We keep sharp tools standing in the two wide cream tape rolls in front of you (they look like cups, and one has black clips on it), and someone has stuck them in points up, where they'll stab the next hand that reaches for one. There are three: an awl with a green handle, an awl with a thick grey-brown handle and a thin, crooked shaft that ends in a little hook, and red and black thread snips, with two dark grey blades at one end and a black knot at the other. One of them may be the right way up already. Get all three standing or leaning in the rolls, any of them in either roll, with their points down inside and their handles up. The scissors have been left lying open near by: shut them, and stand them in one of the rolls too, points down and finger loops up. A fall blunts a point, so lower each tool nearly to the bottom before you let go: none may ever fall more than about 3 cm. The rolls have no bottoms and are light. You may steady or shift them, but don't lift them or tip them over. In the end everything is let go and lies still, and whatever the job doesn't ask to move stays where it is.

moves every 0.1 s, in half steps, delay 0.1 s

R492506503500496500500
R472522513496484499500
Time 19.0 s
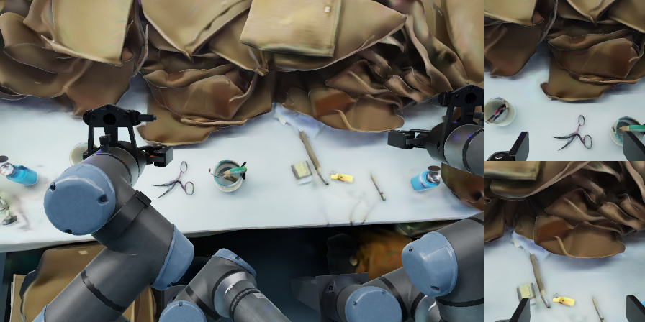C574 R592671320499588548600500503088 L448669312495587550600504502088

R436548527494468498500
R397580540491446495500
R358610546490426494500
R323640544488406493500
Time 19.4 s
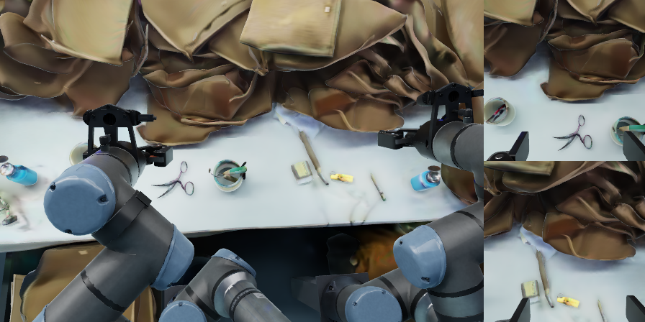C574 R586676323494589545599499515088 L448669312495587550600504502088

R298662534488392493500
R338630521491412495500
R331640506493406497500
R326648489494402498500
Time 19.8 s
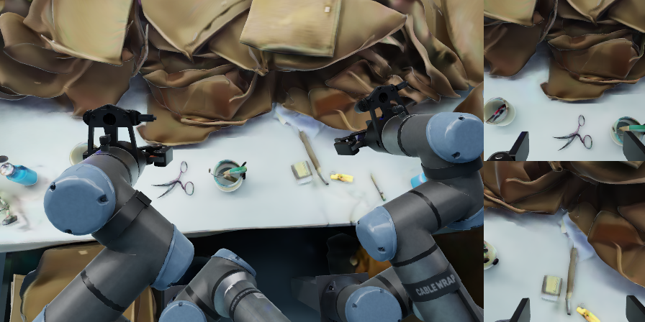C574 R565693328481591536585498552088 L448669312495587550600504502088

R314660472496392500500
R312666454497388503500
R325660442498390506500
R348642433500400506500
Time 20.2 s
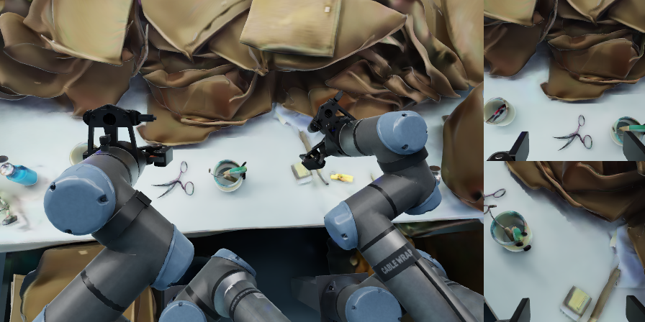C574 R543711326468592523556499583088 L448669312495587550600504502088

R379618437502416507500
R413586448502438507500
R443556463500460504500
R468532477501476503500
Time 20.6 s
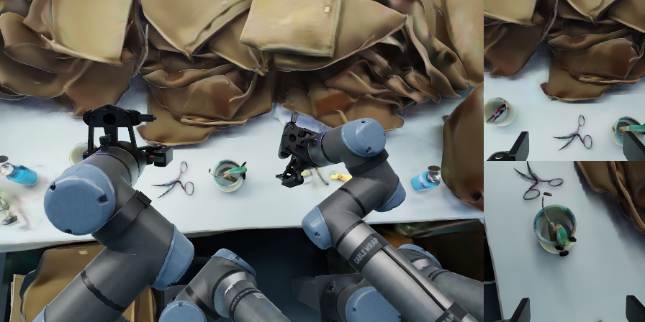C574 R528726319460591510523500597088 L448669312495587550600504502088

R483516487499488502500
R491508495
R496504499
hold
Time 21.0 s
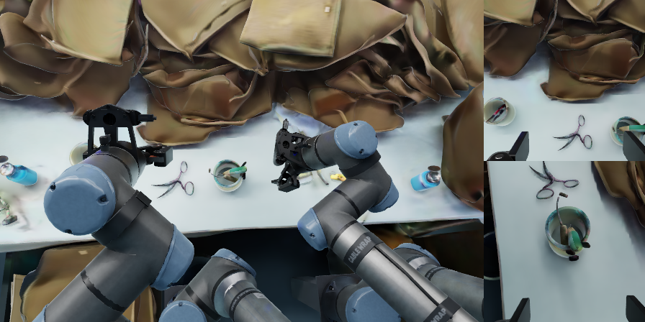C574 R525729317458591507516500599088 L448669312495587550600504502088

hold
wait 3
L499504502499502502500
L502518507496512505500
L503538514489524511500
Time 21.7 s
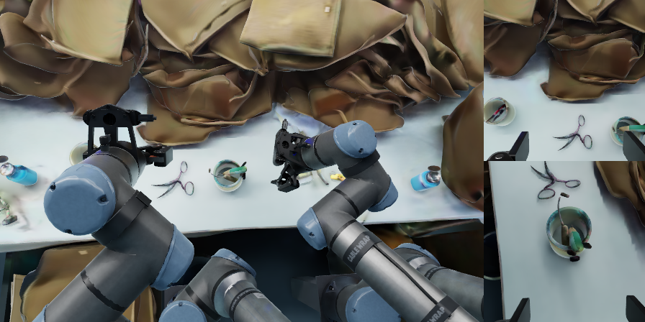C574 R525729316458591506515500599088 L448669312495587550600504502088

L508564524485542518500
L515590534478560524500
L524616539473576531500
L534640545469592535500
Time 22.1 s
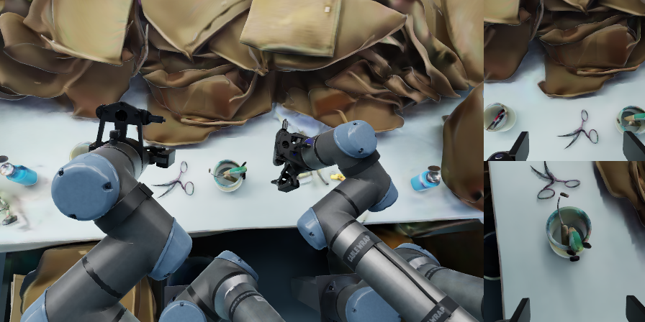C574 R525729317458591506515500599088 L449675314497589545599510487088

L547660546465604540500
L560676544463616541500
L572686540460624543500
L584692532459630544500
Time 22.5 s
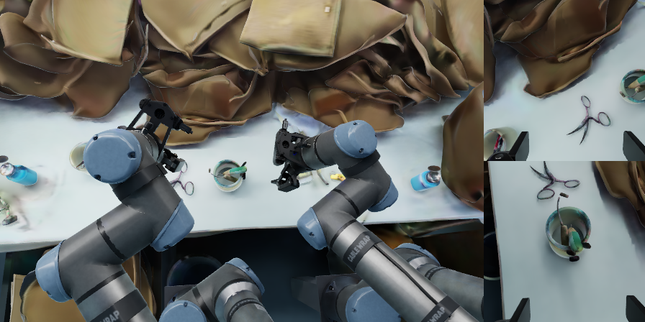C574 R525729317458591506516500599088 L454694319499594533582520447088

L592692522459634544500
L596688511460634543500
L596678500462630539500
L592666490465622536500
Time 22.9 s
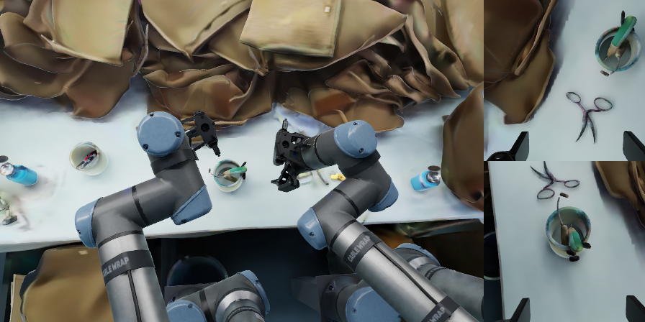C574 R525729317458591506516500599088 L464716323495598519538519409088

L586648483466612532500
L574626479470596527500
L561602480476580523500
L545574483483558517500
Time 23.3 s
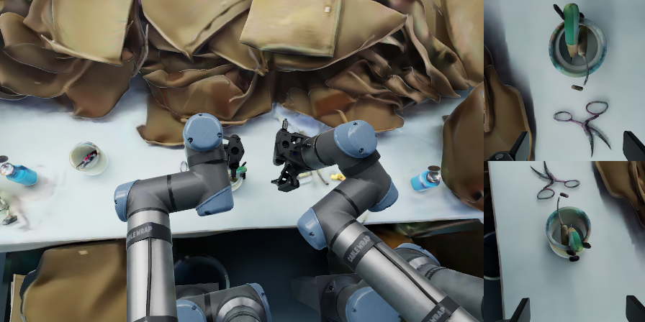C574 R525729317458591506516500599088 L475735321488599508490507401088

L528548489489538511500
L515528493493522506500
L508514497497512503500
L503508497
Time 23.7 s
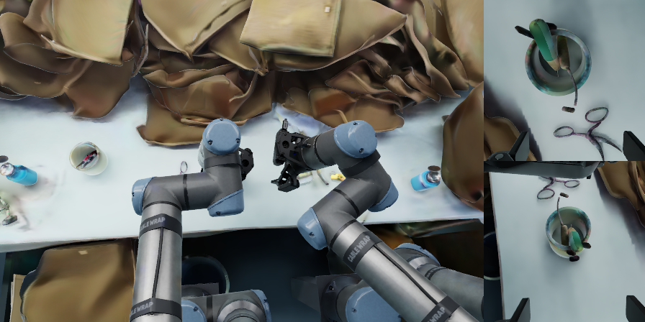C574 R525729317458591506516500599088 L479741320484599506471501404088

L503504499
hold
hold
hold
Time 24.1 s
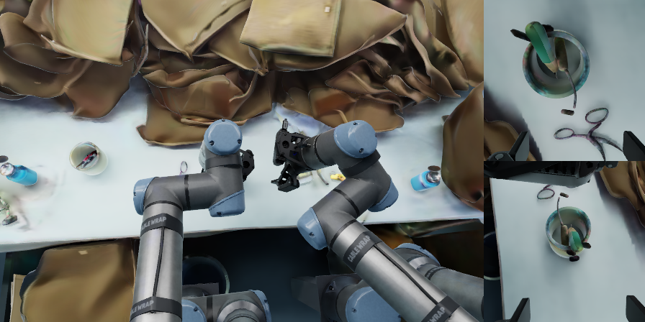C574 R525729317458591506516500599088 L479742319483598505469500405088

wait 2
L503510499500500500464
L507522498500500500464
L510532497500500500464
L512538496
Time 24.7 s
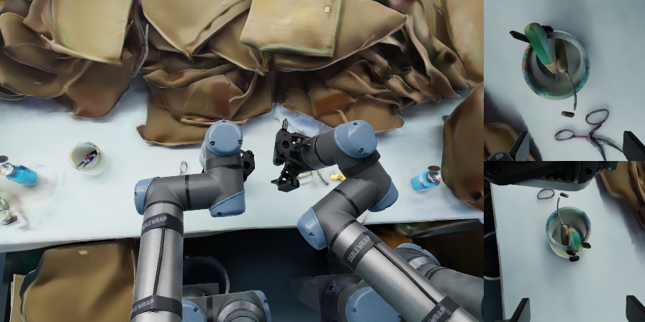C574 R525729317458591506516500599088 L479743319483598505469500405084

L512540496500500500472
L510538495500500500487
L510534497
L508530497500500500488
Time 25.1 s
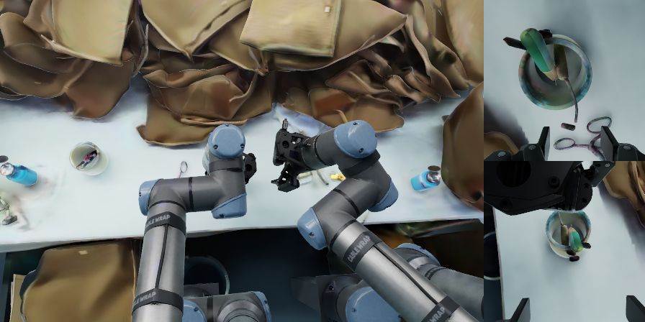C574 R525729317458591506516500599088 L481748319483598505468500405052

L507528498500500500488
L507526498500500500488
L505524498
L503522499500500500492
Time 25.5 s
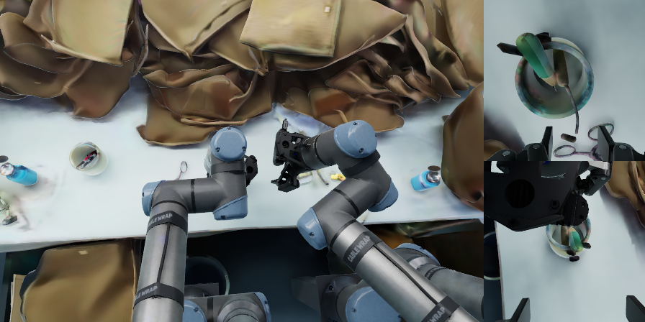C574 R525729317458591506516500599088 L482751319483598505468500405043

L501520498
L500518500
L500516500
L500514500
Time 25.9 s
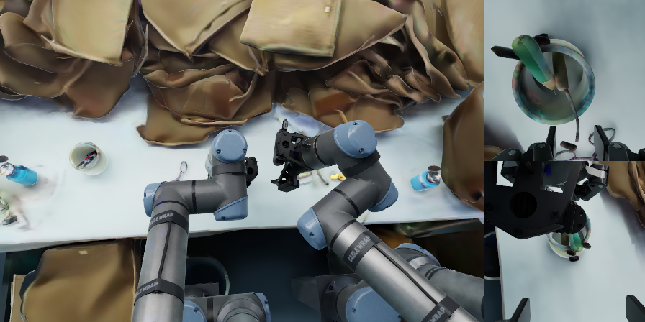C574 R525729317458591506516500599088 L482754318483598505468500405039

L500512500
L497512501
L497510501
L497510501
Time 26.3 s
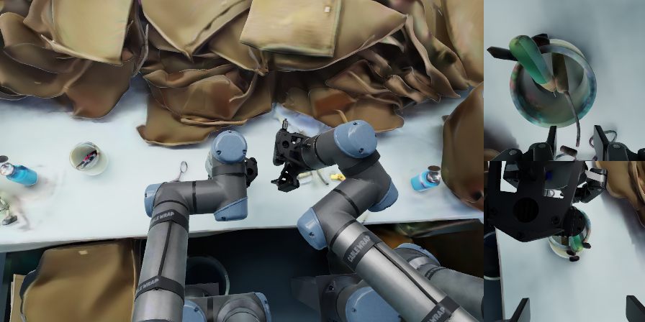C574 R525729317458591506516500599088 L482755318483598505468500405039

L497510501
L497508501
L497508501
L498508499
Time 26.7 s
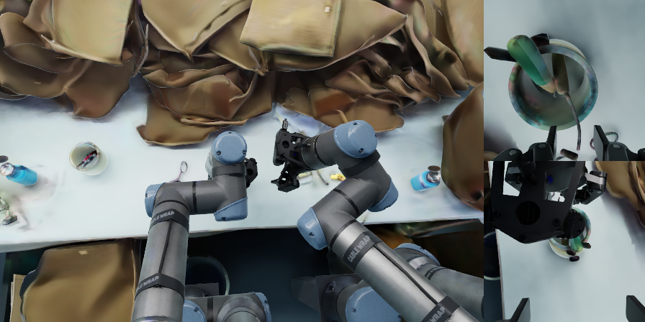C574 R525729317458591506516500599088 L482757318483598505468500405039

L498508499
L498508499
L497508501
L497508501
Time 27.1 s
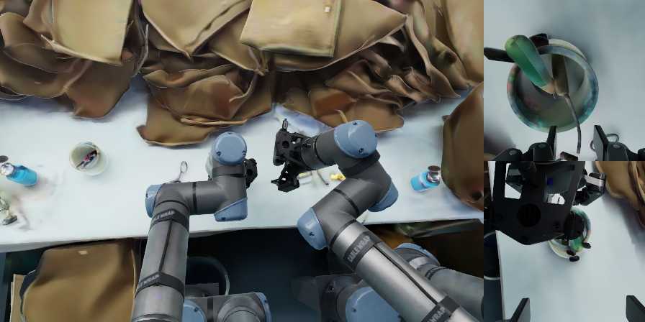C574 R525729317458591506516500599088 L482758318483598505468500405039

L497508501
L497506501500500500462
L497504501500500500462
L498502499500500500462
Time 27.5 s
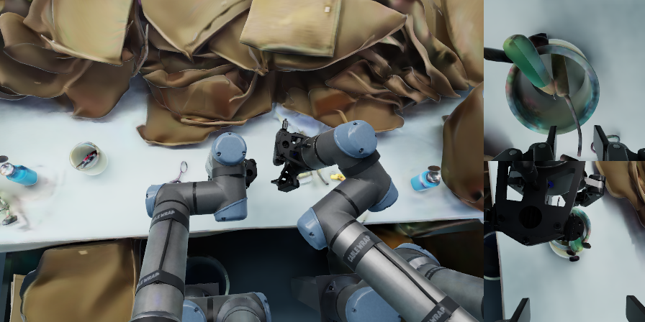C574 R525729317458591506516500599088 L482759319483598505468500405039

hold
L498500499500500500470
L498500499500500500485
L498500499500500500487
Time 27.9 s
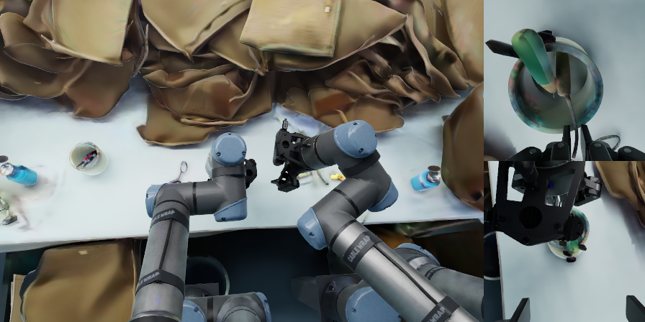C574 R525729317458591506516500599088 L482759319483598506468500405013

L500500500500500500488
L500500500500500500488
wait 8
R489500500500496504492 L494488500
R478502502501492509492 L488478498
R468502505501490513492 L482468495
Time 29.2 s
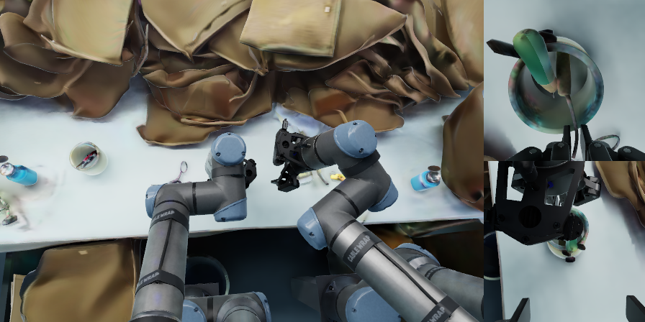C574 R524729317458590506515500599088 L481759318483598505468500405013

R463502507501488515490 L480462497
R460502508500486517491 L478460496501498496490
R458502510499486519492 L478458496500496494490
R456500509499484519492 L475458497500496489490
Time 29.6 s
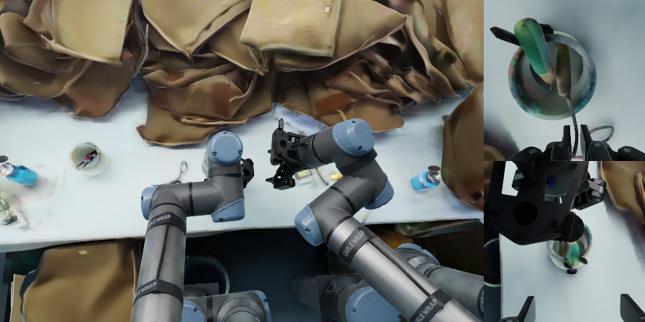C574 R520730317452588504510501599079 L479755318484599505468500405013

R457500511499486519493 L477458498500496489490
R458500510499486519495 L477458498500492483490
R458500510499486519500 L478458496500490478490
R458500510501486520491 L478458496501486470490
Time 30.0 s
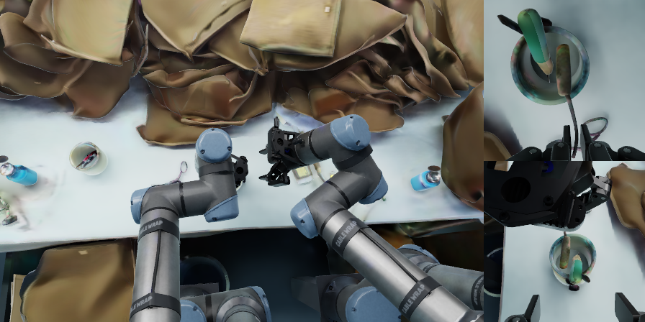C574 R515730318445584500504502600071 L477750317488599505470501405013

R457498511501486520492 L478458496501484464490
R457498511501486520491 L478458496499482457490
R457498511501486520492 L480458497500480455490
R467498509501488515500 L484466498499484463490
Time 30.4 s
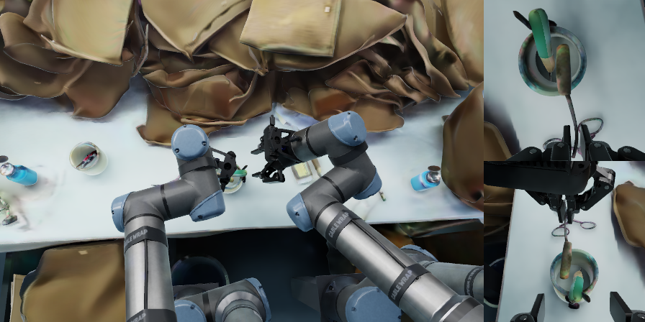C574 R510730319439579497498502600063 L474745316502600504477504403013

R469500508499490515492 L485468499501484464490
R471500508499490513500 L485470499500484466490
R474500507499490513500 L487472499501486468490
R474498507499490513492 L485472499501486468490
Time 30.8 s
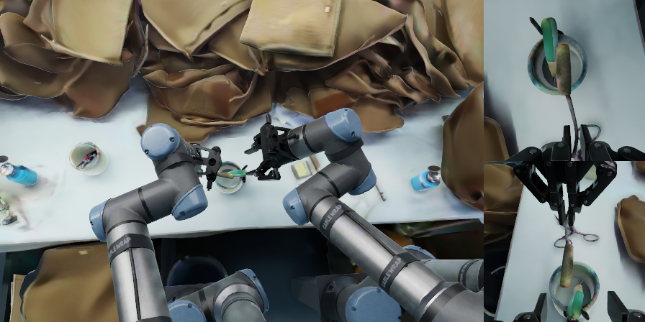C574 R506730320434575494493502600057 L472741316518598504484507401013

R476498508500492511500 L487472499501486470490
R476498506500492511500 L487474499500486472490
R478498507501494509500 L487476499499488474490
R481498506501494509495 L489478500500488477490
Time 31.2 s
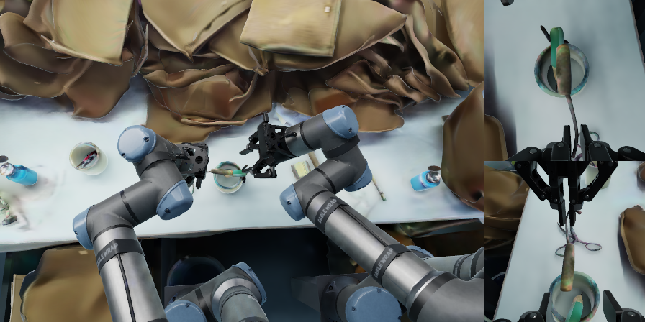C574 R503730320431572491489502599052 L471738315529595505491508401013

R483498506501494509500 L489480500500490478490
R485498505501494509500 L491482501499490480490
R485500505501494509490 L491484501501492481490
R487500506500496506500 L491486501500492483490
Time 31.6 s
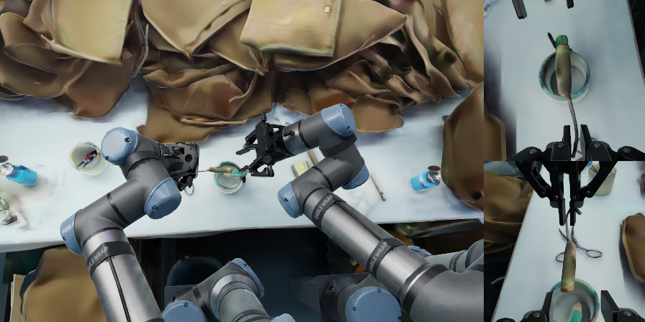C574 R501730321429570489486501599047 L470736315538592507496509400013

R487500506500496506500 L492488499499494485490
R490498505 L494488500501494487490
R490498505 L494490500500494489490
R492498503500498504500 L496490500500496489490
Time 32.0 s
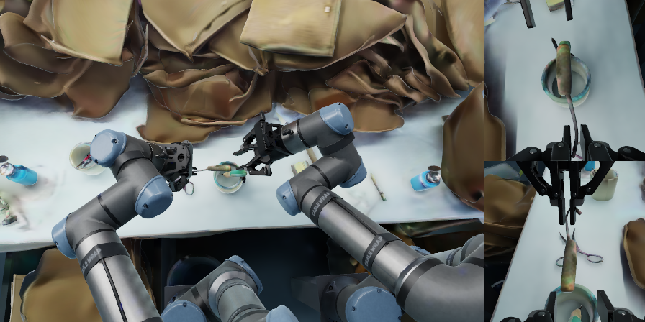C574 R499730321428568488484501599041 L469734315544590508500509400013

R492498503 L496492500500496489490
R492498503500496504500 L495492502502496490490
R492498503 L495492502502496490490
R492498503 L495492502501496492490
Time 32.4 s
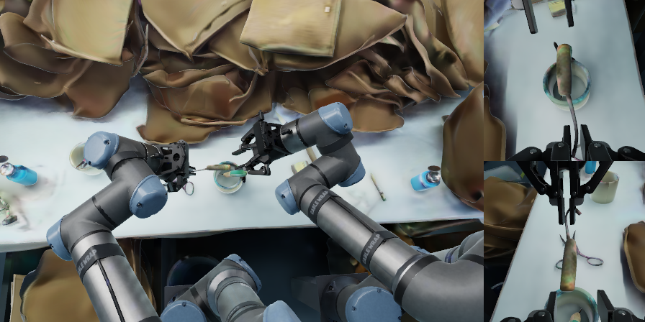C574 R498730321427567487483501599041 L469733315547588508502508400013

R492498503500498504500 L494492500499496491490
R492498503 L494492500499496491490
R492498503500498504500 L494492500499496491490
R492500503 L496492500499496491490
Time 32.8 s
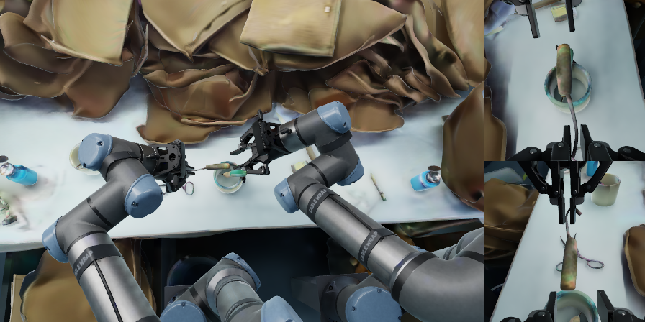C574 R497730321426566486482501598041 L468733315550586509504508400013

R492500503500496504500 L495492502501496492490
R494500504 L495492502501496492490
R497498503 L495494502500496494490
R499498504 L497496501
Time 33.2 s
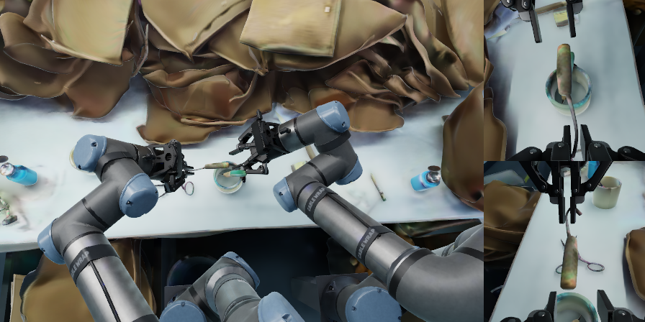C574 R496730322425565485481501598041 L468732315553584510506508400013

hold
hold
hold
hold
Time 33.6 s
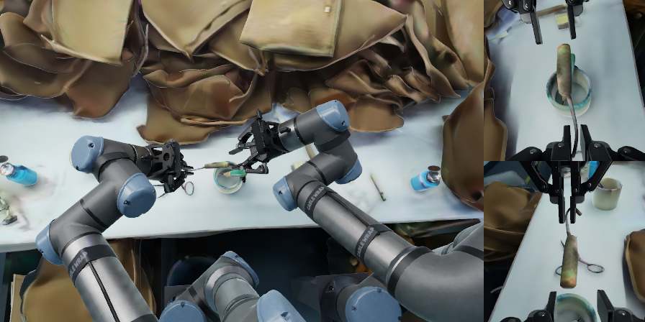C574 R496730322425564485481500598041 L468731315554583510507508401013

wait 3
R491500495500504500500
R485500490500508500500
R477502487500512500500
R474502484500514500500
R474500484500512500500
R476500484500512500500
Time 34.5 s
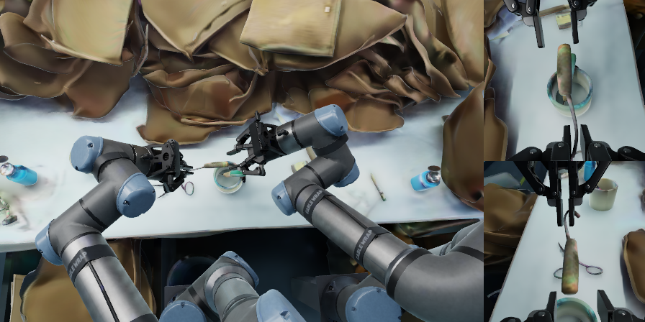C574 R494730321424564488485500599041 L468731315554583510507508401013

R477500487500508500500
R478502490500508500500
R480502490
R481502493
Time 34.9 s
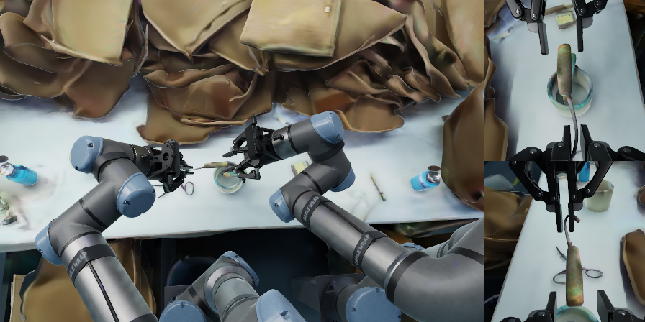C574 R491730320424564491489500599041 L468731315554583510507508401013

R483502494
R485504494
R487504495
R487504495
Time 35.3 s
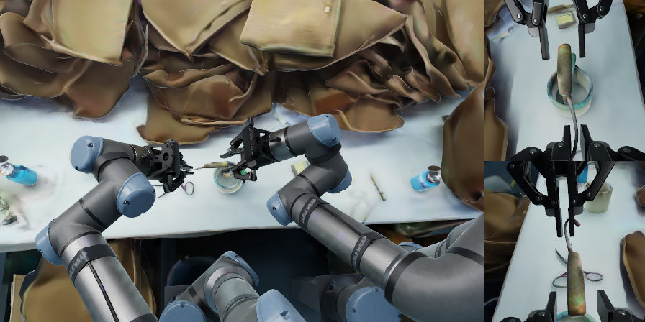C574 R489730319424564492490500600041 L468731315554583510507508401013

R488504498
R488504498
R490502498
R490502498
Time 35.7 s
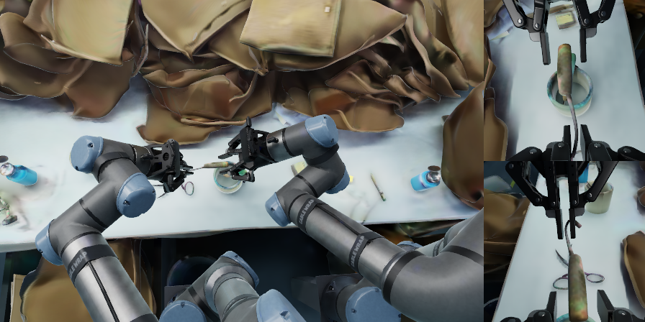C574 R488731319424564492490500600041 L468731315554583510507508401013

R490502498
R490502498
R490502498
R490502498
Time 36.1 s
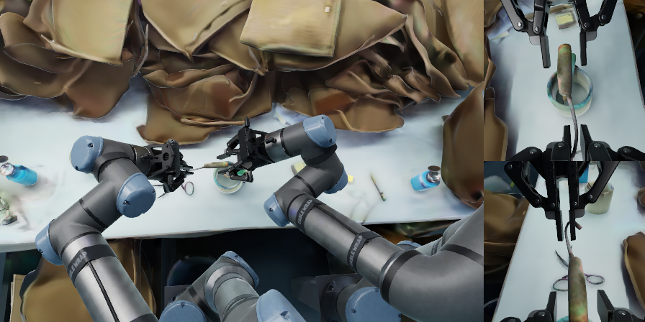C574 R487731319424564492490500600041 L468731315554583510507508401013

R490502498
R490502498
R490502498
R493500497
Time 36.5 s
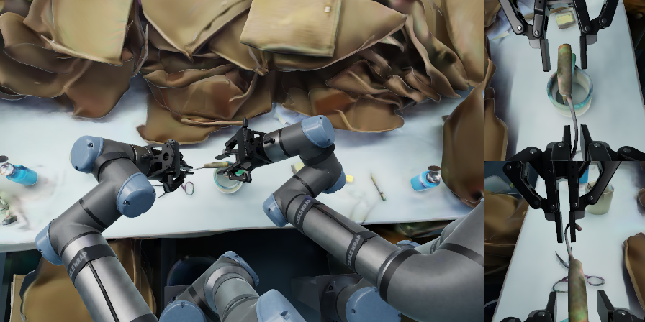C574 R486731318424564492490500600041 L468731315554583510507508401013

R494500498500502500460
R496500499500502500460
R496500499500502500460
hold
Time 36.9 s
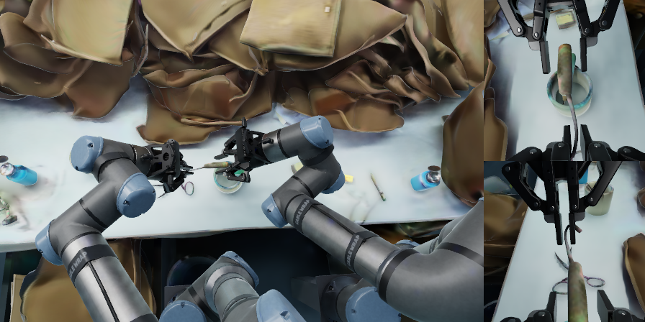C574 R485731318424564493491500600034 L468731315554583510507508401013

R499502497500500500472
R498500499500500500481
R500500500500500500481
R500500500500500500481
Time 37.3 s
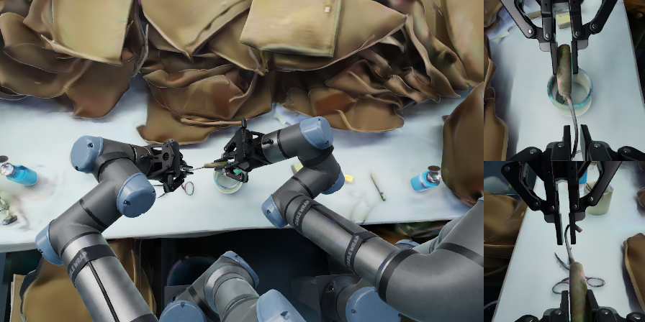C574 R485731318424564493491501600019 L468731315554583510507508401013

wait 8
L500500500500500500540
L500500500500500500540
L500500500500500500540
L500500500500500500540
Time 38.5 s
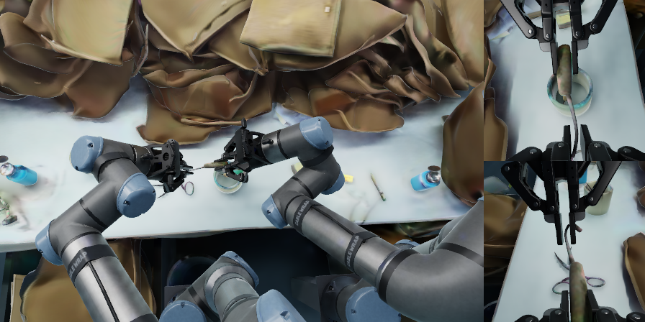C574 R485731318424564493491501600019 L468731315554583510507508401015

L500500500500500500537
L500500500500500500521
L500500500500500500506
hold
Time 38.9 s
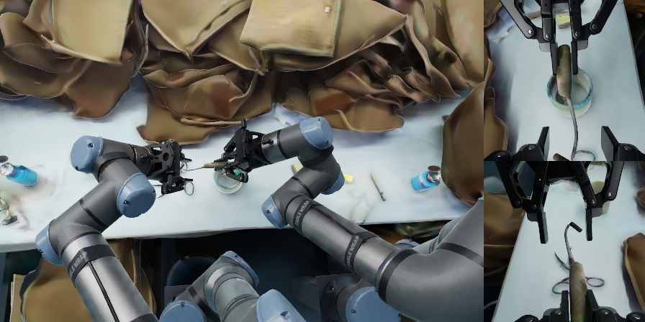C574 R485731318424564493491501600019 L468731315554583510507508401053

hold
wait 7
R504500500 L490494498
R508500501 L479488498
R513500501 L469482497
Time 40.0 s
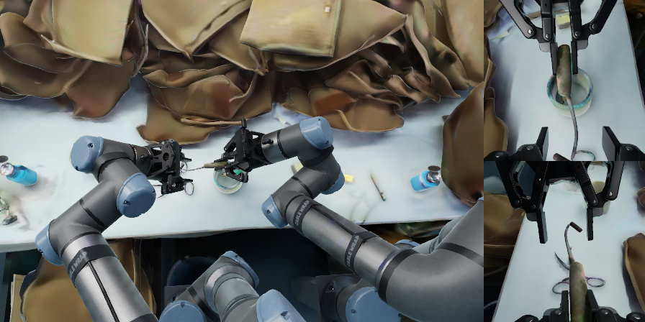C574 R485731318424564493491501600019 L467731315554583510507508401055

R515500499 L461476496
R517500500 L459474495
R517500500 L459474495
R517500500 L458478497499496502500
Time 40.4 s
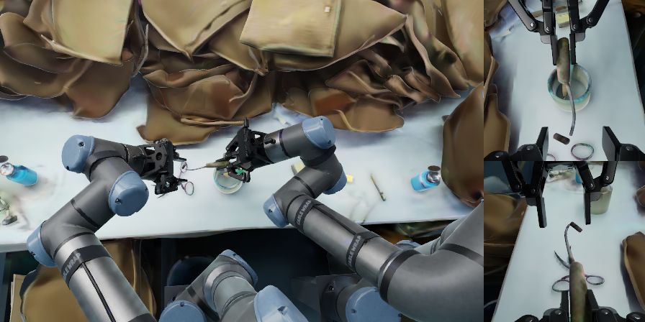C574 R487731319424564493491501600019 L464729314554583510507508401055

R517500500501498498490 L458482499497492503500
R515502501500498496490 L454490502494486504500
R515502501500498494490 L451498505493482506500
R514502503499498491490 L450502507491478507500
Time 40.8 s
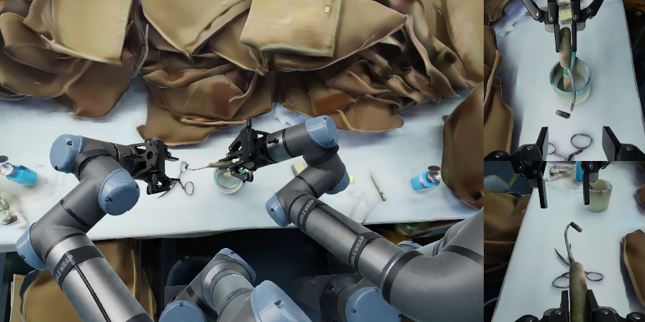C574 R488732319424565493491501600019 L459726314553584511509507401055

R511500504499498491490 L450506509491476507500
R510500506498496489490 L450508509490476509500
R509502505499496487490 L450508509488474508500
R508502507498494484490 L449510510488474508500
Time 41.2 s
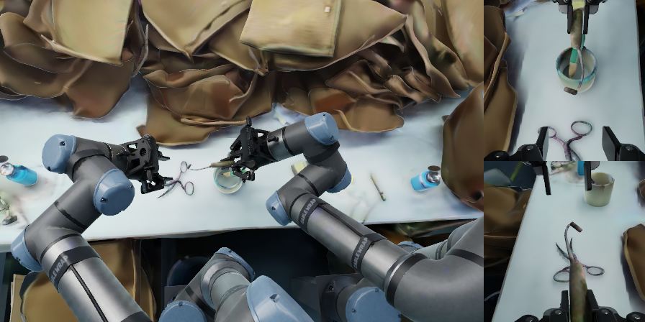C574 R490732319427568491490502599019 L453727315550586513518504402055

R508502507498494484490 L449510510488472508500
R506502507496494481490 L449510510488472508500
R506502507497494480490 L449510510488472508500
R504502506498494478490 L449510510488472508500
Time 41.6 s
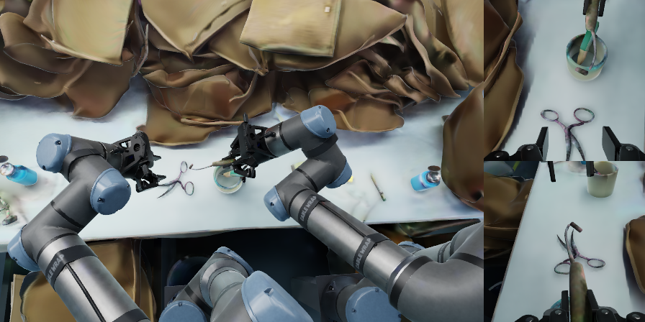C574 R491732320432572489488504599019 L448728316545588514529500404055

R503502508498494478490 L449510510490472509500
R503502508498494478490 L449510510489472511500
R503502508498494478490 L450510509489472511500
R503502508496494477490 L448512508488472510500
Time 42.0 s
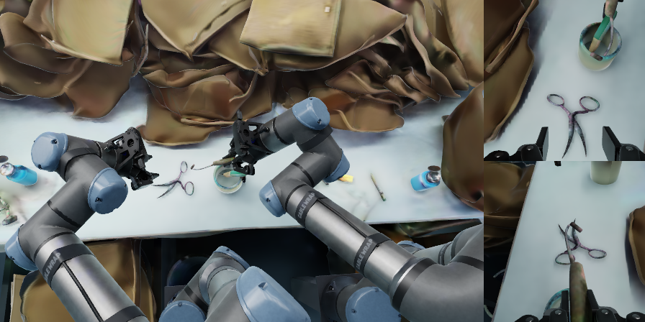C574 R492733321439578487486506599019 L442729317540590515540497408055

R503502508496494477490 L450510509488472508500
R503502508496492477490 L449512510488472508495
R503504508496492477490 L449510510488472508495
R504504506496492477490 L449510510488472508495
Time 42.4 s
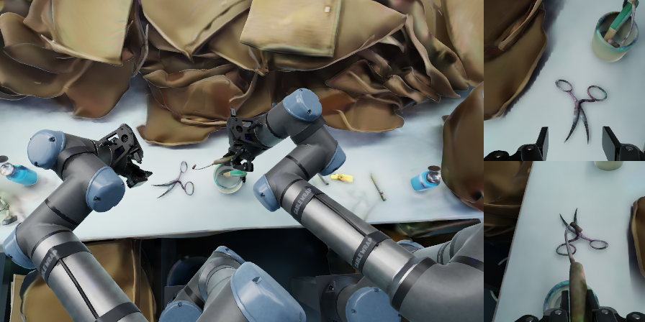C574 R492733322447583484484509598019 L436731318535593514550494414055

R504504506496492477490 L449510510488472508490
R504504506496494477490 L450510509490472509500
R503504508496494477490 L448510508490472509500
R503504508496494477490 L448512508489472511500
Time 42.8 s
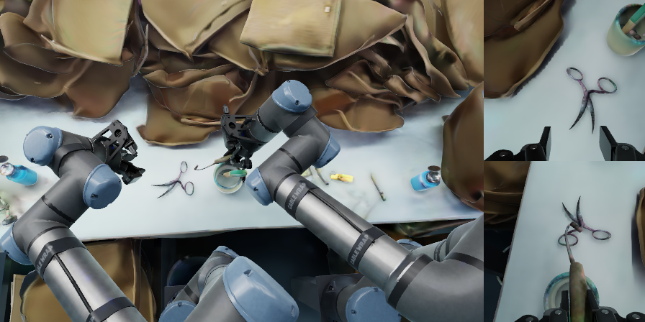C574 R493733323455587481483512598019 L430732319530594514560492420048

R503504508498494478490 L448510508488472508500
R503504508498492478490 L449512510488472508500
R503504508498492478490 L449510510488472508500
R503504508496492477490 L449510510488472508500
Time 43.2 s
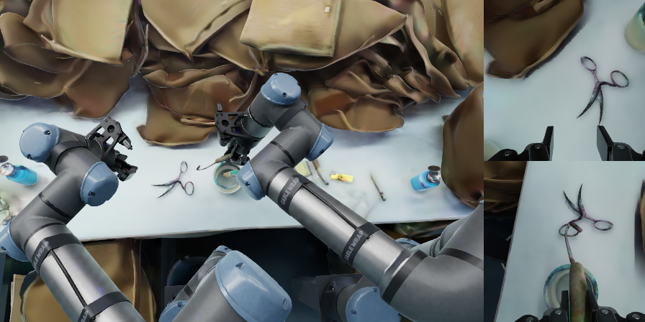C574 R493734324464591479482515597019 L424733320525596513569491428045

R503504508496492477490 L450510509488474510500
R503504508496494477490 L451510509488474510500
R503504508496494477490 L451510509488474510500
R503504508496494477490 L451512511490472509500
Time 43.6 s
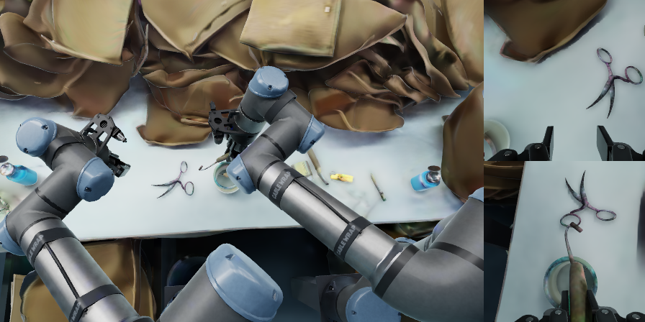C574 R494734326473593476480519596019 L419735321520597510577491437045

R503504508496494477490 L451512511490472509500
R503504508496492477490 L449512510490472509500
R503504508497492475490 L449510510488472508500
R503504508497492475490 L450510509488472508500
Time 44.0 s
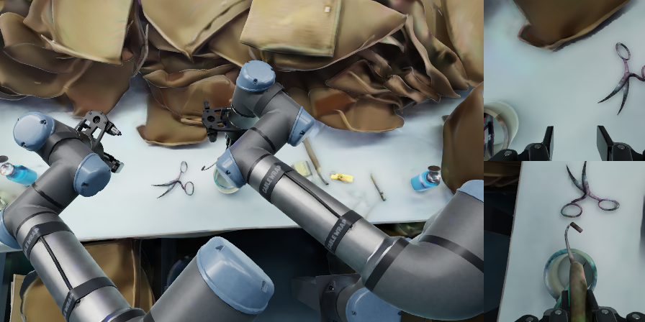C574 R494734327483595474480522595019 L413736323515598508584491446045

R503504508496492477490 L451510509488472508500
R503504508496494477490 L451510509488472508500
R503504508496494477490 L451510509488472510500
R503504508496494477490 L451510509488472510500
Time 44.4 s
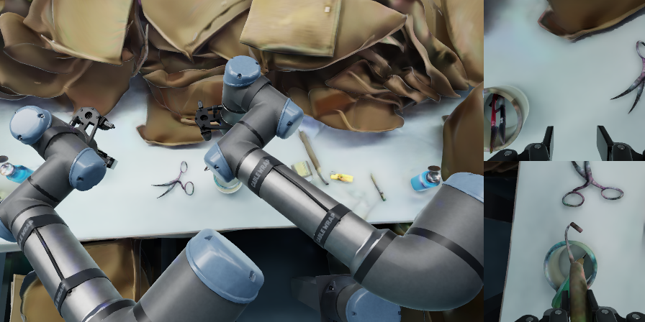C574 R495735328493596472480526594019 L407737324511599505590492457045

R503504508498494478490 L451510509489474511500
R503504508498492478490 L451510509490474509500
R503504508498492478490 L450512509490474509500
R503504508496492477490 L449512510488472508500
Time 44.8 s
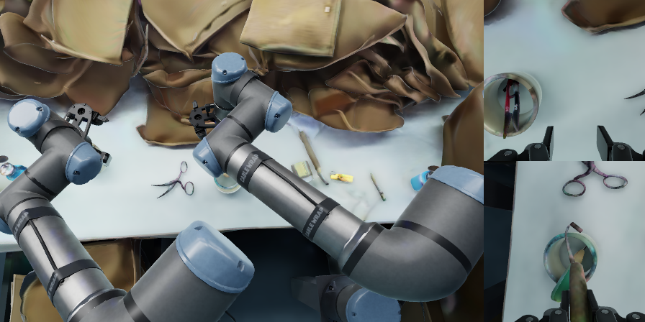C574 R495735329502596471480529594019 L401738325507600501594494468045

R503502508496494477490 L451512511488472508500
R503502508496494477490 L451510509488472508500
R503502508496494477490 L453510510490474509500
R502502505498494482490 L463508507491480507500
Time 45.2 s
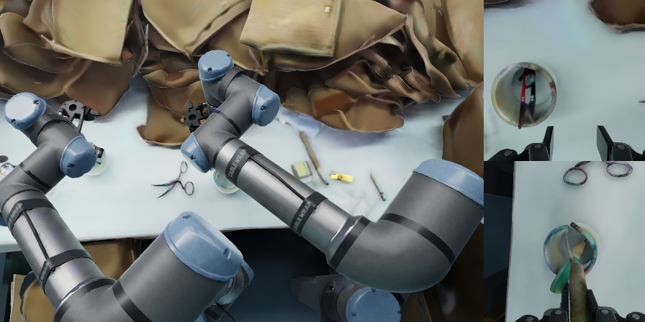C574 R496735330512595470480532593019 L396740326504600497598496479045

R502502505498494482490 L466510506493482506500
R502502505498496484490 L468510505493484506500
R502502505498496484490 L471510504494486504500
R500504504497496486490 L471510502494488504500
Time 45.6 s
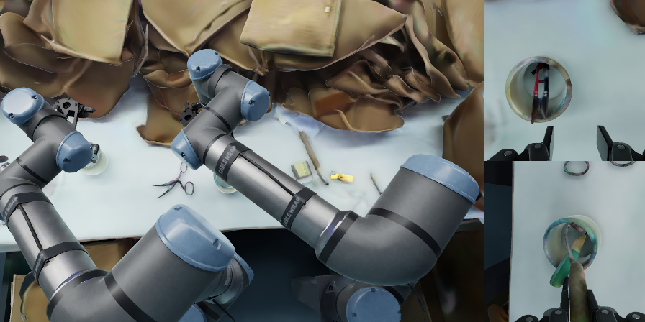C574 R496735331520593469481535592019 L391741326501600494599498487045

R500504504497496486490 L473512503497490503500
R501504503499496487490 L474512501497492503500
R501502503498496489490 L477512500497494501500
R501502503500496489490 L479512498
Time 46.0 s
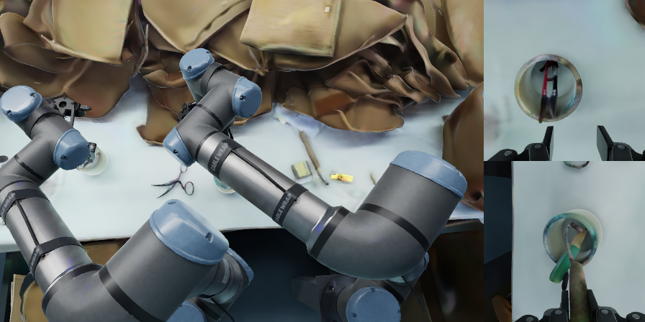C574 R497736331525591468482537591019 L389742327500600492600499491045

R501502503499496491490 L481512499
R501502503499496491490 L482512497
R501502503499498491490 L484512498
R501502503499498491490 L484510498
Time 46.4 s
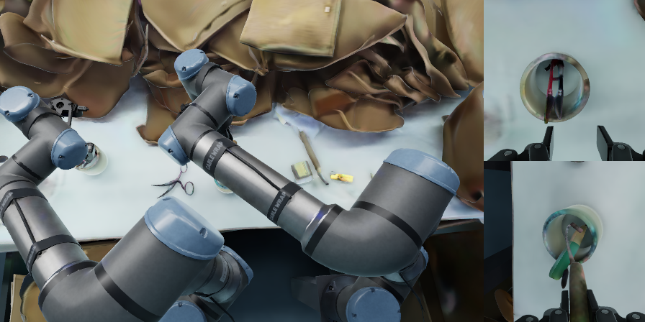C574 R497736332529590468482538591019 L387743327500600491600499492045

R499502502498498493490 L485510499
R499502502498498493490 L487508499
R499502502498498493490 L488508498
L488508498
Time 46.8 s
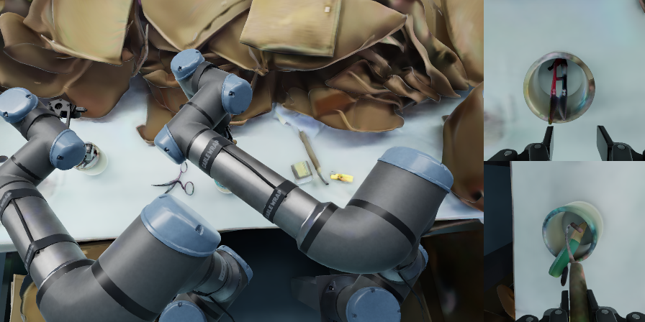C574 R497736332532589468482539590019 L385744326500600491600499493045

L490506498
L490506498
R500500500499498497490 L490506498
L490506498
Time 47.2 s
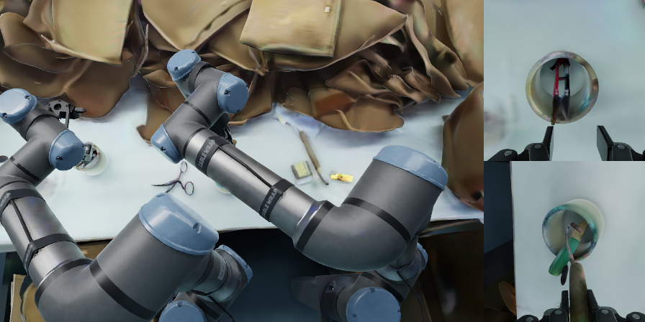C574 R497736332535588468483540590019 L384745326500600491600499493045

R502500501500498496490 L490506498
L490506498
L490506498
R501500503 L490506498
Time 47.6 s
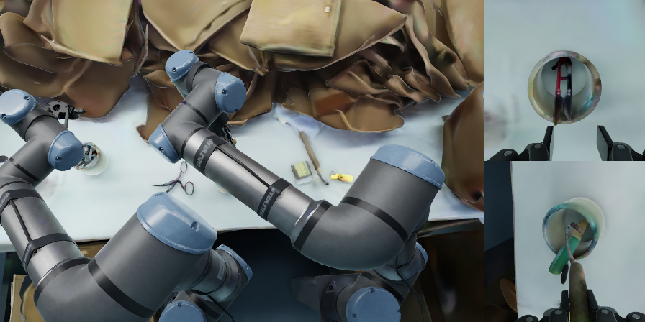C574 R497736332536587468483540590019 L384746326500600491600499493045

R501500503500500496490 L490506498
L492506499
L494504500
L496502500
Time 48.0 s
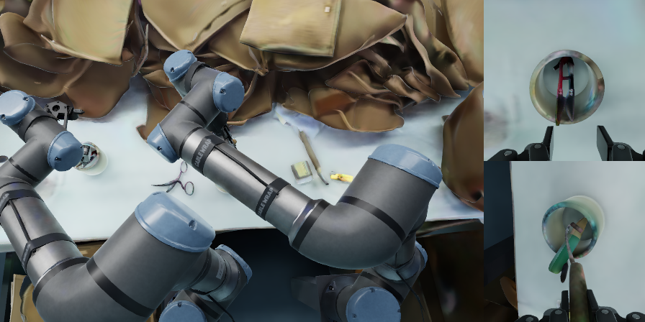C574 R497736333538587468483541590019 L383746326500600491600499493045

L496502499
hold
hold
hold
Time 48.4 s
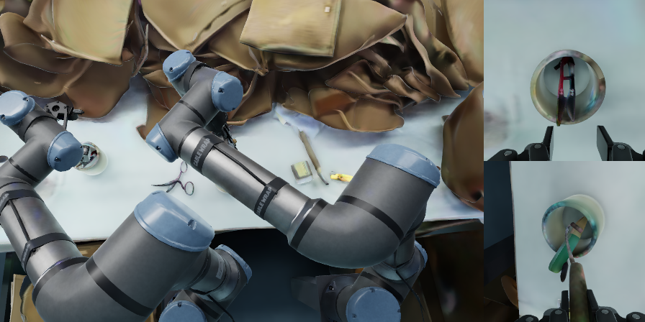C574 R497736333538586468483541590019 L382747326500600491600499493045

hold
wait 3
R498504489499496502490 L499508508502498501495
R495510479497492501490 L499514515504498501495
R493512467497490503490 L499522519506496500495
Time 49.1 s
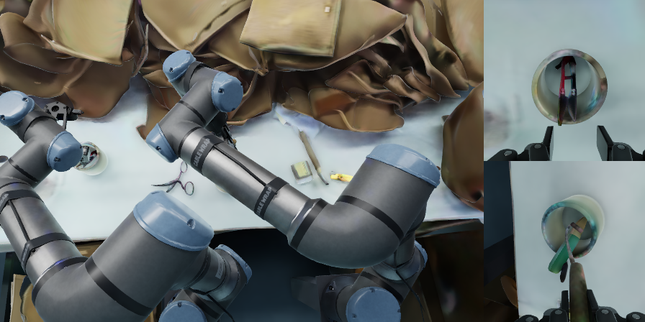C574 R497737332538586468483541590019 L382747326500600491600500493045

R490514464497488503490 L500526522508496501490
R491520467497490503490 L501530524509496499500
R493526474497492501490 L501530524509496499500
R496534483 L500532523509496499500
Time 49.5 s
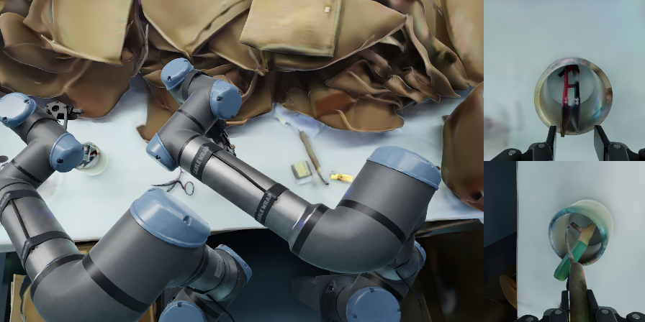C574 R496739329539586468479542588019 L381750328499600494600500495038

R497538490 L500532523509496499500
R498532495 L500526517507498498500
R499534497 L501524513
R501534498 L501524509
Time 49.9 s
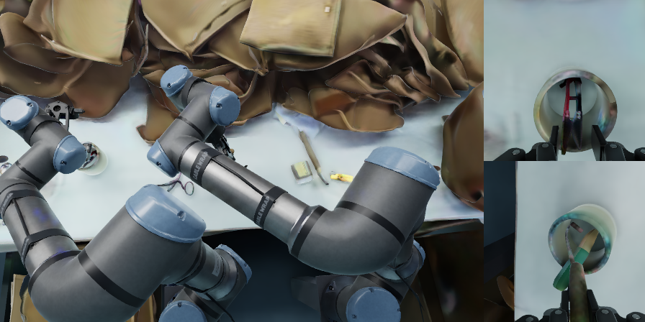C574 R496742327539586469477542588019 L381753331500600498600500496035

R501532498 L502522507503498499500
R501532498 L501524503
R500530500 L502524501
R500530500 L503522499
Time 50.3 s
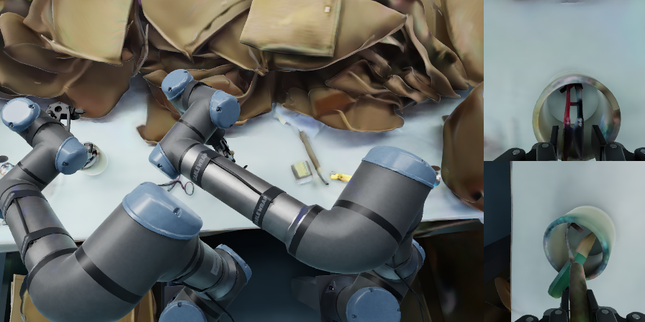C574 R496746327539586469477542588019 L381756332500600499600500496035

R500528500 L503522499
R500526500 L503520499
R500522500 L503518499
R500520500 L501516498
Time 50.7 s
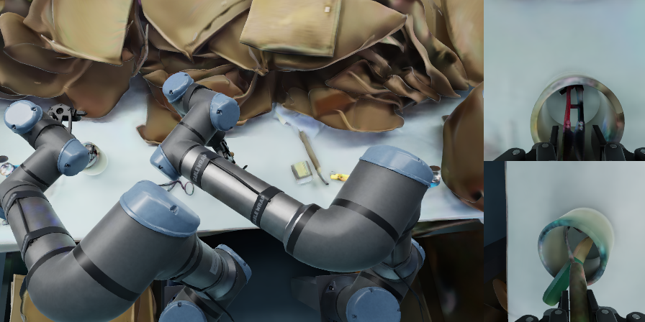C574 R496749327539586469477542588019 L381758332500600499600500497035

R500518500 L501516498
R500518500 L501514498
R500516500 L503512499
R501514498 L503512499
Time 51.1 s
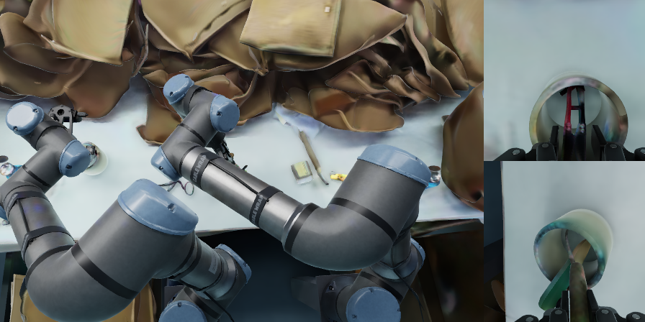C574 R496751327539586469477542588019 L381760332500600499600500497035

R501514498 L503510499
R501512498 L503510499
R500512500 L503510499
R500510500 L503508499
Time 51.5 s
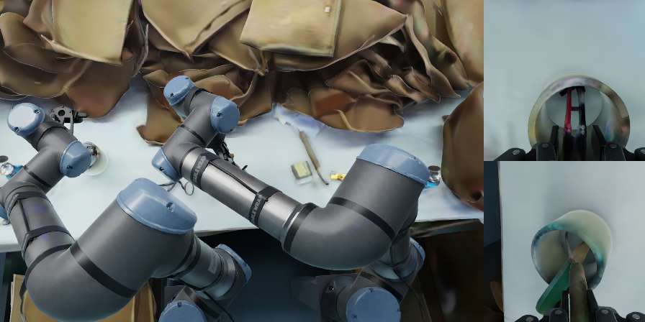C574 R496753327539586469477542588019 L381761332500600499600500497035

R500510500 L503508499
R500510500 L503508499
R500510500 L503508499
R500510500 L503508499
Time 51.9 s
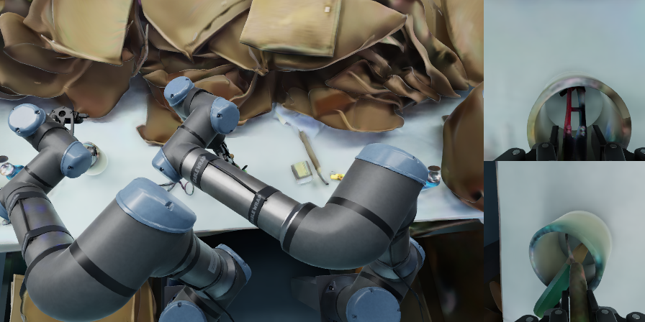C574 R496754327539586469477542588019 L381761332500600499600500497035

R500510500 L503508499
R500510500 L503508499
R502510501 L503508499
R503508499 L503508499500500500466
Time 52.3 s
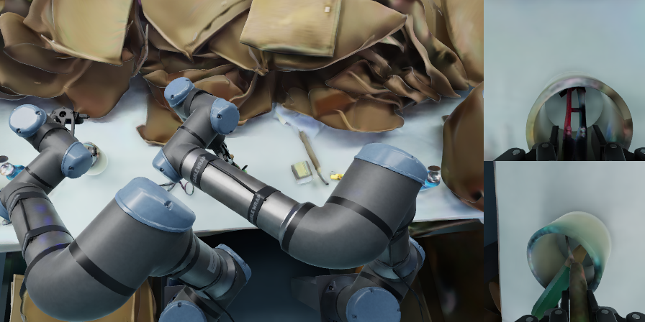C574 R496755327539586469477542588019 L381762332500600499600500497035

R503506499 L503506499500500500466
R501504498 L503504499500500500466
L503504499
L503502499500500500474
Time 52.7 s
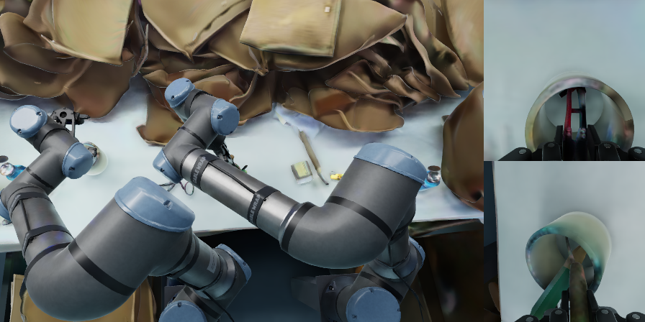C574 R496755327539586469477542588019 L381763332500600500600500497021

L503502499500500500486
L503502499500500500486
L501502498500500500486
hold
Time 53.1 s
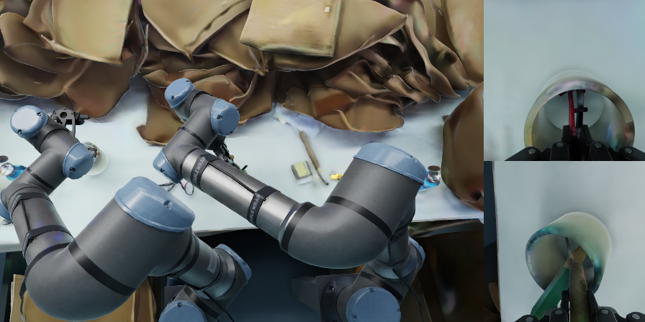C574 R496756327539586468477542588019 L381763331500600500600500497014

hold
hold
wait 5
R499500502500500500516 L501488496
R499500502500500500516 L502476494
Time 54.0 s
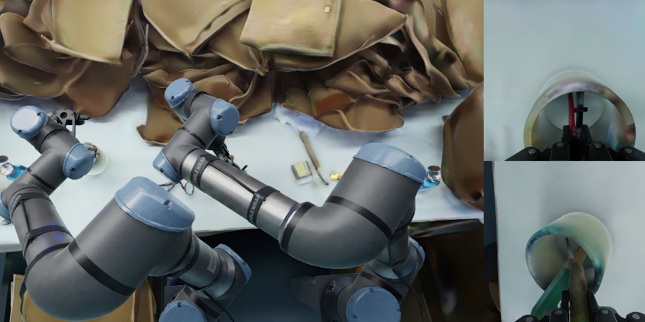C574 R496756327540586468477543588019 L381763331500600500600500497014

R499500502500500500516 L501464492
R499500502500500500516 L499454491
R502500501500500500510 L498450493
L497448492
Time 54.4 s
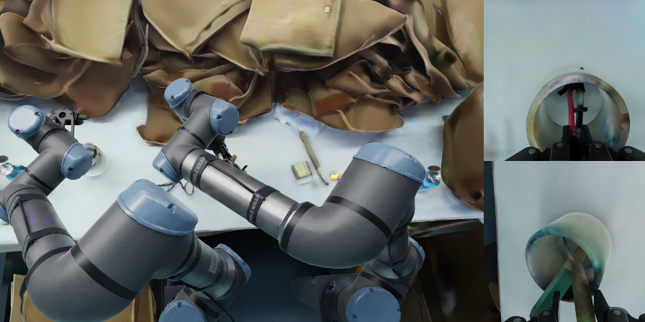C574 R496756327540586468477543588035 L381760330500600499600500497014

R499494502 L497448492
R496490505 L497446490
R493484506 L499446491
R493480508 L499446491
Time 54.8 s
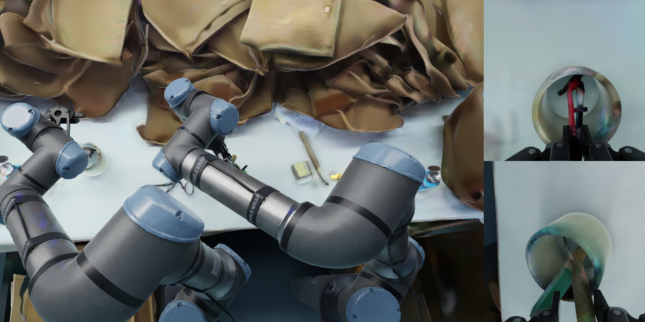C574 R496755327540586468477543588035 L381755329500600499600500497014

R493480508 L499446491
R490478509 L499446491502502501490
R490478509 L499446491
R490478509 L499448491
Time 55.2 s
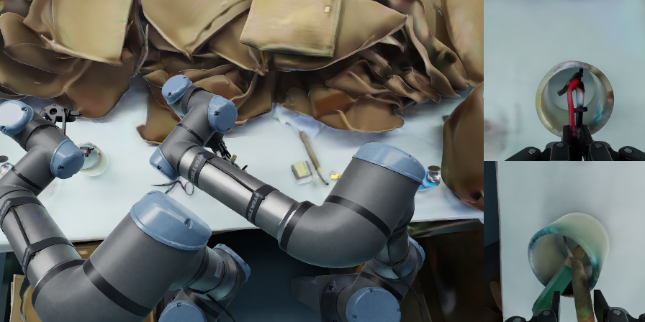C574 R494753328540586468477543588035 L381749328500600499600500497014

R493478508 L501450492503502499490
R493478508 L505454493503504499490
R493478508 L508458495503506497490
R493478508 L512460496506510496490
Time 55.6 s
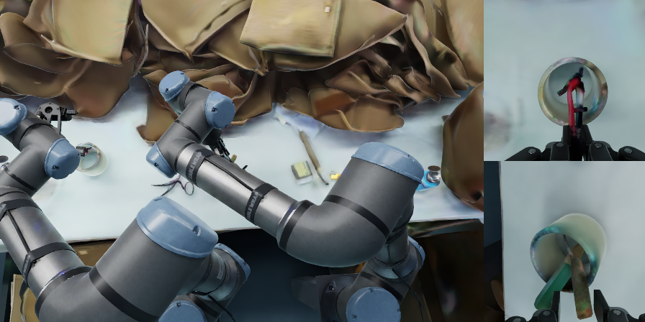C574 R493750329540586468477543588035 L382743326501600500600499496014

R493478508 L518464498507512494490
R493478506 L522466500508516495490
R493478506 L526472499509518493490
R493478506 L530474501510520491490
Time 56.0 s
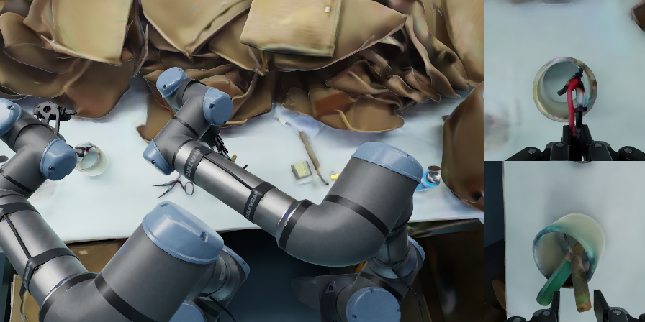C574 R492748330540586468477543588035 L384739326503600502600497491014

R494478504501502503500 L536480501511524489490
R492478503500502504500 L540484500513526488490
R490480503501504509500 L544488502513528488490
R487478501501506513500 L546490503514530486490
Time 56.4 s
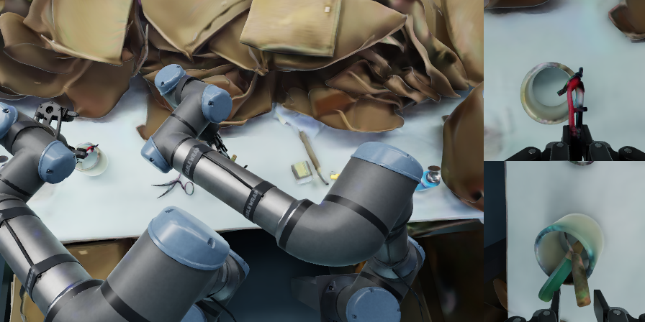C574 R492745330539586468477542588035 L388737326508600506598493481014

R485480501501508520500 L548492503516530487490
R481482499502510522500 L550494504516532487490
R482486497503512527500 L550494504516532487490
R477488498502514529500 L552494505516532487490
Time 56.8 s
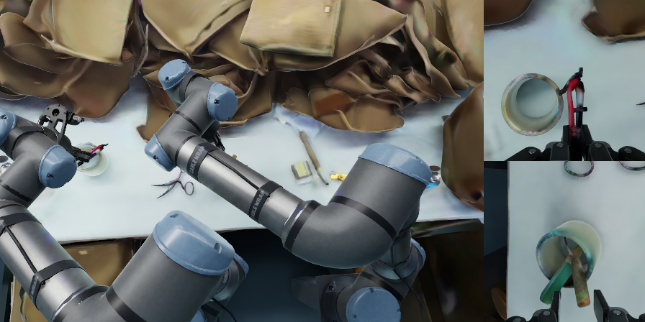C574 R490743330532589468477540588035 L393737326515598510594489469014

R477488498503514531500 L552494505514532486490
R477488498503514531500 L552494505515532484490
R477488498503514531505 L552494505515532484490
R475488497503516531505 L552494505516534485490
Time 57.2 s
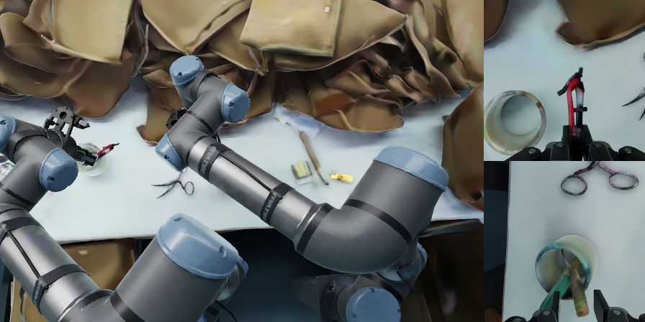C574 R487742330519593467477537590035 L400736326522597514588486456014

R475488497503516531506 L550494504516534485490
R475488497503516531506 L550494504516534487490
R476488495503516531500 L551492502516532487490
R476488495503514531500 L552492503516532487490
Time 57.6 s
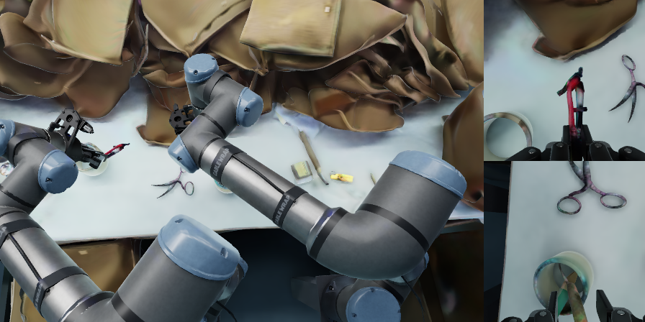C574 R484741330505594468479533592040 L406736327530594516580484443014

R476486495503514531500 L552492503516532485490
R477486498503514531500 L552494503516532485490
R477486498502514533500 L550494504515532484490
R477486498502516533500 L550494504515532484490
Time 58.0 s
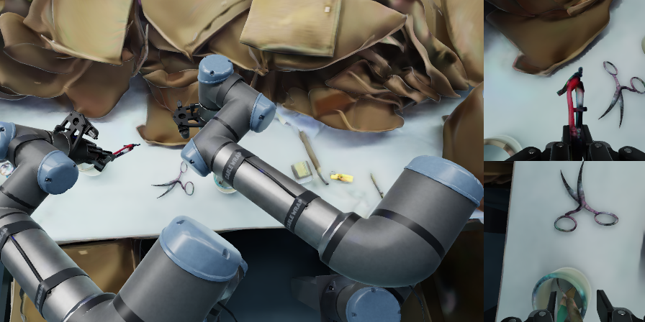C574 R481740329491595469480529594040 L412735327538591517571483431014

R477488498502516533500 L550494504514532486490
R475488497503516531500 L550494504516532487490
R475488497503516531505 L552494505516534487490
R475486497503514531505 L552494505516534485490
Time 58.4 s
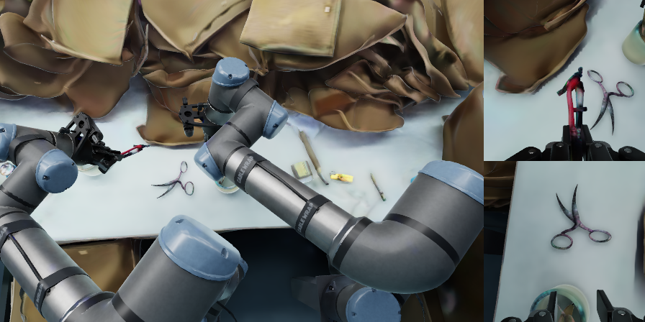C574 R478739329476593471482525595040 L418735327546587517560483422014

R478486496503514531506 L552494505516534485490
R478486496503514531506 L552494505516534485490
R478486496503516531500 L552494505515532484490
R478486496503516531500 L552494505515532484490
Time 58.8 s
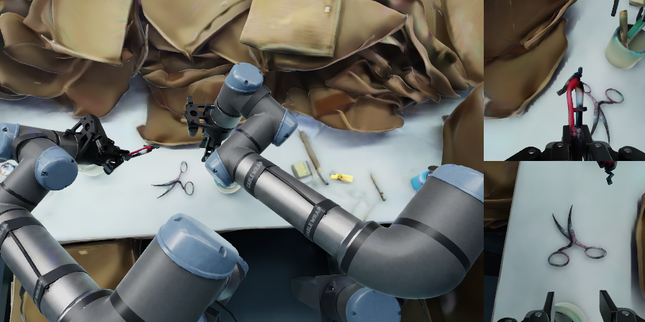C574 R475737329463589474485522596046 L424734327554583515547485413014

R477486498502516533500 L552494505514532486490
R477486498503514531500 L550496504514532486490
R484488498503512525500 L539496504512526490490
R484490496502510522500 L537496504512524490490
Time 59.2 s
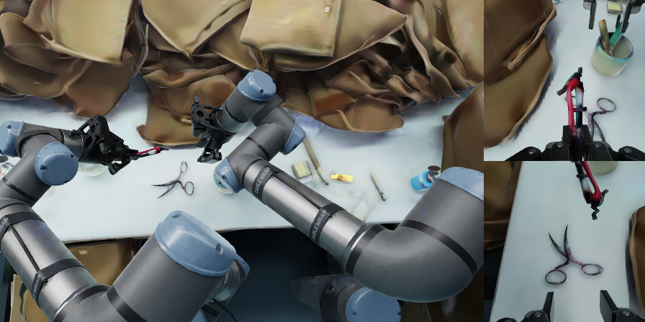C574 R472736329450584478489519597046 L430734327561578512535488407014

R486490497502510522500 L535496505510522491490
R486490497503510520500 L533496504510520491490
R486490497503510520505 L531496503510520491490
R488490498501508520505 L531496503510520491490
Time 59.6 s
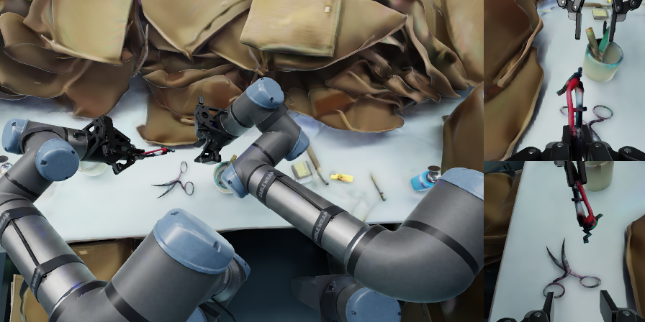C574 R470735328442579481491517598046 L434734328565575510525491404014

R488492498502508518505 L528496504509518493490
R490494498501506515505 L526496504507516492490
R490496498501506515500 L525496503507516494490
R492496499501506513500 L522496504507514494490
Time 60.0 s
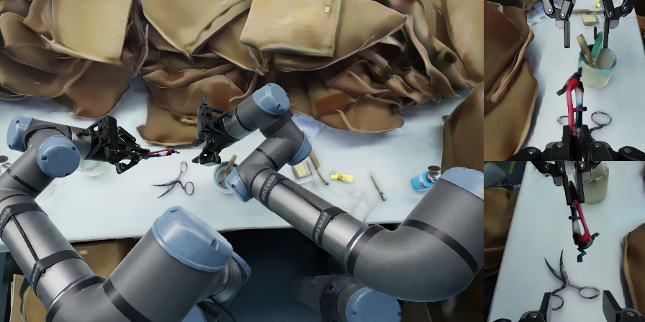C574 R468734328436575484493516599051 L437734328568573508518494402014

R492496499499506513500 L520496503507514494490
R492496499500506511500 L518498503506512496490
R494498498500506511500 L516498502506510496490
R494498498501504509500 L514498503506510496490
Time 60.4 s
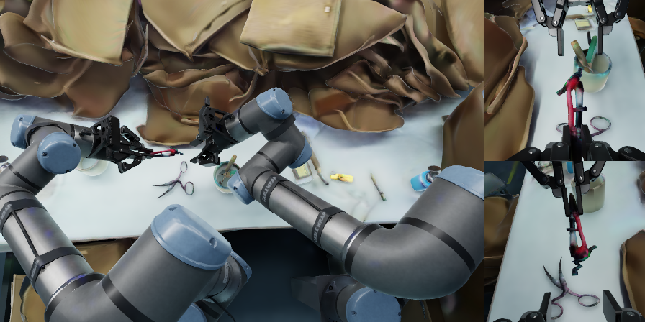C574 R467733328431571485495515599051 L440733328570571506512496401014

R496498499502504507500 L512498502503508497490
R496498499500504506500 L512498502503508497490
R496498499500504506500 L512498502503506497490
R496498499500502506500 L509498504503506497490
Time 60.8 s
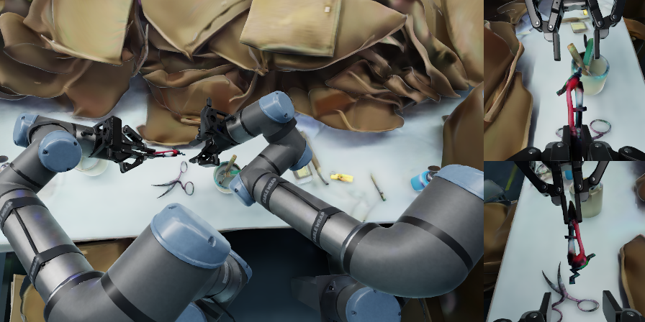C574 R467733328429569487496514599051 L441733328572570504509497400014

R496500499500502506500 L509498504503506497490
R496500499 L509498504503506497490
R498500499500502504500 L509498504503506497490
R498500499500504504500 L509498504503506497490
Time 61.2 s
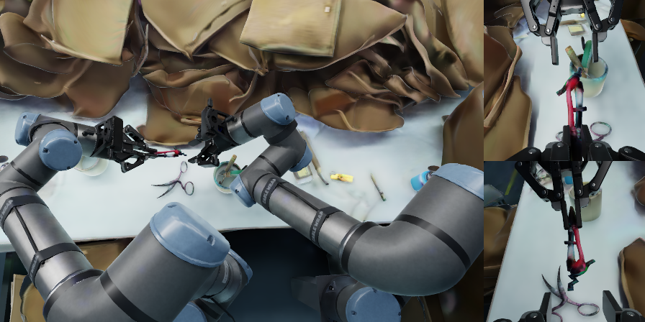C574 R466733328427567488496514599051 L442733328573569503506498400014

R498498499500504504500 L509498504503506499490
R496498499500504504500 L510498502503506499490
R496498499500502504500 L510498502503506499490
R496498499500502504500 L510498502503506499490
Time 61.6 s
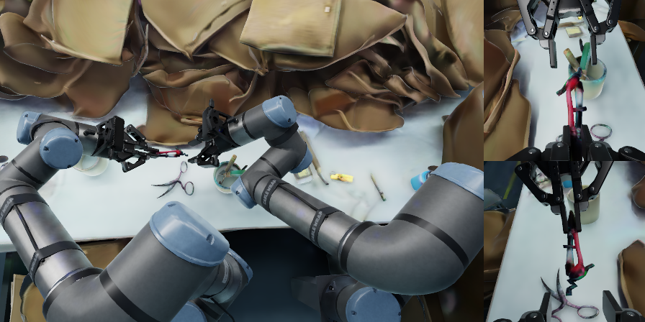C574 R466733328425566489498514599051 L443733328573568502504499400014

R496498499 L508498501503506499490
R496500499 L506498502
L504498501
hold
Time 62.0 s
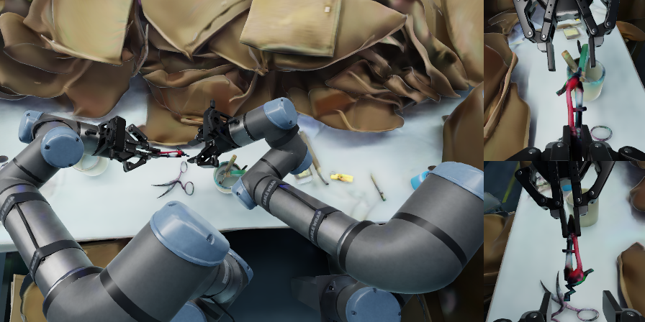C574 R465732328424564490498514599051 L444733328574567501502500400014

hold
hold
hold
hold
hold
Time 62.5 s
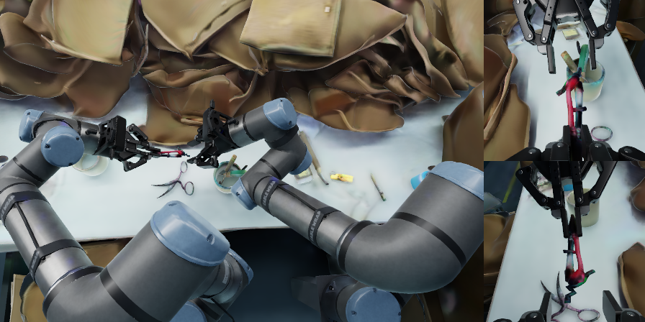C574 R465733328424564490498514599051 L445733328574567501501500400014

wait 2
R491500501499500502500
R485500501
R477502500497498501500
R475502499
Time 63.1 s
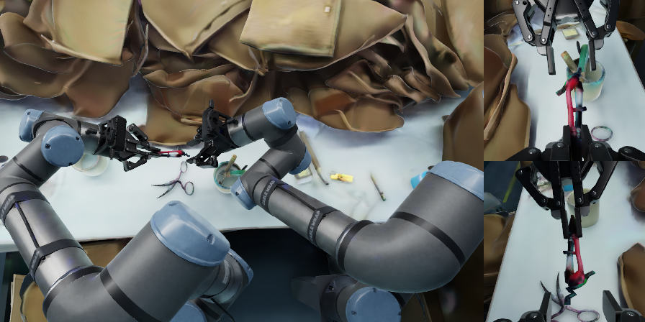C574 R464733328424564490498514599051 L445733328574567501501500400014

R473502498
R475504497
R477504498497498501500
R479504498
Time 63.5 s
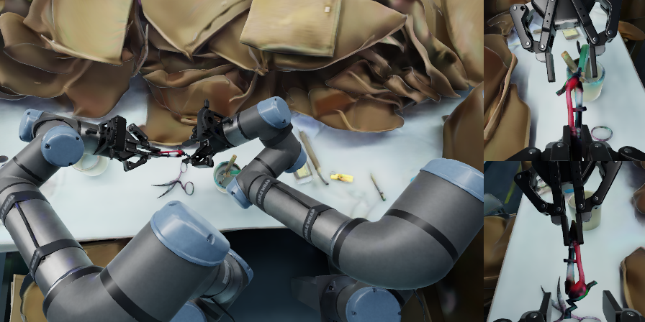C574 R461733328424564488497515599051 L445733328574567501501500400014

R481504499
R482502497
R484502498497498501500
R485502499
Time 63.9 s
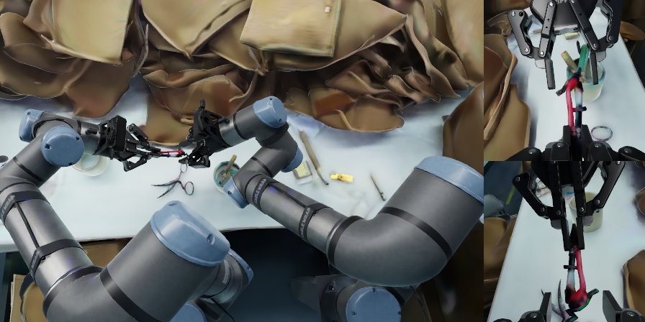C574 R459733328424564488497515599051 L445733328574567501501500400014

R487502499
R490502498
R492502499
R493502497
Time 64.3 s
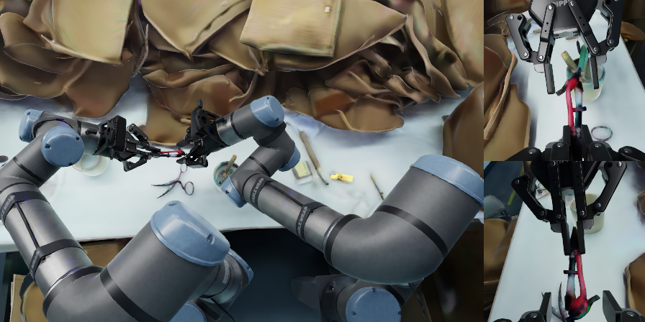C574 R458733328424563487496516599051 L445733328574567501501500400014

R493502497
R492502499
R492502499
R492502499
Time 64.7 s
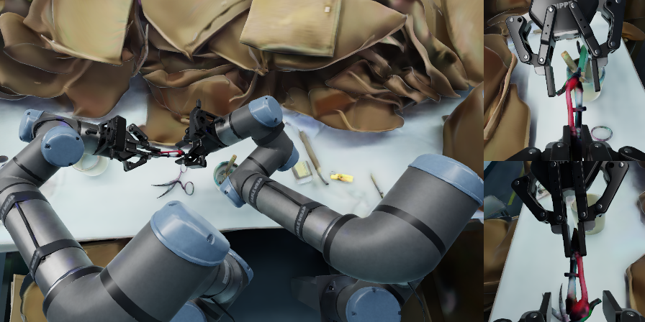C574 R457734328424563486496516599051 L445733328574567501501500400014

R492502499
R492502499
R492502499
R492502499
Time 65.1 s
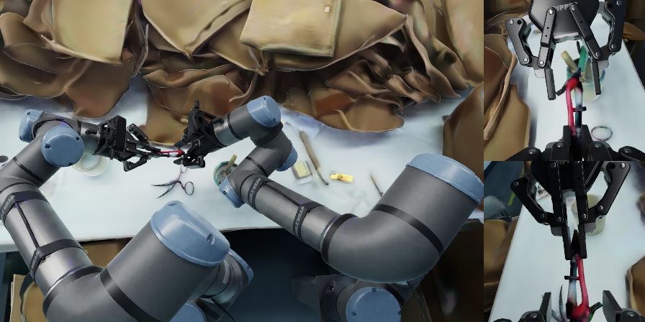C574 R456734327424563486496516599051 L445733328574567501501500400014

R492502499
R494502500500500500460
R496502500500500500460
R497502501500500500460
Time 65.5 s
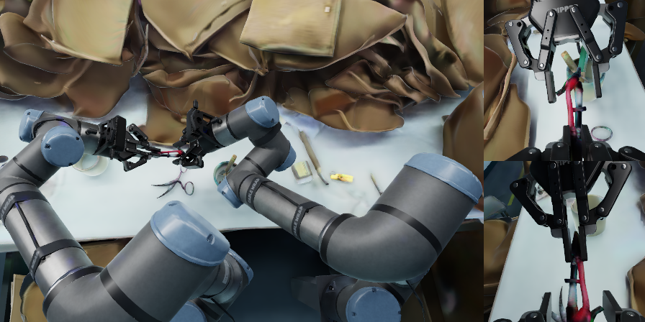C574 R455734327424563486496516599051 L445733328574567501501500400014

hold
R500502500500500500462
R500500500500500500477
R500500500500500500478
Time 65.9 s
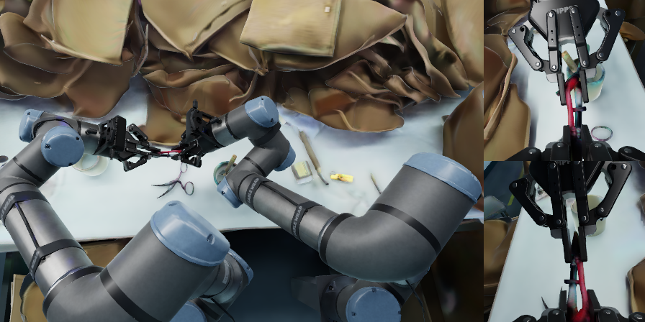C574 R455734327424563486496516599022 L445733328574567501501500400014

R500500500500500500478
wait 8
L500500500500500500531
L500500500500500500531
L500500500500500500531
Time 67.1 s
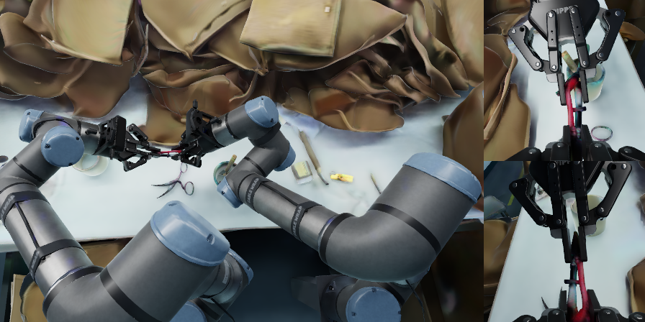C574 R455734328424563486496516599022 L445733328574567501501500400014

L500500500500500500531
L499500502500500500528
L499500502500500500512
hold
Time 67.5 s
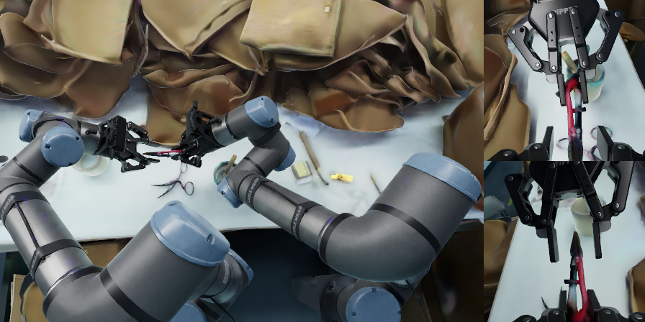C574 R455734328424563486496516599022 L445733328574567501501500400045

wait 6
R511500500 L490494498
R522500500 L479490498
R530500499499502497490 L471486497
R539500498497504497490 L463484496
R541502494493512491490 L458482497
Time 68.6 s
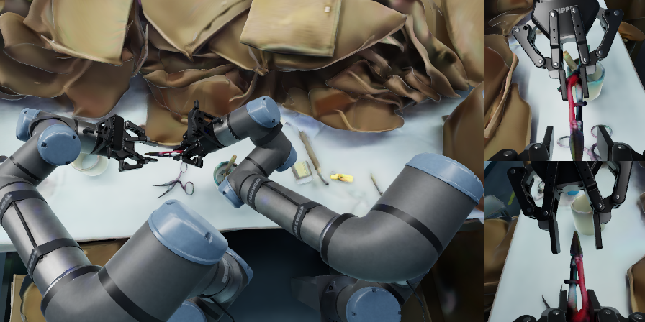C574 R456734327424563486496516599022 L443732328574567501501500400045

R542502490489518485490 L458482497
R542504486484526479490 L462488494499498504500
R541504482480532473490 L467494492498496506500
R539504476479536471490 L476506489498492512500
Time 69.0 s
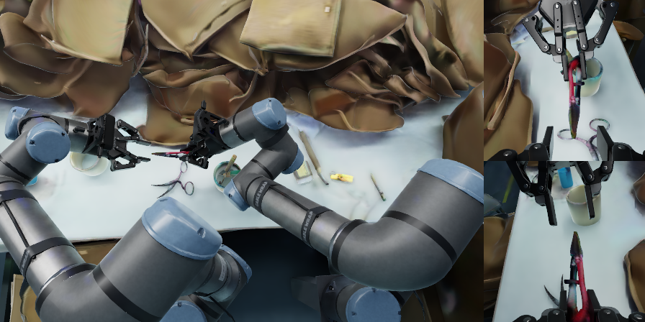C574 R461734327427567489503520598022 L438730328574568501501500400045

R539504476478538468490 L483516487496490516500
R538506474476538467490 L493524485494486521500
R538506474476540467490 L498532482493486525500
R539506472477540465490 L503538480492484527500
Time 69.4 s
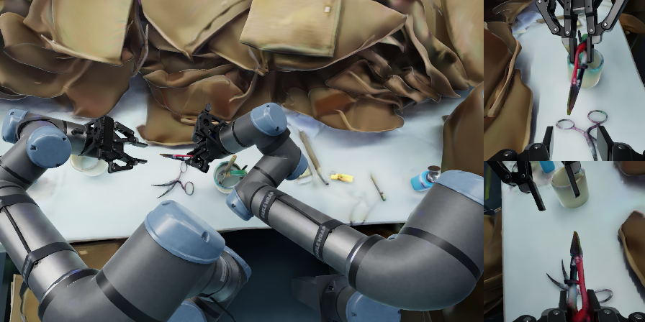C574 R465735324434575493521527594022 L436732327570572503505499400045

R540506473477540465490 L506540479491484529500
R540506473477540465490 L509542478493482529500
R540504473477540465490 L509542478493482529500
R540504473477540465490 L509542478493482529500
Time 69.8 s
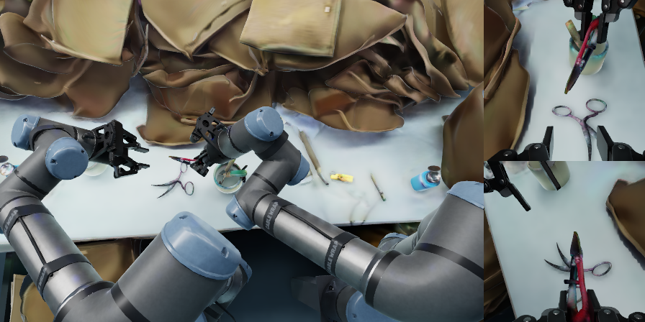C574 R470736321445583495540532586022 L437736325561579504512496401045

R538502474477540465490 L509542478493482529500
R538502474476540467490 L509542478491482529500
R538502474476540467490 L508542479491482529500
R539502472476540467490 L508542479490484531500
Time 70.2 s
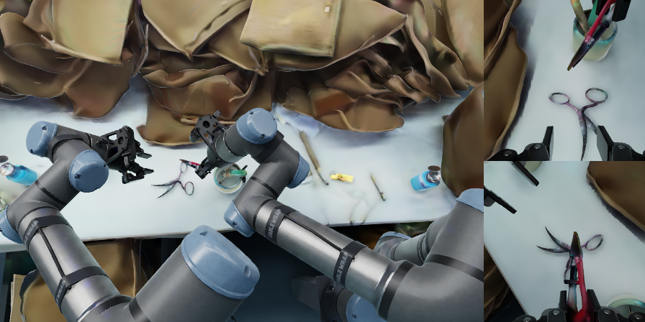C574 R475736317456590494558533574022 L438741322550586506520495402045

R539502472477540465490 L509542478490484531500
R537502471477540465490 L509542478492484531505
R537502471477540465490 L509542478493482529505
R537502471477540465490 L509540478493482529506
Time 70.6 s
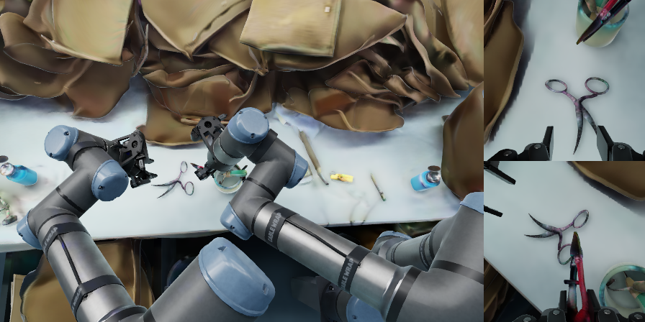C574 R479737314468594491574530560022 L439747320539592506527494404045

R536502473478540468490 L508540479493482529506
R529502479482532474490 L506530483493486523500
R527500480483530476490 L506530483494488521500
R526500482485528477490 L506528485495488519500
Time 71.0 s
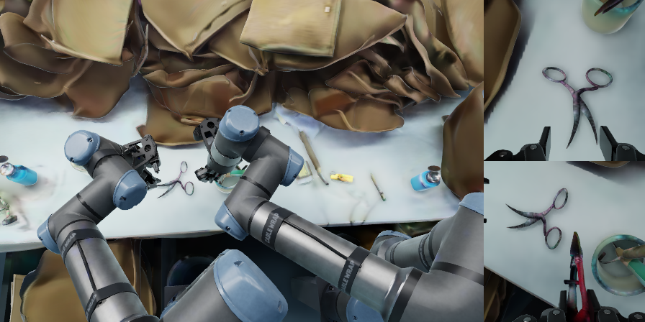C574 R483737311479597487586525545022 L440751317527596505535495406050

R524502483486526480490 L506526485495490518500
R524502483486524480490 L505526487495490518500
R522504483486524480490 L505524487495490518500
R521502484486522480490 L505522487495490518500
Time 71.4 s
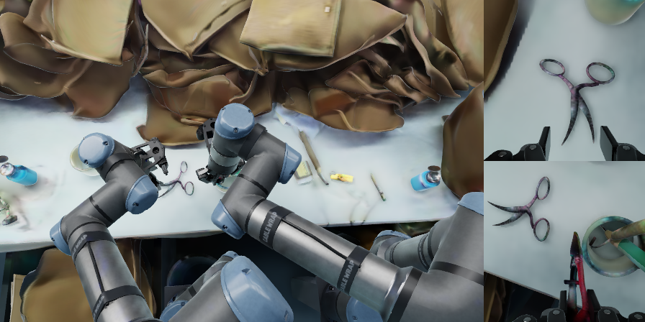C574 R486737309486598483592519534022 L440755316520598504539496408051

R518502486487520482490 L502520488496492516500
R518502487489518483490 L502518488497492514500
R516502487490516486490 L502516488497492514500
R515502489490516486490 L502516490498494512500
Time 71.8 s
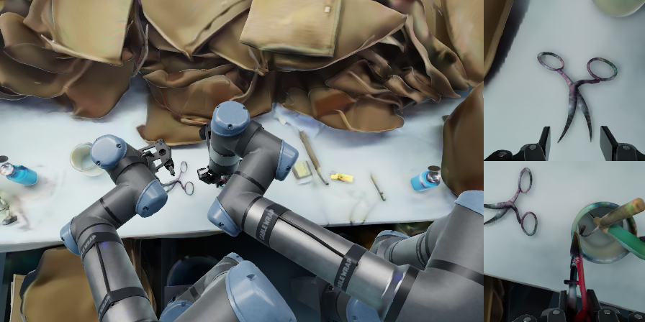C574 R488737307492597479596513525022 L441757315513599503543497410051

R512502490492514488490 L504514491496494511500
R511502489492514488490 L503512493496494509500
R510502491493512491490 L503512493497494507500
R509502493493510491490 L503510493497496507500
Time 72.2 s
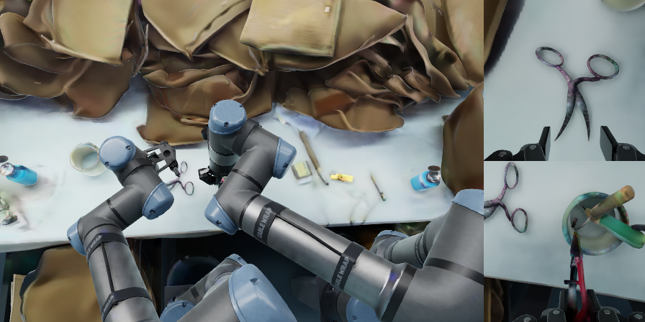C574 R490738306496597476598509518022 L441759314509600502545498411051

R508502495494508493490 L502510494498496506500
R508502495494508493490 L502510494498496506500
R508502495496508494490 L502510494498496506500
R508500495496508494490 L500510494498498506500
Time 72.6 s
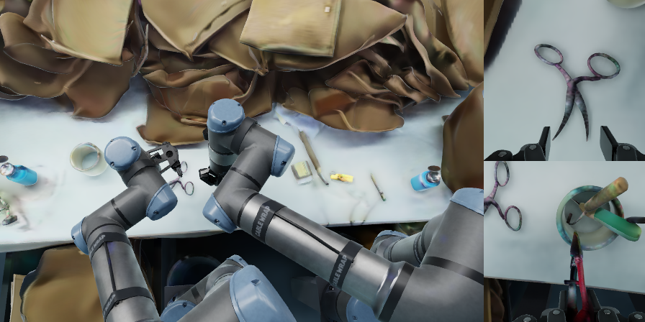C574 R491738305498596474599506515022 L441760313506600501547498412051

R508500497496508494490 L500508494498498506500
R508500497496508494490 L500508494498498506500
R508502497494508493490 L502508494498498506500
R506502496494508493490 L502508494498496506500
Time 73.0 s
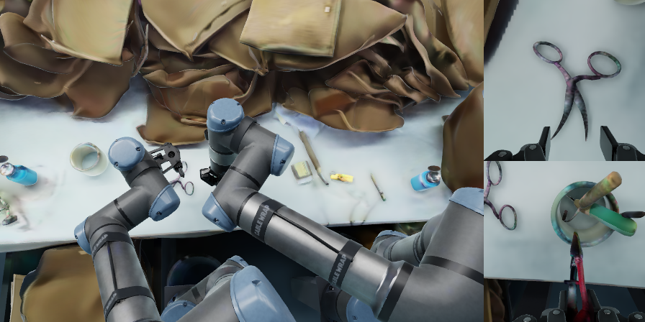C574 R492738304499596472599504512022 L441761313504600501548499412051

R506502496494508493490 L502508494498496506500
R506502496496508494490 L502508494498496506500
R508502497496508494490 L502508494498496506500
R506500496498506495490 L502508494
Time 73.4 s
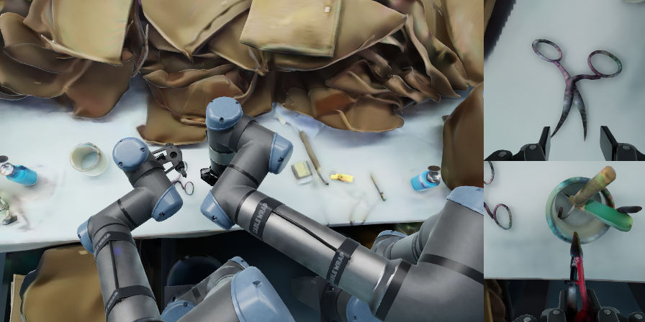C574 R492738304501595470600502509022 L442762312502600500549499413051

R505500498497504497490 L500506496
L500504496
L499502497
hold
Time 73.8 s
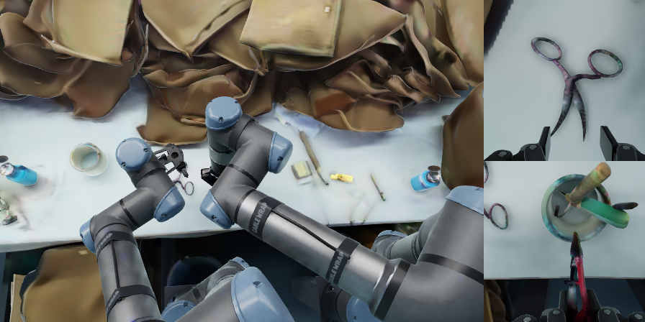C574 R493738303502595469600500507022 L442762312500600500550500413051

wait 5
R502510494508508501490
R506520490515516499490
R507530492517520500490
R507534494517518500490
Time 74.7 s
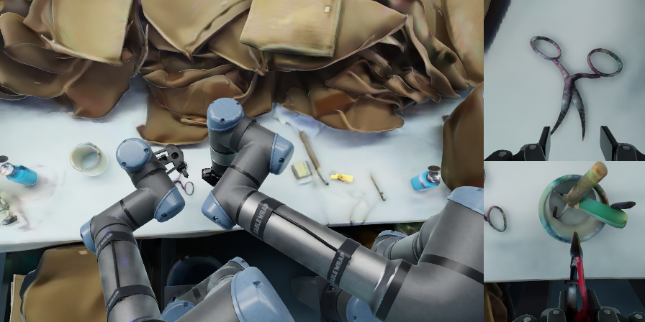C574 R493739303501596471600500504022 L442762312500600499550499414051

R506538502513514501490
R503540510508508501490
R502542516504504500490
R502542518
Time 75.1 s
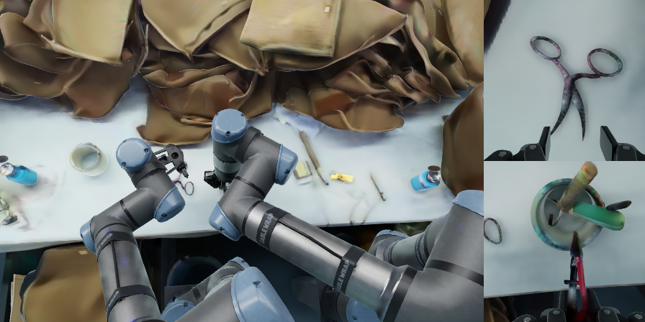C574 R494743303499597476600500497022 L442762312500600499550499414051

R502542518
R502538518
R502536516
R502532516
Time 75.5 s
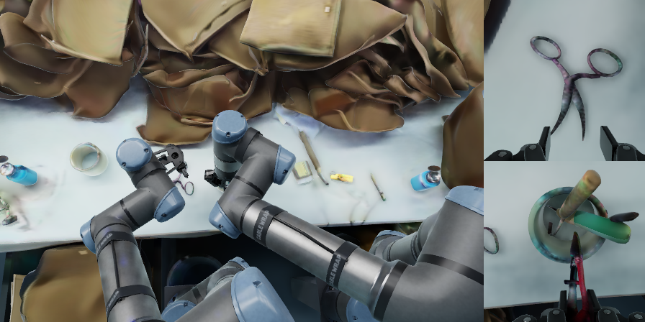C574 R494748305499597477600500496022 L442762312500600499550499414051

R503530514
R501526513
R502522511
R501520509
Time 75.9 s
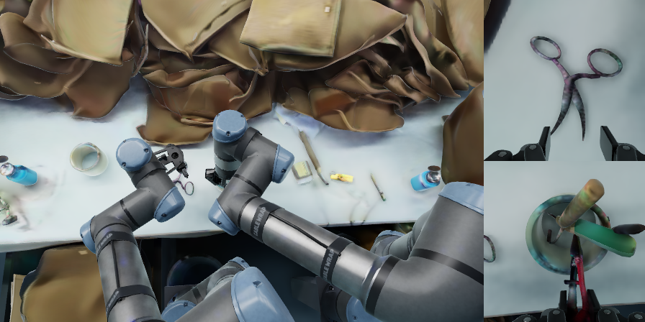C574 R494751307499597477600500496022 L442762312500600499550499414051

R501518509
R502518507
R502516507
R502516507
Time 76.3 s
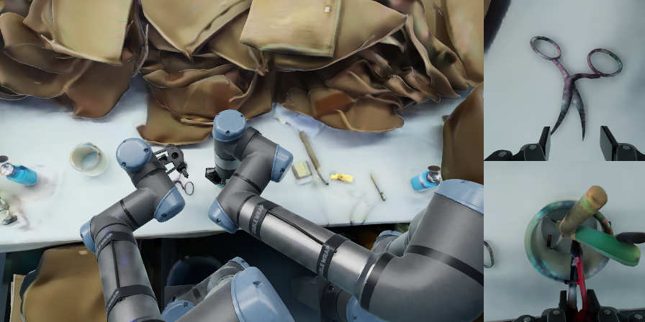C574 R494753308499597477600500496022 L442762312500600499550499414051

R502514507
R502512505
R502512505
R502510505
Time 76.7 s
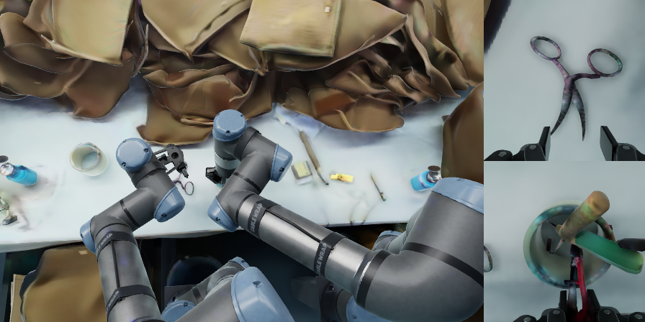C574 R494755309499597477600500496022 L442762312500600499550499414051

R502510505
R501510503
R501510503
R501510503
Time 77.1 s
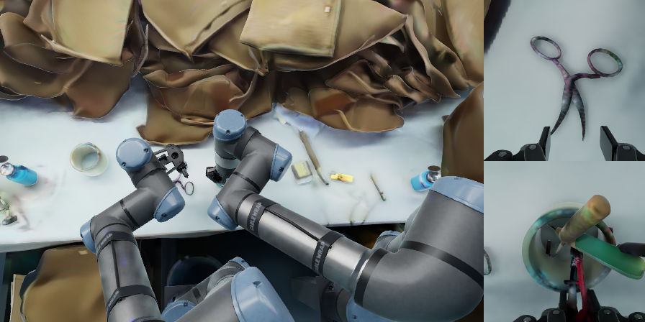C574 R494756309499597477600500496022 L442762312500600499550499414051

R501508503
R502508505
R502508505
R502508505
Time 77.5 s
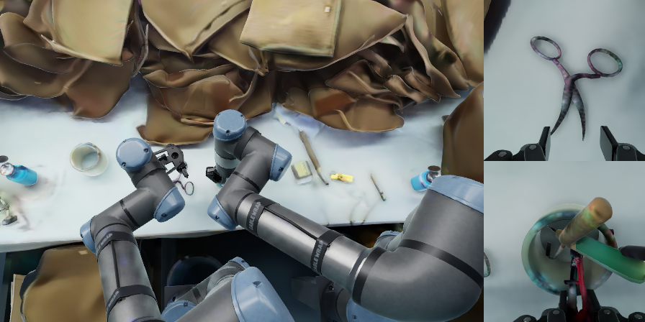C574 R494757310499597477600500496022 L442762312500600499550499414051

R500508504
R501506503
R501506503
R500504500
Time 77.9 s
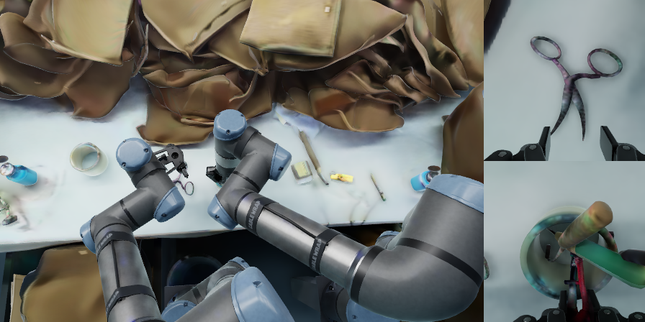C574 R494758310499597477600500496022 L442762312500600499550499414051

hold
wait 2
R502502501502500501520
R500500500502500501520
R500500500502500501520
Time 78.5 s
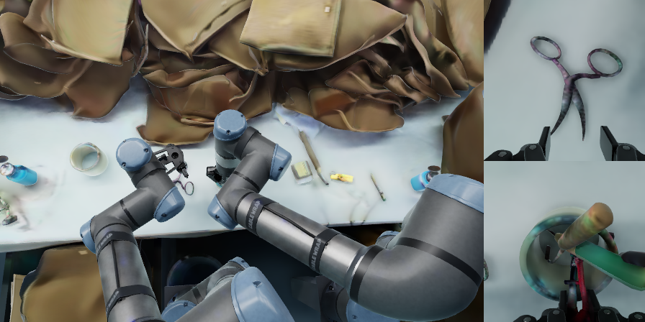C574 R494758310499597477600500496022 L442762312500600499550499414051

R500498500500500500520
R498496499500500500514
hold
hold
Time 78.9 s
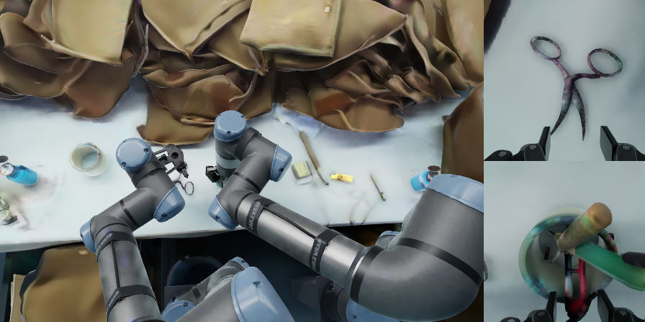C574 R495758310499597477600500496042 L442762312500600499550499414051

hold
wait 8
R501490503 L502506501498500506500
R502478505 L504512501493500512500
R501468509 L504518501490500520500
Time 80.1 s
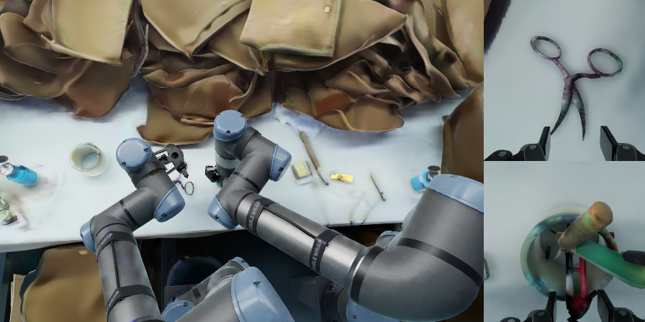C574 R494758310499597477600500496042 L442762312499600499550500414051

R502460511 L506522500487500523500
R505458510 L504522501486500525500
R509456510499500502500 L504522501486500525500
R514458508500500506500 L504522501486500527500
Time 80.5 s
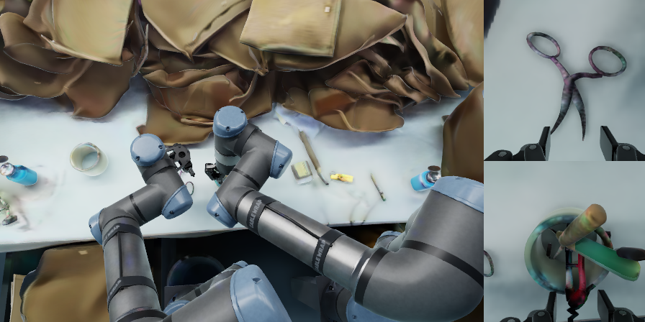C574 R494754311499597477600500497042 L442765312491599494550500414051

R519462505499500508500 L506522502486500527500
R526466504498500512500 L506522502486500525500
R533468502497500514500 L505522504488500521500
R539472500496500516500 L503522503488500519500
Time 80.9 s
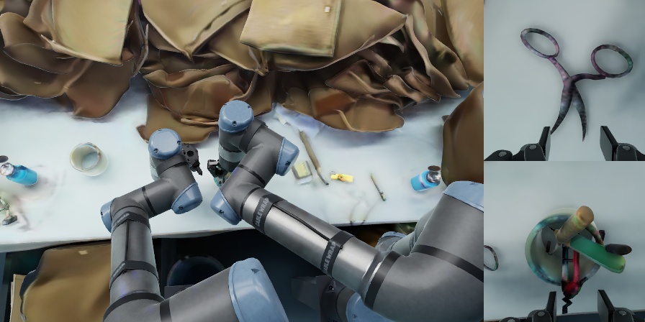C574 R496749312496597477600503497042 L443767312480597489550500414051

R539474498498500516500 L503522503489500517500
R539476498498500516500 L504520501490500515500
R537478497498500516500 L504520501490500515500
R533482498497500514500 L502518501492500514500
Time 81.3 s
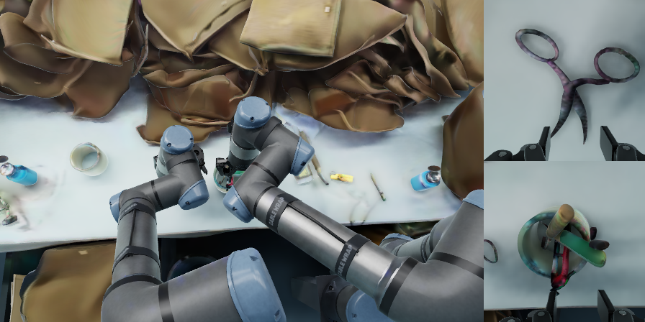C574 R501746312490596475599509497042 L443770312473595484550500414051

R529482498498500512500 L502516501494500510500
R526484499498500510500 L502514501497500507500
R524486499498500510500 L502514501
R523488500498500510500 L500512500
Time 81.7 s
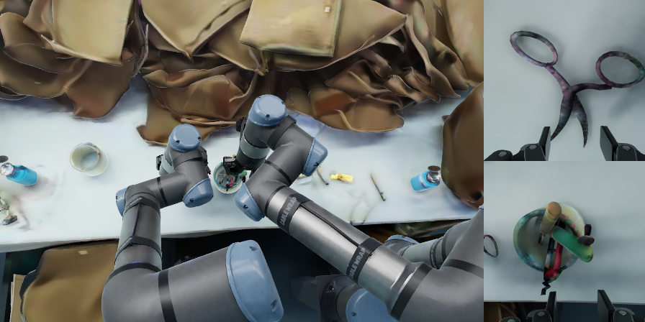C574 R504744311485596474599515496042 L443772312469593482550500414051

R522488500499500508500 L500512500
R520490499499500508500 L500512500
R518490498498500506500 L500512500
R515492499498500506500 L501510498
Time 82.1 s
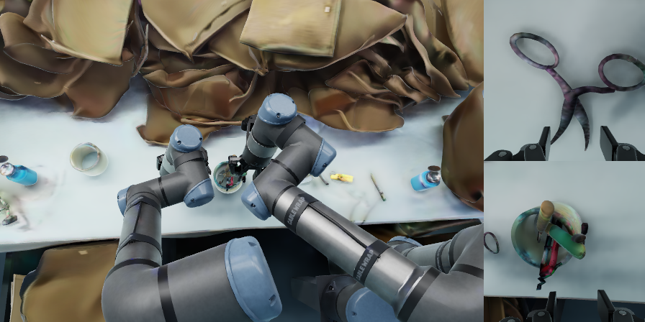C574 R507742311481595474598518496042 L443773312468593482550501414051

R515492499 L501510498
R513492499498500506500 L501510498
R513494499 L501508498
R511494498 L501508498
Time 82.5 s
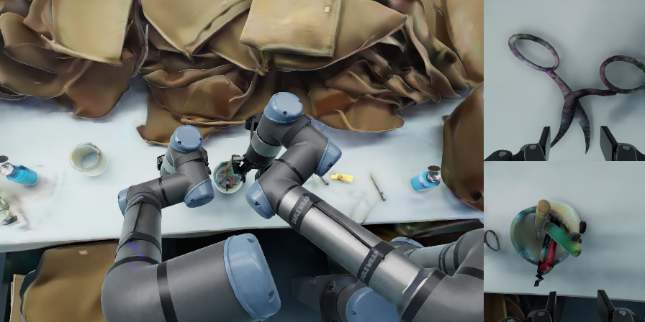C574 R508741311479594473598520496042 L443774313468593482550501414051

R511496500 L501506498
R511496500500500504500 L501506498
R509496499 L501506498
R509496499 L503506499
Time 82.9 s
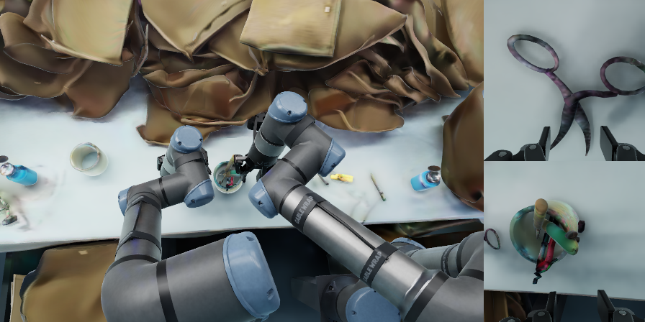C574 R509740311478594473598522496042 L443774312468593482550501414051

R509496499 L503506499
R509496499499500504500 L503506499
R509496499 L500506500
R509496499 L500504500
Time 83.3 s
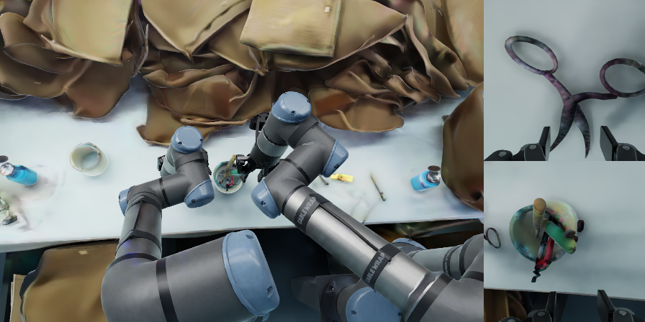C574 R510740311477593473597523496042 L443775312468593482550500414051

R509496499 L500504500
R509496499499500504500
R509496499 L500504500497500501460
R506498500 L500502500497500501460
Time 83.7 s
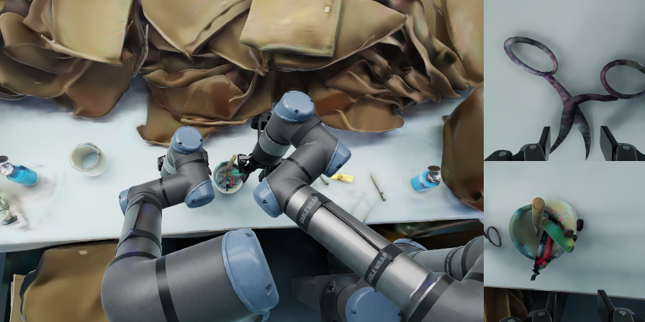C574 R511739311476593472597524496042 L443776312468593482550500414051

R504498500 L500502500498500499460
hold
L500500500500500500460
L500500500500500500473
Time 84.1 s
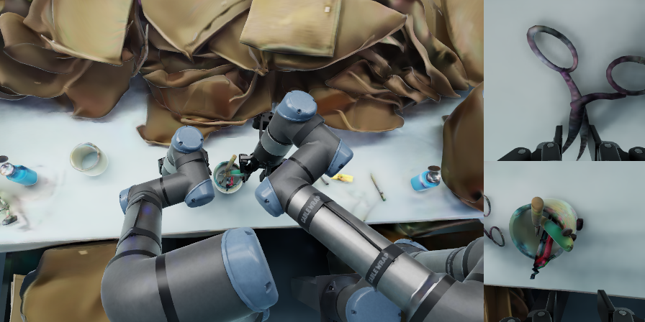C574 R511739311475593472597525496042 L443776312468593481550500414023

L500500500500500500482
L500500500500500500483
L500500500500500500483
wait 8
L500500500500500500529
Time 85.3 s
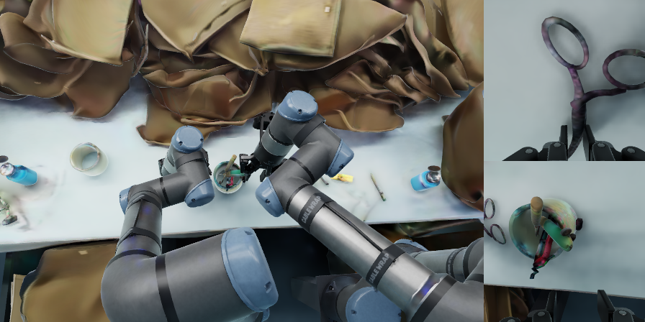C574 R511739311475593472597525496042 L443776312468593481550500414018

L500500500500500500529
L500500500500500500529
L500500500500500500529
L500500500500500500526
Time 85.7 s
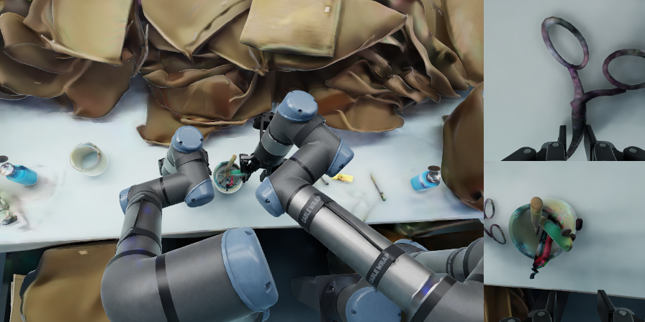C574 R512739311475593472597525496042 L443776312468593481550500414028

L500500500500500500510
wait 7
L509500505500514500500
L516500508500528500500
L516500508500528500500
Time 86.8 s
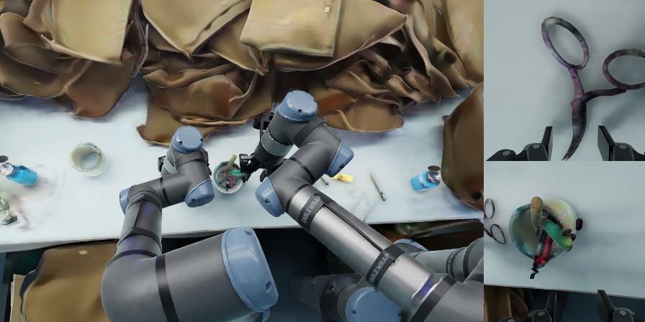C574 R511739311475593472597525496042 L443776312468593481549500413047

L520498510500534500500
L522498510500536500500
L522498510500536500500
L522498510500536500500
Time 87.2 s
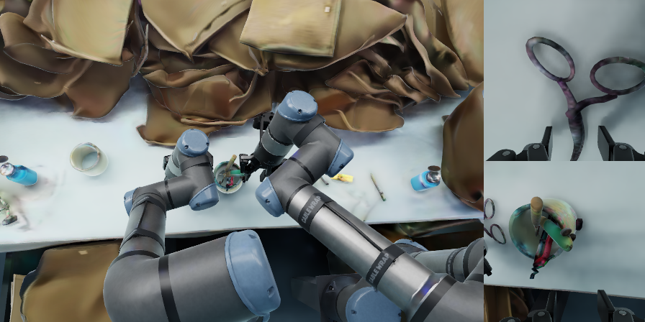C574 R511739311475593472597525496042 L446776314466593486537499407047

L522498510502534501500
L519498512502532501500
L518498509502530501500
L516498508500528500500
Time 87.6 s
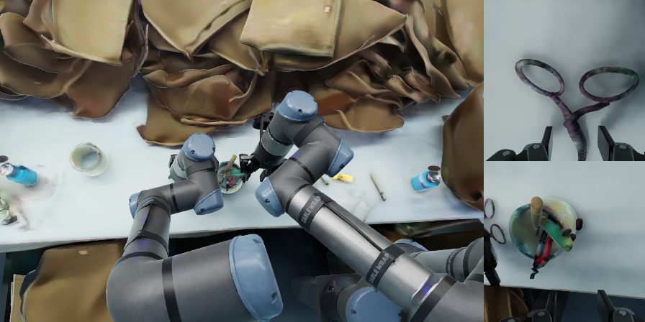C574 R511739311475593472597525496042 L448776315464593491523500403047

L514498508500524500500
L514498508500522500500
L514498508500520500500
L512498507500520500500
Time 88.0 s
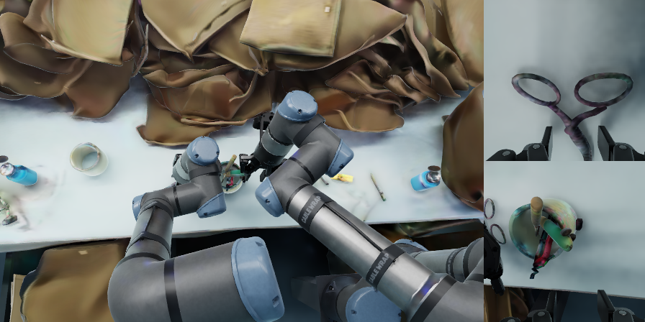C574 R511739311475593472597525496042 L450776316463593495513500401047

L510500506500518500500
L509500505500514500500
L509500504500514500500
L509500504500512500500
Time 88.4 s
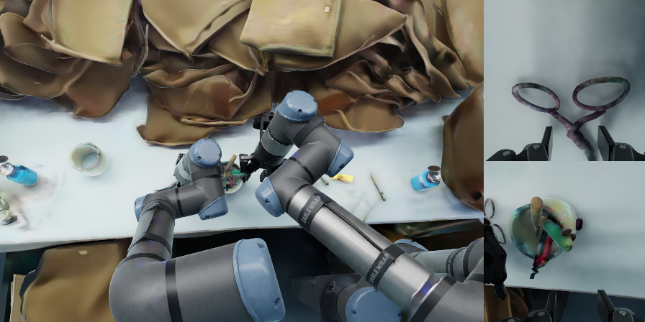C574 R511739311475593472597525496042 L451776317463593497506500400047

L509500504500512500500
L509500504500512500500
L509500504500514500500
L509500504500514500500
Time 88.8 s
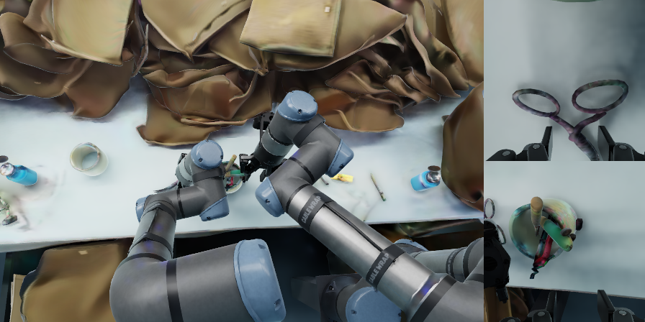C574 R511739311475593472597525496042 L452776317463593499501499400047

L509500504500514500500
L509498504500514500500
L509498504500512500500
L507498503502510501500
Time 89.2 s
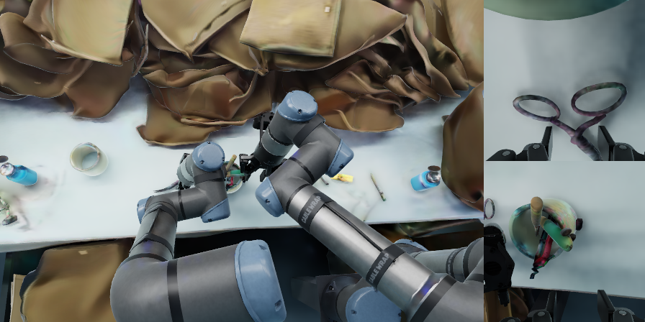C574 R511739311475593472597525496042 L453776317463593501495499400047

L506498502502508501460
L504498501502504501460
L502500501500502500460
hold
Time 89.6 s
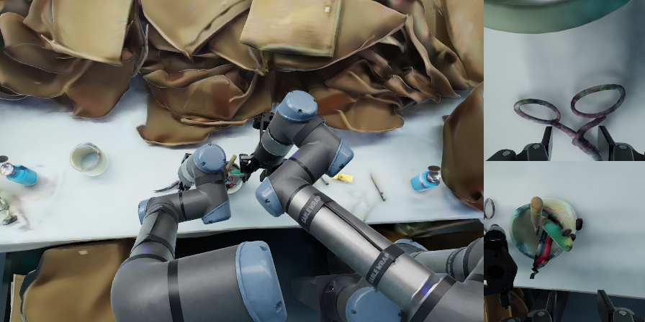C574 R511739311475593472597525496042 L454776318463593503492500400043

L502500501500502500462
L502500501500502500463
L500500500500500500463
hold
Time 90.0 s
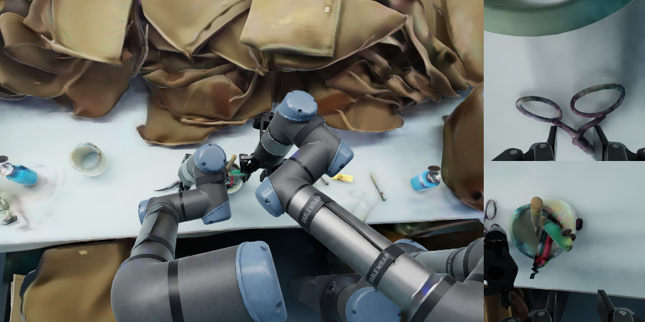C574 R511739311475593472597525496042 L454776318463593503491500400038

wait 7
L500488500
L500476500
L500464500
L499456504
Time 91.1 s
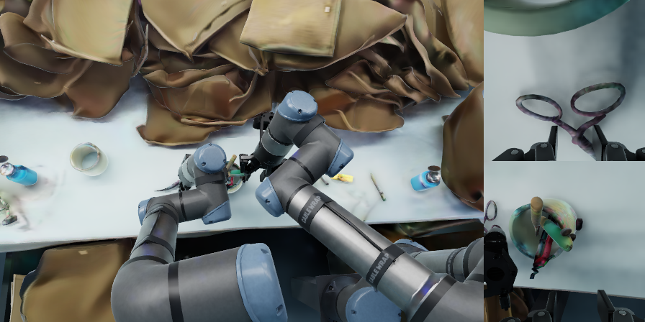C574 R511739311475593472597525496042 L454775317463593503492499400036

L497452503
L494452504501500498490
L491454507501500496490
L486458508503500493469
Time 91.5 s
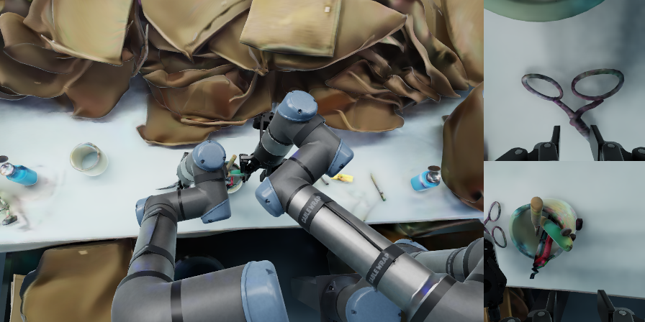C574 R511739311475593472597525496042 L453770317463593503492499400029

L481462510504500491474
L474464512504500489478
L469468514505500487483
L465470514504500484487
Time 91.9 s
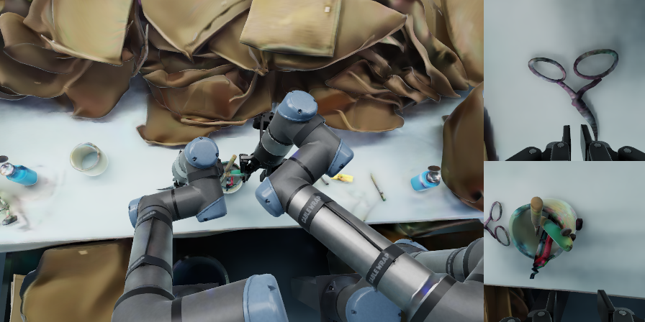C574 R511739311475593472597525496042 L451765318466594503492501400011

L462472515505500482492
L462472515505500482500
L461472517505500482500
L461474517506500483500
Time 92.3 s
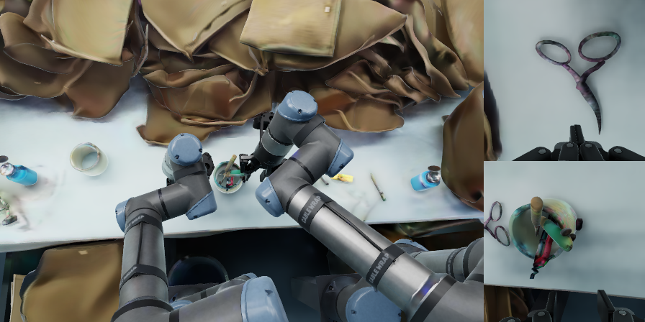C574 R511739311475593472597525496042 L447762320473596505493503400001

L459474517506500483500
L459474517506500483500
L459472517505500482500
L459472517505500482500
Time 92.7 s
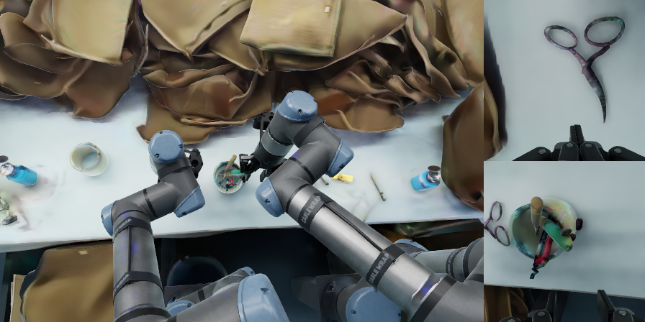C574 R511739311475593472597525496042 L443759321480598507493505400001

L459472517505500482500
L459472517505500482500
L459474517506500483500
L459474517506498483500
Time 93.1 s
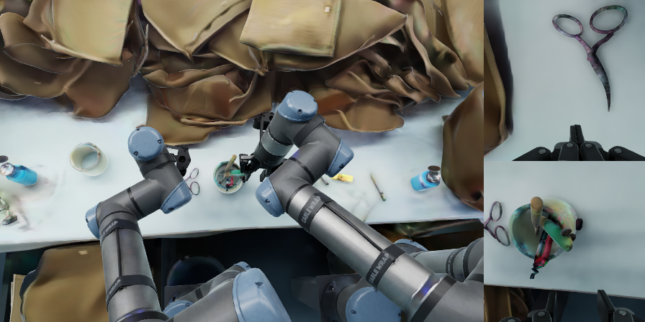C574 R511739311475593472597525496042 L438756323487599508494507400001

L459474517506498483500
L459472517505498481500
L459472517505500481500
L459472517505500482500
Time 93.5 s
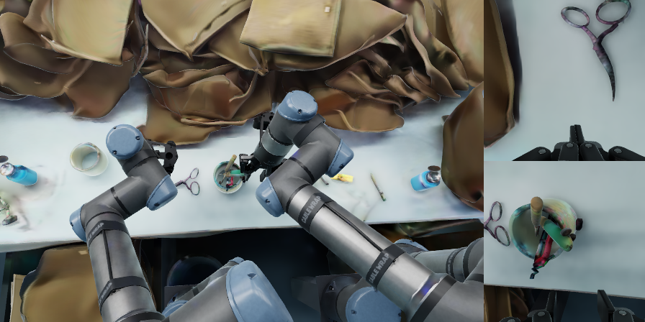C574 R511739311475593472597525496042 L433753325495599510495510401001

L459474517505500482500
L460474515505500482500
L460474515505500482500
L458474514505500482500
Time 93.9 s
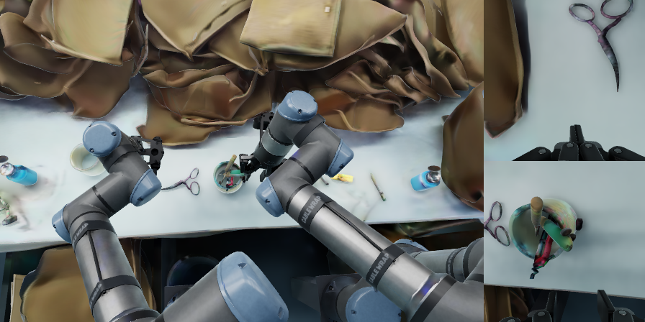C574 R511739311475593472597525496042 L428750327502599512496512401001

L458474516505500482500
L458476516505498482500
L459476517505498482500
L459476517506498483500
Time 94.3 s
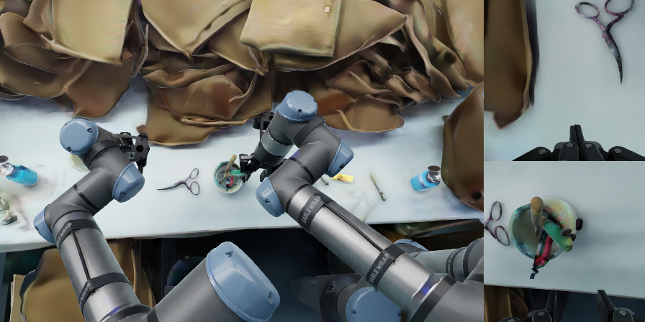C574 R511739311475593472597525496042 L424747328510599514498514401001

L459474517506500483500
L459474517506500483500
L459474517505500481500
L460474515505500481500
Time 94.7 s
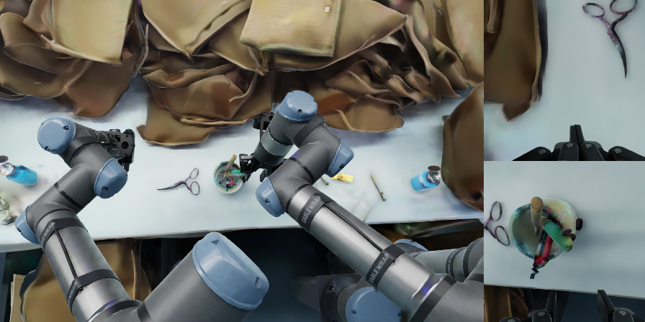C574 R511739311475593472597525496042 L419744330517597516499516401001

L458474514505500481500
L458474514505500482500
L458474516505500482500
L458474516505498482500
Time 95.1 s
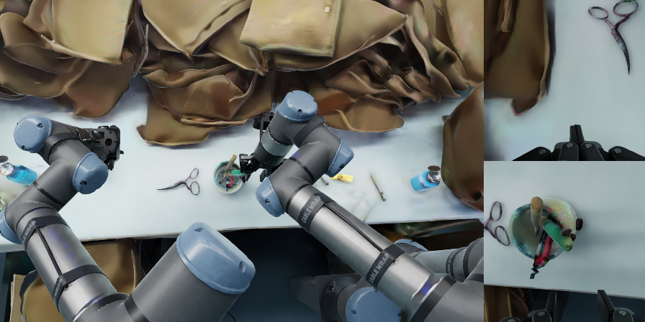C574 R511739311475593472597525496042 L414741332525595518501518402001

L459476517505498482500
L459476517505498482500
L459476517505500482500
L459476517505500482500
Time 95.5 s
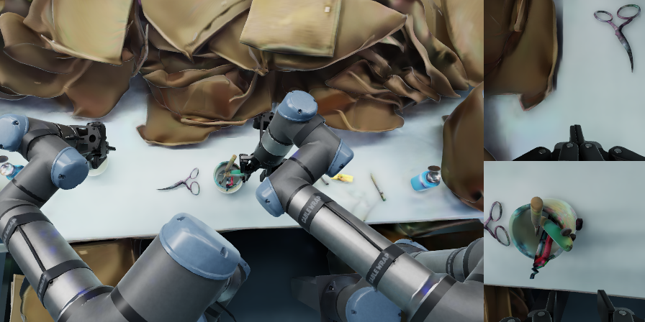C574 R511739311475593472597525496042 L410738333532593520503520402001

L458474516505500482500
L460476515505500482500
L461476513506500483500
L463478512506500485500
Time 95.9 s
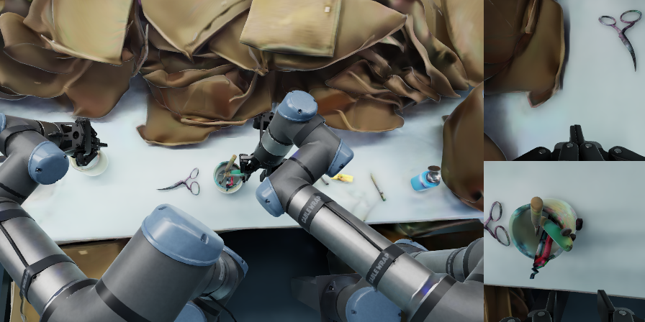C574 R511739311475593472597525496042 L405735335538590521505521402001

L468480511505500487500
L470482512504500489500
L472484511502500488500
L475486510502500490500
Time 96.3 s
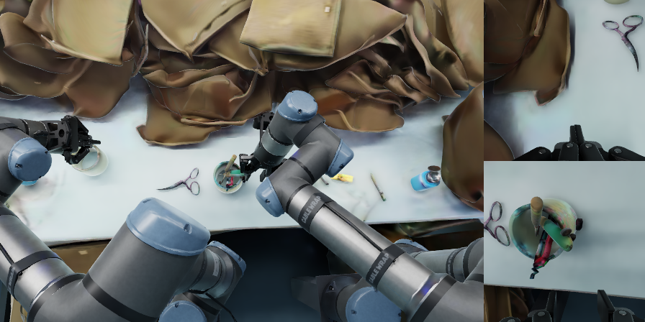C574 R511739311475593472597525496042 L401733336544587523506522403001

L477488509502500490500
L479488509503500493500
L482490508503500493500
L482490508502500494500
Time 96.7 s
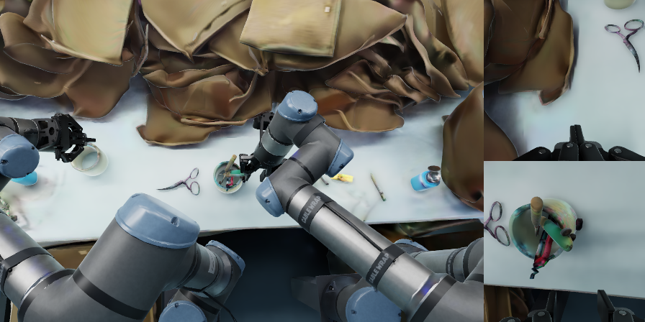C574 R511739311475593472597525496042 L398731337547585524508523403001

L485492507502500494500
L485492505
L487494506502500494500
L488494504
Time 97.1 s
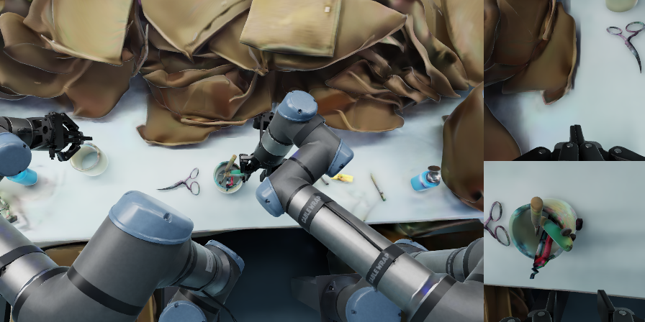C574 R511739311475593472597525496042 L397730338549584524508523403001

L490494505
L490496505501500496500
L490496505
L492496505
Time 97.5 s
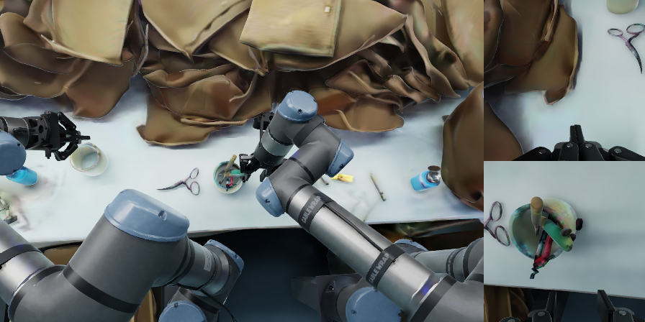C574 R511739311475593472597525496042 L395729338551583525509524403001

L492496505501500496500
L492496503
L492496503
L492496503
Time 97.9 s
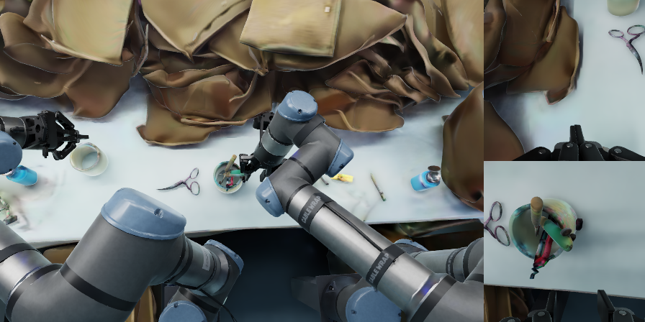C574 R511739311475593472597525496042 L395728339552582525509524403001

L492496503501500496500
L490496505
L490498505
L492498503
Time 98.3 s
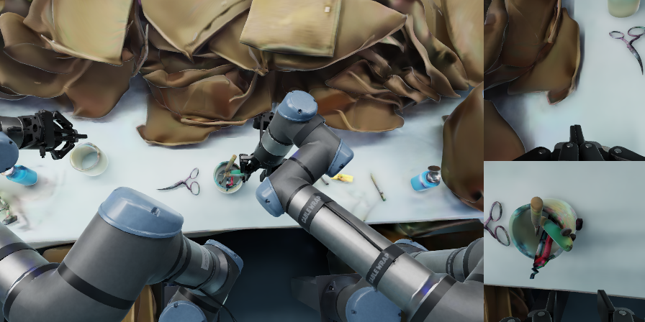C574 R511739311475593472597525496042 L394728339553581525510524403001

L495500502
L497500503
hold
hold
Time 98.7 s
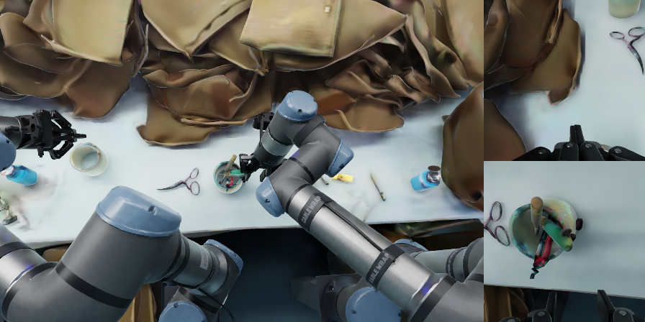C574 R511739311475593472597525496042 L393728339553581526510524403001

L504504501
L520516499493500502500
L544532497485500507500
L573554494472498511500
L600572489463498518500
L623590481454494525500
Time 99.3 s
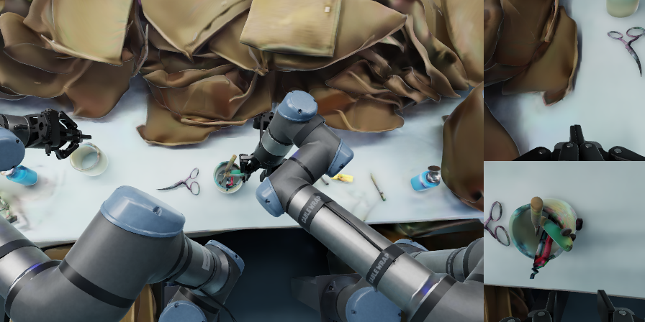C574 R511739311475593472597525496042 L397731339552583521510519402001

L639602472449492534500
L648610460448488542500
L652612451448484551500
L651610440452480559500
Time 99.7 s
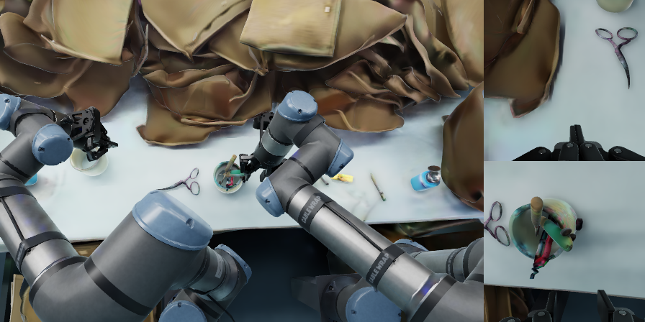C574 R511739311475593472597525496042 L413743336541591504512500401001

L643602433459476563500
L635592427467474569500
L622580422477472571500
L609568422486472570500
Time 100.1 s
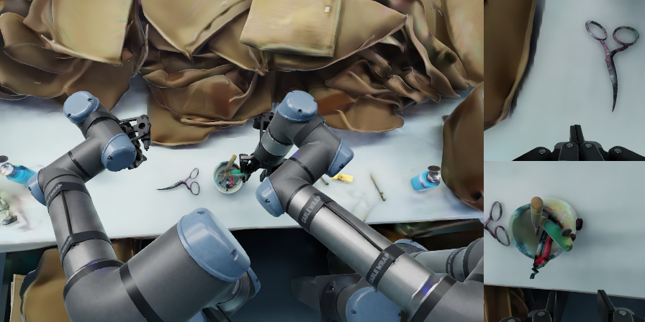C574 R511739311475593472597525496042 L431756329517598489522485404001

L594554422496472567500
L579540427502474561500
L563530436507476554500
L549520446509480544500
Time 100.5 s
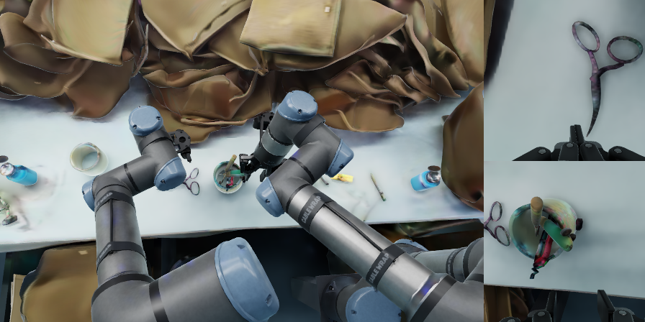C574 R511739311475593472597525496042 L442763320491599485537490408001

L535512460507486533500
L523506474505492521500
L513502483504496512500
L507500492502498507500
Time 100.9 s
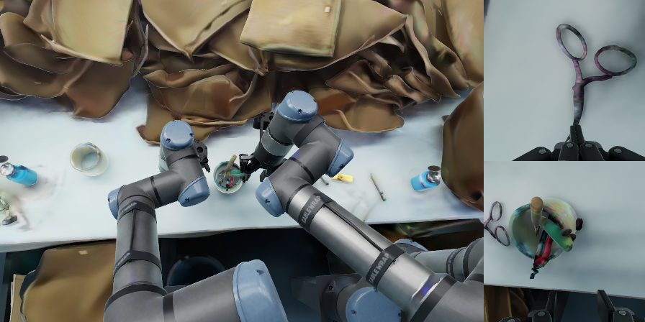C574 R511739311475593472597525496042 L447766315477597487544498410001

L504500495
hold
hold
hold
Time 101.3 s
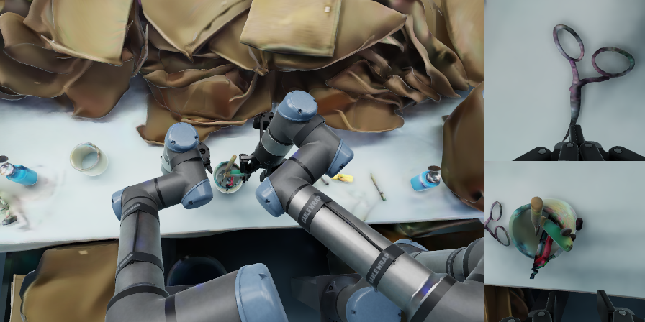C574 R511739311475593472597525496042 L448766314475596487544499410001

hold
hold
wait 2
L504510501500500500532
L507520503499500502532
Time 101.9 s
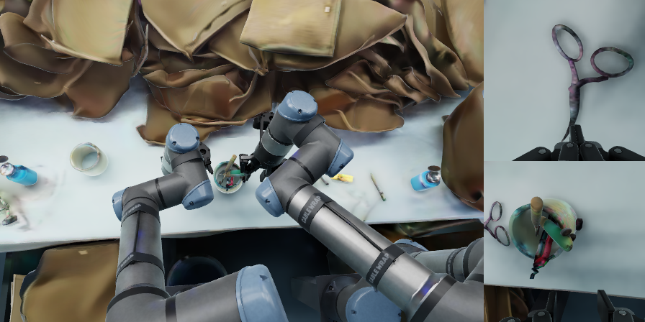C574 R511739311475593472597525496042 L448766314475596487544500410001

L511530504499500502532
L513536505499500504532
L514538503499500504524
L514536503497500503508
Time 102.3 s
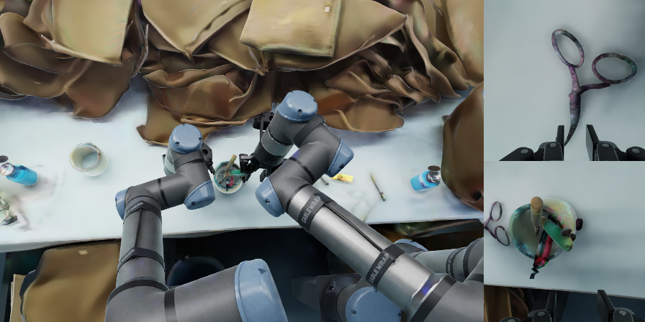C574 R511739311475593472597525496042 L449768314474596487544500410028

L512534502
L512530502
L507522503
L507520503
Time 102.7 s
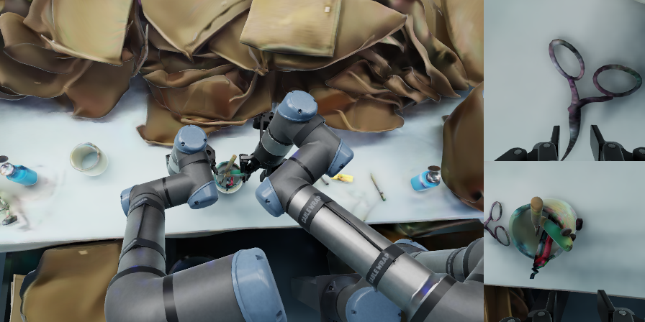C574 R511739311475593472597525496042 L450772315473595487544500410032

L506520502
L507520503
L507520503
L507518503
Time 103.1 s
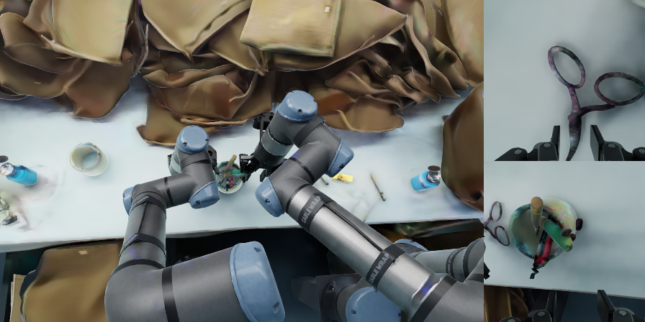C574 R511739311475593472597525496042 L451774315473595486544500410032

L506516502
L504512501499500502468
L502508501499500502468
L501506498499500502468
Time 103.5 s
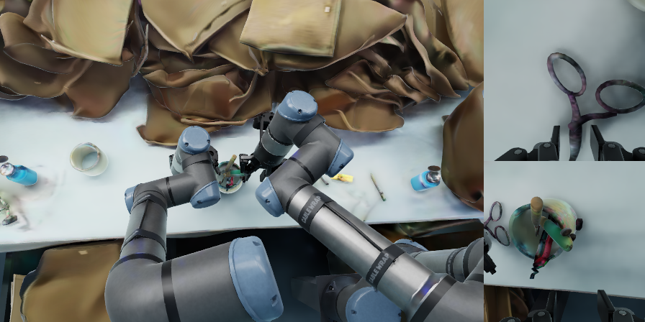C574 R511739311475593472597525496042 L452776315473595486544500410032

L501504498
L501502498500500500476
L501502498500500500482
L501502498500500500482
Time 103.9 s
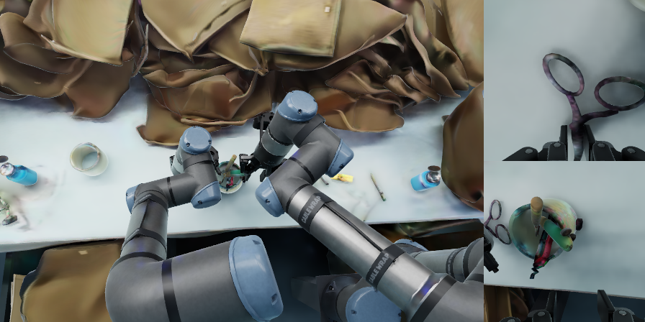C574 R511739311475593472597525496042 L452776316472595486544500410018

L501502498500500500482
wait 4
L501490498
L501478498
L501472498
L499474502
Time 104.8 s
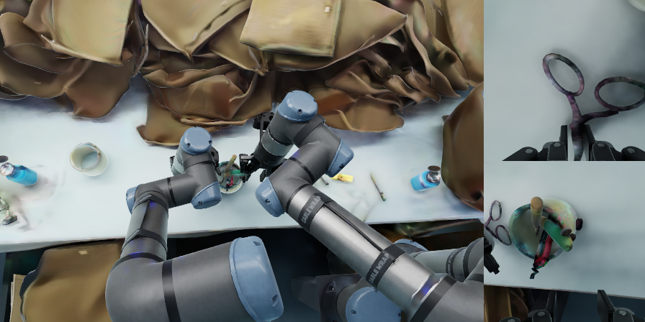C574 R511739311475593472597525496042 L452776315472595486544500410018

L499480502
L499488502
L499492502
L499494502
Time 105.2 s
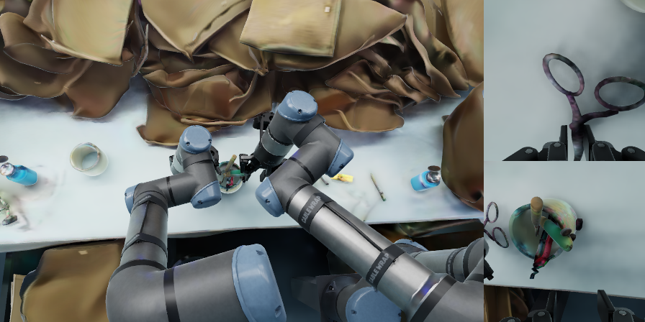C574 R511739311475593472597525496042 L452773315472595486544500410018

L499496502
L499496502
hold
hold
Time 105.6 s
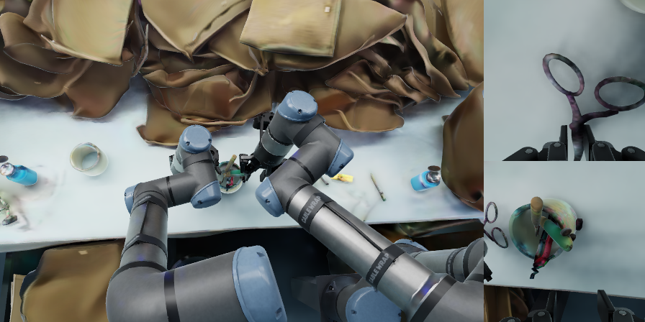C574 R511739311475593472597525496042 L452773315472595486544500410018

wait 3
L490494503499502497490
L483488506500502496490
L474480507500502494490
L469476509503502493490
L464472510504502491490
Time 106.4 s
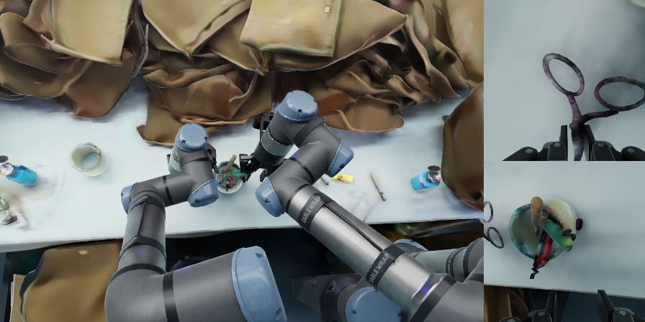C574 R511739311475593472597525496042 L450771316473595486544499410018

L464472510504502491490
L462470511504502491490
L464472510504500491490
L462472509503500493490
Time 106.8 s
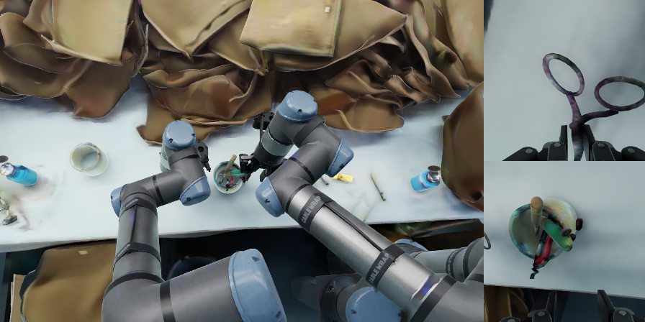C574 R511739311475593472597525496042 L446768317477597488543499410018

L462472509503500493490
L462470509503502493490
L462470511504502491490
L462470511502502490490
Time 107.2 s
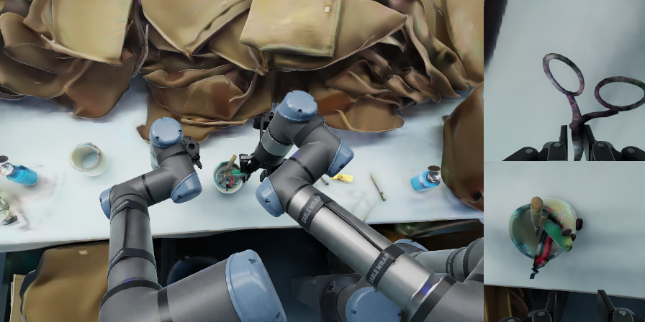C574 R511739311475593472597525496042 L441765318480597489543499410018

L462470511502502490490
L462470511502502490490
L464472510503502493490
L464472510503502493490
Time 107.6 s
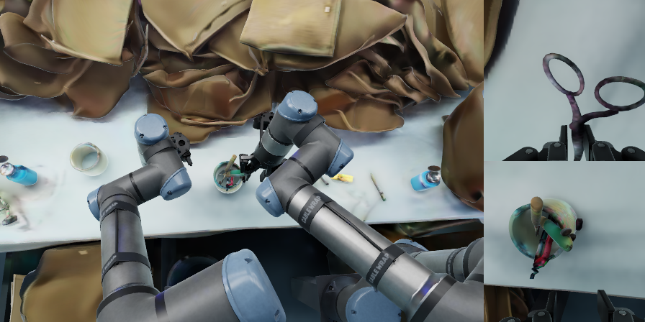C574 R511739311475593472597525496042 L437761320484598490542498409018

L464472510503502493490
L462472511504502491490
L462472511504502491490
L462472511504500491490
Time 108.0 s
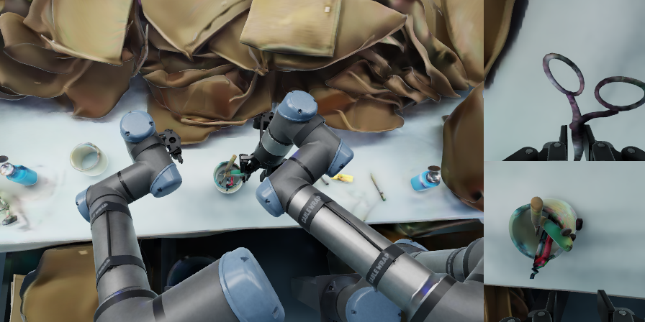C574 R511739311475593472597525496042 L432758321487599492541498409018

L462472509504500491490
L462474511503500493490
L460474510504502491490
L460476510504502491490
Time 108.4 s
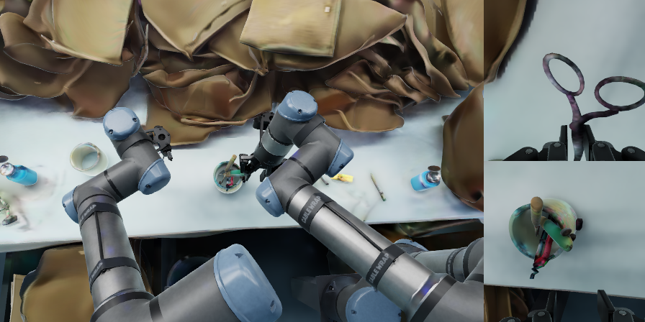C574 R511739311475593472597525496042 L428754322491599493541497409018

L459476512502502490490
L459478512502502490490
L462480511502502490490
L460482510502502490490
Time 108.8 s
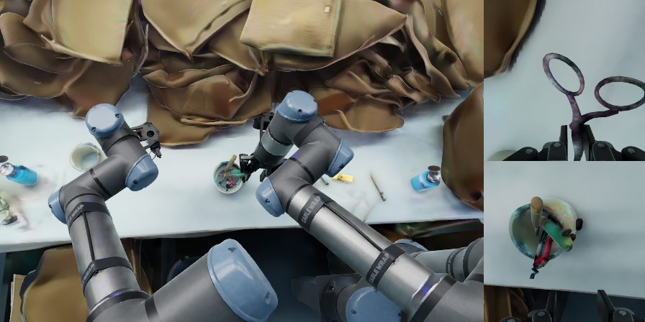C574 R511739311475593472597525496042 L423751323495600494540497408018

L460484510504502491490
L457484511504502491490
L457486511504502491490
L457486511504502491490
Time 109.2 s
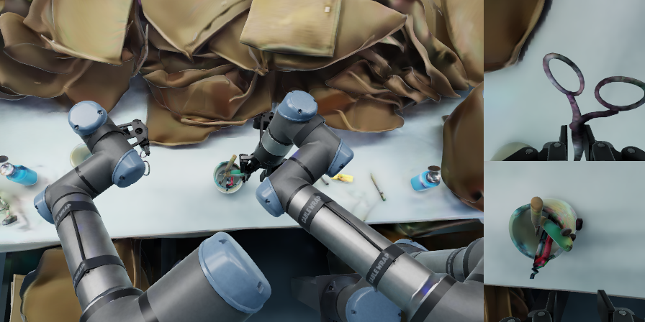C574 R511739311475593472597525496042 L418749325499600496539497408018

L460488510502502490490
L459488512502502490490
L457490511502502490490
L455492511502502490490
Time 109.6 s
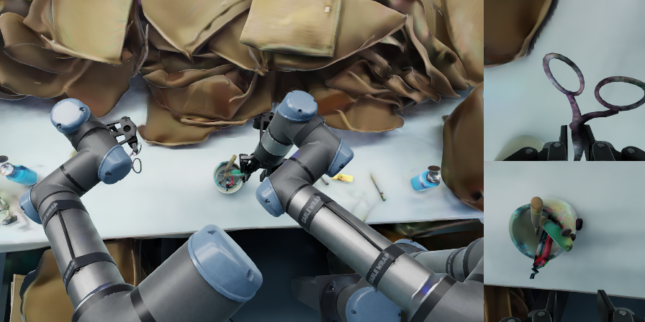C574 R511739311475593472597525496042 L413747326503600497538496408018

L455492513502502488490
L455492513504502489490
L457494511504500489490
L457494511504500489490
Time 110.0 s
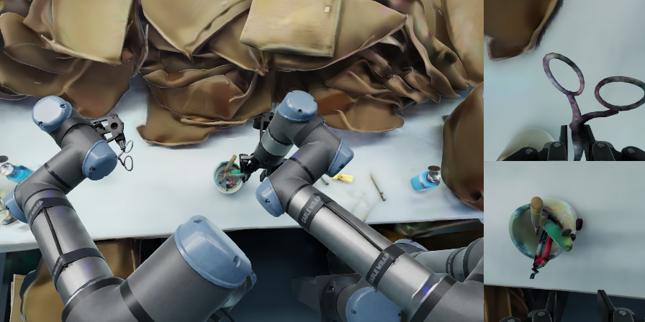C574 R511739311475593472597525496042 L407746328507600498537496407018

L457496511502500490490
L455496513502502490490
L455498513502502488490
L453498512502502488490
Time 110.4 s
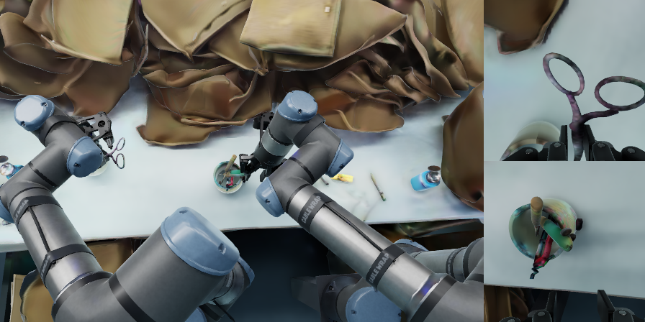C574 R511739311475593472597525496042 L402745329511599500537495407018

L455498513504502489490
L457498511504502491490
L460498510504502491490
L464500510503502493490
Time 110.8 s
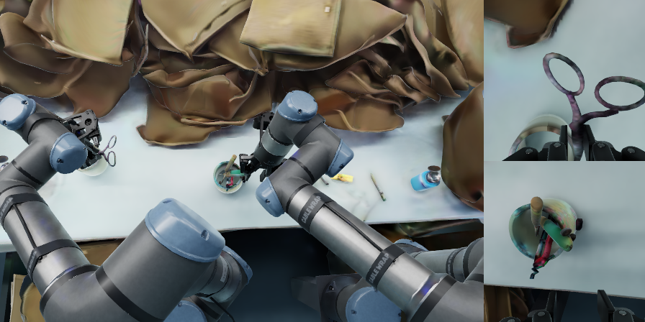C574 R511739311475593472597525496042 L397744330516599501536495407018

L469500509501502492490
L471500508501502492490
L474500507501500492490
L476500506502500494490
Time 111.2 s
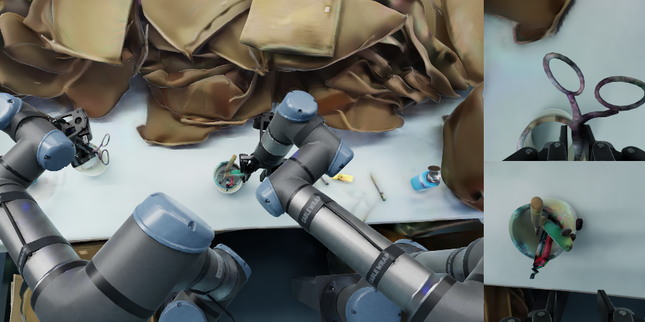C574 R511739311475593472597525496042 L393744332519598502535495406018

L478502507
L481502506501500496490
L483502506
L483502504500502496490
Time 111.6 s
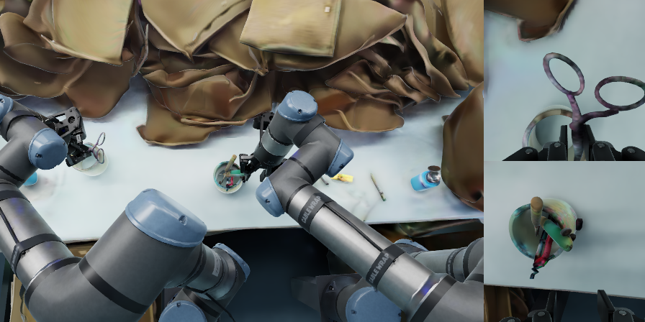C574 R511739311475593472597525496042 L390744332521598503535495406018

L485502505
L488502504500502496490
L488502504
L490502503501500496490
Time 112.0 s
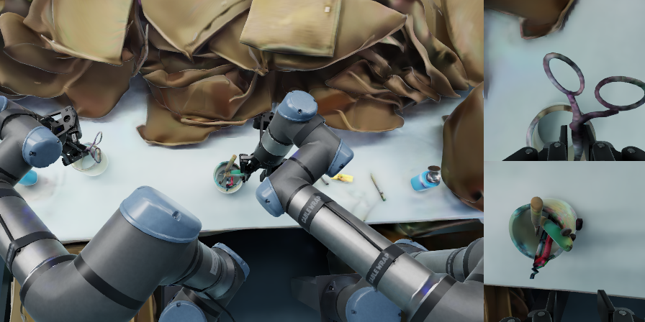C574 R511739311475593472597525496042 L388743333522597502534495406018

L490502503
L490502503
L493502502
L493502502501500498490
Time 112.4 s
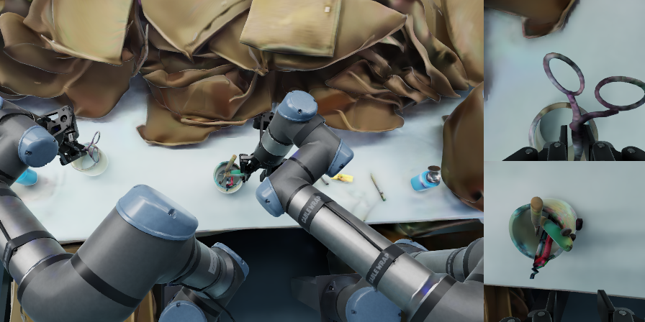C574 R511739311475593472597525496042 L387743333523597503534495406018

L493502502
L493502502500500496490
L492502503
L492502503
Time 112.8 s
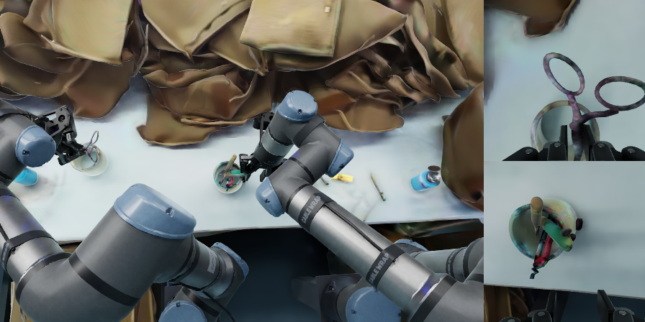C574 R511739311475593472597525496042 L386743333524597503534495406018

L492502503
L493502502
L495502502
L496504500
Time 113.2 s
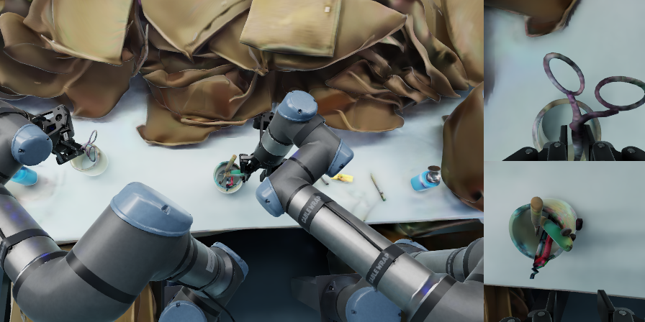C574 R511739311475593472597525496042 L385743334525597503534494406018

L497504501
hold
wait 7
L510500502506504485490
L518500503511506470490
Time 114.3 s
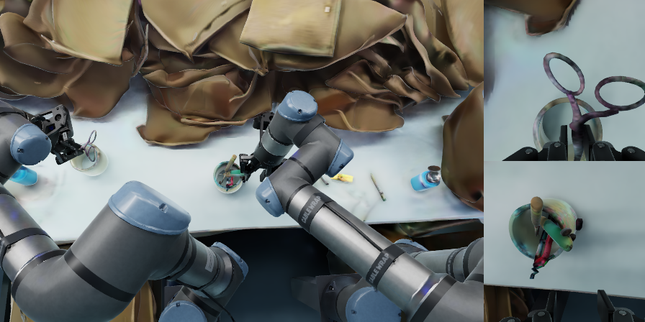C574 R511739311475593472597525496042 L385744334525597503534494406018

L522504504513508460490
L524508505515508456490
L516520504512506464490
L510530502510504474490
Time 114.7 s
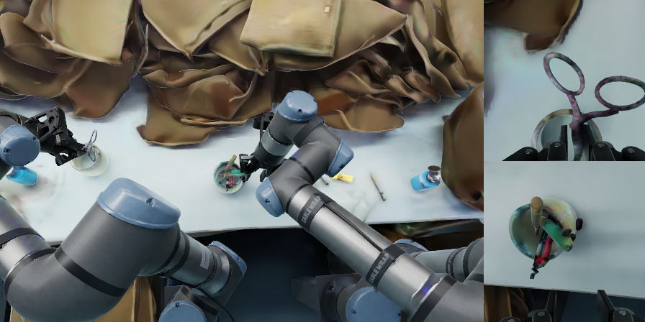C574 R511739311475593472597525496042 L387744334539592507530494405018

L502536501506502483490
L498540499504500489490
L496540499503500493490
L496540499502500494490
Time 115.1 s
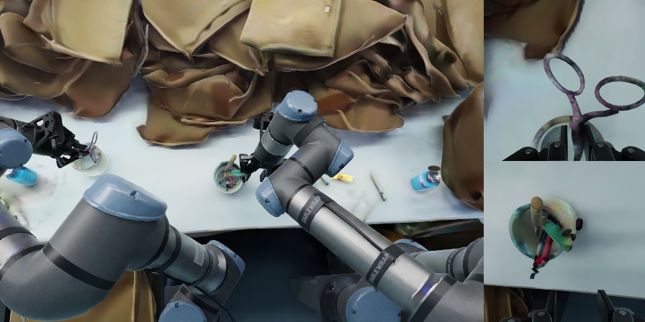C574 R511739311475593472597525496042 L388748335547588509529494404018

L498538499
L498534499
L498532499501500496490
L498528499
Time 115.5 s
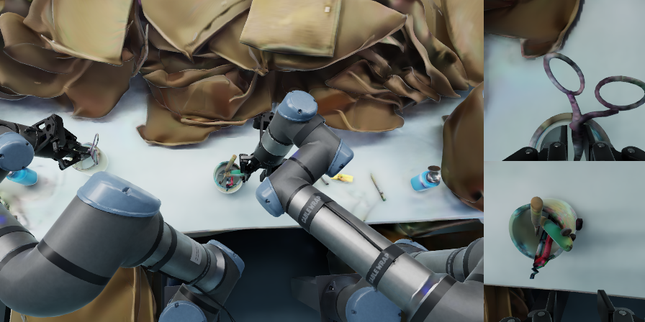C574 R511739311475593472597525496042 L387752335548587510529495404018

L498524499
L498522499
L498520499499502497490
L498518499
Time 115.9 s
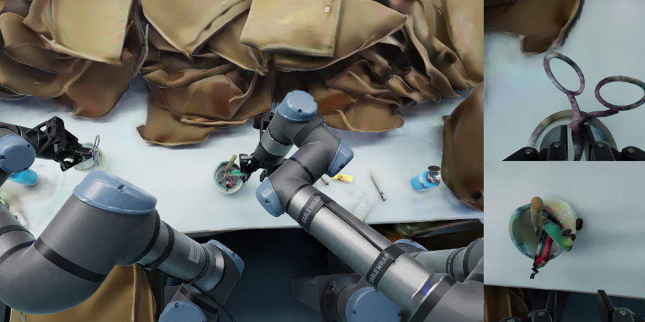C574 R511739311475593472597525496042 L387755335549586510529495404018

L499518497
L498514499
L498514499501500498490
L498512499
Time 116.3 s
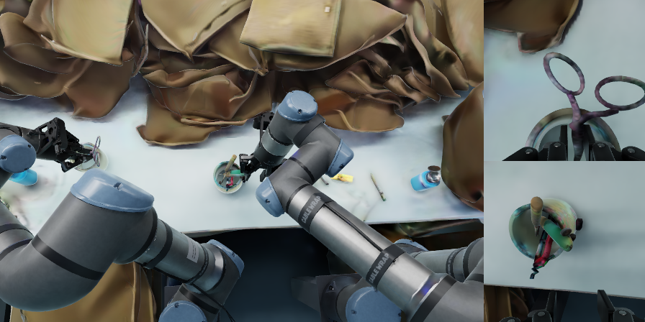C574 R511739311475593472597525496042 L387757335550586509528494404018

L498512499
L498510499
L499510497
L501510498
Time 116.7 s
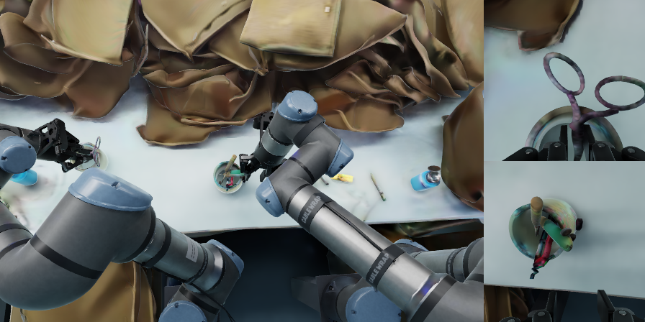C574 R511739311475593472597525496042 L387759335551586510528494404018

L501510498
L501510498
L500510500
L498510499
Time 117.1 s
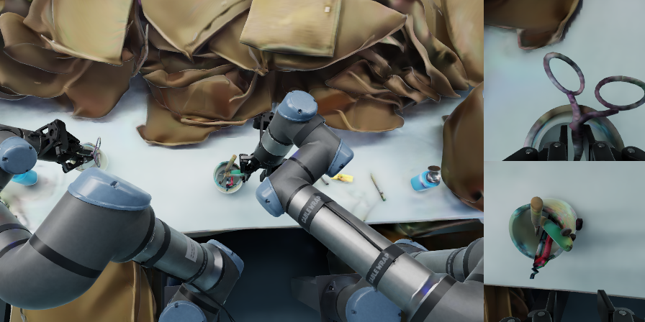C574 R511739311475593472597525496042 L386760335551586510528494404018

L498510499
L498510499501500498490
L501510498
L501508498
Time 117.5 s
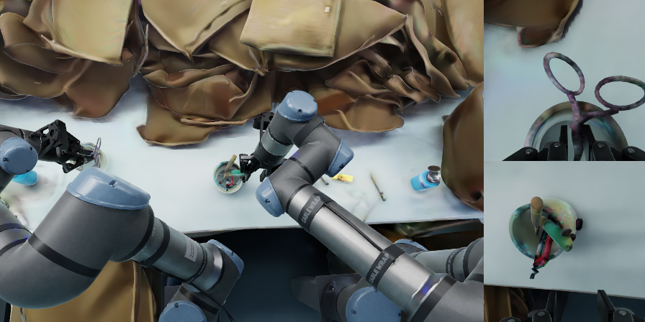C574 R511739311475593472597525496042 L386761335551586510528494404018

L501506498
L501504498
hold
hold
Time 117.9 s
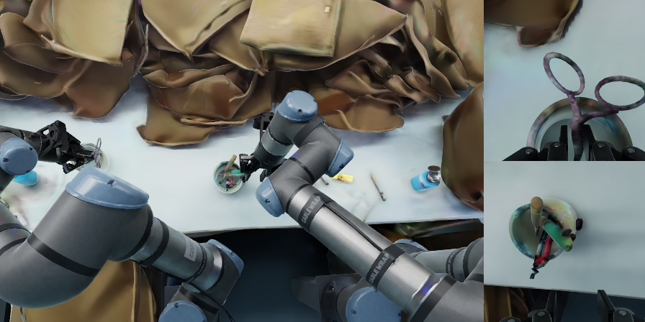C574 R511739311475593472597525496042 L386761335551585510528495404018

hold
hold
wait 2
L500500500500500500514
L500500500500500500509
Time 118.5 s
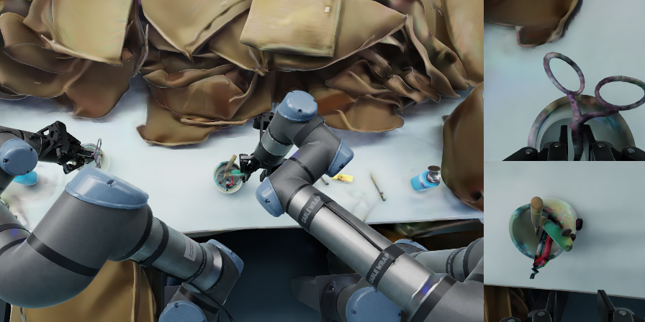C574 R511739311475593472597525496042 L386762334551585510528494404018

L500500500500500500509
L500500500500500500509
L500500500500500500509
hold
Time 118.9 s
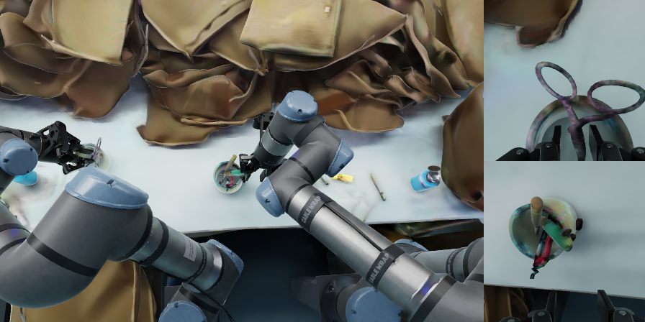C574 R511739311475593472597525496042 L386762334551585510528494404028

hold
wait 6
L494488500
L488478498
L482468497499500502500
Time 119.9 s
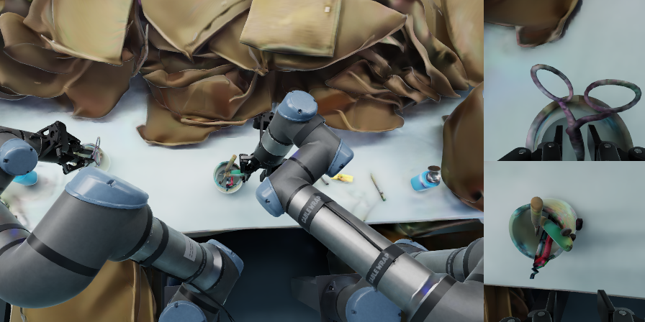C574 R511739311475593472597525496042 L386761334552585510528494404027

L476462495
L474456496500500506500
L472454496
L472454496
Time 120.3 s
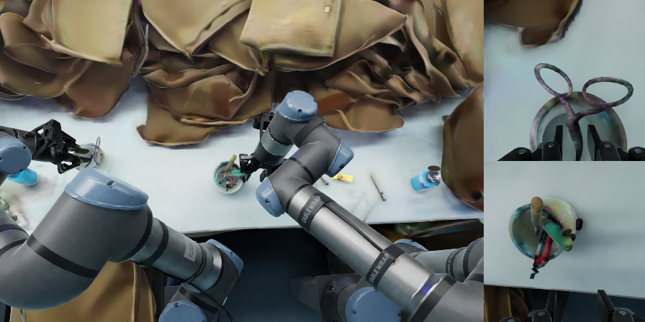C574 R511739311475593472597525496042 L384758334551586510528494404027

L476460495
L476460495499500508500
L476460495498500512500
L474458494497500514500
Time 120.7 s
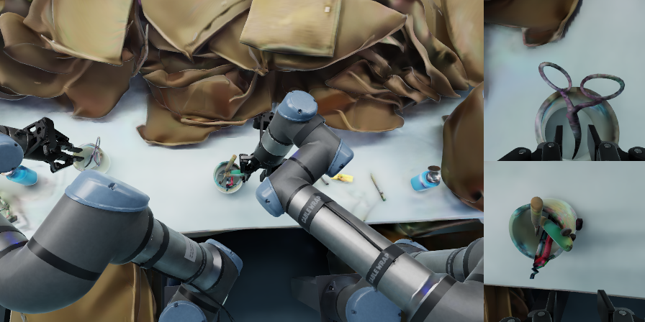C574 R511739311475593472597525496042 L381753333549587510528495404027

L474456496496500516500
L474454496497500518500
L474454496497500518500
L474454496497500520500
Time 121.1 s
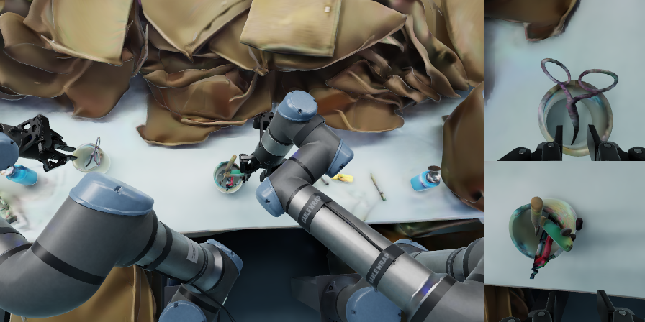C574 R511739311475593472597525496042 L378748333544589508529495404027

L477460498498500516500
L477460498496500516500
L477460498496502516500
L481468499498502512500
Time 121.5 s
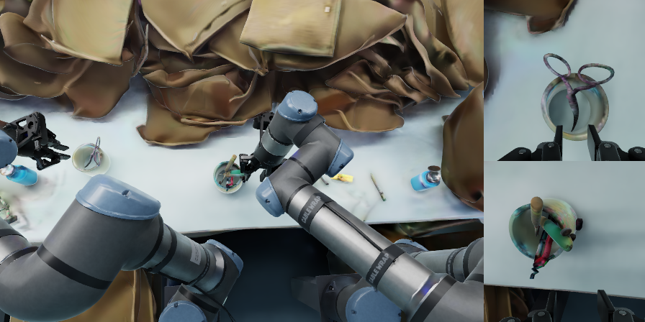C574 R511739311475593472597525496042 L375744332538592507529496404027

L487476499498502510500
L493484502500500506500
L497490501
L499492502
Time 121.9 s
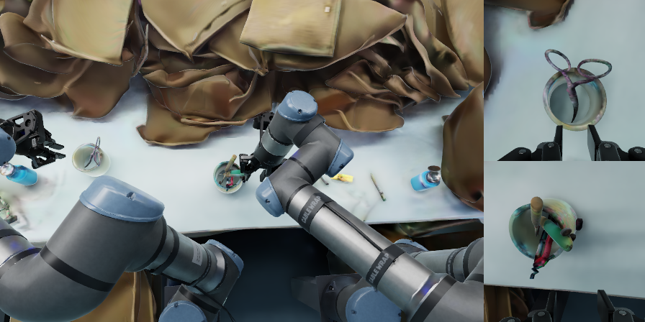C574 R511739311475593472597525496042 L373741332534594506529496404027

L499494502
hold
hold
hold
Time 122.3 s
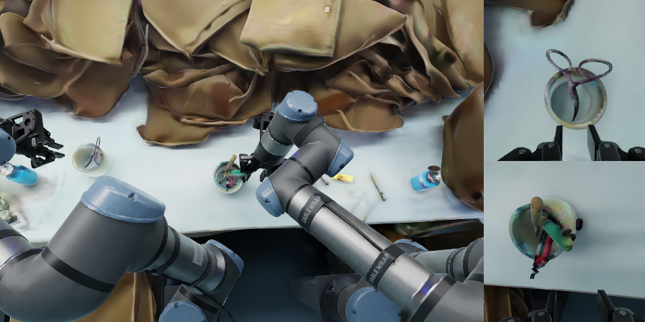C574 R511739311475593472597525496042 L373740332533594506529496404027

hold
hold
hold
hold
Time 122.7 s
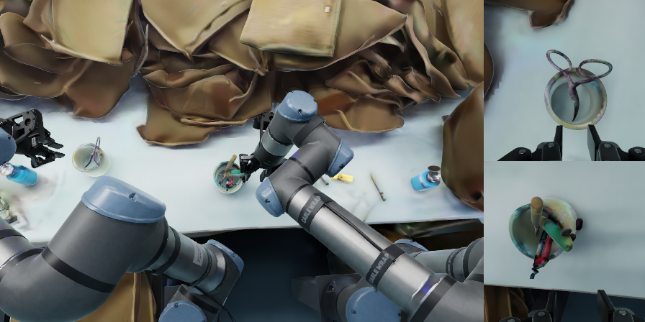C574 R511739311475593472597525496042 L373740332533594506529496404027

hold
hold
hold
hold
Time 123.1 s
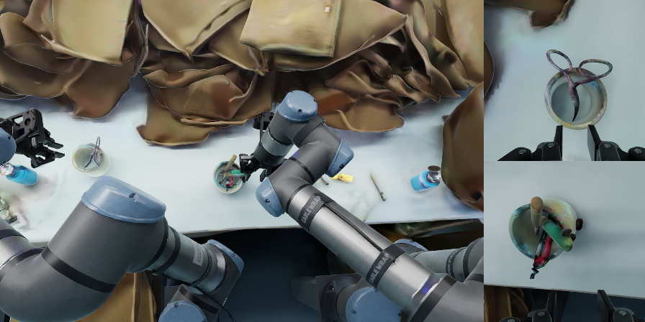C574 R511739311475593472597525496042 L373740332533594506529496404027

hold
hold
hold
hold
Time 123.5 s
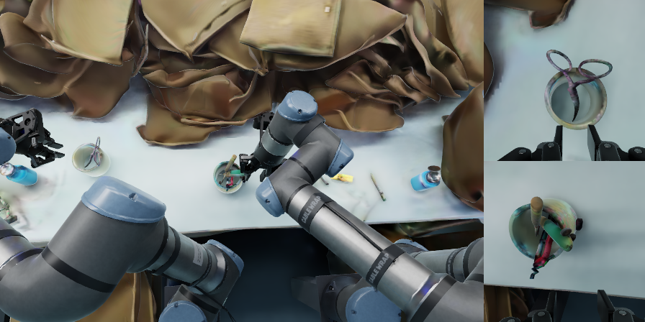C574 R511739311475593472597525496042 L373740332533594506529496404027

done
